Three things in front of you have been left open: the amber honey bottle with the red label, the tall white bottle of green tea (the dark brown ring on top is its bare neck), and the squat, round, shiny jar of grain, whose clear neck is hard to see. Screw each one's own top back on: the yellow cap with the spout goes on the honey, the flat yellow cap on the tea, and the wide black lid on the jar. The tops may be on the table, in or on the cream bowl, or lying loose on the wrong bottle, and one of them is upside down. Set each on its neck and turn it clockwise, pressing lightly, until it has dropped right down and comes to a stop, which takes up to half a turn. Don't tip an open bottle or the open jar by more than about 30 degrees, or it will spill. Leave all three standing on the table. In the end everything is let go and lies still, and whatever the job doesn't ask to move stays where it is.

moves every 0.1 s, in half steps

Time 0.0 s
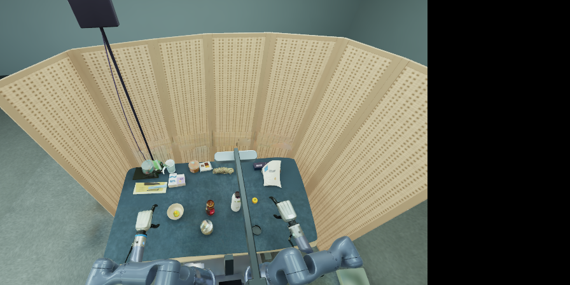C546 R585762367446570547476434572100e631707292 L411769356547573549483452586096e393698278

R495514514494496494478 L525492513494506496500
R490528528487490485477 L551482525490514491500
R488534533485488483493 L564474532489518489500
R495520522491494489500 L535484520492510494500
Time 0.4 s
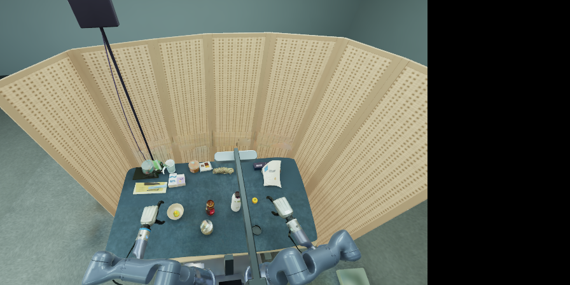C546 R583767372450578538467442575079e630704297 L420766361556573540488459590096e393692283

R495524522489494489500 L537484520492508494500
R490534532485492487500 L551484525488512491500
R486538539483490485500 L564474532491516489500
R493522524491494489500 L535484520494508496500
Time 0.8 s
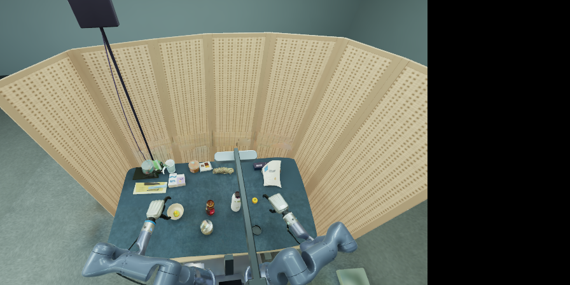C546 R581773377454585528459452578079e628701303 L429763365562572531493465594096e394686287

R493524526488494491500 L537486520494508496500
R490540537483494489500 L551484525490512491500
R487544545481492485500 L564476532491516489500
R490526528488496491500 L537486518492510496500
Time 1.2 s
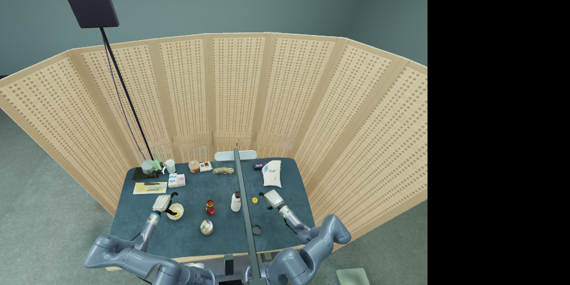C546 R579780384460590516452465580079e624698312 L439760370569570521499472596096e397681293

R490528528486496493500 L539488518494508496500
R486542539480496491500 L553490525490510491500
R481548549479494489500 L568484532491514489500
R486530527486496495500 L537490520494508496500
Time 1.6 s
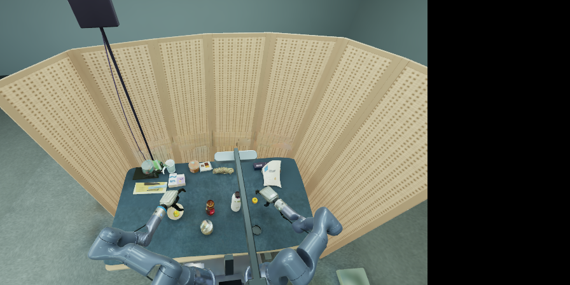C546 R576788392465594503448478582079e619698319 L450757375574566512505477597096e399678299

R490532528488498493500 L537496520494508498500
R486546537480500493500 L553502525492510494500
R479550547478498493500 L568498530492514492500
R488530529488498495500 L539502518494508496500
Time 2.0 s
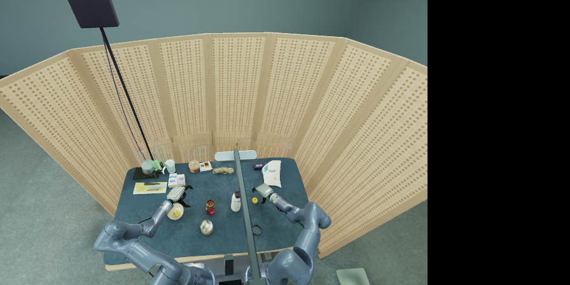C546 R573795399468594491447490584079e611701327 L460757380577564503511482598096e402679305

R493536522490498495500 L539504518494506496500
R491554526484500497500 L555512523492508494500
R486562531482498493500 L569512528492512492500
R491538518490498495500 L541508516494508496500
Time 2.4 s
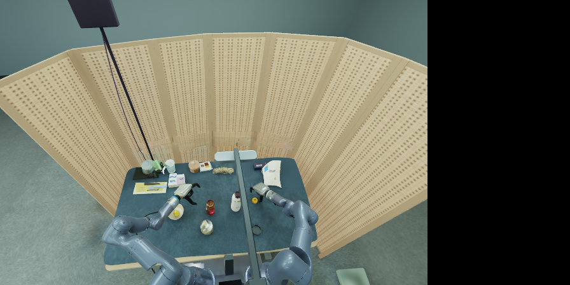C546 R571805405468593482448499585079e603706332 L470759384580560495516487598096e406682311

R498514504500496494500 L539514514496508498500
L553522521492510494500
L567526524492512492500
L539516514496508498500
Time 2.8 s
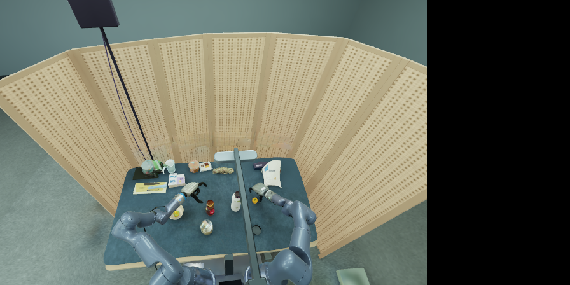C546 R571806405470594482447500585079e602707332 L480763388582556487522490597096e410687317

L539520512496506498500
L551528519494508494500
L563536518492510492500
L537524512496506498500
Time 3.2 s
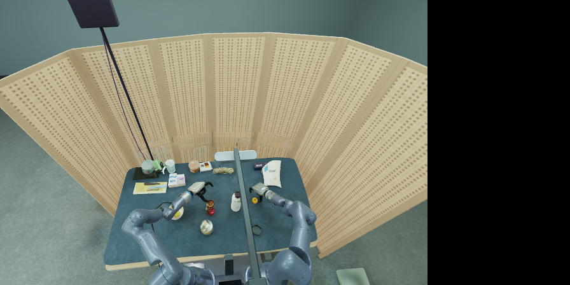C546 R571806405470594482447500585079e602707332 L490769391583552481526494596096e415694322

L537524512496506498500
L549532519494508496500
L559542517494512496500
L535526510498508498500
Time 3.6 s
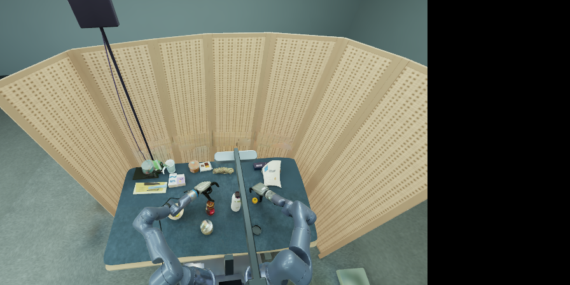C546 R571806405470594482447500585079e602707332 L499774394584548475531497595096e423700328

L535526510500506500500
L549532517496506496500
L557536515494510496500
L537526510498508500500
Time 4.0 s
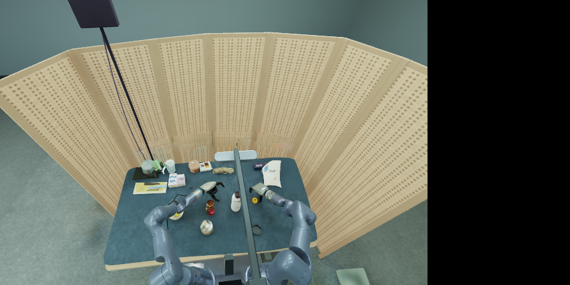C546 R571806405470594482447500585079e602707332 L508780397584545469535499594096e433707331

L530524506502506502500
L530522504498502498500
L528522500
L522518501498504500500
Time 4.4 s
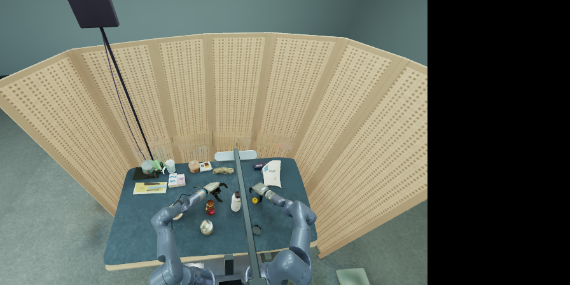C546 R571806405470594482447500585079e602707332 L513784398584544468536500593096e439712332

L518514501
L516510501
L514510501500502498500
L512510503
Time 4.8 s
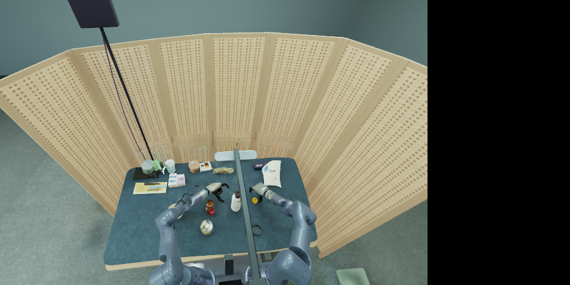C546 R571806405470594482447500585079e602707332 L516786399584543466537500593096e443714332

L512510501
L514508499498502500500
L508504498
L504502498
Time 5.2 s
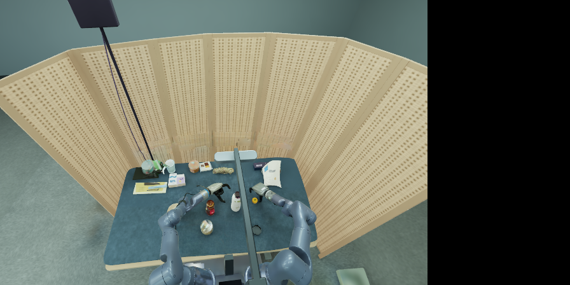C546 R571806405470594482447500585079e602708332 L518788399584542465538501592096e446716332

hold
hold
R502520500500500500483 L527506489
R504536498500500500483 L545510480
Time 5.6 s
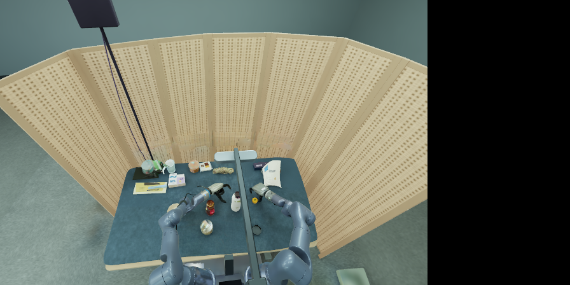C546 R571807405470594482448500585069e601709332 L519788399583544466538500593096e446716332

R504540494500500500495 L551510475
R502522498 L529506488
R500516498 L523504489
R500516500 L525506489
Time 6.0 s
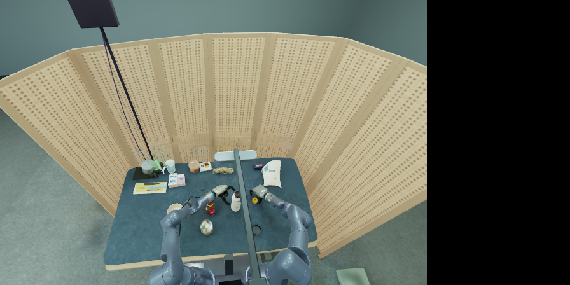C546 R572813405469593482448500585062e599716331 L527790395583543465538500592096e448718332

R502518498 L527504485
R502514498 L521504489
R502512500 L516502493
R500510500 L516504493
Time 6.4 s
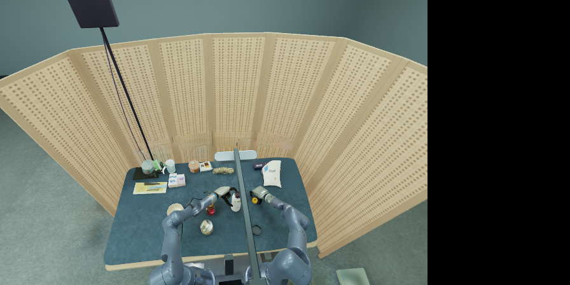C546 R572816404469593482448500585062e598720330 L530791393583543465538500592096e449719331

R500510500 L516502493
R500510498 L516504493
R500510498 L514502493
R500504500 L508502496
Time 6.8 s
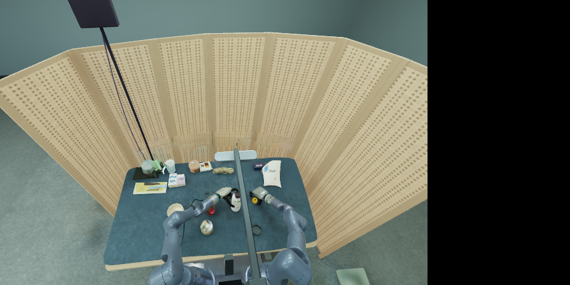C546 R572818404469593482448500585062e597722329 L533792392583543465538500592096e450720331

hold
hold
hold
hold
R500500500500498500460 L500500500500500500460
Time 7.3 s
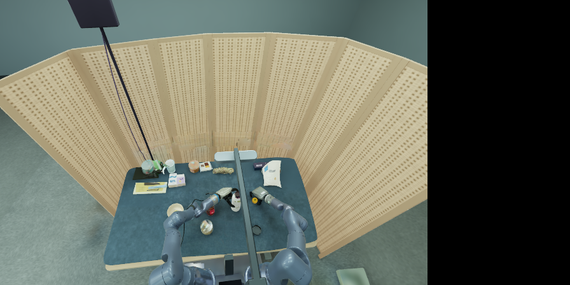C546 R572818404470594482448500585062e596722329 L533792392583543465538501592096e450720331

R500500500500498500460 L500500500500500500460
R500500500500500498470 L500500500500500500460
R500500500500500500470 L500500500500500500460
R500500500498500502470 L500500500500500500460
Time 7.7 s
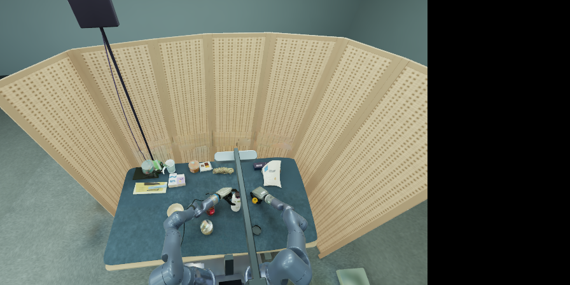C546 R572818404469593481448500585036e596722329 L533792392583543465538501592065e450720331

L498500500500500500460
R498470500
R498440500
R504442508
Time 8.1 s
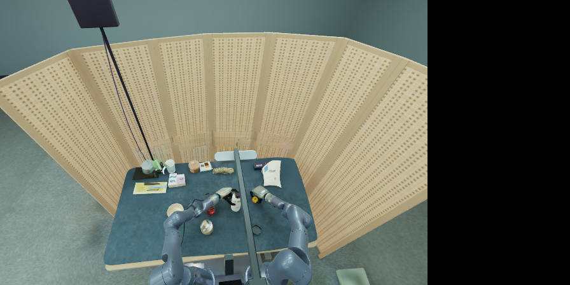C546 R572812404470594481446500584036e600714331 L533792392583543465538501592065e450720331

R498444506500496502490
R486438499500486500490
R486436503502486500490
R482440501500486500490
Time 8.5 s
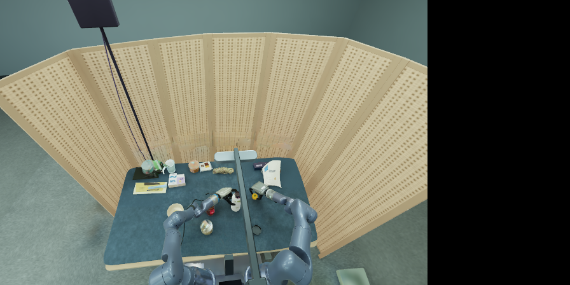C546 R569800403471593478440500580036e601703333 L533792392583543465538501592065e450720331

R474438497500482500490
R472440498502482498490
R474444497500484498490
R470440496498482500490
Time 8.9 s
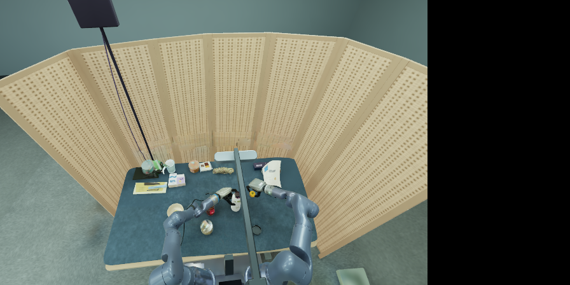C546 R563788402474593475430500572036e600692335 L533792392583543465538501592065e450720331

R474442499500484500490
R472444496502484498490
R466442490500482500490
R466444492500482500490
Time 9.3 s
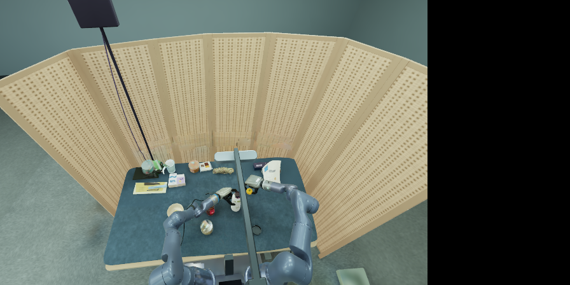C546 R556776401478593472422500562036e596684335 L533792392583543465538501592065e450720331

R466450490500482498490
R461450484500482500490
R463452484500482500490
R465460484500484500490
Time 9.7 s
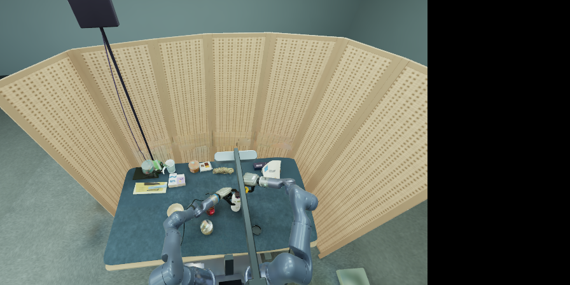C546 R548768398481593470415500553036e593677335 L533792392583543465538501592065e450720331

R465466484500486500490
R467470482498488500490
R475476485498490498490
R486486491500494500490
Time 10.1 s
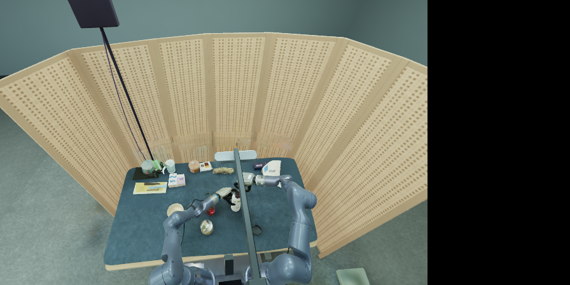C546 R541761395484594469410500544036e590673335 L533792392583543465538501592065e450720331

R488496493500494500490
R486504491498494500490
R482504491498494500490
R486504493498494500490
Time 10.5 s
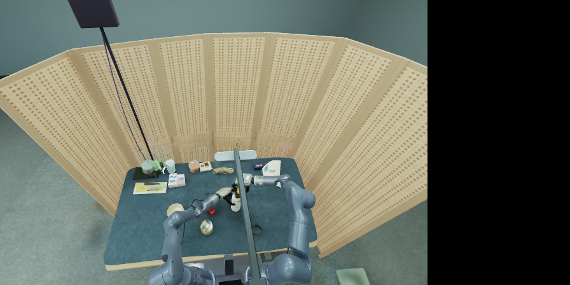C546 R538762393486594468409500541036e589673335 L533792392583543465538501592065e450720331

R488502495
R488504493500496500490
R488504493500494500490
R490504495
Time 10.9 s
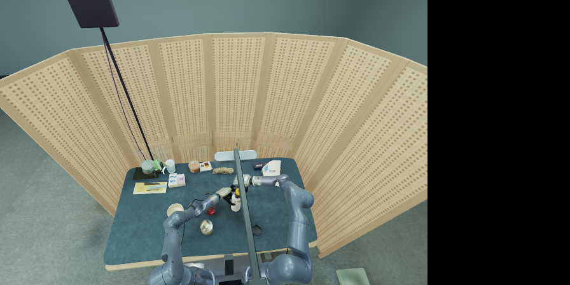C546 R536762392487594468407499537036e588674336 L533792392583543465538501592065e450720331

R496502498
hold
hold
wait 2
R502506502
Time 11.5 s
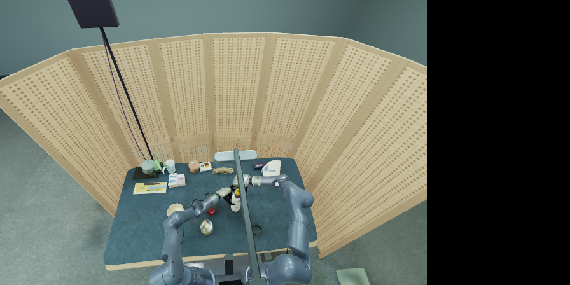C546 R535762392487594467407499536036e587674336 L533792392583543465538501592065e450720331

R502510504
R502514502
R502514502
R502514502
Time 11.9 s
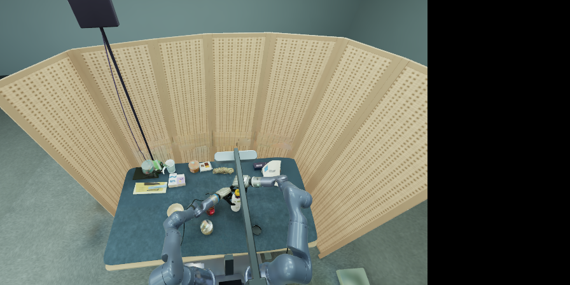C546 R535765392487594467407500536036e587676337 L533792392583543465538501592065e450720331

R502512502
R500512500
R502514502
R504508502
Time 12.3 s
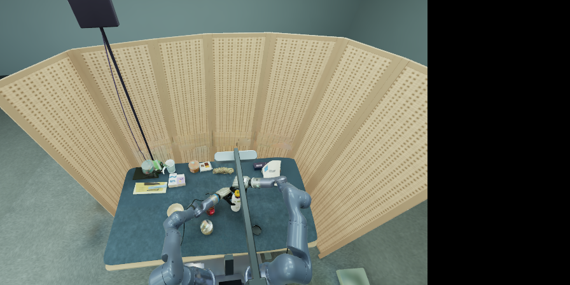C546 R535767392487594467407500536036e587678337 L533792392583543465538501592065e450720331

R504502502
R502500502
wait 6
R504504502500518500490
R504508500500534500490
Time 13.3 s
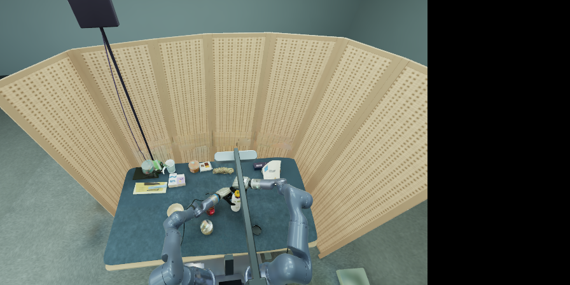C546 R535768392484594469410499543036e589676336 L533792392583543465538501592065e450720331

R504508500498542500490
R506508500498544500490
R506508498496546500490
R506508494492546502490 L504500496
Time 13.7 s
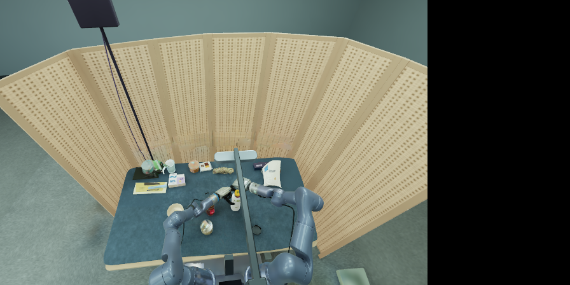C546 R535769393478595478425498566036e594672333 L532791393584543466538500593064e450720331

R505506490490546503490 L506502492
R503506490492546504490 L506500492
R498502494496544504490 L506500494
R496502496498540502490 L504500498
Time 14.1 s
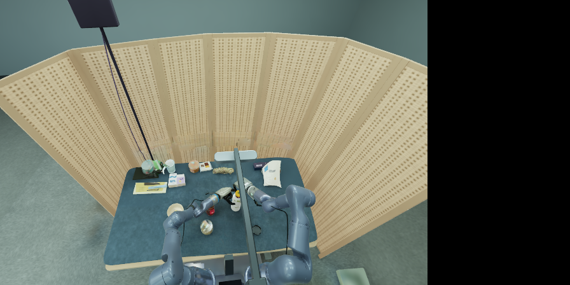C546 R536769392470594483450500587036e584667334 L533791392584543465538501592062e450720331

R494502496498540502490
R494502494500540500490
R492502494500538500490
R492502494500538500490
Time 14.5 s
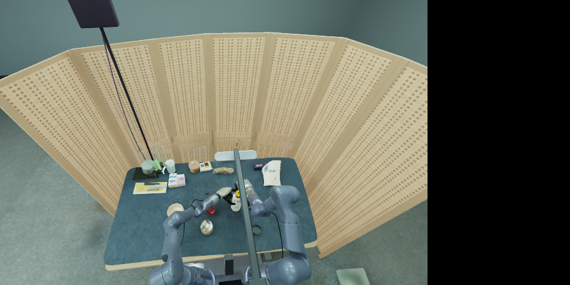C546 R537769392465594493479500598036e568665335 L533791392583543465538501592062e450720331

R492502494500536500490
R490502493500536500490
R488502495500538500490
R488502495498538500490
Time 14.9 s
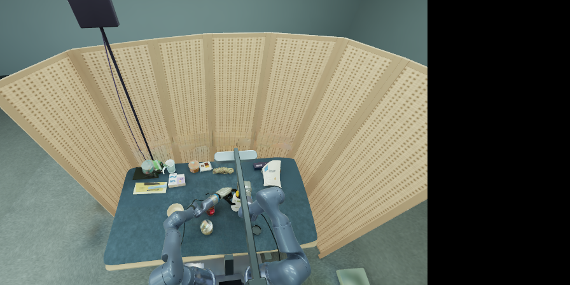C546 R537769392466594503508500600036e554666333 L533791392583543465538501592062e450720331

R488502493498538502490
R488500495500538502490
R488500495500538502490
R488500495502538502490
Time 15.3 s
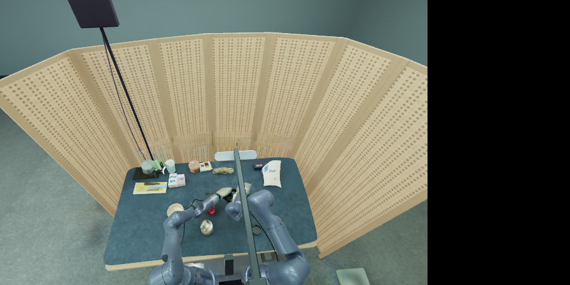C546 R537769392468594512536500593036e545668331 L533792392583543465539501592062e450720331

R488500497502522502490
R488500497
R488500499
R488500499
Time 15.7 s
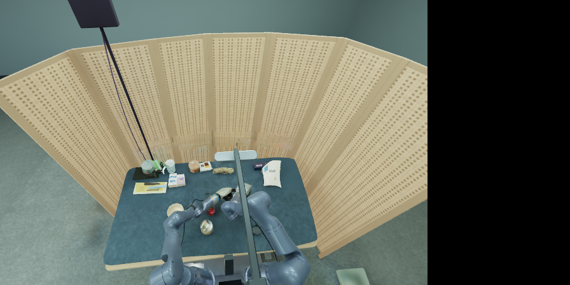C546 R537769392469594515542499591036e542670330 L533792392583543465538501592062e450720331

R490500499
R490500499
R490500499
R490500499
R490500499
R490500499
R490500497
R490500497
R490500499
R492500500
R492500500
R490500499500498502529
R492500498500498502529
R492500498500498502518
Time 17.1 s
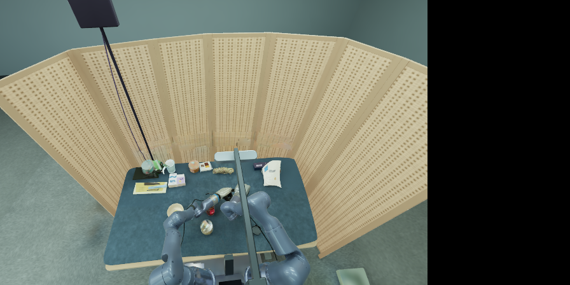C546 R534770391467593514541501591051e542670330 L533792392583543465538501592062e450720331

R508498502500500498506
R508498502
R506498502
R504498502
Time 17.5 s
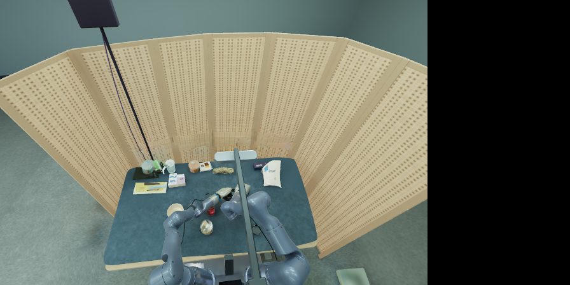C546 R535769391467593515541500591052e543669330 L533792392583543465538501592062e450720331

R504500502500484498500
R502500502500468498500
R504500498498462496500
R504500498498460496500
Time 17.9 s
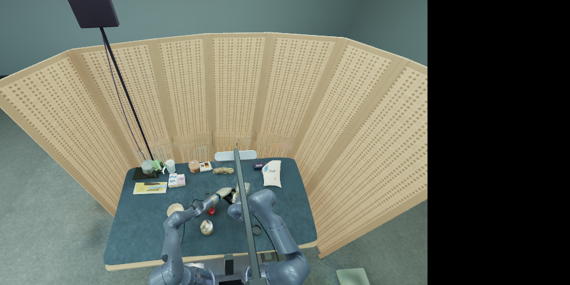C546 R535769392467594508520499598052e548667332 L533792392583543465538501592062e450720331

R502500500498460498500
R504500500498462496500
R504500500498462496500
R502500498498460498500
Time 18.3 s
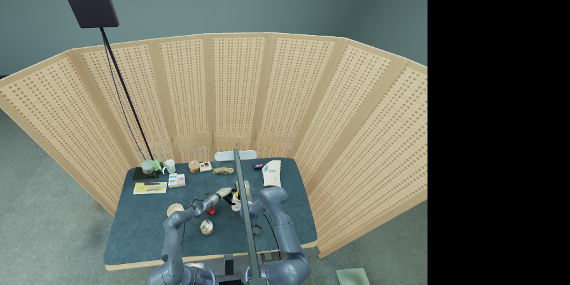C546 R535769392468595497491500600052e559665334 L533792392583543465538501592062e450720331

R502500498500460498500
R504502498500462498500
R504502498500462498500
R504502500500462496500
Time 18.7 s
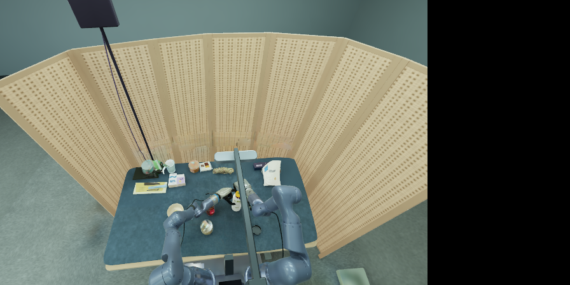C546 R535769392472595489462500593052e574665335 L533792392583543465538501592062e450720331

R502500502500462496500
R502498500500462498500
R504500500502462498500
R504500502502462498500
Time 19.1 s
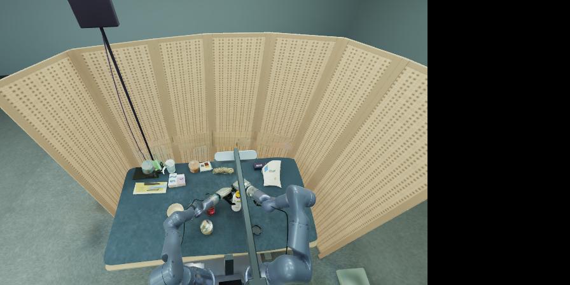C546 R535769392477596482438500579052e588668333 L533792392583543465538501592062e450720331

R504500502502460496500
R506500504504460496500
R506498506504466496500
R510504507504476494500
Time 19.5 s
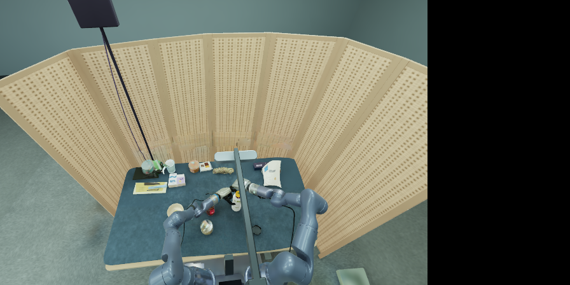C546 R535769392481595477421499562053e600675331 L533792392583543465538501592062e450720331

R508504504508468492500
R502504500506462494500
R502502500506456494500
R500502500504458496500
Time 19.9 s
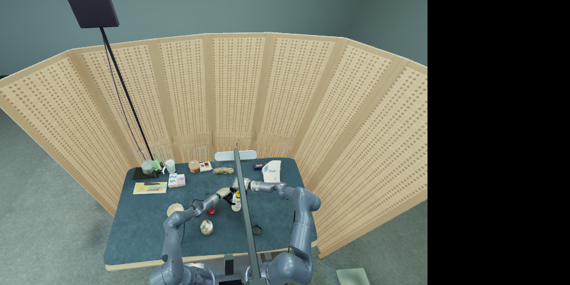C546 R536769392489597476408500540053e594676334 L533792392583543465538501592062e450720331

R500504500504458496500
R498504498502474498500
R498504498502492500500
hold
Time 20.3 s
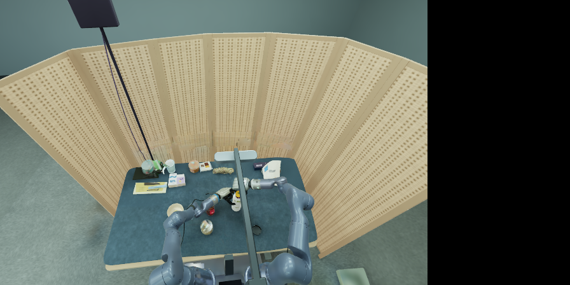C546 R536769392494597477403500526053e591680337 L533792392583543465538501592062e450720331

hold
hold
hold
R498500502500500500460 L498500500500500500514
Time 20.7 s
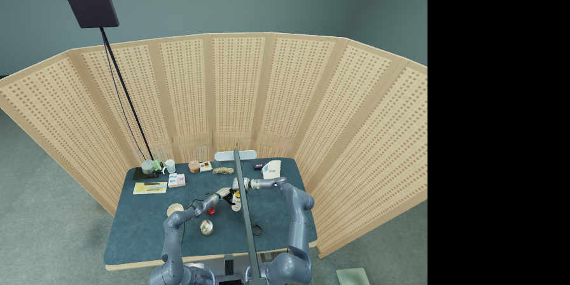C546 R536769392494597477403500526044e591680337 L533792392583543465538501592062e450720331

R500500500500500500460 L498500500500500500510
R498498500500500500470 L500502500500500500507
R498498500500500500470
R498498500500500500470
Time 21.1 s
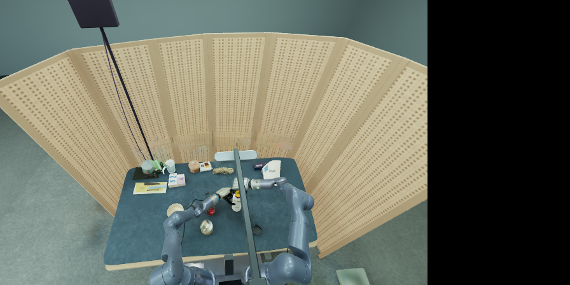C546 R536769392494597476403500526036e591680337 L533792392583543465538501592063e450720331

hold
R500500500500516500490
R500500500500532500490
R502500500498542502490
R502502498498542502490 L500502496
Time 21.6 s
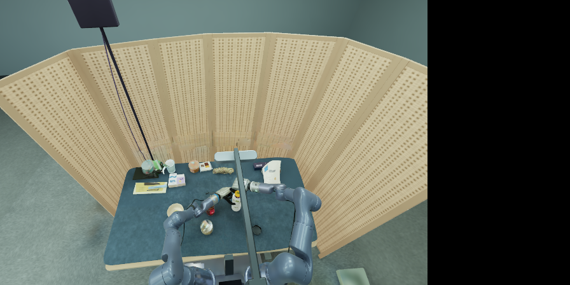C546 R535770392489597480411499546036e596676333 L534791392584542465538500592063e450720331

R504500498498542500490 L498504498
R502496502498536502490 L498504498
R506500498492530504490 L498504498
R504502498492536506490e445452515 L496504498
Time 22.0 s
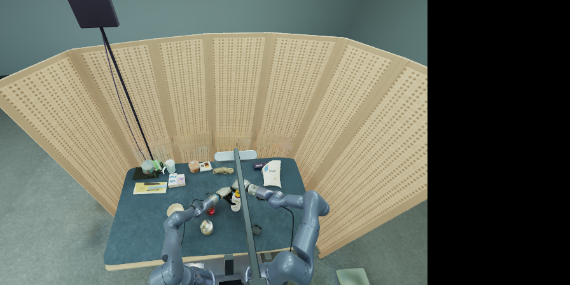C546 R535769392486598483421500562036e603678330 L534791392584542465538500592064e450720331

R504500498496542504490e411436523 L496504500
R506500500498546502490
R506500502498544502490
R504500502500540502490
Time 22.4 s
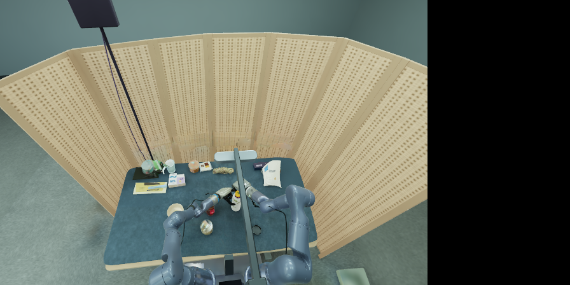C546 R536769392480597486444500583036e585668334 L533792392583543465538501592066e450720331

R502500500500540500490
R500500500500524498490
hold
hold
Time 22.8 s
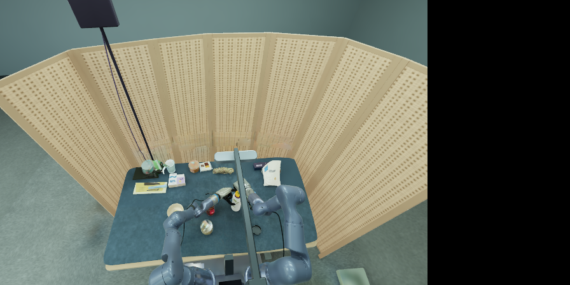C546 R536770392478597490459500591036e576666335 L533792392584543465538501592066e450720331

hold
hold
R500500500500512500490 L504500498502500500460
R500500500500524500490 L508500496500500500460
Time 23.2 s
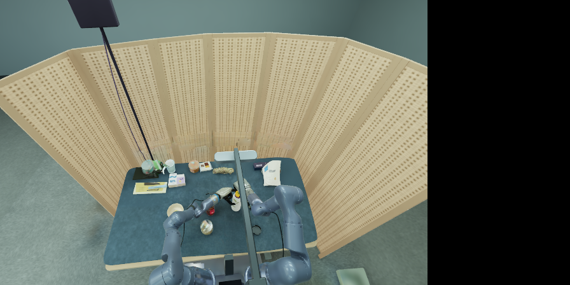C546 R536770392478597491464500593036e573666335 L533792392583544466539500592063e450720331

R500500500500530500490 L506500496498500498460
R500500500500530500490 L506500496498500498460
R498500502500518502490 L506498496498500498460
R498500502500506502490 L506498496
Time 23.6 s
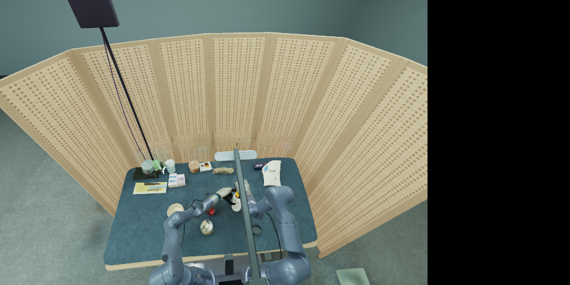C546 R536770392477597494479501598036e565666335 L533792392583543466538500592061e450720331

L506498496
L506498496
L504498496
L504498496
L504498498
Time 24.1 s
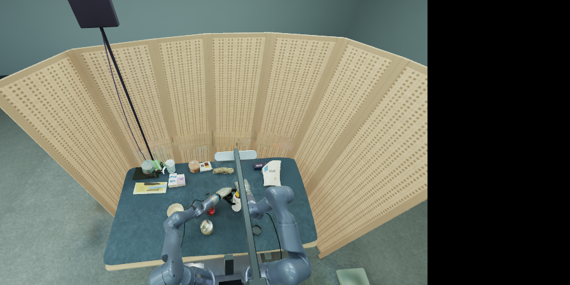C546 R537770392477597495479501598036e565666335 L534792392584543466538500593061e450720331

L504498498
hold
hold
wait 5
R498498500500498500540 L500498498502502500540
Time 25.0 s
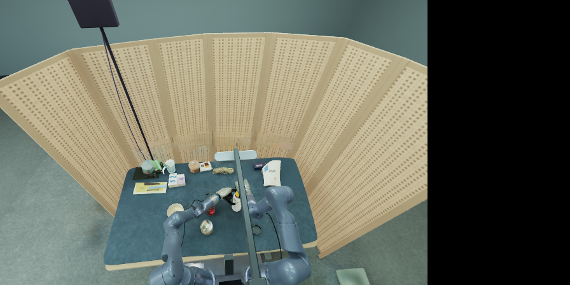C546 R537770392477597495480500598036e565666335 L534792392584542466538501593061e450720331

R498496500500498500540 L498498500502502500540
R498478500500500500537 L471494510502502500527
R506460500500500498517 L438494527502500502507
R506458500502500498508 L428494538506498504500
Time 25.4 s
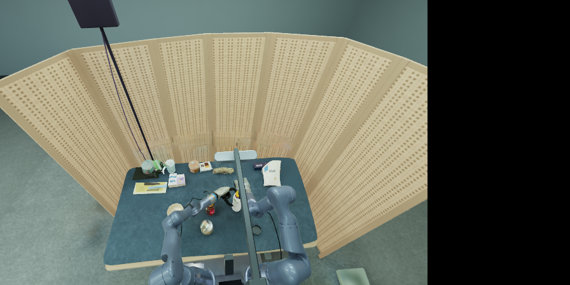C546 R535764393476597495479500598073e566662333 L528790394584540464539501592089e449718331

R526484499501506510500 L430486532506498506500
R546508497501512518500 L432474526
R556516497501514516500 L437470525
R551524483501508514500 L447464511
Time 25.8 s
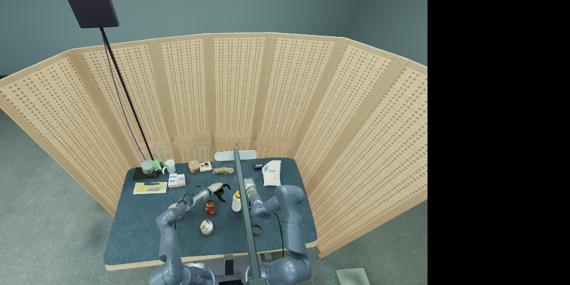C546 R542765392463593499486496599073e575664334 L517785397584542465538501592089e443713332

R554534469501506512500 L454456499
R560542459499504510500 L454446501
R539528474 L466468504
R538530472500500502500 L468466500502496502500
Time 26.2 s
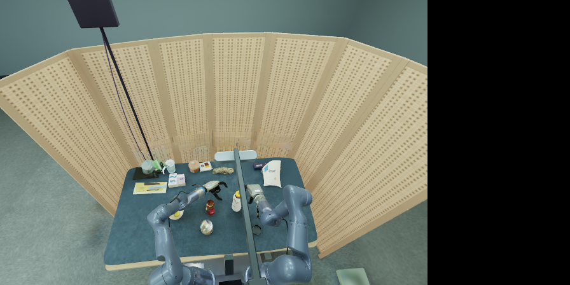C546 R550770387456590500489494599073e585671336 L511776396584542465538500592089e435704333

R540536464502496504500 L466456490
R555552453498496504500 L460442494
R534532470 L470466498
R528532467498494500500 L468468496
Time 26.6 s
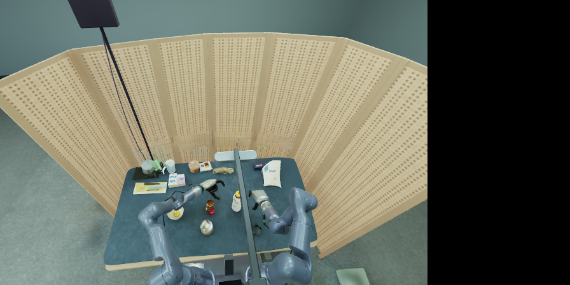C546 R557777380453588499486494599073e594679335 L507768393584542466538501593089e428695331

R528540460498490500500 L463460486502496502500
R541554448496490498500 L457450488
R526532467498494498500 L468470494
R520534465498492496500 L463484490
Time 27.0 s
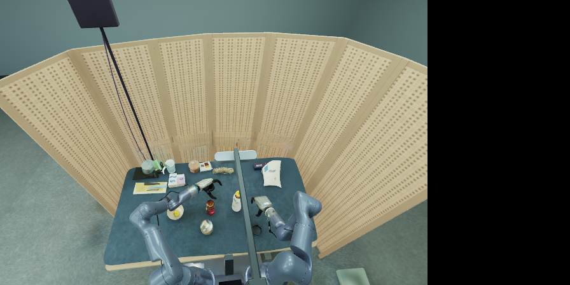C546 R562785373453588495480495598073e600687334 L502760390585541467536500593089e422687327

R516544457500486496500 L449488477500498502500
R523558443496484496500 L439488475500496502500
R516534465498490496500 L459492486
R512534465498488494500 L463516486
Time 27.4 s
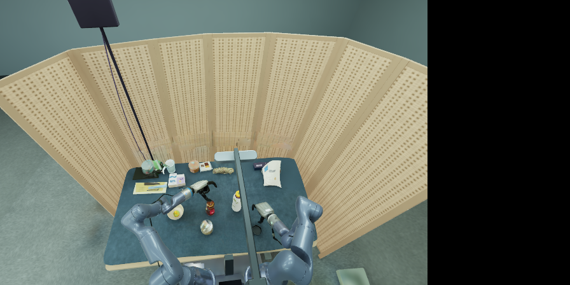C546 R564793365456589490471496596073e604695332 L494758385585541468535501594089e417684323

R510544457498482494500 L457536480504498502500
R513552447496484492500 L451546479
R510536463498490494500 L467530486500496502500
R506530472498492496500 L472524490
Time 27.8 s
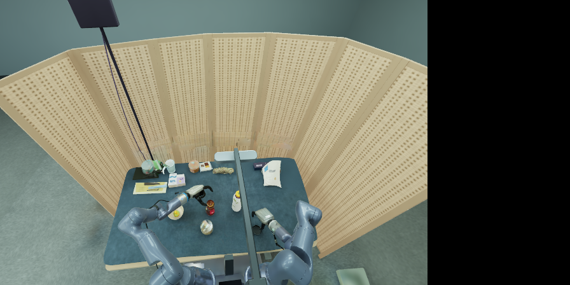C546 R565800358459590486462498593073e605701331 L488764382586542469534500594089e414688321

R507532478500490496500 L474524491
R507532478498492496500 L472528490
R507526480498494496500 L476522495
R505520482498494496500 L480518497502498502500
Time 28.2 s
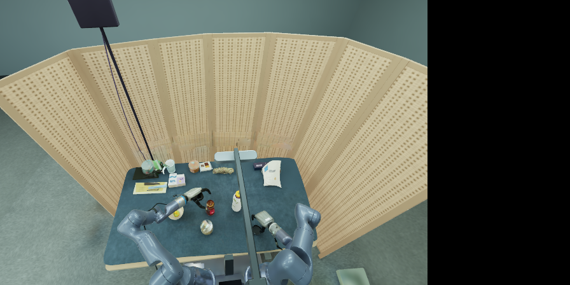C546 R566806355462591484457498590073e606706330 L484768379586541470533500594089e412691320

R505518484498494496500 L482514497
R505516486 L482514497
R507516486498496498500 L482514499
R507516486 L482516497500498502500
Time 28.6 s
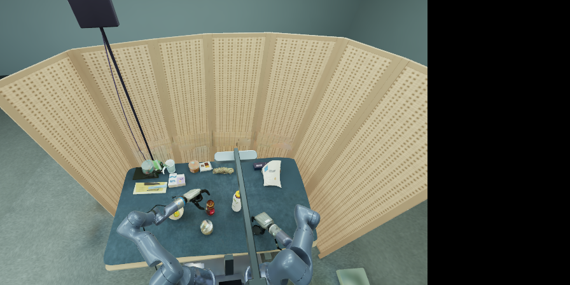C546 R566809353463591482454499589073e606708330 L483770379586541470533500594089e412692319

R507516486498496496500 L482514497
R505510490 L486510499
R504504494 L490506501
R502502494 L490504501
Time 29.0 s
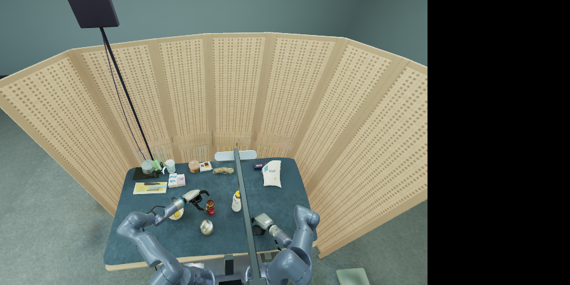C546 R567810352465592482453500588073e605709329 L482771378587540470532501595089e411693319

R502502494 L490504503
R502502494 L490504503
R502502494 L490504501
R502502496 L494502502
L496502502
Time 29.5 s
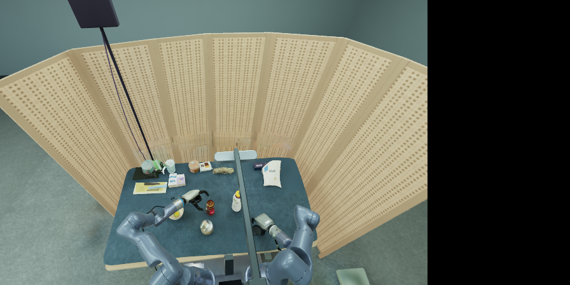C546 R567810352465592481453500588073e605709329 L481772378586541471532500595089e411693319

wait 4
R502512500
R502524500
R502524500
R500512500
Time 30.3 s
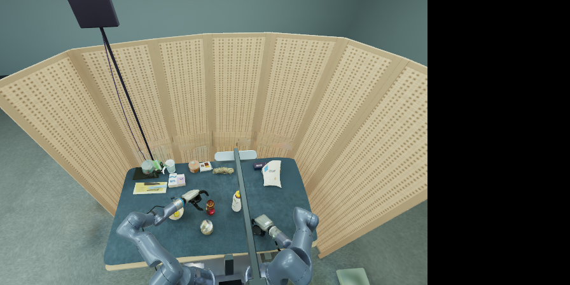C546 R567814351466592481453501588073e605712328 L481772378586541471532500595089e411693319

R500510502
R500514502
R500514500
R500514500
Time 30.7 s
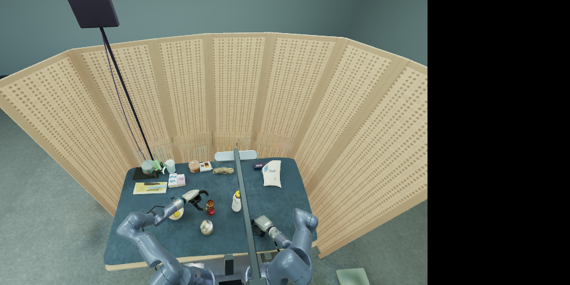C546 R567817351466592481453501588073e605714328 L481772378586541471532500595089e411693319

R500514502
R500510502
R500504502
hold
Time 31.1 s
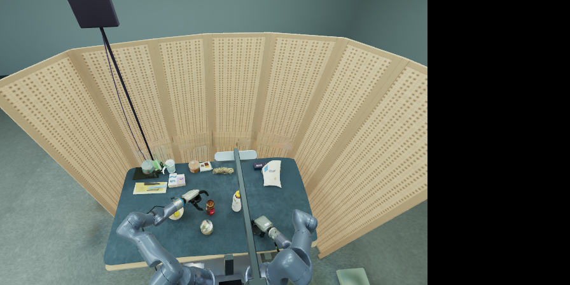C546 R567818351465592481453501588073e605716327 L481772378586541471532500595089e411693319

hold
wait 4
R500500500500500500460 L500500500500500500487
R500500500500500500460 L500500500500500500487
R500500500500500500460
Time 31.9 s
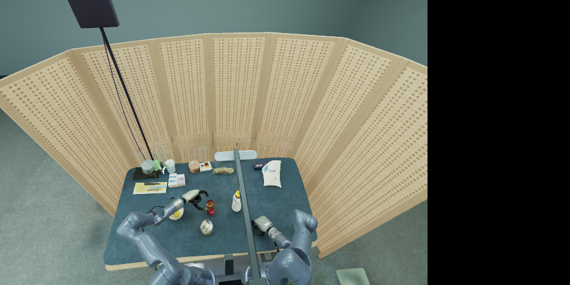C546 R567818351465592481453500588059e605716327 L481772378586541471532500595083e411693319

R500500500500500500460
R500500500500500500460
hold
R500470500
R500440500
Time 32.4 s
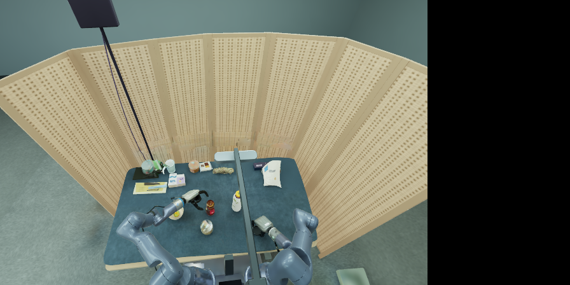C546 R567815351465592480453501588058e606713328 L481772378586541471532500595083e411693319

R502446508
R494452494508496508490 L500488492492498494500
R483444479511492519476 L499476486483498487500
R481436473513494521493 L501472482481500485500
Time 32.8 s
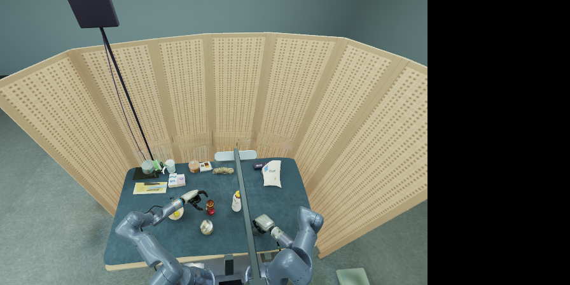C546 R564803348458589484450492586000e609708327 L480769376589533469531507595083e411691319

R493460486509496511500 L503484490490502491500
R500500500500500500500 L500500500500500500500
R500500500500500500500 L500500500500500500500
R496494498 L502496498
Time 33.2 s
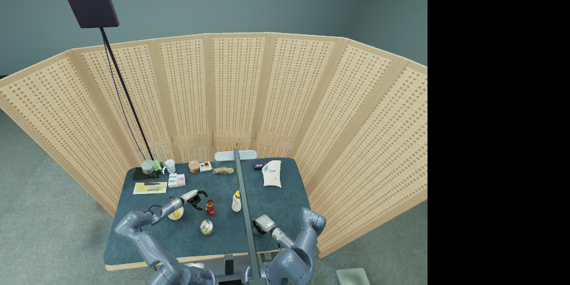C546 R564801347456588485449489585000e611708326 L480768376590531468531508595083e411690319

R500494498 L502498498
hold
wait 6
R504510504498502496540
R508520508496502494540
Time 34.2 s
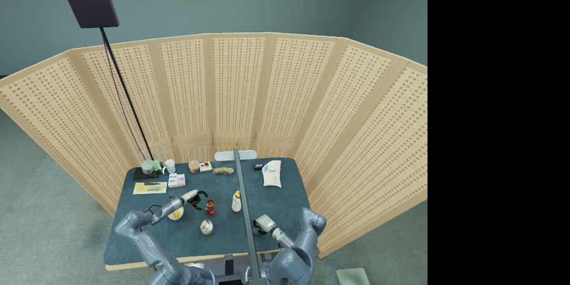C546 R564802347457589485450490586023e611708326 L480768376590530468531508595083e411690319

R507526510494502492540
R509526513494504492540
R507526512496504492534
R507526512496502492518
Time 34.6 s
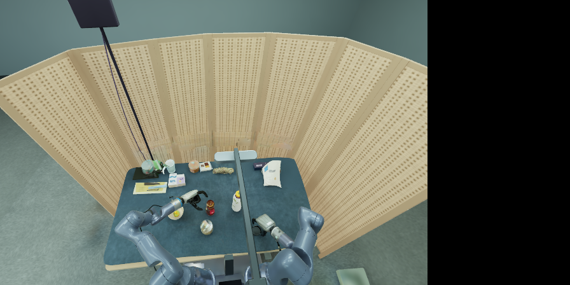C546 R566806349461591484452495587070e609708327 L480768376590530468531508595083e411690319

R507526510494502492507
R509524513494504492500
R504528506
R498528502
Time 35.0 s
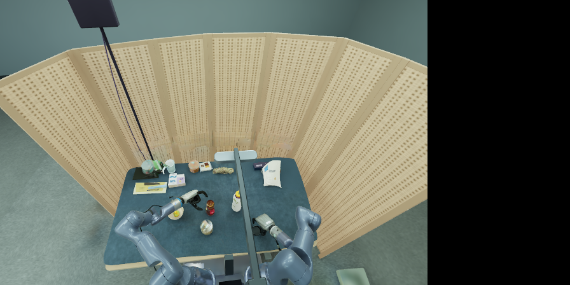C546 R568812351465592482453500588073e607710328 L480768376590530468531508595083e411690319

R498526498
R500516500
R500514500
R498516500
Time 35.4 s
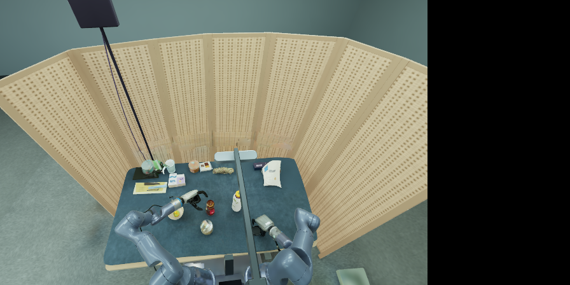C546 R568815351465592482453500588073e606713327 L480768376590530468531508595083e411690319

R498518500
R500516500
R500516500
R498512498
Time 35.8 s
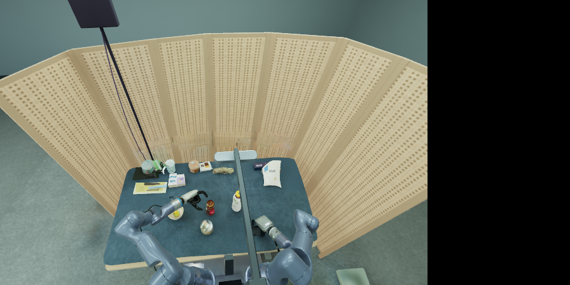C546 R568818351465592482453500588073e606715327 L480768376590530468531508595083e411690319

R498506498
hold
hold
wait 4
R500502500500500500460
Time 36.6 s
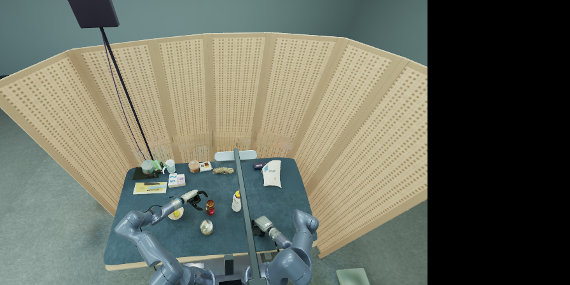C546 R568818351465592481453500588066e606716326 L480768376590530468531508595083e411690319

R500504500500500500460
R500504500500500500460
R500502500500500500460
R500502498500498500460
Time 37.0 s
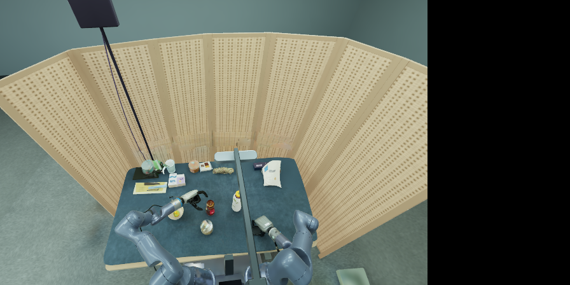C546 R568818352465592482453500588059e606716326 L480768376590530468531508595083e411690319

hold
hold
hold
R500494498
R500486498
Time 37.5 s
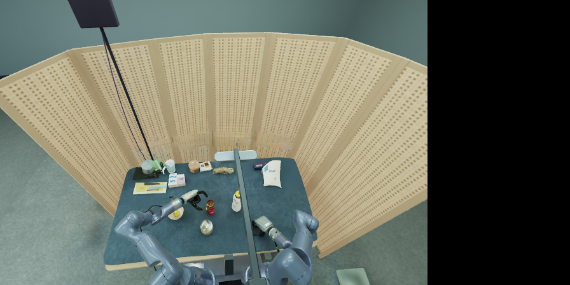C546 R568818351465592481453500588059e606715326 L480768376590530468531508595083e411690319

R500462502
R500440506
R490430497508498508490 L500488492492500494500
R481430485513494519490 L501476484483500487500
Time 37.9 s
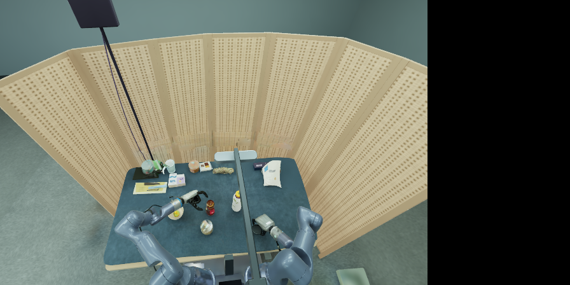C546 R566807349462591482451496587059e608709327 L481766374591525467531512594083e411690319

R479434477515492521490 L497472482481500485500
R491458487509496513490 L497484490490500491500
R478460493509496515490 L497482490490500493500
R462448492513492519490 L499472484485498487500
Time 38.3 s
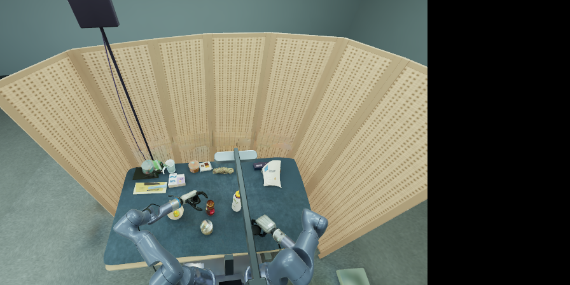C546 R562798346452587487449484584059e612708324 L480761372593513465532520593082e412687319

R455440489513492523490 L499470480483500485500
R474462495507496512490 L499482486488500491500
R472464496509496513490 L499482488490500493500
R458452496513492519490 L499470482483500485500
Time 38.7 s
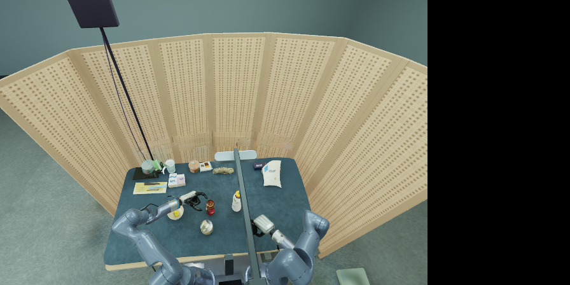C546 R555790344443582490447473581059e613709323 L480756368594500465534527590082e412684318

R446444493515492525490 L499468476481500485500
R446446497515492523490 L497468478483500485500
R446448497515492523490 L499464476481500485500
R446448499515492523490 L499466474481500485500
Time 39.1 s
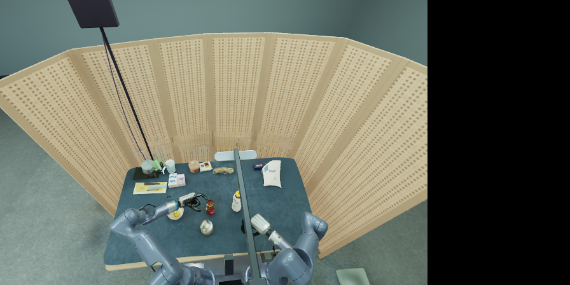C546 R545781343433574493448459575059e613712322 L480750364593486467536535586082e411682318

R446448501515492523490 L504466472481500485500
R444448505515490523490 L506466468481500483500
R444450505513490523490 L506466468481500483500
R442452507513492523490 L514486469481498485500
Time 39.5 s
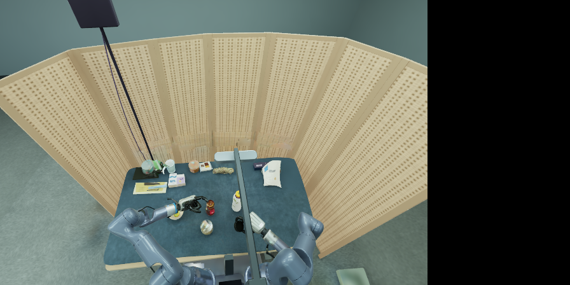C546 R532771343422562495451444567059e609717323 L482743358590468470542543580082e411680317

R439452511515492525490 L524506469481498485500
R441454511515492525490 L528514471479498483500
R443456513515490523490 L529530480477498483500
R441456515515490523490 L529544490477498483500
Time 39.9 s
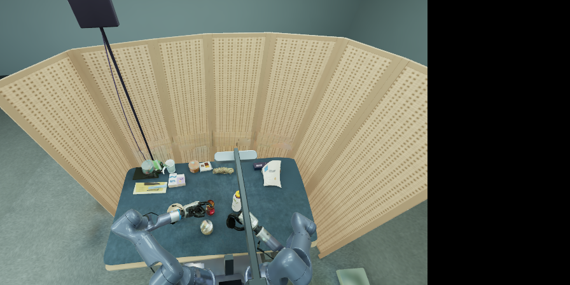C546 R520763345413549494457431558059e604722325 L487747353586454477546549574082e411686318

R447458515515492521490 L526546493481500485500
R465472508509496515490 L516528495489500489500
R473476509507496512490 L516518495492498492500
R471476508507494512490 L518516495490498493500
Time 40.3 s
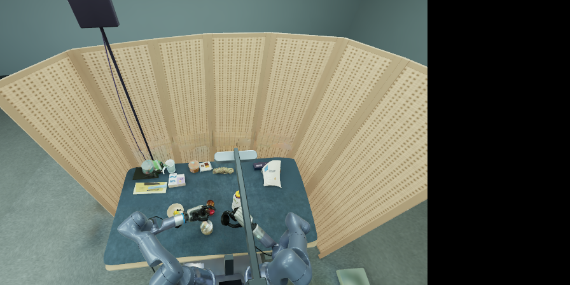C546 R514758347409541494462424553059e599725326 L491752352582446481550552570082e413695320

R473476509507496510490 L520516495490500493500
R478480505505498510490 L516512497494500496500
R484484505506498508490 L514510497496498496500
R486486505506498506490 L512508499496498496500
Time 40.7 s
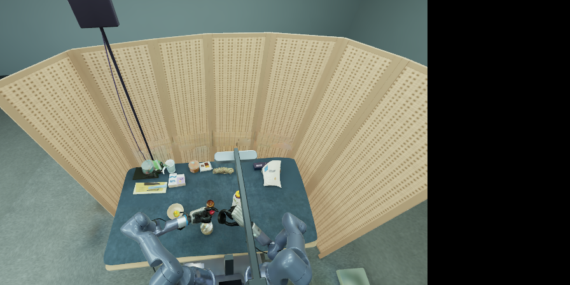C546 R509756348407536493465420549059e596727327 L495754351580442484552553567082e414699321

R488484505504498506490 L510508499494500496500
R488484503504498506490 L508506500
R488486503504498506490 L508506498496500498500
R490488503504498506490 L508506498
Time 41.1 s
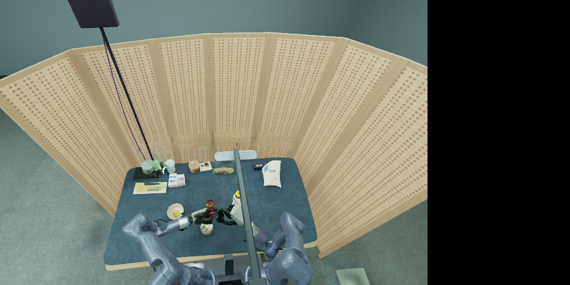C546 R506754349406533492467418547059e594728327 L497756350579440486553554565082e415702321

R496490504 L506504498
R500492502
R500494500
R500494500
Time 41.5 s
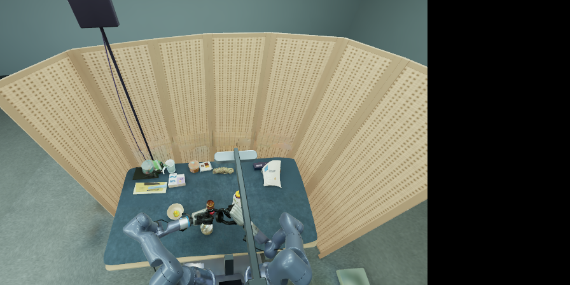C546 R506753349406532493468417546059e593728327 L497756350579440486553555565082e415702321

R500492500
R500494500
hold
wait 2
L510494497500498498500
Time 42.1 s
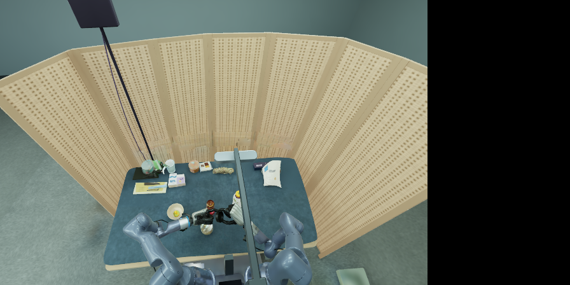C546 R506753349406532493468417546059e593728327 L498756350579440486553554565082e415702321

L516490493
L516488493
L512492497498498502500
L510492499
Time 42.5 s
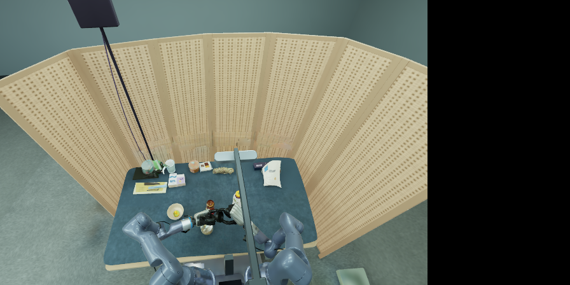C546 R506753349406532493468417546059e593728327 L501754349579439488552555565082e415701321

L510492497
L510492497
L510492497
L504494500
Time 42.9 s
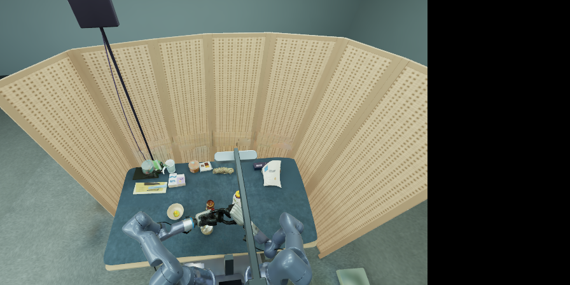C546 R506753349405532493468417546059e593728327 L503753348579439488552555565082e415700322

hold
hold
hold
hold
L500500500500498500460
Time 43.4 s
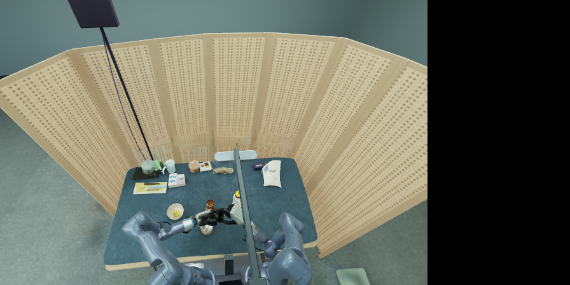C546 R506753349406532493468417546059e593728327 L503753348579440488552555565071e415700322

L500500500500498500460
L498500500500500500460
L500500500500500500460
L500500500500500500460
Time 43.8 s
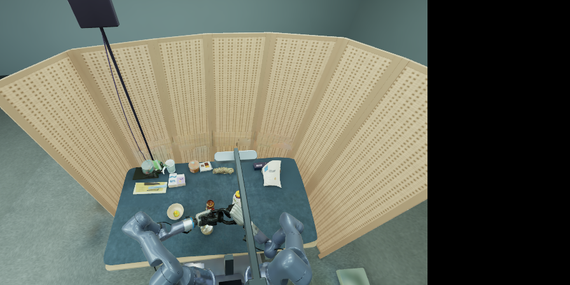C546 R506753349405532492468417545059e593728327 L503753348579439488552555566060e415700322

hold
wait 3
R500502502500500500540
R500502500500500500540
R500500500500500500531
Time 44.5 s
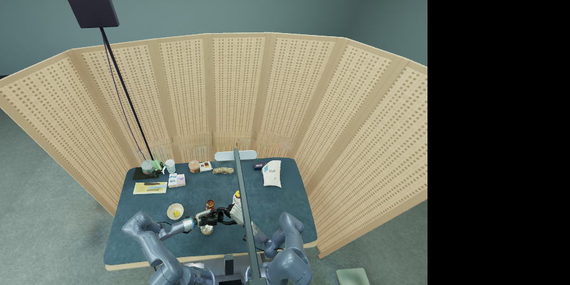C546 R506753349406532493468417546085e593728327 L503753348579439488552555566060e415700322

R500500498500500500511
R500500498500500500506
hold
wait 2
R516490495 L482510505
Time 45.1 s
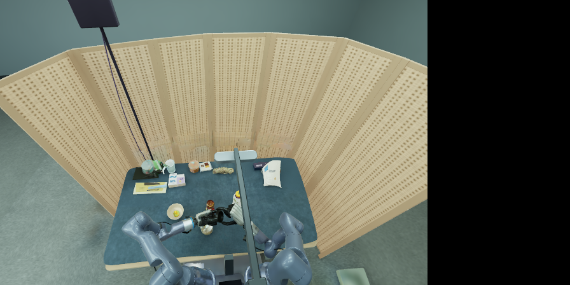C546 R506752349405532492468417546090e594727327 L503753348579439488552555565060e415699322

R533482490 L465520510
R547484515486502499500 L467522510509504513490
R554492539472504498500 L478516507521508521490
R540500538480506497500 L486506507517506517490
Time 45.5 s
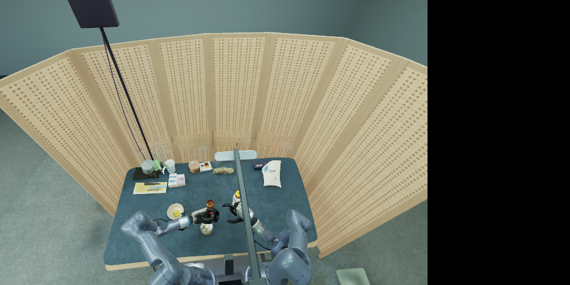C546 R515749352405530490470423555090e600721328 L497756350583448481549554569060e414697321

R522528531480504497500 L486508505515506519490
R512552535470504496500 L484512503521508523490
R510542529480506495500 L488508505515506517490
R497544516482504497500 L492510504513506517490
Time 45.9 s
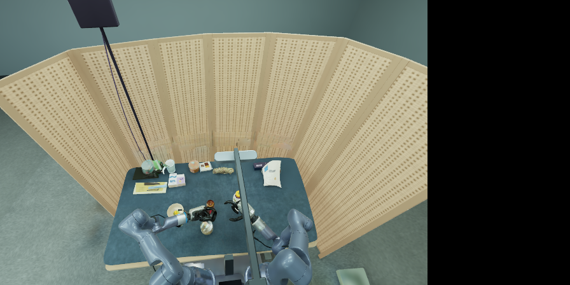C546 R517757358405529488470433568090e601721328 L494758351588462472545551573060e414692322

R487562511474504499500 L490514501519508521490
R486556507478504497500 L490510503515506517490
R484552503478504499500 L492512502515506517490
R480562503472504498500 L492516502521508521490
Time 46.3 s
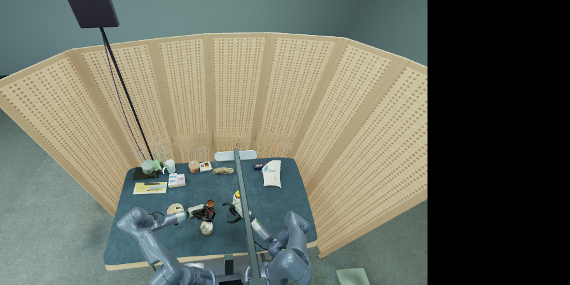C546 R514769359405528485472447580090e598725327 L492761351591480463542547577060e414687321

R484554501476502497500 L494510504515506517490
R482552503478504499500 L496510504515504517490
R476560503474504499500 L494516504519506521490
R480552499478502499500 L496512504513506515490
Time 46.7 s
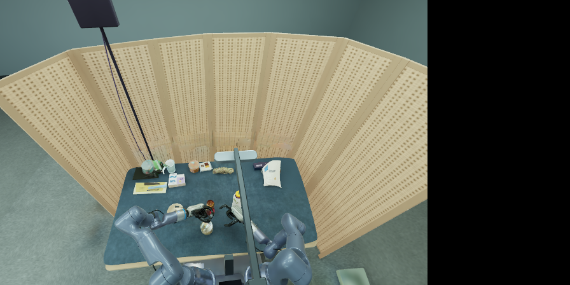C546 R510780359405526482473462588090e595729326 L490764352591497458539543581060e414683321

R480552501478504499500 L496512504515506517490
R476562501472504498500 L494516504521508521490
R480552497476502499500 L496510504513504515490
R482550501478504497500 L496512502513504517490
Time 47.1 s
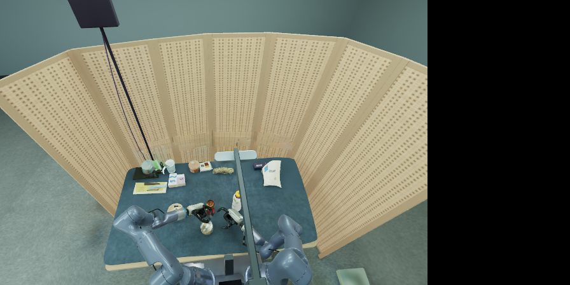C546 R506791358405523481476478594090e591732325 L489768352587515454538538584060e414680320

R476560501474504499500 L496516502519508521490
R478550499478502499500 L498510504513504515490
R476550499480502499500 L498512502513504515490
R468558498478504499500e477524487 L496516502519506521490
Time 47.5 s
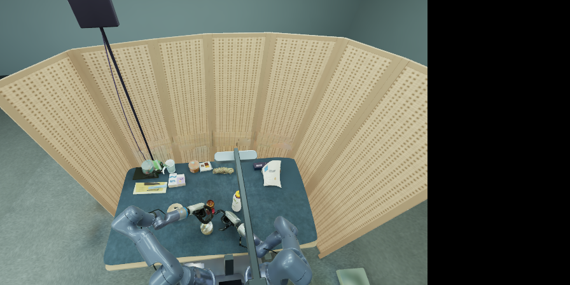C546 R501802358404520479478494597090e587735324 L488771353581534453538531587060e413678319

R470550494482502497500e481522487 L496512502513504517490
R488522497490502499500 L496512500513504517490
R500506504 L494520502523508523490
L496520500523506523490
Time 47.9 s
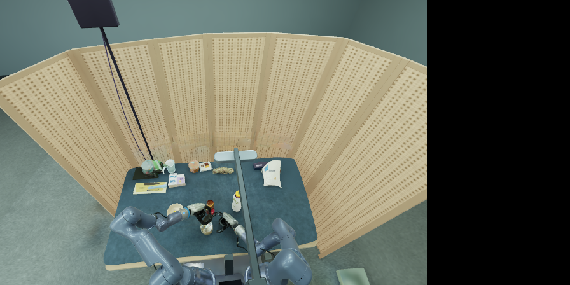C546 R499806358404520479478500598090e585737323 L486775353570555455539523589060e413677318

L496520500521506523490
L500518498521506523490
L500520498523506525490
L500522498521506523490
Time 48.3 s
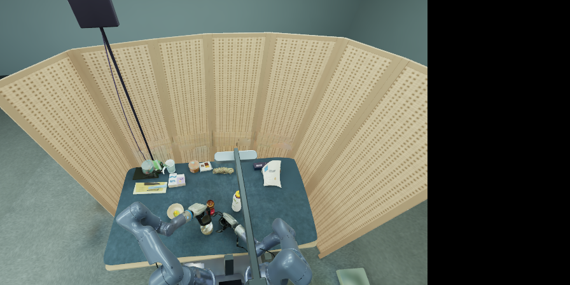C546 R499807358404520479479500598090e585737323 L484780354554576464540514590060e419677323

L500522498523508523490
L500522498525510525490
L502522496523508525490
L502524498523508525490
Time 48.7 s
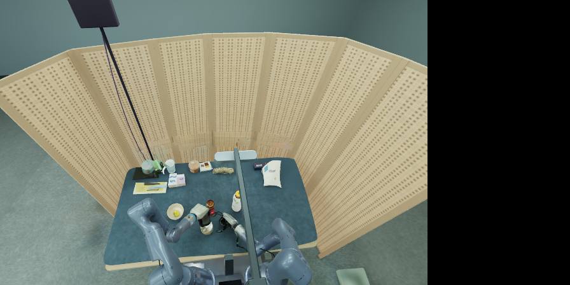C546 R499807358404520479479500598090e585737323 L483784355537589475544507590060e426681328

L502524496523508523490
L504514494511504513490
L506512492504502506490
L502514500508504506490
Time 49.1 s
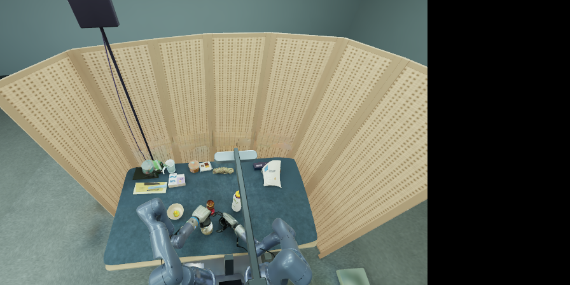C546 R499807358404520479479500598090e585737323 L483788354525596484547502588060e432688332

L502516498508504506490
L500516498506502506490
L500516498506502506490
L500516500506502506490
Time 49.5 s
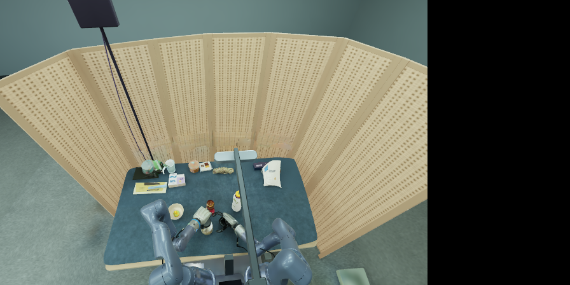C546 R499807358404520479479500598090e585737323 L483790354520597488549500587060e434693333

L500510500
L500504498
hold
hold
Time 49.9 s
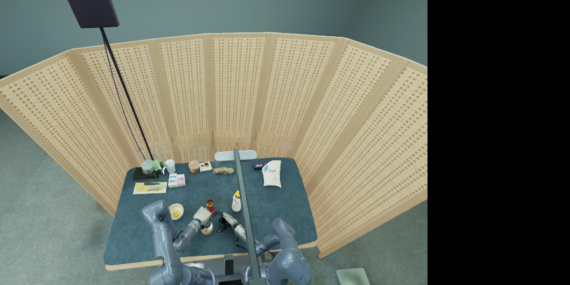C546 R499807358404520479479500598090e585738323 L483791354519598490550500587060e434695334

hold
R482502495
R468504492
R466502490
R482502495
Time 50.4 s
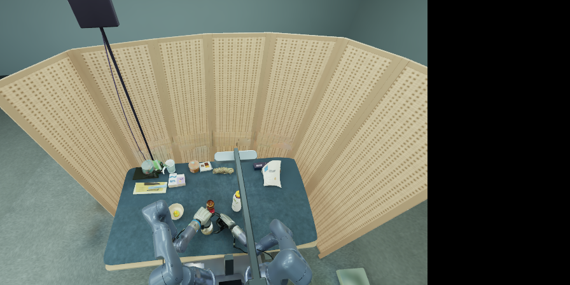C546 R494807357404520479479500598090e582739322 L483791354519598489550500587060e434695333

R486502495
R484502495
R482500495
R484500497
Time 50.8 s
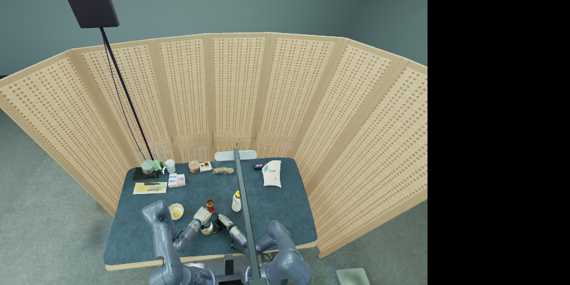C546 R491808356404520479479500598090e580740322 L483791354519598489550500587060e434695333

R484502497
R484502495
R486502495
R492500498
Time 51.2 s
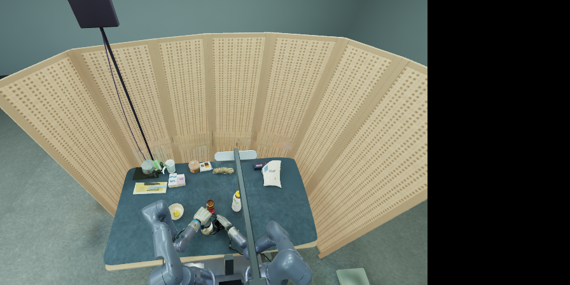C546 R488808355404520479479500598090e578741321 L483791354519598489550500587060e434695333

hold
hold
hold
R500500500502500500460
R500500500500500500460
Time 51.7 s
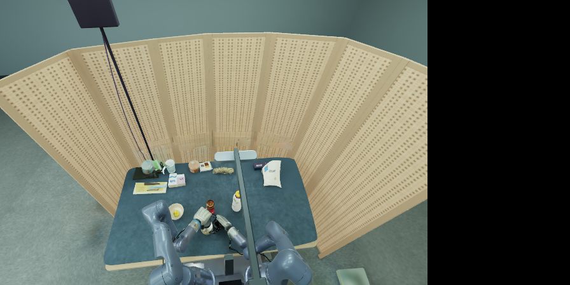C546 R488808355404520479479500598076e577741321 L483791354519598489550500587060e434695333

R500498500500500500460
R500498500500500500460
R500498502500500500460
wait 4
L500508500
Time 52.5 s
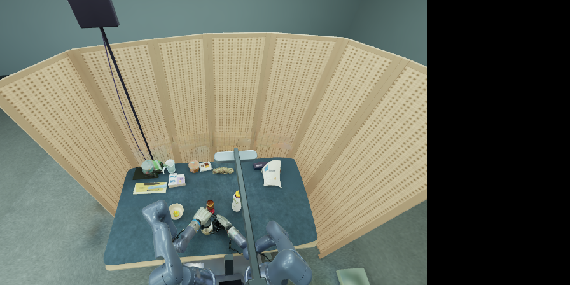C546 R488808355404520479479500598077e578741321 L483792354519598489549500587060e434695333

L498514500
L498516498
L500516498
L502512498
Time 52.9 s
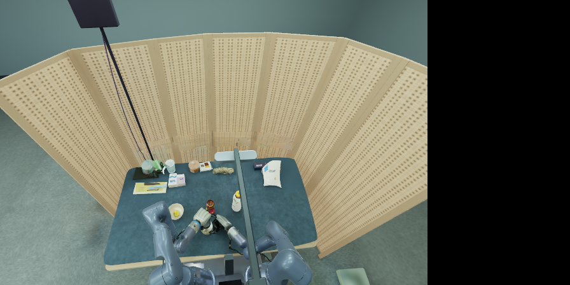C546 R488808355404520479479500598077e578741321 L482795354518598490549500587060e434698333

L502510498
L502510498
L502512498
L500514496
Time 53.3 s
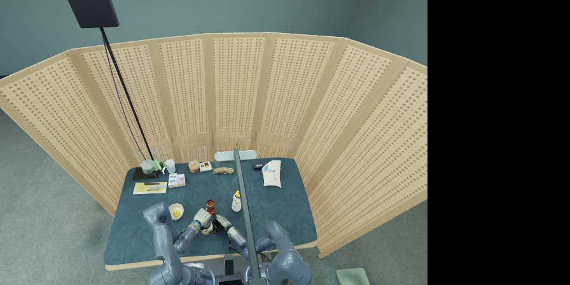C546 R488808355404520479479501598077e578741321 L483797354518598490550499587060e434700333

L500510496
L500504496
hold
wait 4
L500504498500516500490
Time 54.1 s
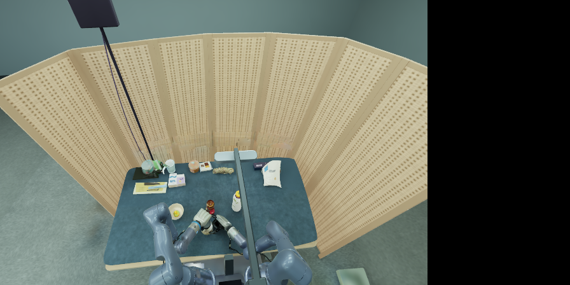C546 R488808355404520479479501598077e578741321 L483797354519598490551499586060e434700333

L500508498500534500490
L498510498500542502490
L496512496500542504490
L496512496498542504490
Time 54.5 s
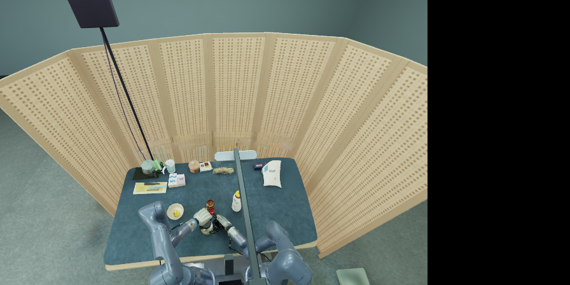C546 R488808355404520479479500598077e578741321 L483798355517598487570498572060e431695332

L494510496498542504490
L494510494500544506490
R498500496 L494510494500544506490
L492510496500544506490
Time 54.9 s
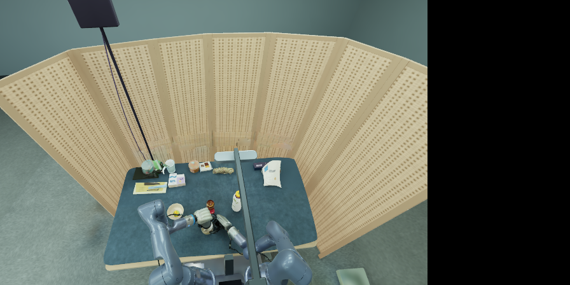C546 R489808355404520480479500598077e578741321 L483798355512597481589498546060e432691333

L492510496502544506490
L494510496502542504490
L494510496502542504490
L494510496502544504490
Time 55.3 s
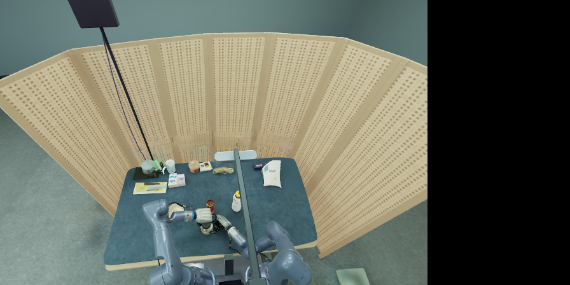C546 R488808355404520479479500598077e578741321 L483798355506598479598498518060e436694334

L494510498502544504490
L494510498502544504490
L494510498502544504490
L494510498504544504490
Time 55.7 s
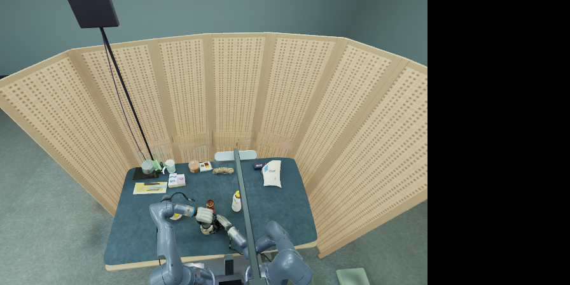C546 R488808355404520479479500598077e578741321 L483798355499598479599498488060e441701335

L494510500502542504490
L496506502502524502490
R502500504 L498504502504508500490
L496504502
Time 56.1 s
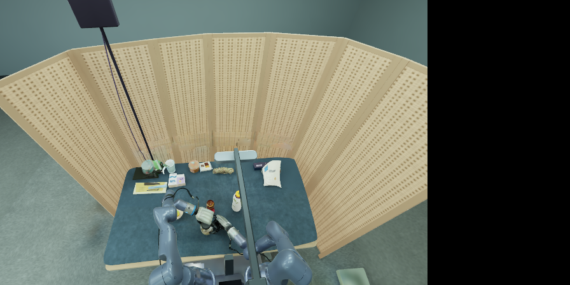C546 R488808355404520479479500598077e578741321 L483799354495598479597499474060e443708334

L496504502
L496502502
L496502502
L498502502
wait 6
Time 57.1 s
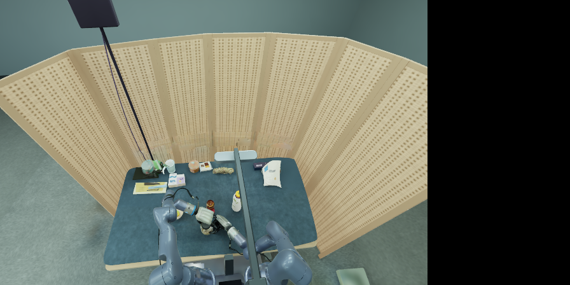C546 R488808355404520479479501598077e578741321 L483799355496598480597499474060e443709334

L498502500500500502525
L498502500500500502525
L496502500500502502516
R498504494 L506494498500502498506
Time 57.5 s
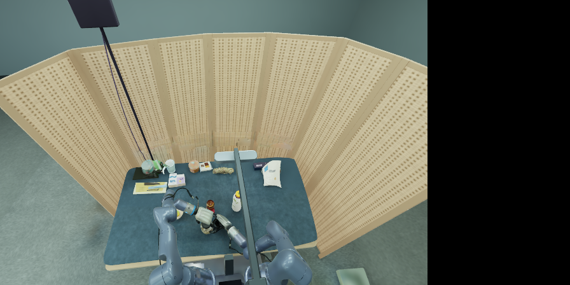C546 R488808356404520480479500598077e578741321 L481800355493598480596501473073e443708334

R498504494 L506496498
R498504494 L506496500
R498504496 L504496502
R498502496 L504496500500482498500
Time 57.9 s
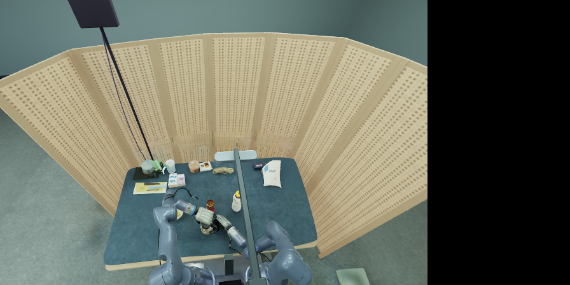C546 R488808355404520479479500598077e578741321 L482800355495598480597500476073e442707334

L504496500500466498500
L498496498498460500500
L498496500498460502500
L500496498498460502500
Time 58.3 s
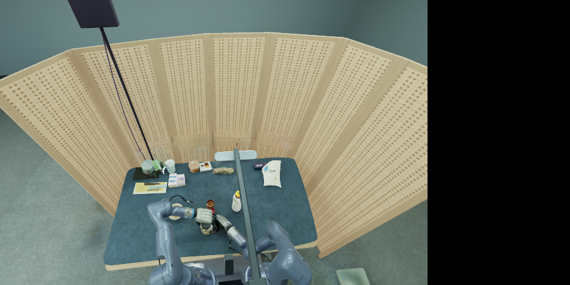C546 R488808355404520479479500598077e578741321 L483799355501598480600500503073e439696335

L502496498498460500500
L500498496498460500500
L496500496498460500500
L496500494496458500500
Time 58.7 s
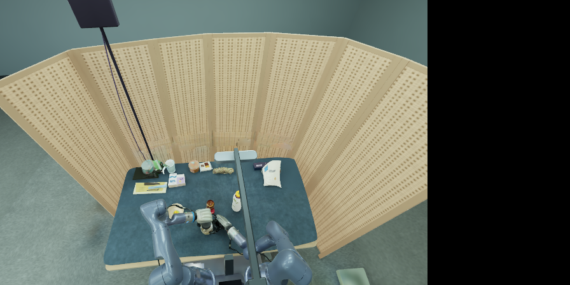C546 R488808355404520479479500598077e578741321 L483799355506598481595500531073e433691333

L498500494496458500500
L500500492496460500500
L500502494498460498500
L500502494496458498500
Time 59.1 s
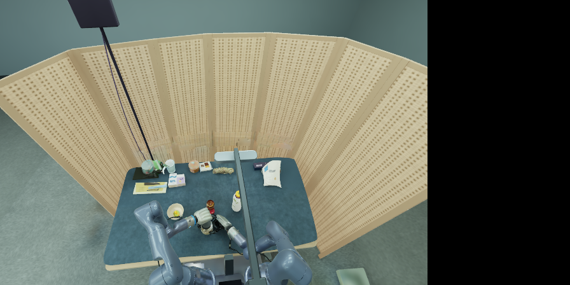C546 R488808355404520479479500598077e578741321 L482799355511598485582500557073e428692331

L503502490496458498500
L505500490496460498500
L505500490496460496500
L504500492498460496500
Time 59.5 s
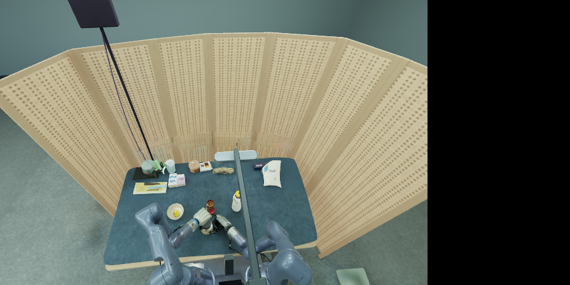C546 R488808355404520479479500598077e578741321 L482798355516598488562499578073e428698330

L507502490498460498500
L506502492498460498500
L506502492496460498500
L504502492498462498500
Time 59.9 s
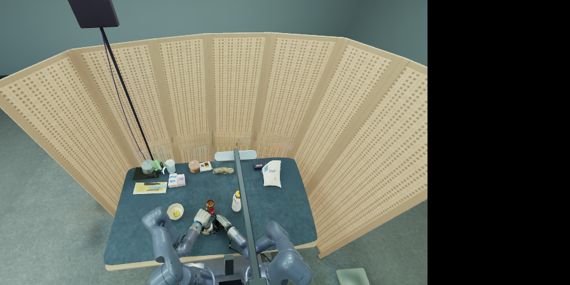C546 R488808355404520479479500598077e578741321 L482798355519598493537500593073e432708330

L506500494498462498500
L504502492498460498500
L504502494500462498500
L502504494498478500500
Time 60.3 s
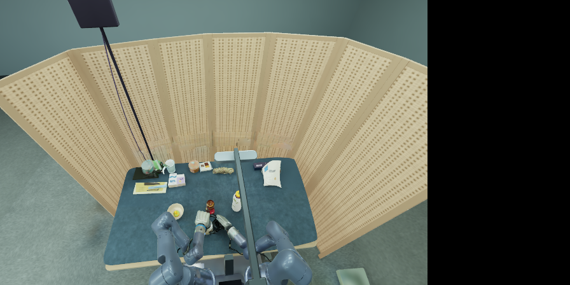C546 R488808355404520479479500598077e578741321 L483799354521598498511500599073e438718329

L502502496498494500500
hold
hold
hold
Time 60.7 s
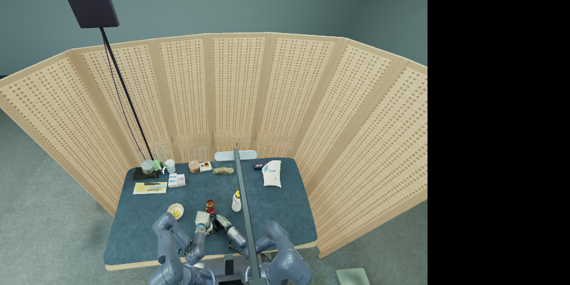C546 R488808355404520479479500598077e578741321 L483799354521598498510500600073e439719329

R500500500500500500514 L500500500500500500460
R500500500500500500505 L500500500500500500460
L500500500500500500460
L500500500500500500460
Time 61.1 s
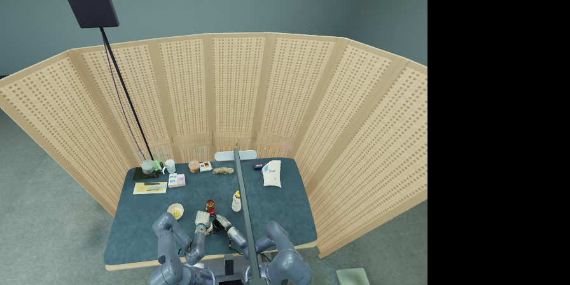C546 R488808355404520479479500598077e578741321 L483799354521598498510500600061e439719329

L500500500500500500460
L500500500500516500490
L500502500500534500490
L498502498500540500490
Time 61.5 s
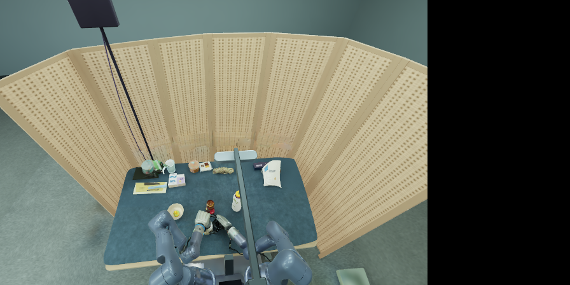C546 R488808355404520479479500598077e578741321 L483799354521598496522500598061e436715330

L498502498500540500490
L496500498500540500490
L496500498500540500490
L498502500500540502490
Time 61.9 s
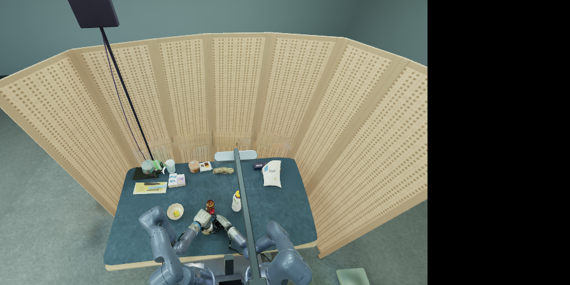C546 R488808355404520479479500598077e578741321 L483799354519598490551499586061e428703330

L498502500500542502490
L498500500500542502490
L496500500500542502490
L498500500500524502490
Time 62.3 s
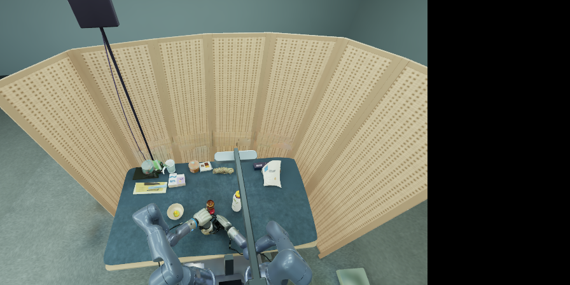C546 R488808355404520479479500598077e578741321 L483799354515598485573499569061e426695329

L498502500502508502490
hold
hold
hold
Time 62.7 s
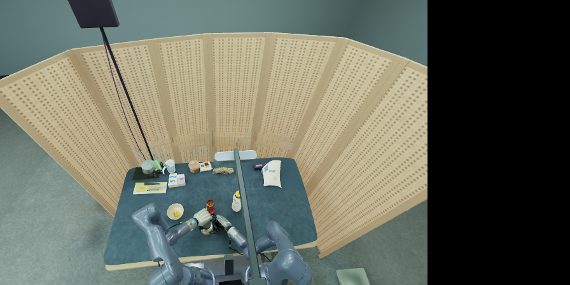C546 R488808355404520479479500598077e578741321 L483799354515598485574499567061e425695329

hold
L498500500500516502490
L498500500500534502490
L498500500500542502490
L498500502502542502490
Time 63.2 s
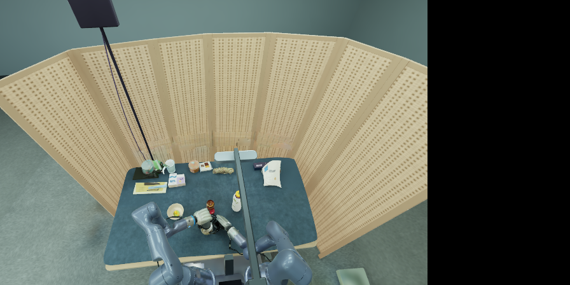C546 R488808355404520479479500598077e578741321 L482799354512597481587499550061e426692330

L498500502504544502490
L498502502502542502490
L498502502502542502490
L498502502504544502490
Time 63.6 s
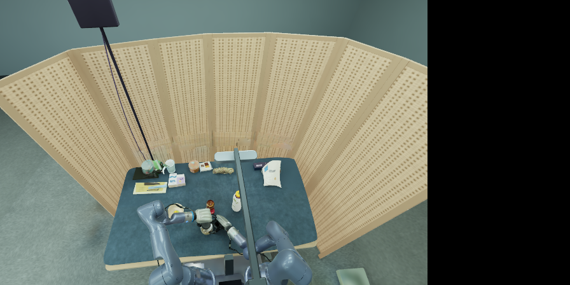C546 R488808355404520479479500598077e578741321 L482799354506597479597499526061e431692332

L498502502504542502490
L498502502502542502490
L498502500502526502490
L498502500502510500490
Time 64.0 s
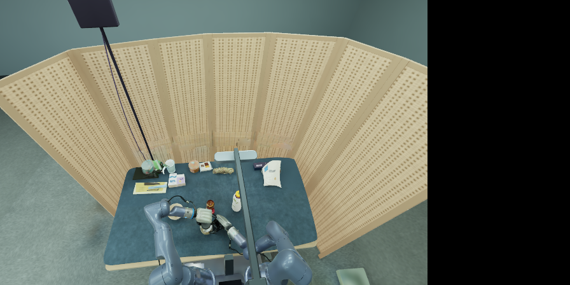C546 R488808355404520479479500598077e578741321 L482799355500598479600500501061e436697334

hold
hold
hold
hold
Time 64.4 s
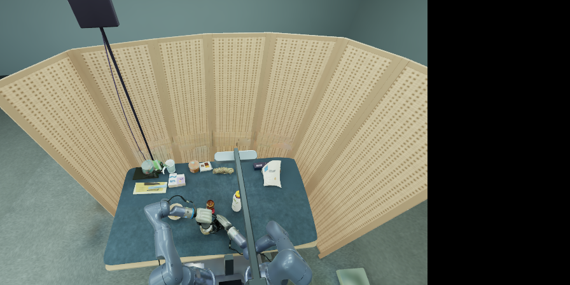C546 R488808355404520480479500598077e578741321 L482799355500598479600500500061e436697334

L500500500500500500524
L500500500500500500524
L500500500500500500517
L500500500500500500506
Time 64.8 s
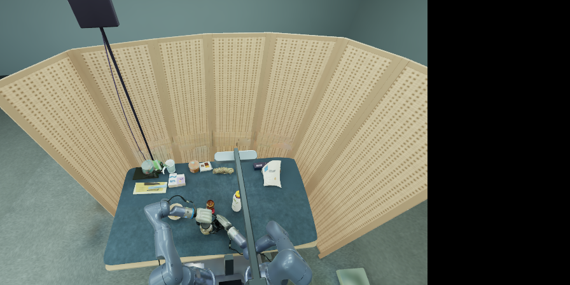C546 R488808355404520479479500598077e578741321 L482799355500598479600500500073e436697334

hold
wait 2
L502500500500482500500
L502500500500466500500
L498498498498460500500
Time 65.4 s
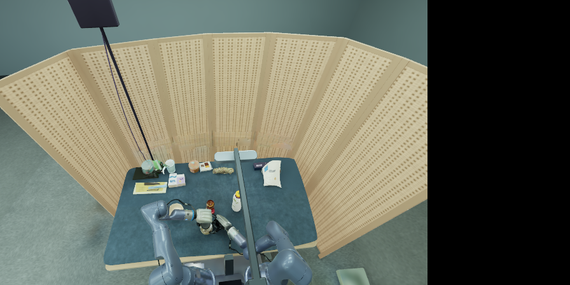C546 R488808355404520479479500598077e578741321 L483799355503598480599499515073e433694333

L498498500498458500500
L500498498498458500500
L500498496498460500500
L500498496496460500500
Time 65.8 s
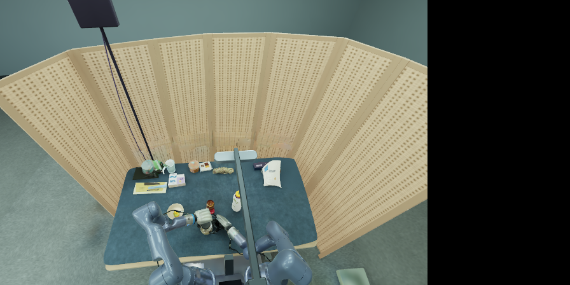C546 R488808355404520479479500598077e578741321 L482799355508598483591500542073e426692330

L500498496496458500500
L502498496496474498500
L502500494496492498500
hold
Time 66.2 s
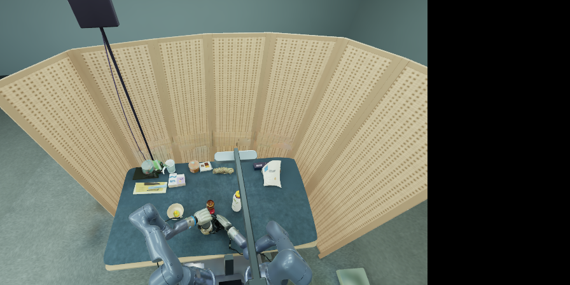C546 R488808355404520479479500598077e578741321 L483799354511598483584500555073e423693328

hold
hold
L496498502
L494496502
L494498502
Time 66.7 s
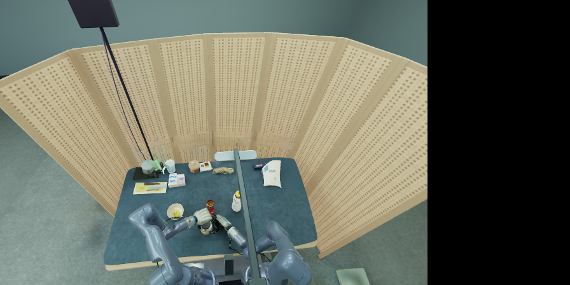C546 R488808355404520479479500598077e578741321 L482799355511598483584500555073e423692328

L496500500
hold
hold
L498500500500500500460
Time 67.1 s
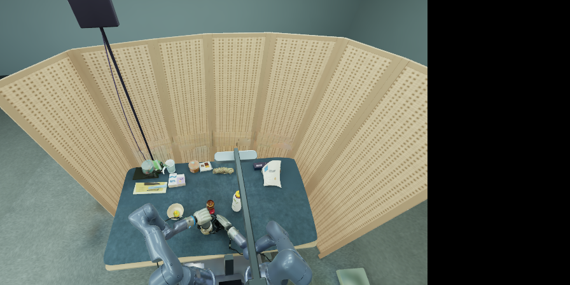C546 R488808355404520479479500598077e578741321 L482799355511598483584500555073e423692328

L498500500500500500460
L498500502500500500460
L500500502500500500460
L500500502500500500460
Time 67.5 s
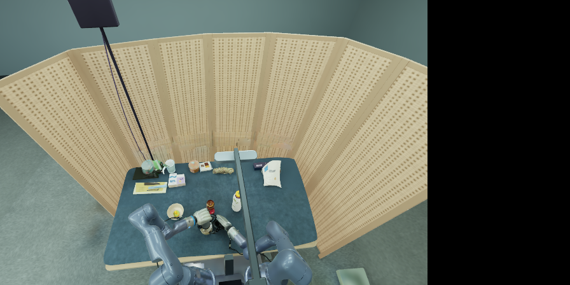C546 R488808355404520479479500598077e578741321 L482799354511598482584500555060e423692328

L500500502500516500490
L498502502500532500490
L496502502504540502490
L498502502504542502490
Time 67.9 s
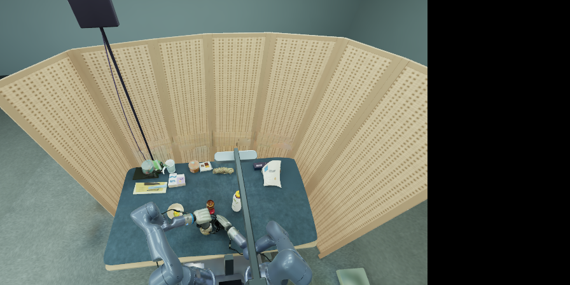C546 R488808355404520479479500598077e578741321 L481799354508598480593500536060e426692330

L502502502502542500490
L504502502502542500490
L504502500502542500490
L502502500502542500490
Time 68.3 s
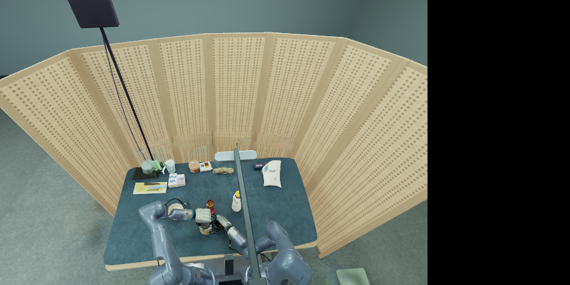C546 R488808355404520479479500598077e578741321 L481799355503598478599500511060e432694333

L502502500502524500490
L504502500502508500490
hold
hold
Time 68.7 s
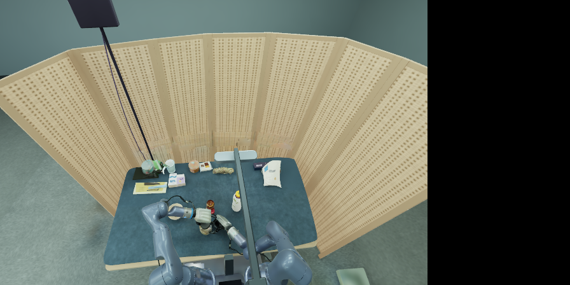C546 R488808355404520479479500598077e578741321 L481799355501598479600499501060e435698333

R498500500500500500460 L502502500500518502490
R494500500500500500460 L502502500500534502490
R494500498500498500460 L502502500502542500490
R492500494500498500460 L504502494502542498490
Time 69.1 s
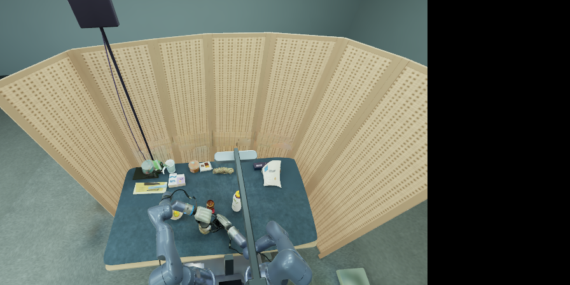C546 R488808356404520480480500598067e577741321 L480799356495598480599501483060e438703334

R492500492500496500460 L507502490500526498490
R491500489500496500460 L509502488498510498490
R491500489500496500460 L509502486
R491500489500496500460 L509502486
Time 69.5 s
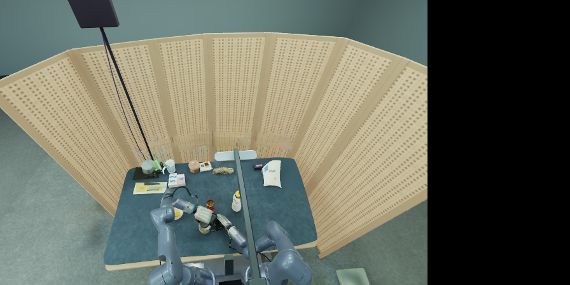C546 R489808357404520481481500598063e577741321 L480799356493598482596501473060e440709333

R489500489 L509502486
R489500489 L509502486
R491500489 L509502486
R491500489 L509502486
R491500489 L509502486
R491500489 L509502486
R491500489 L509502486
R491500489 L509502486
R491500489 L509502486
R491500489500496500539 L509502486
R491500489500496500539 L509502486
R491500489500496502525 L509502486
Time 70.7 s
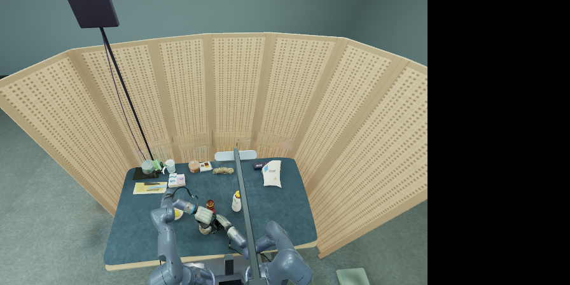C546 R488808355404520479479500598087e577741321 L481799355494598481596500472060e440709333

R496500496500500500507 L504502494
L502502496
hold
hold
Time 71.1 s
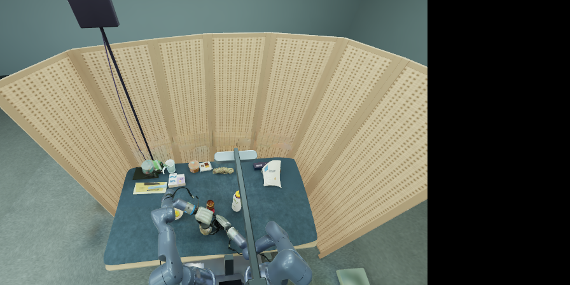C546 R487808355404520479479500598089e577741321 L481799355494598480596500472060e441709333

hold
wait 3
R498502502
R496502502
R496502500
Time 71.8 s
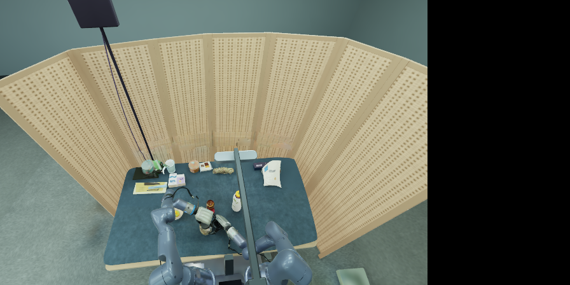C546 R487808355404520480479499598089e576742321 L482799355494598480596500472060e441709333

hold
hold
hold
R498500500498498500460
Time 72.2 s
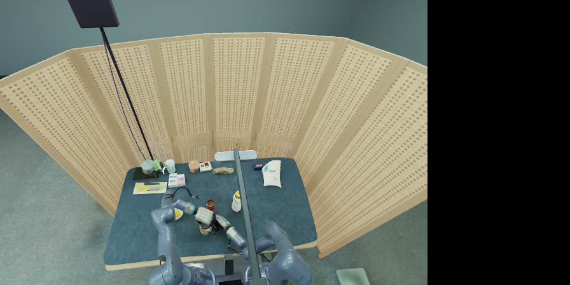C546 R487808355404520479479500598083e576742321 L482799355494598480596500472060e441709333

R498500500498498500460
R500500500500500500460
R500500500500500500460
R500500500500500500460
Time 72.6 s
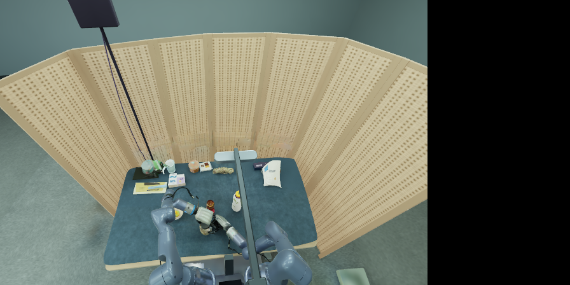C546 R487808355404520479479500598077e576741321 L481799355494598480596500472060e441709333

hold
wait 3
L498502500500500500525
L498502500500500500525
L498502502500484500517
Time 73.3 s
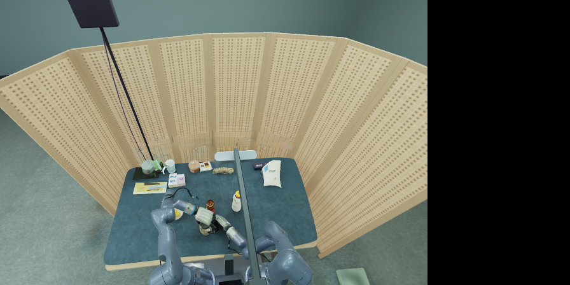C546 R487808355404520479479500598077e576741321 L481800354495598480596500473072e440708333

L496498506500466500505
L496492508500458500500
L495492510500458500500
L496494508498458500500
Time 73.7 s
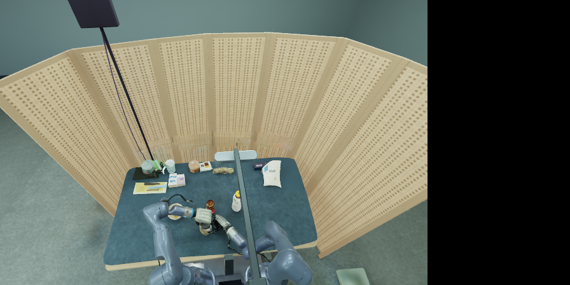C546 R487808355404520479479500598077e576741321 L481799355500598480600500501073e434697333

L494496508498458500500
L494498504500458500500
L496498504500458500500
L496498500496458500500
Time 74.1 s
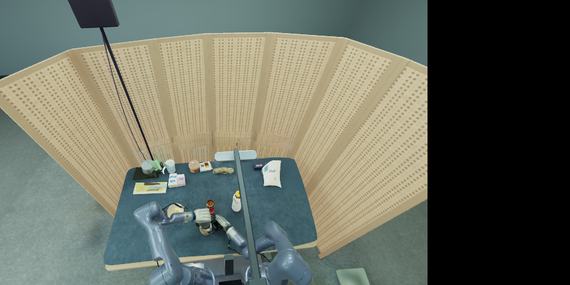C546 R487808355404520479479500598077e576741321 L481799355506598481596500529073e427693330

L496498502498458500500
L496498500498458498500
L498498500496458498500
L498498500496458498500
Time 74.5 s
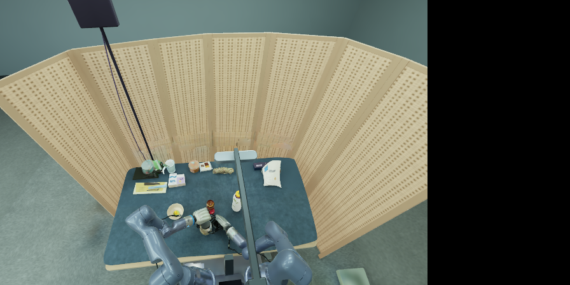C546 R487808355404520479479500598077e576741321 L480799356511598484584500555073e420693326

L500498500496458498500
L500500498496474498500
L502500498498490496500
L498500504
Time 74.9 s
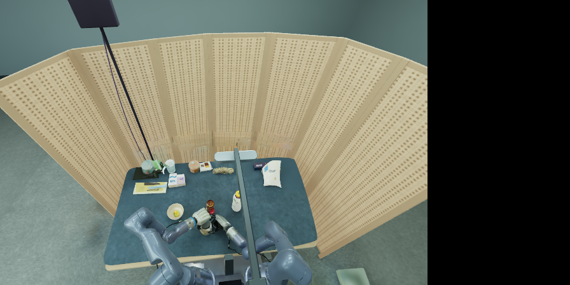C546 R487808355404520479479500598077e576741321 L481799355514598484575500566073e418696324

L496500504
L496500504
L498500504
L498500504
L498500504
hold
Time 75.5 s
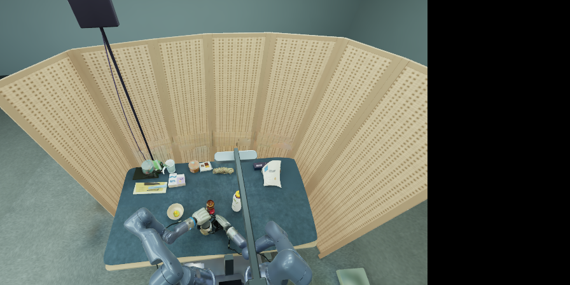C546 R487808355404520479479500598077e576741321 L480799355514598485575500566073e418696324

hold
hold
hold
L500500500500500500460
L500500500500500500460
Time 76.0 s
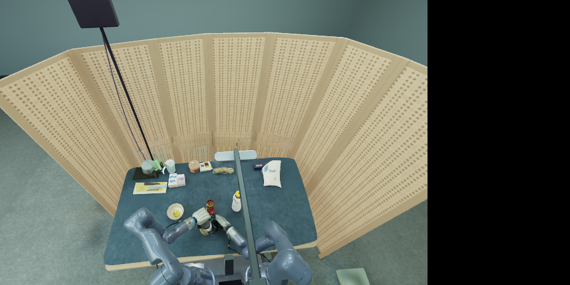C546 R486808355404520479478500598077e576741321 L480799355514598485575499567060e418696324

L500500500500500500460
L500500500500500500460
L500500500500500500460
L500500500500516500490
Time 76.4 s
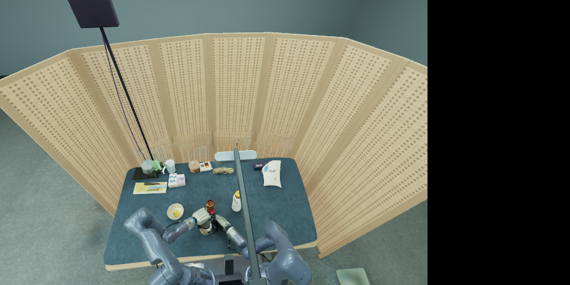C546 R487808355404520479479500598077e576741321 L480799356515598484575499566060e418695324

L500502500500534500490
L498502500504544504490
L500502498504546504490
L502502494502530504490
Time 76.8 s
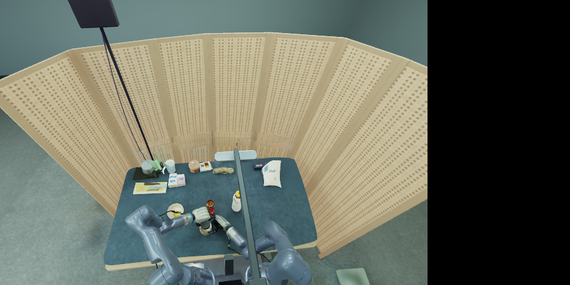C546 R486808355404520479478500598077e576741321 L479799357510598481589500546057e420693326

L504502492502512502460
L507502490500504500460
L507502490500504500460
L507502490
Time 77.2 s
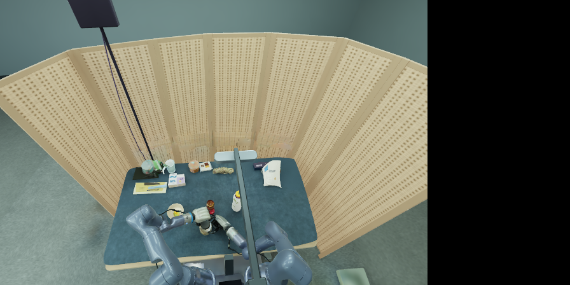C546 R486808355404520479478500598077e576741321 L479799357509598482590500544057e421693327

L507502490
L507502490
L505502490
L505502490
L505502490
L505502490
L507502490
L507502490
R504500502500500500526 L505500490498502500526
R506500502500500500526 L505498490498502500526
R535496510500500500518 L505480490498502500516
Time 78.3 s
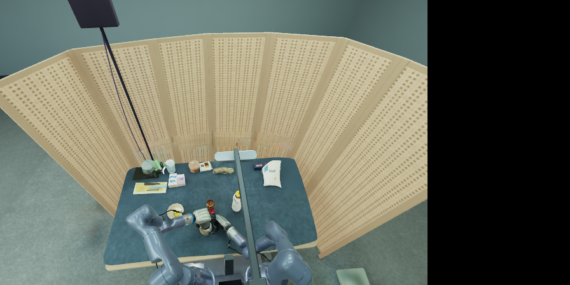C546 R487808355404520479478500598088e577741321 L481799355509598481591500542069e421693327

R559494511500500500506 L498458506500498500506
R563496516 L497456510
R546486505505490490500 L469482520500484498500
R538474496509482480500 L440506527498470498500
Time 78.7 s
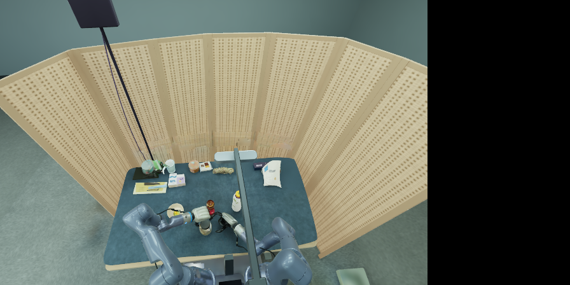C546 R499806357406526476474499597090e585735325 L478794356511597480588499547071e419687325

R524476497507486484500 L445512525498474500500
R524476493505486484500 L448508527500476498500
R529468486507480480500 L438508535500472496500
R526470493507486484500 L440510529498474498500
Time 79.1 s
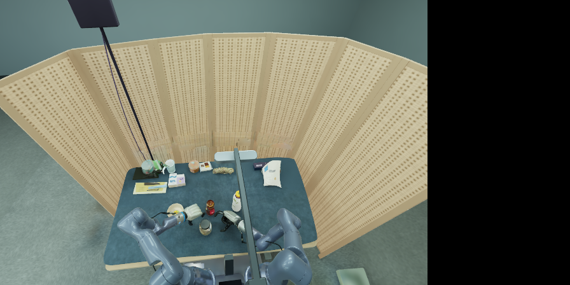C546 R504800356414539467463497593090e590723331 L467796360516597481578499562071e414690321

R529468490505486484500 L442508529498476500500
R533462484505482480500 L436510531498472498500
R533462492507486482500 L436510532500474498500
R537458488507486484500 L436508531500474498500
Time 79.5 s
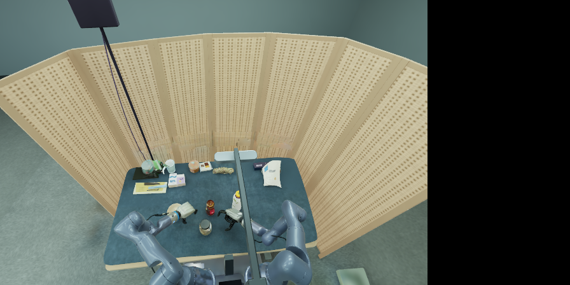C546 R511792354423551461453497588090e594709335 L455798365521596482567499575071e411692318

R543452482507484482500 L434504534500474498500
R545448486507486482500 L430504534498474498500
R543448484505488486500 L434496536500476500500
R541450484503492490500 L438492535500478500500
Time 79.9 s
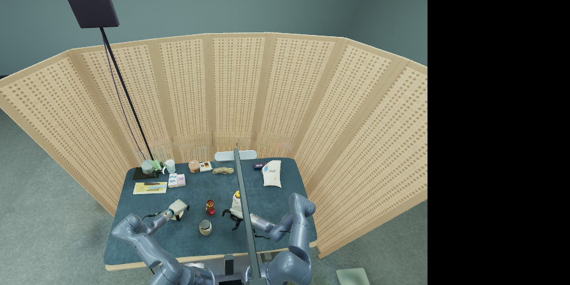C546 R520782351433561457445499584090e598692336 L443799370526595484553500585071e409693316

R537458486502494492500e529440480 L444488533500480500500
R531468488502494494500e525452479 L450490529500484500500
R517484491 L469492518500492500500
R506496494 L471494516502494502500
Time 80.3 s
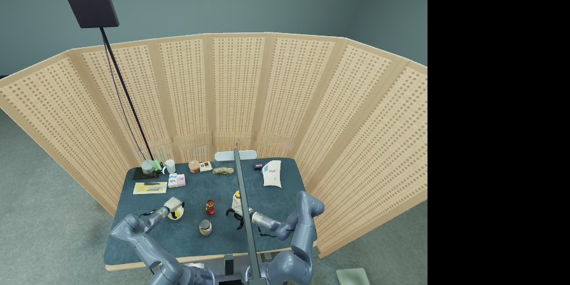C546 R524776350437564456443499582090e601684333 L437798374528595485546500589071e408692316

R500500494 L473496519502492500500
R500500496 L471496520502490500500
R500502496 L477496517500492500500
L479496515500492500500
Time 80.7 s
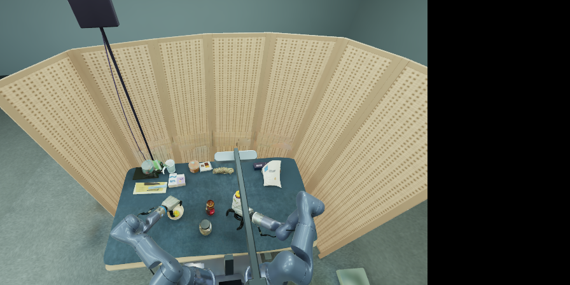C546 R525776350437564456443499582090e601684333 L433798376529595486542500591071e408693316

L481496515502494502500
L481496515502494500500
L481494515500494500500
L483496511
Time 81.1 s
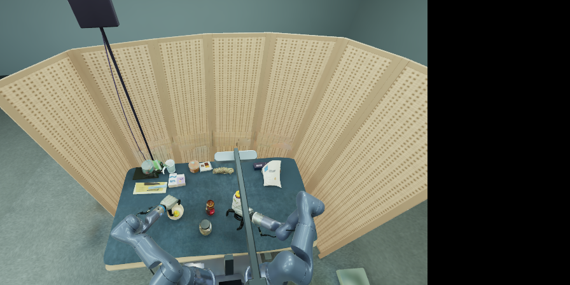C546 R525776350437564456443500582090e601684333 L431798378530595487539500592071e408693316

L490496507
L492494508
L494496508
L494496508
L494494506
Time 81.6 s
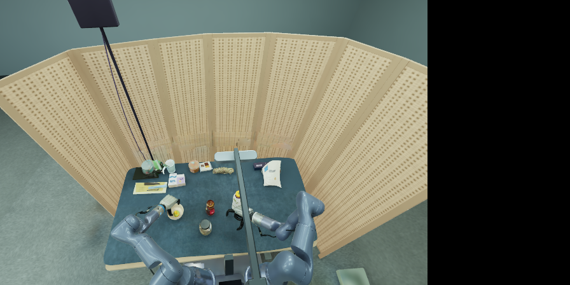C546 R525776350437564456443500582090e601684333 L430798379529595487539501592071e408693316

L496496504
L498498504
hold
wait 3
L498516500500498500460
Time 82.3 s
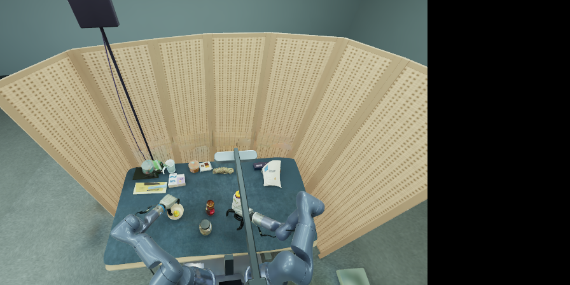C546 R525776349437564456443500582090e601684333 L429798379529595488538500592063e408694316

L498532502500498500460
L498540498500500500483
L500538498
L500524496
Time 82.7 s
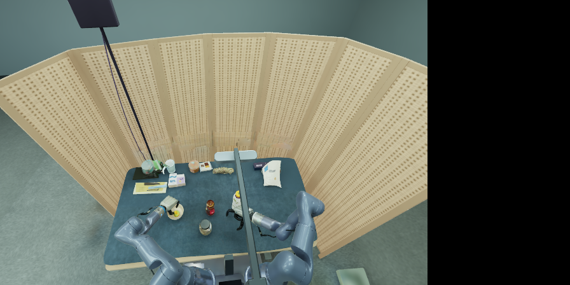C546 R525776349437564456443500582090e601684333 L429804380529595488538500592035e409700316

L502522494
L500522496
L500524496
L500514498
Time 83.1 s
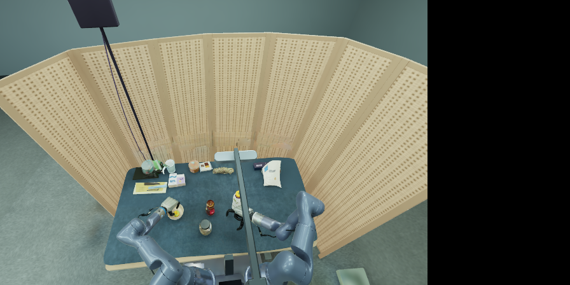C546 R525776349437564456443500582090e601684333 L429808380529595488538500592035e410704316

L500512496
L500514496
L500516496
L500514496
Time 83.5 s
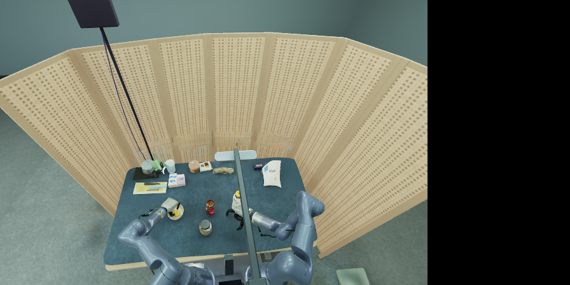C546 R525776349437564456443500582090e601684333 L429810380529595488538500592035e411706316

L498514496
L500514496
L500510496
L500504496
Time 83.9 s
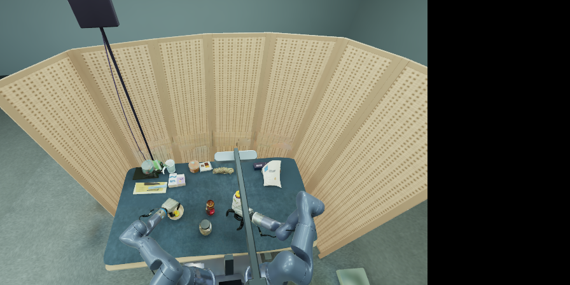C546 R525776349437564456443500582090e601684333 L429812380529595488538500592035e411708316

L498502496
hold
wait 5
L500504500
L500506502
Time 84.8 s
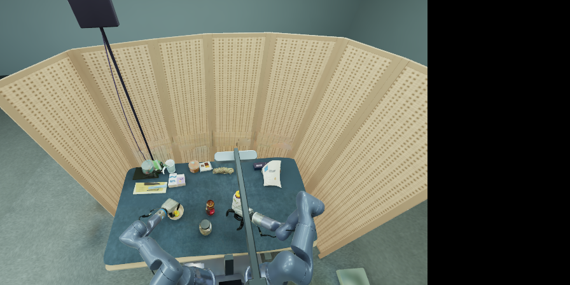C546 R525776349437564456443500582090e601684333 L429813379529595488538500592035e411709315

L500504500
hold
hold
hold
L500500500500500500466
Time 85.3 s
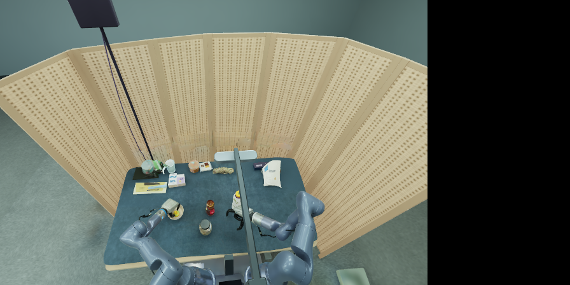C546 R525776349437564456443500582090e601684333 L429813379529595488538500592025e411709315

L500500500500500500466
L500500500500500500489
L500500500500500500489
L500500500500500500489
L500468500
L500436500
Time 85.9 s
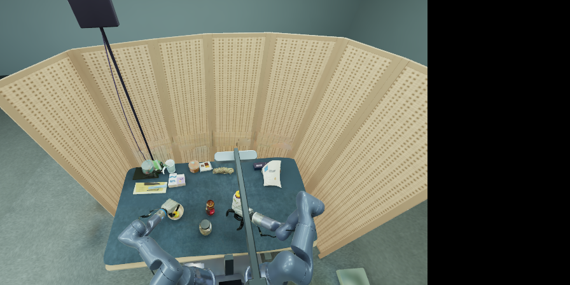C546 R525776349437564456443500582090e601684333 L429812378529595487538501592015e410707315

L498414508
L498416508
L525442515500504500490
L553464525500508500490
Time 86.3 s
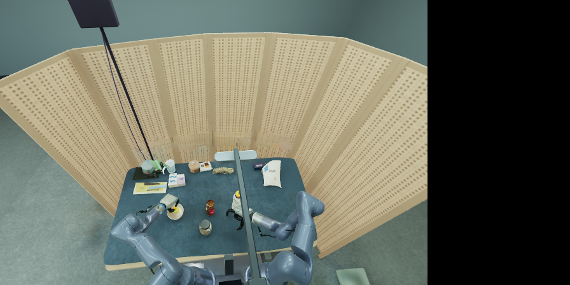C546 R525776349437564456443500582090e601684333 L432796380529595487540501592015e409692316

L569474526500512500490
L541484516502506500490
L541480510502506498490
L556474505500506498490
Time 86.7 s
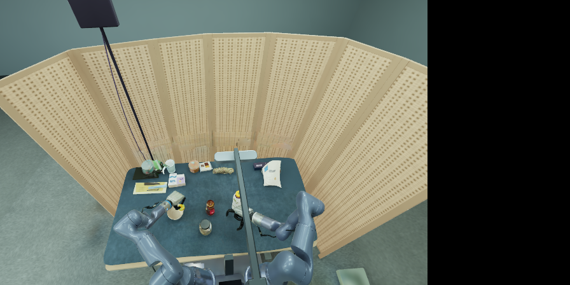C546 R525776349437564456443500582090e601684333 L442792383528595486545500589015e412688319

L572466510500510500490
L546478505
L542478504500504500490
L554474503500506500490
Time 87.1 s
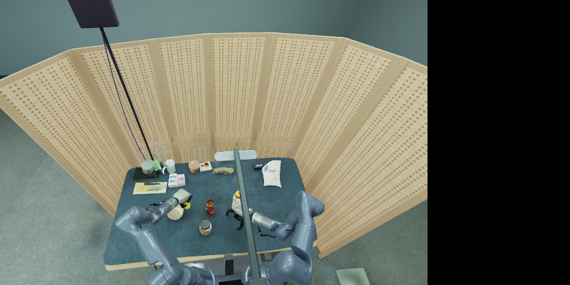C546 R525776349437564456443500582090e601684333 L453788383527595484549501587015e415684321

L574466506500508498490
L544478504
L544478502500504498490
L554474503500504500490
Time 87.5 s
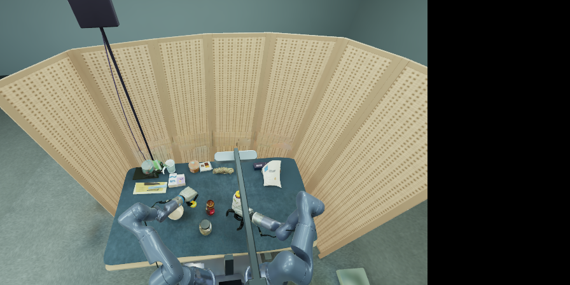C546 R525776349437564456443500582090e601684333 L463783384526595483553501585015e418680323

L574466506500506498490
L548478505
L544480502500504500490
L552476503
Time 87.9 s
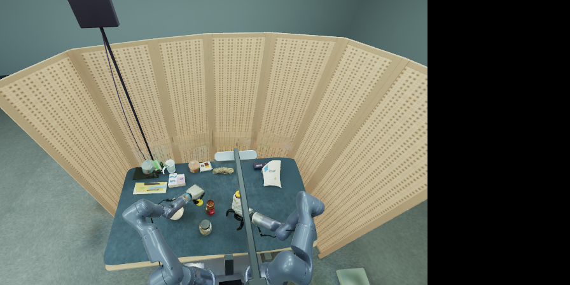C546 R525776349437564456443500582090e601684333 L474778385526595482555501583015e423676326

L560472503500504498490
L548478501
L524488501
L522498501
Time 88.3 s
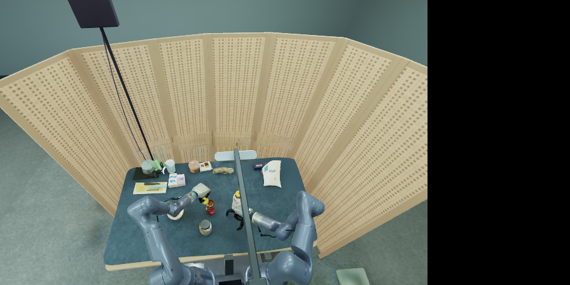C546 R525776349437564456443500582090e601684333 L482775385526595482556500583015e428673328

L522504501500502500490
L528504500
L522504503
L518502503
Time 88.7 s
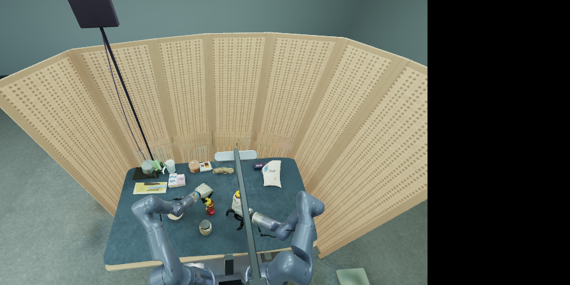C546 R525776349437564456443500582090e601684333 L486776385526595481557500582015e431674329

L516502503
L516502503
L518502503
L514502503
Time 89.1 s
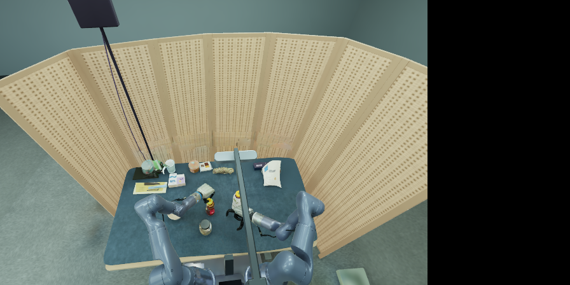C546 R525776349437564456443500582090e601684333 L489777385526595481557500582015e433675330

L508500502
hold
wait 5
L500506502
L502512502
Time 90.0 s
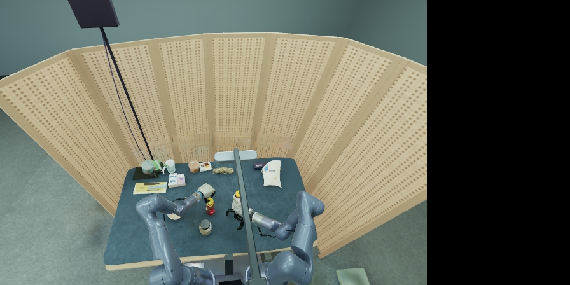C546 R525776349437564456443500582090e601684333 L490777386526595482557500582015e434676331

L500510500
L498510500500502498490
L498514500
L498512498
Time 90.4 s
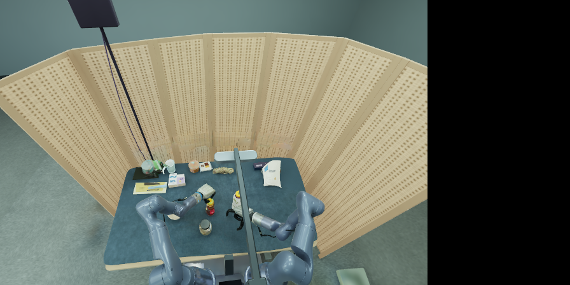C546 R525776349437564456443500582090e601684333 L490780386526595482558499581015e433678331

L500510498
L500512500498500500490
L500510498
hold
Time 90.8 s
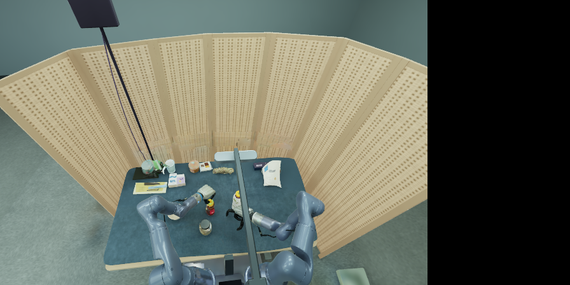C546 R525776349437564456443500582090e601684333 L490782386526595481558500581015e434679332

hold
hold
hold
R498498502500500500484 L500498500500500498540
R498498504500500500484 L500494500500500498540
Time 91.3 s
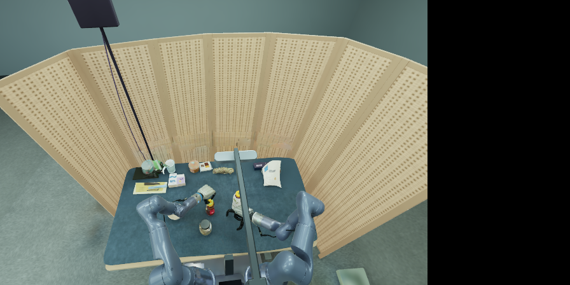C546 R524776349437563456442500582085e601684333 L490781386527594481558500581031e433679331

R479496523504490496494 L498466502500500500540
R464494542508478492500 L498438500500500500540
R463490544512478493500 L502434502502500500540
R463494544513478491500 L484476503494494492524
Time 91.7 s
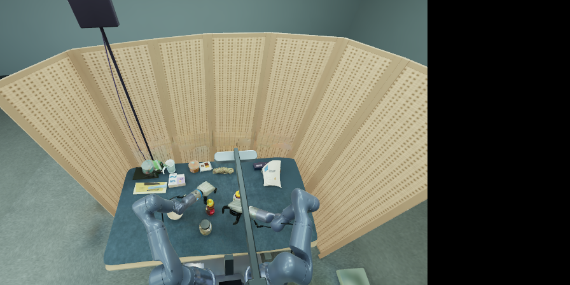C546 R518776356445568451433499574080e595680335 L490772386529594480558499582086e431673329

R455494550511476491500 L466514502487490481510
R457492548512476493500 L454528505487490485500
R457494546513476491500 L466536504491490485500
R453496549513476491500 L478542503491490481500
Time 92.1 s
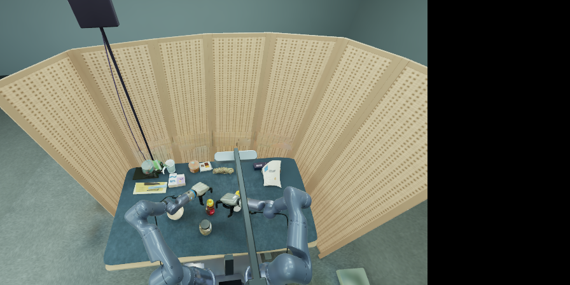C546 R509774366457574448422498562080e586679338 L484777387543587475551499586089e422682326

R451492553512476493500 L478550499489490481500
R453494551513476491500 L482548503491490483500
R453496553515476489500 L486546501491490481500
R451496553515478491500 L486546499493490482500
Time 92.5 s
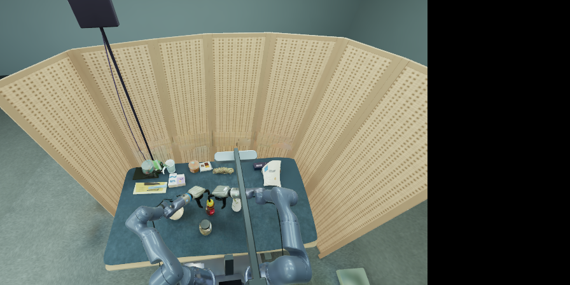C546 R500773376468579447414499551080e575680340 L481785387556578473544499590089e418692325

R472498531508486494500 L490530497497494490500
R472510527508486494500 L492530498495492488500
R464520540508482494500 L492536502491488479500
R460518536508482494500 L486544497491490483500
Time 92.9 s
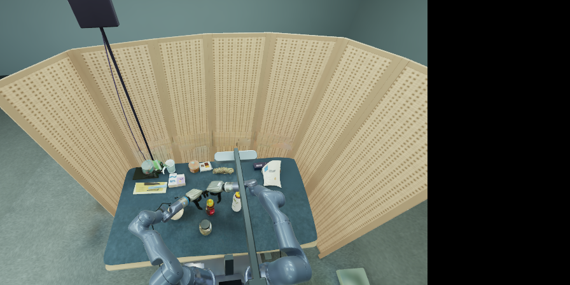C546 R492774385477583449409500541080e563687341 L479793388569568474536499593089e419703324

R481514513506490496500 L490542497495490482500
R496506500 L492540500493488480500
L490540495493490482500
L496520498498496492500
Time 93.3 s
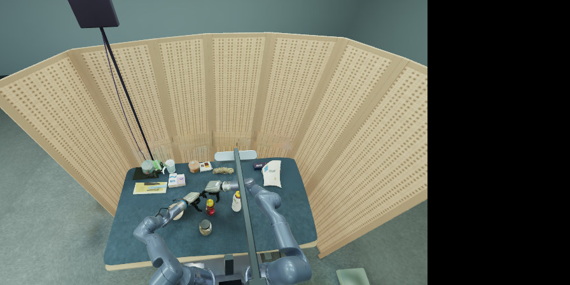C546 R491775386479584450408500538080e560690341 L477800388579557477529499596089e421715322

L502518496498498494500
L506518498496496492500
L504522494496496494500
L504516494498496494500
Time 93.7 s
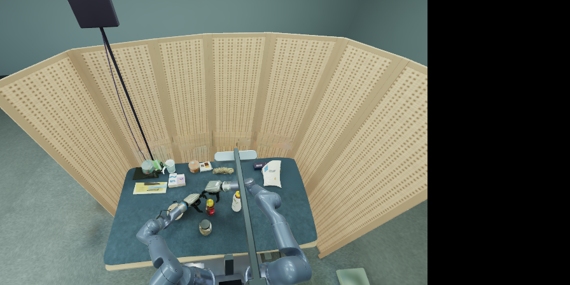C546 R491775386479584450408500538080e560690341 L478803388582553478526500597089e423719321

L502516496498496494500
L502516496496496494500
L504516496498498494500
L502512496
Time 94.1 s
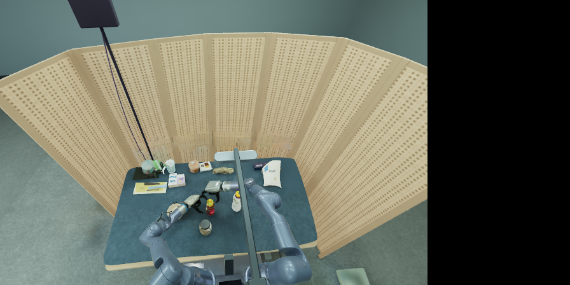C546 R491775386479584450408500538080e560691341 L478806387585548480523500597089e425724319

L500506496
hold
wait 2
R498516500500500500486 L514508495
R498528498500500500486 L527514491
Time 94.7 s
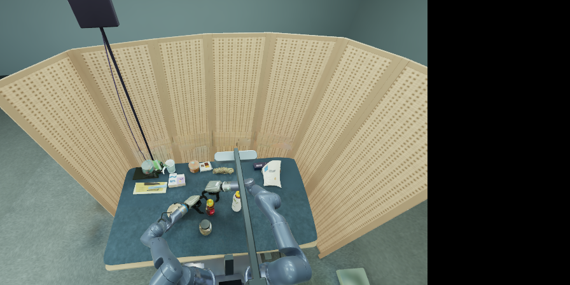C546 R491777386479584450408500538068e560692341 L480807387585549480524499597089e426726319

R498534496 L533514490
R498520498 L520508495
R498516498 L516506497
R498516500 L516506497
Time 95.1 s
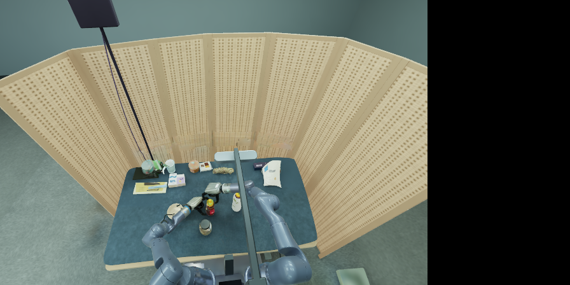C546 R490781386479584450408500538065e560696341 L484809386585549480523500597089e428727319

R498518500 L518506497
R498516500 L518504497
R500516498 L518506495
R500516496 L516506495
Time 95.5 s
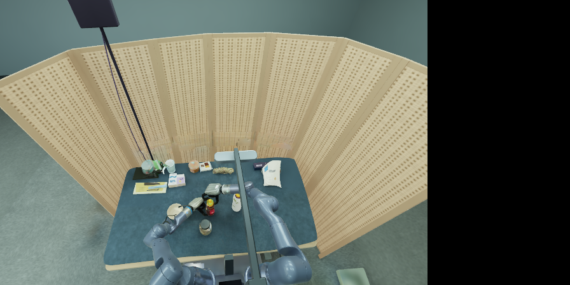C546 R490784386479584450408499539065e559698341 L486810385585549480523499597089e429728319

R500514498 L516504495
R500510498 L510502499
R500504500 L506500500
L504500500
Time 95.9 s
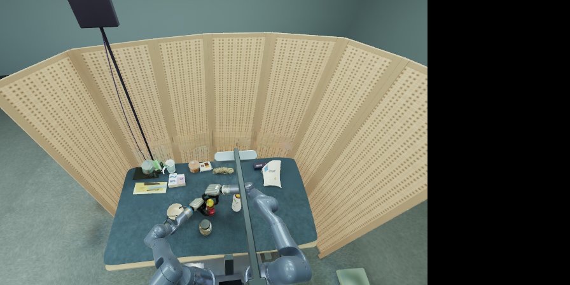C546 R490785386479584450408500539065e559700341 L487811385585548480523500597089e429729318

L504500498
R500504498 L504500498
L504500498
L504500498
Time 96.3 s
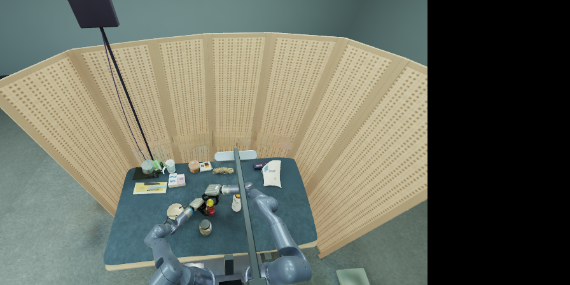C546 R490785386479584450408500538065e559700341 L488811385585548480523500597089e429729319

hold
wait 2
L502500500500500500460
L502500500500500500460
R502502500 L500500500498500500460
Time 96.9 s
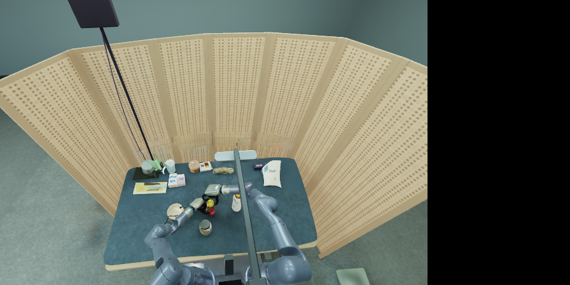C546 R490785386479584450408500538065e559700341 L488811385585548480523500597057e429729319

L498500500500500500460
R502502498 L498500500500500500460
R500502498 L498500500500498500460
L498500500500498500460
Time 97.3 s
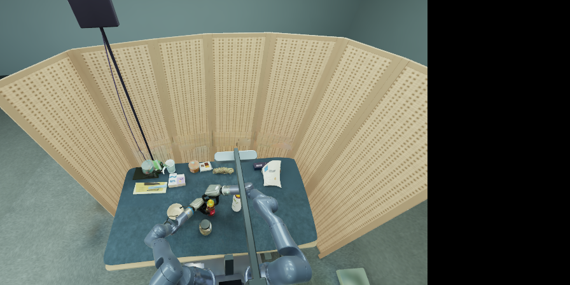C546 R490786385479584450408500538065e559700341 L488811384585548480523500597056e429729319

hold
hold
hold
R500500502500500500460
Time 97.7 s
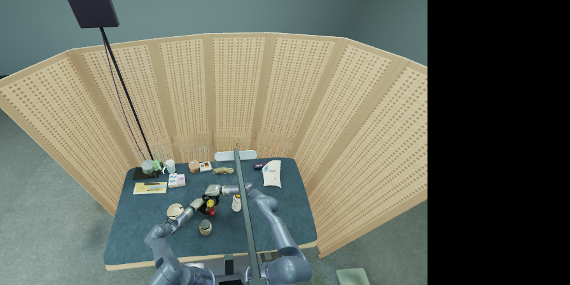C546 R490786385479584450408500538065e559700341 L488811384585548480523500597056e429729319

R500500502500500500460
R500500500500498500465
R500500500500500500465
R500500500500500500465
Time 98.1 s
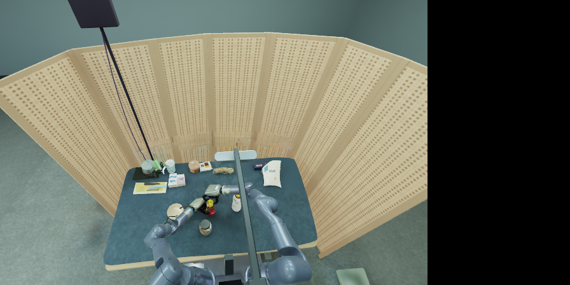C546 R490786385479584450408500538041e560700341 L488811384585548480523500597056e429729319

R504504498500516500490
R508508494500532500490
R510510495494544500490
R508512498494542500490
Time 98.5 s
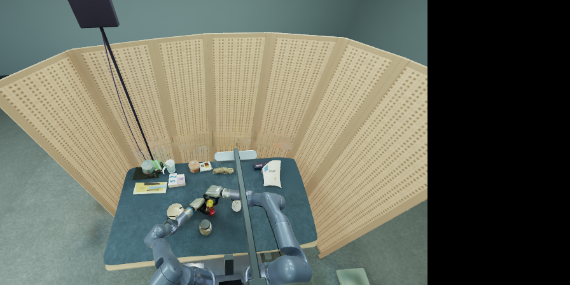C546 R490786385469585458417497555041e566694342 L488811384585548480523500597056e429729318

R508512494492528498490
R509510490488528499490
R510512493494522498490
R510512493492530500490
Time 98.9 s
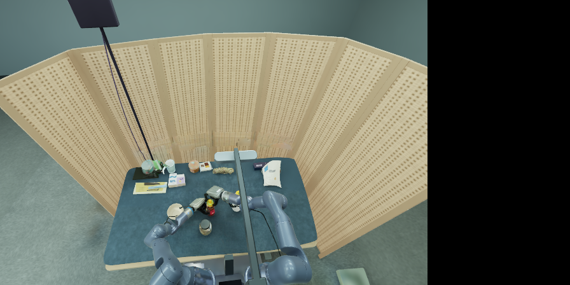C546 R490786385461584462429498570041e566692342 L488811384585548480523500597056e429729318

R508512494496536498490
R506512494496540498490
R506510492498540498490
R504510492498540498490
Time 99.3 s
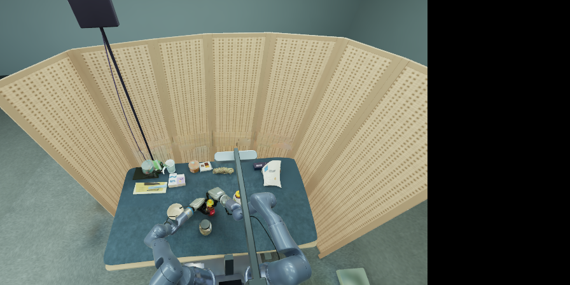C546 R490786385452584474451498587041e552687339 L488811384585548480523500597056e429729318

R504510492498540498490
R502510492498540498490
R502510494498540500490
R502510494498540500490
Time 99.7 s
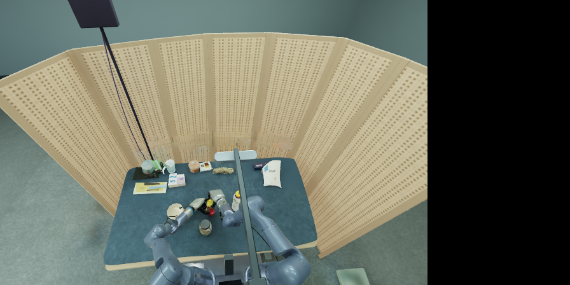C546 R490786385446584489478498598041e539687333 L488811384585548480523500597056e429729318

R502510492498540500490
R502510492496540500490
R502510494496540500490
R500510494498542500490
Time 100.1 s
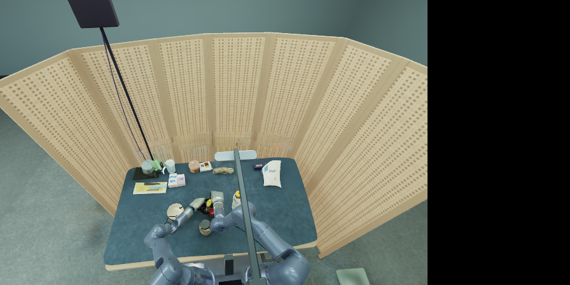C546 R490787385446584505507499600041e530690328 L488811385585548480523500597056e429729318

R500510494498542500490
R500508494498540502490
R500506496500540502490
R498504496500542500490
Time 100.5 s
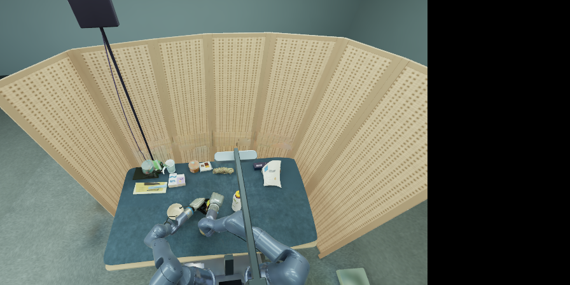C546 R491788385449584518532500595041e524697322 L488811385585548480523500597056e429729318

R498502496500526502490
R498502498500508504490
hold
hold
R498500498500500500528
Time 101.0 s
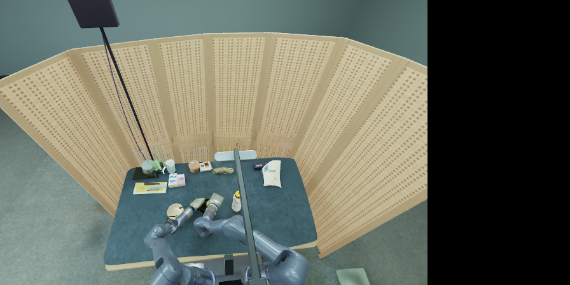C546 R491788385451584523542500591041e521702319 L488811384585548480523500597056e429729318

R498500498500500500528
R500500498500500500518
R500500500500500500507
hold
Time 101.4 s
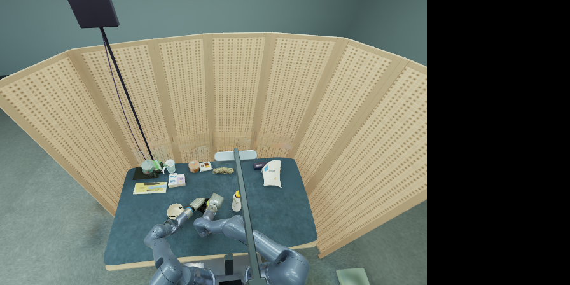C546 R490788384450584523542500591057e522701320 L488811384585548480523500597056e429729318

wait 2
R502500500500484498500
R502500502500466496500
R504498506498460494500
R504496506498460494500
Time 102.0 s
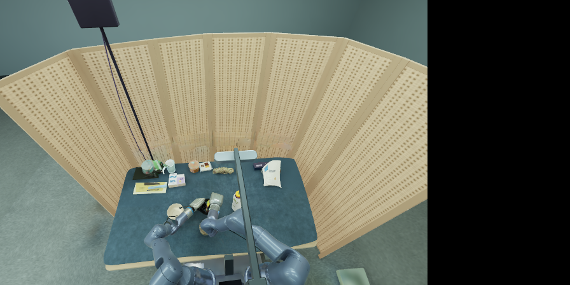C546 R490788384449585513524500597057e525695324 L488811384585548480523500597056e429729318

R504496504500460496500
R504498502500460496500
R504500502498462494500
R504500502500462494500
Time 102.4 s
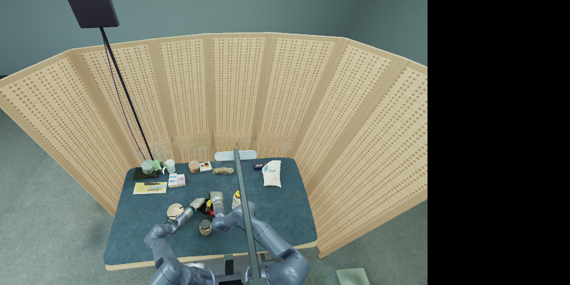C546 R490788385450587496492500600057e532688330 L488811384585548480523500597056e429729318

R504500502500460496500
R506500500500460494500
R506500502502462494500
R504500502502462496500
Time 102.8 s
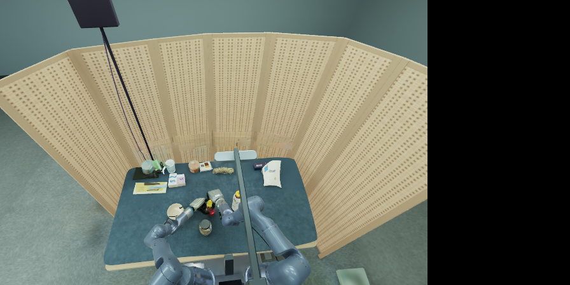C546 R490788385456588483463499593057e541686334 L488811384585548480523500597056e429729318

R506502500500460496500e562500530
R506500502500460496500
R506498502502462496500
R504498504504462496500
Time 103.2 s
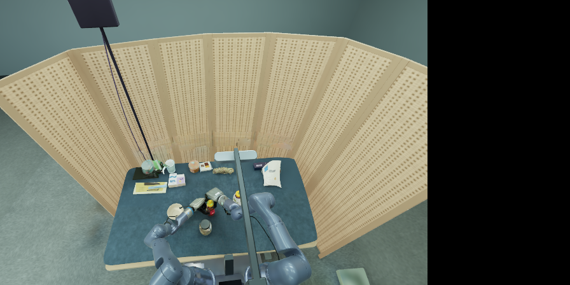C546 R490788384465590473438500578057e554687339 L488811384585548480523500597056e429729318

R504500502502462496500
R504500504502462496500
R506500504502478498500
R508500504502494498500
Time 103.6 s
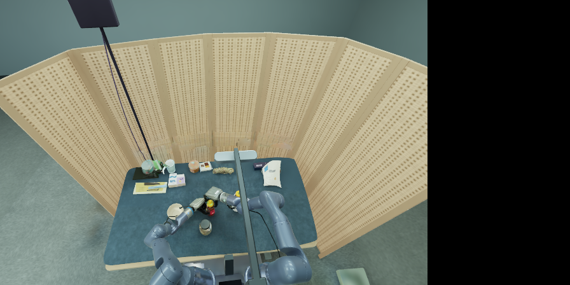C546 R491788385473591467423500564057e564691342 L488811384585548480523500597056e429729318

hold
hold
hold
hold
R500500500500500500460 L500500500500500500514
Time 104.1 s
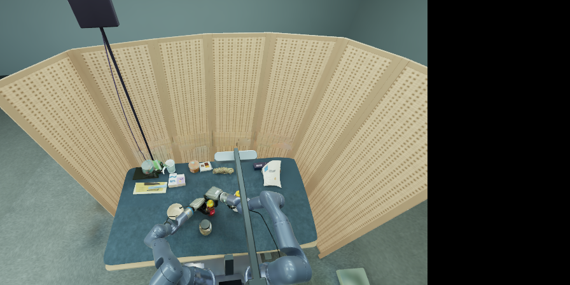C546 R491788385473591468423500564049e564690342 L488811384585548480523500597056e429729318

R500500500500500500460 L500500500500500500508
R500500500500500500464
R500500500500500500464
R500500500500500500464
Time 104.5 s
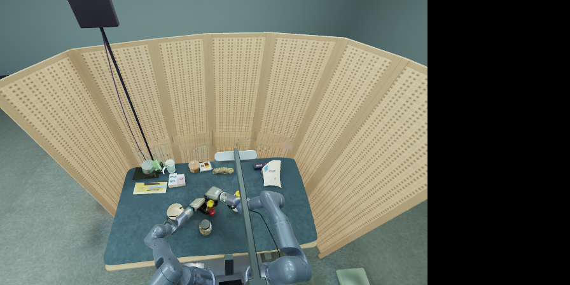C546 R491788385473591468423500564042e564690342 L488811384585548480523500597057e429729318

hold
R500502498500516500490
R500502498500532500490
R500502498500538500490
R500502498500538500490
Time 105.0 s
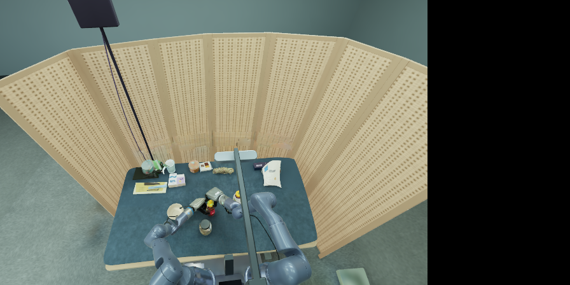C546 R491788385467591474439500579042e552686339 L488811384585548480523500597057e429729318

R500502498500536500490
R500502498500536500490
R500502498500538500490
R500502496500538500490
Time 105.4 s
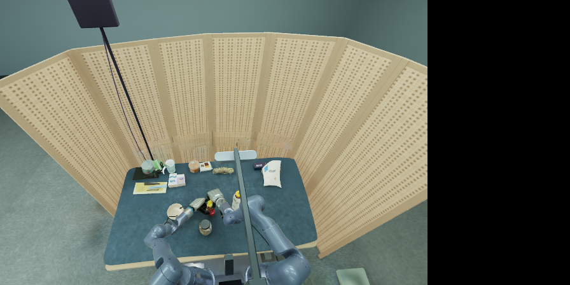C546 R491788385461591483459500591042e541685334 L488811384585548480523500597057e429729318

R498502498500538500490
R498502498500538500490
R498502498500536500490
R498502498500536500490
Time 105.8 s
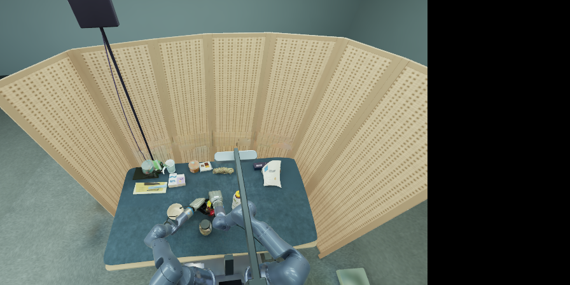C546 R491788384459591495488500599042e530687327 L488811384585548480523500597057e429729318

R498502496502538502490
R498502496502540502490
R498502498500522500490e490522493
R500502498500506502490e504510504
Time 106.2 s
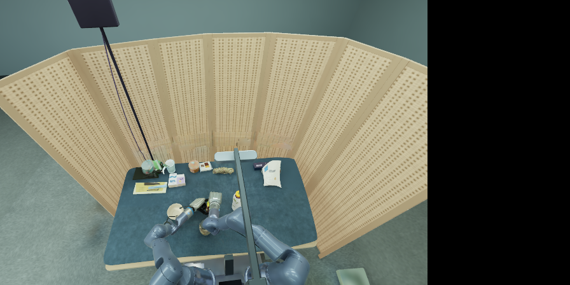C546 R491788384458591504508499600042e525692324 L488811384585548480523500597057e429729318

hold
hold
hold
hold
R500500498498502500527
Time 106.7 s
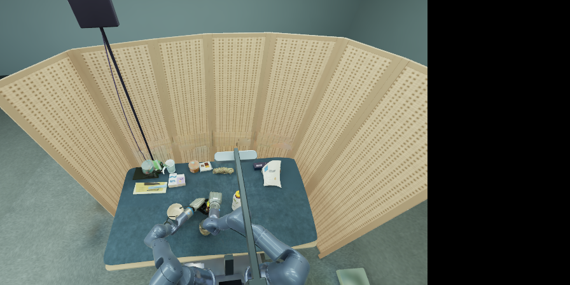C546 R491788384458590504508499600042e526692324 L488811384585548480523500597057e429729318

R500500498498502500527
R500500500500502500519
R500500502500500500506
hold
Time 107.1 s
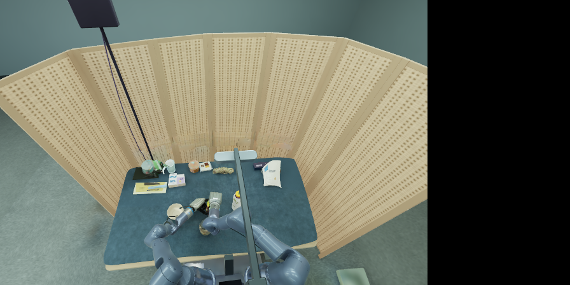C546 R491788384458591504509500600056e526691325 L488811384585548480523500597057e429729318

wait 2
R500498502500482500500
R498498502500466500500
R502500502500462498500
R502500502500460498500
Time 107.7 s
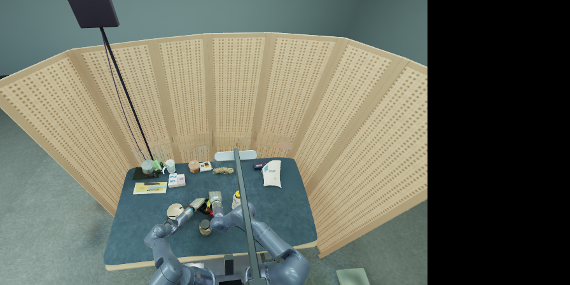C546 R490788384457590494486500599056e531688328 L488811384585548480523500597057e429729318

R502500502500460498500
R502500502500460498500
R502500500500460498500
R504500500500462498500
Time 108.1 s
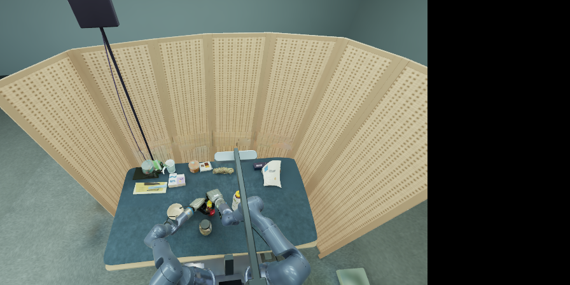C546 R490788384462591482458500591056e541686334 L488811384585548480523500597057e429729318

R504500500500462500500
R504500500500460500500e576508532
R506500502500460500500
R502498504500462500500
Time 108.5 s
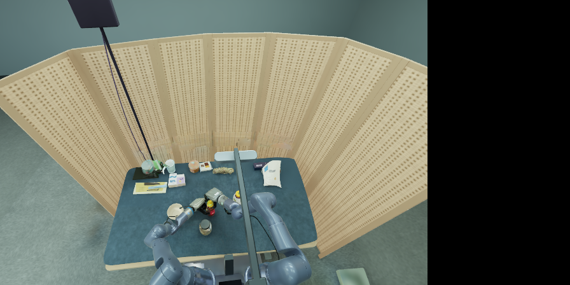C546 R490788384468590472434500575056e556688340 L488811384585548480523500597057e429729318

R504500502500462498500
R502500502500460500500
R504500504502478500500
R508502506502496498500
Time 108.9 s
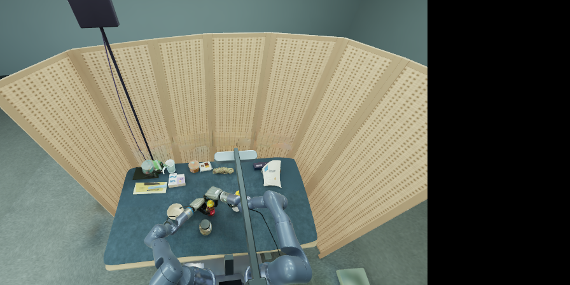C546 R491788385475591466420500560056e569694342 L488811384585548480523500597057e429729318

hold
hold
hold
hold
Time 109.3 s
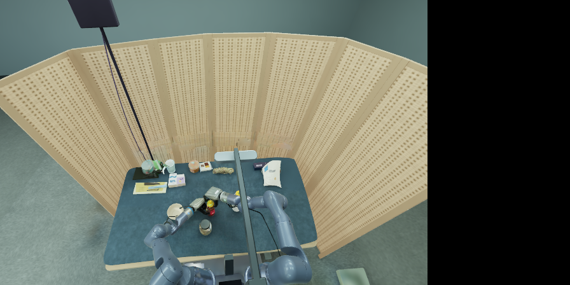C546 R491788385475590466420500560056e569694342 L488811384585548480523500597057e429729318

R498500500500500500460
R498500500500500500460
R500500500500500500465
R500500500500500500465
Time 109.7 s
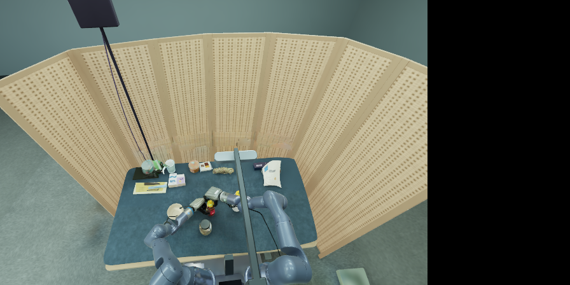C546 R490788385475591466420500560041e568693342 L488811384585548480523500597057e429729318

R500500500500500500465
R500500500500516500490
R500502498500532500490
R502502498500540500490
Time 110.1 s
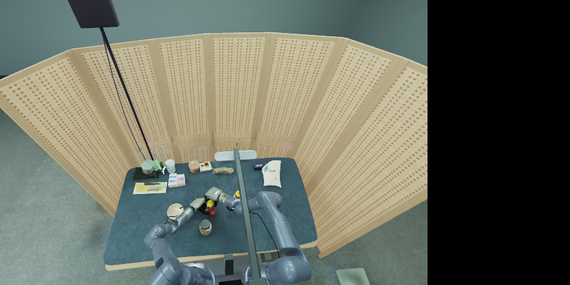C546 R490788385471591469427500569041e561689341 L488811384585548480523500597057e429729318

R500502498500540500490
R500502496500540500490
R500502496500540500490
R500502496500538500490
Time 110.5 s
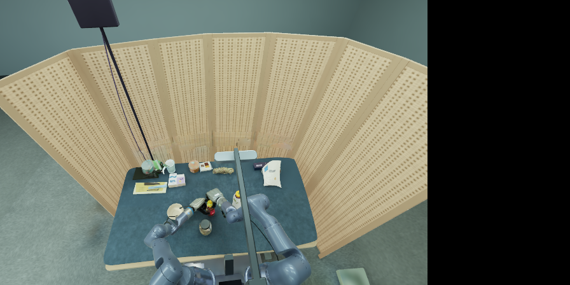C546 R490788385462591481454500589041e544686336 L488811384585548480523500597057e429729318

R500502496500538500490
R500502496500540500490
R498502496500540500490
R498502498500540500490
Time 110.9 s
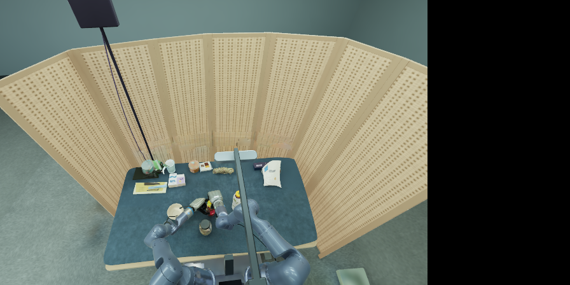C546 R490788384459591492480499598041e533687330 L488811384585548480523500597057e429729318

R498502498500540502490
R498502498498542502490
R496502496498540502490
R494500496500524504490 L504500498
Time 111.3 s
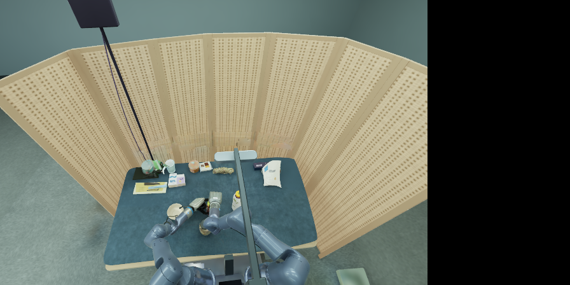C546 R491788384459591503507499600041e526692324 L488811385585548480522500597057e429728318

R494502496500506502490 L504500498
R494500498
R494500498
R494502496
R494500496
R496500498
R496500498
R496502498
R496502498
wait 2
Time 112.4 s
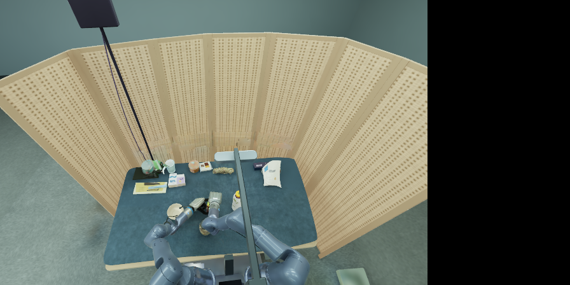C546 R491788384458591504509499600041e525693323 L488811385585548480522500597057e429729318

R498500498500512502490 L506500498500502500460
R498500498500526500490 L508500496500502500460
R498502498500532500490 L508500498500500500460
R500502498500532502490 L506500498498500500460
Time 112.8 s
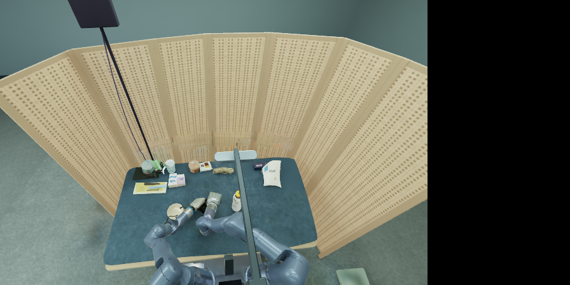C546 R490788384460591511524499597041e522698320 L488811385585549480523499597056e429729319

R502502498500520502490 L504500498498500498460
R504502496500508502490
R504502496
R504502498
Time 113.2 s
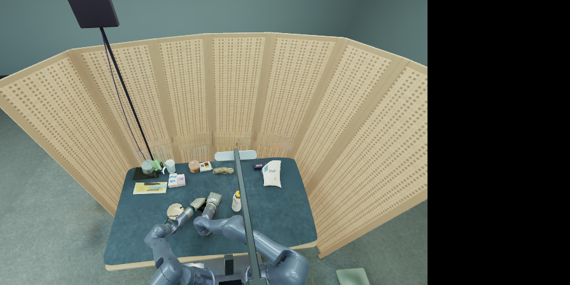C546 R490788384460591514530499595041e521701318 L489811384585548480524499597056e429729319

R504502498
R504502498
R504502498
R504502498
R504502498
R502502498
hold
R504502498
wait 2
R502502500498500500528
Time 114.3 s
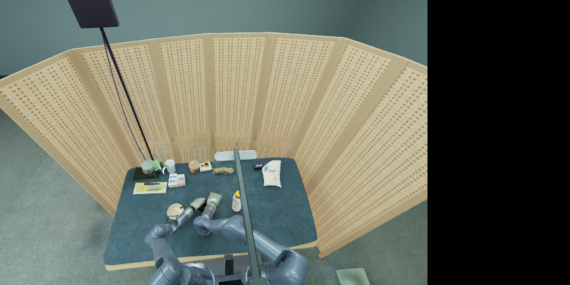C546 R490788384460590514530499595041e521701318 L489811384585548480524500597056e429729319

R502502500498500500528
R502502498500500500518
R508496504502502498506
R506496506
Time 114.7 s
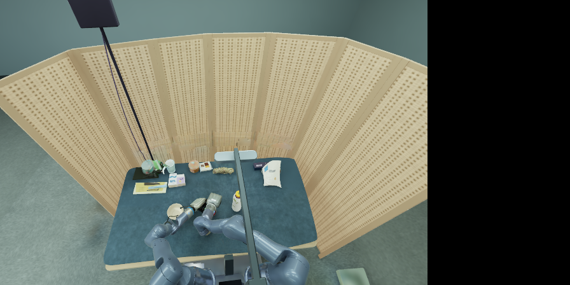C546 R489789383459590512530500595056e521700319 L489811384585548479524500597056e430729319

R504496506
hold
R502498502500484498500
R500496502500466500500
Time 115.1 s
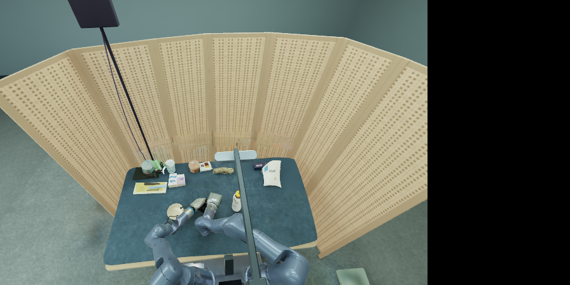C546 R490789384459590511526500597056e522699320 L489811384585548479524500597056e430729319

R502496502500460500500
R502498504500460498500
R500498504500460498500
R502498502500460498500
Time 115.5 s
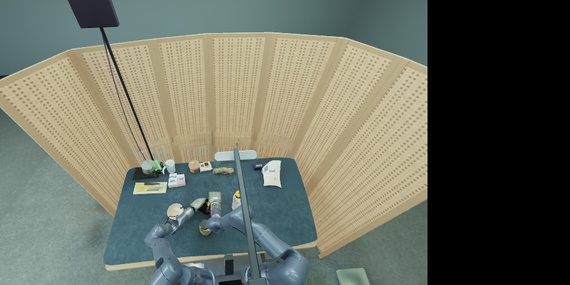C546 R490788384457590499498500600056e527690326 L489811384585548479524500597056e430729319

R502498502500476498500
R502498502500492498500
hold
hold
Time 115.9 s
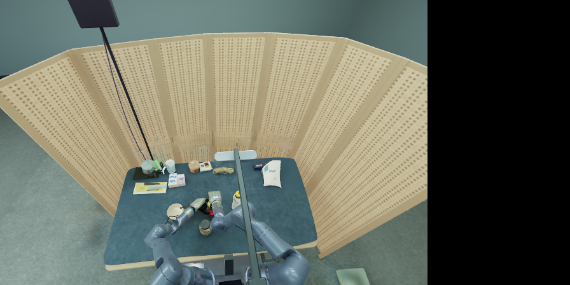C546 R490788384458591495487500599056e530688328 L489811384585548479523500597056e430729319

hold
R506500500
R512500503
R510500505
R504498502
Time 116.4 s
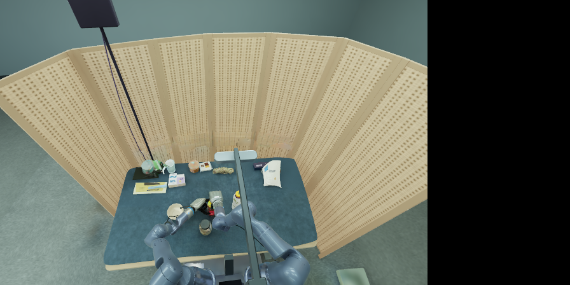C546 R491788385459591495487500599056e531687328 L489811384585548479523500597056e430729319

hold
hold
hold
hold
R500498502500500500460
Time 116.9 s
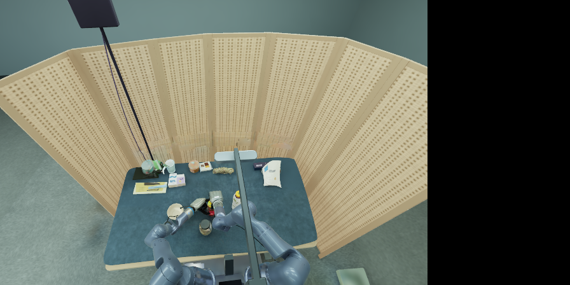C546 R491788384458591494487500599049e531687328 L489811384585548479523500597056e429729319

R500500502500500500460
R500500502500500500465
R500500502500502500464
R500500502500502500464
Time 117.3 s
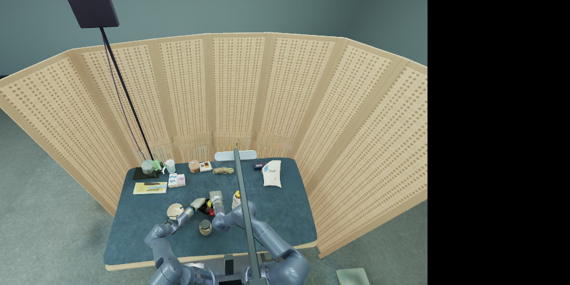C546 R491788384458591494487500599042e530687328 L489811384585548480523500597056e429729319

R500500502500518500490
R500500500500534500490
R500502500502542502490
R500504500502542502490
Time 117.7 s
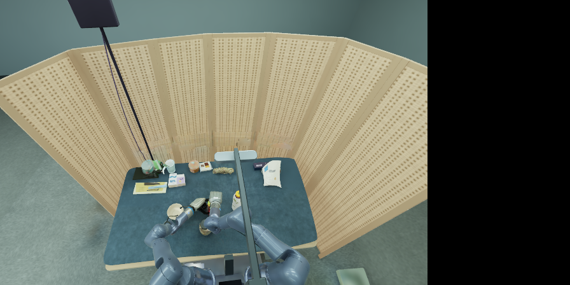C546 R491788385459591504509499600042e526691324 L488811385585548480523500597055e429729319

R498502498500524502490
R498502498498508504490 L504500498
R496502498 L504500498
R496502498 L504500498
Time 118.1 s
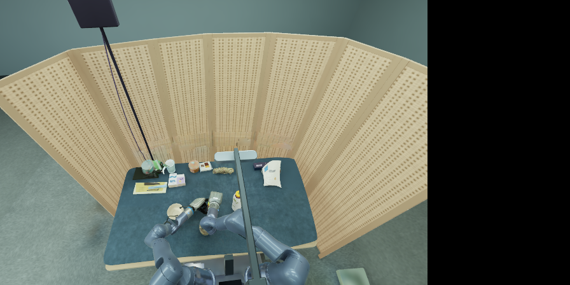C546 R492788385459591507516499599042e524694323 L488811385585548480523500597055e429729319

R496502498 L504500498
R496502498 L504500498
R496502498 L504500498
R496502498 L504500498
R496502498 L504500498
R496502498 L504500498
R496502498 L504500498
R496502498 L504500498
R496502498 L504500498
R496500498500500502540 L502500498500500500539
R496496498500500502540 L498498500500500500539
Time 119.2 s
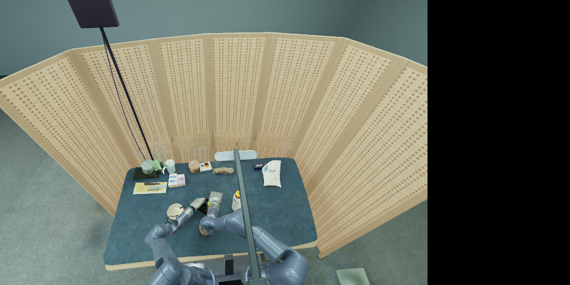C546 R491788385458590507517500599055e524693323 L489810384586548480523500597068e429728319

R496466498500498500540 L472490506500500500526
R500438498500498498522 L435486516500498502506
R500432502502500498511 L421486524502498506500
R518432509490492493505 L417474513509506513500
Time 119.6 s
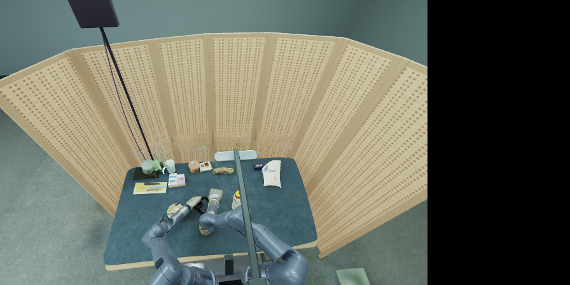C546 R492777385460591505515501599083e527684324 L480807386586547478525500597081e426726319

R535426516481484487500 L414458503517512517500
R550420533481484489500 L410446495519510517500
R554430533479484489500 L415444487517510515500
R535460520488492495500e555472521 L446466493510506509500
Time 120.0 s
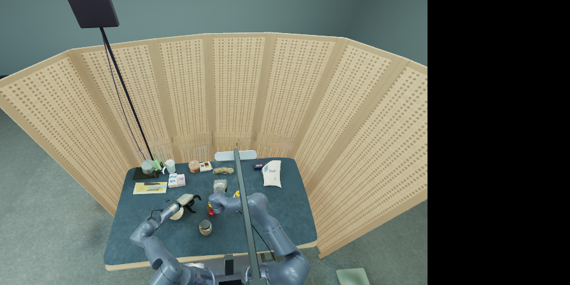C546 R501764389471595488503514599083e540670329 L467797384580556477533492594081e418717318

R506486508e522496509 L474492501504500506500
R498504494 L490504499
L486502503
L486502507
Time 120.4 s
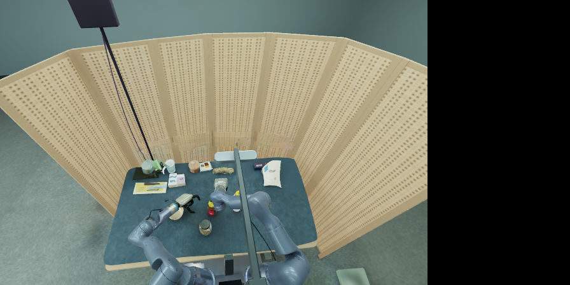C546 R502762391468594487503515599083e543669330 L465796383578558477534491594081e417715318

L486502505
L490502503
L494502502
hold
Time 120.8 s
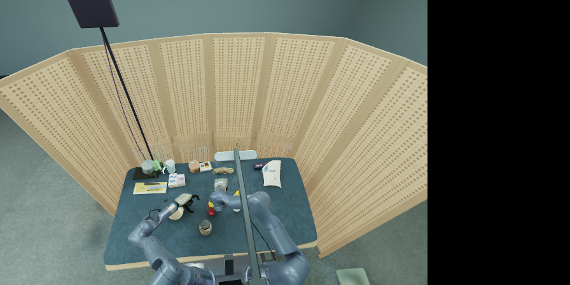C546 R502762390469594487503515599083e543669330 L464796384578558478533491594081e416715318

hold
hold
hold
hold
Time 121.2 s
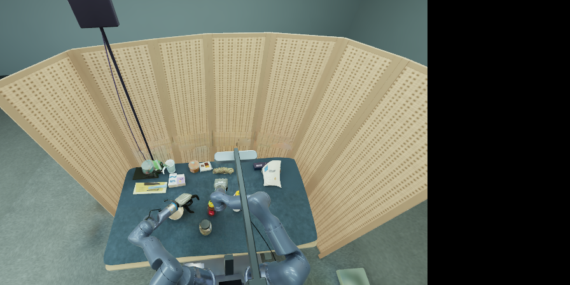C546 R502762390469594487503515599083e543669330 L464796384578559478533491594081e416715318

hold
hold
hold
hold
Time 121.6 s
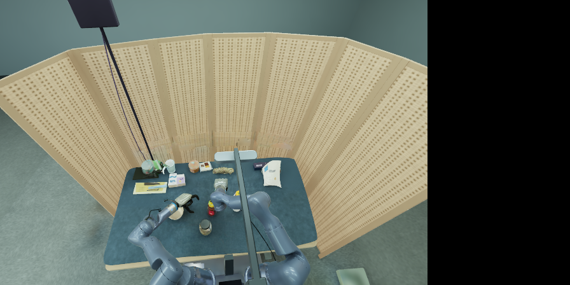C546 R502762390469594487503515599083e543669330 L464796384578559478533491594081e416715318

hold
hold
hold
hold
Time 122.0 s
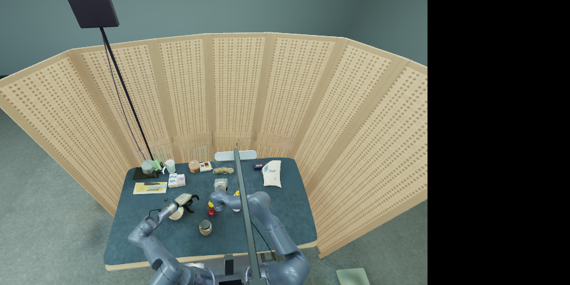C546 R502762390469594487503515599083e543669330 L464796384578559478533491594081e416715318

done
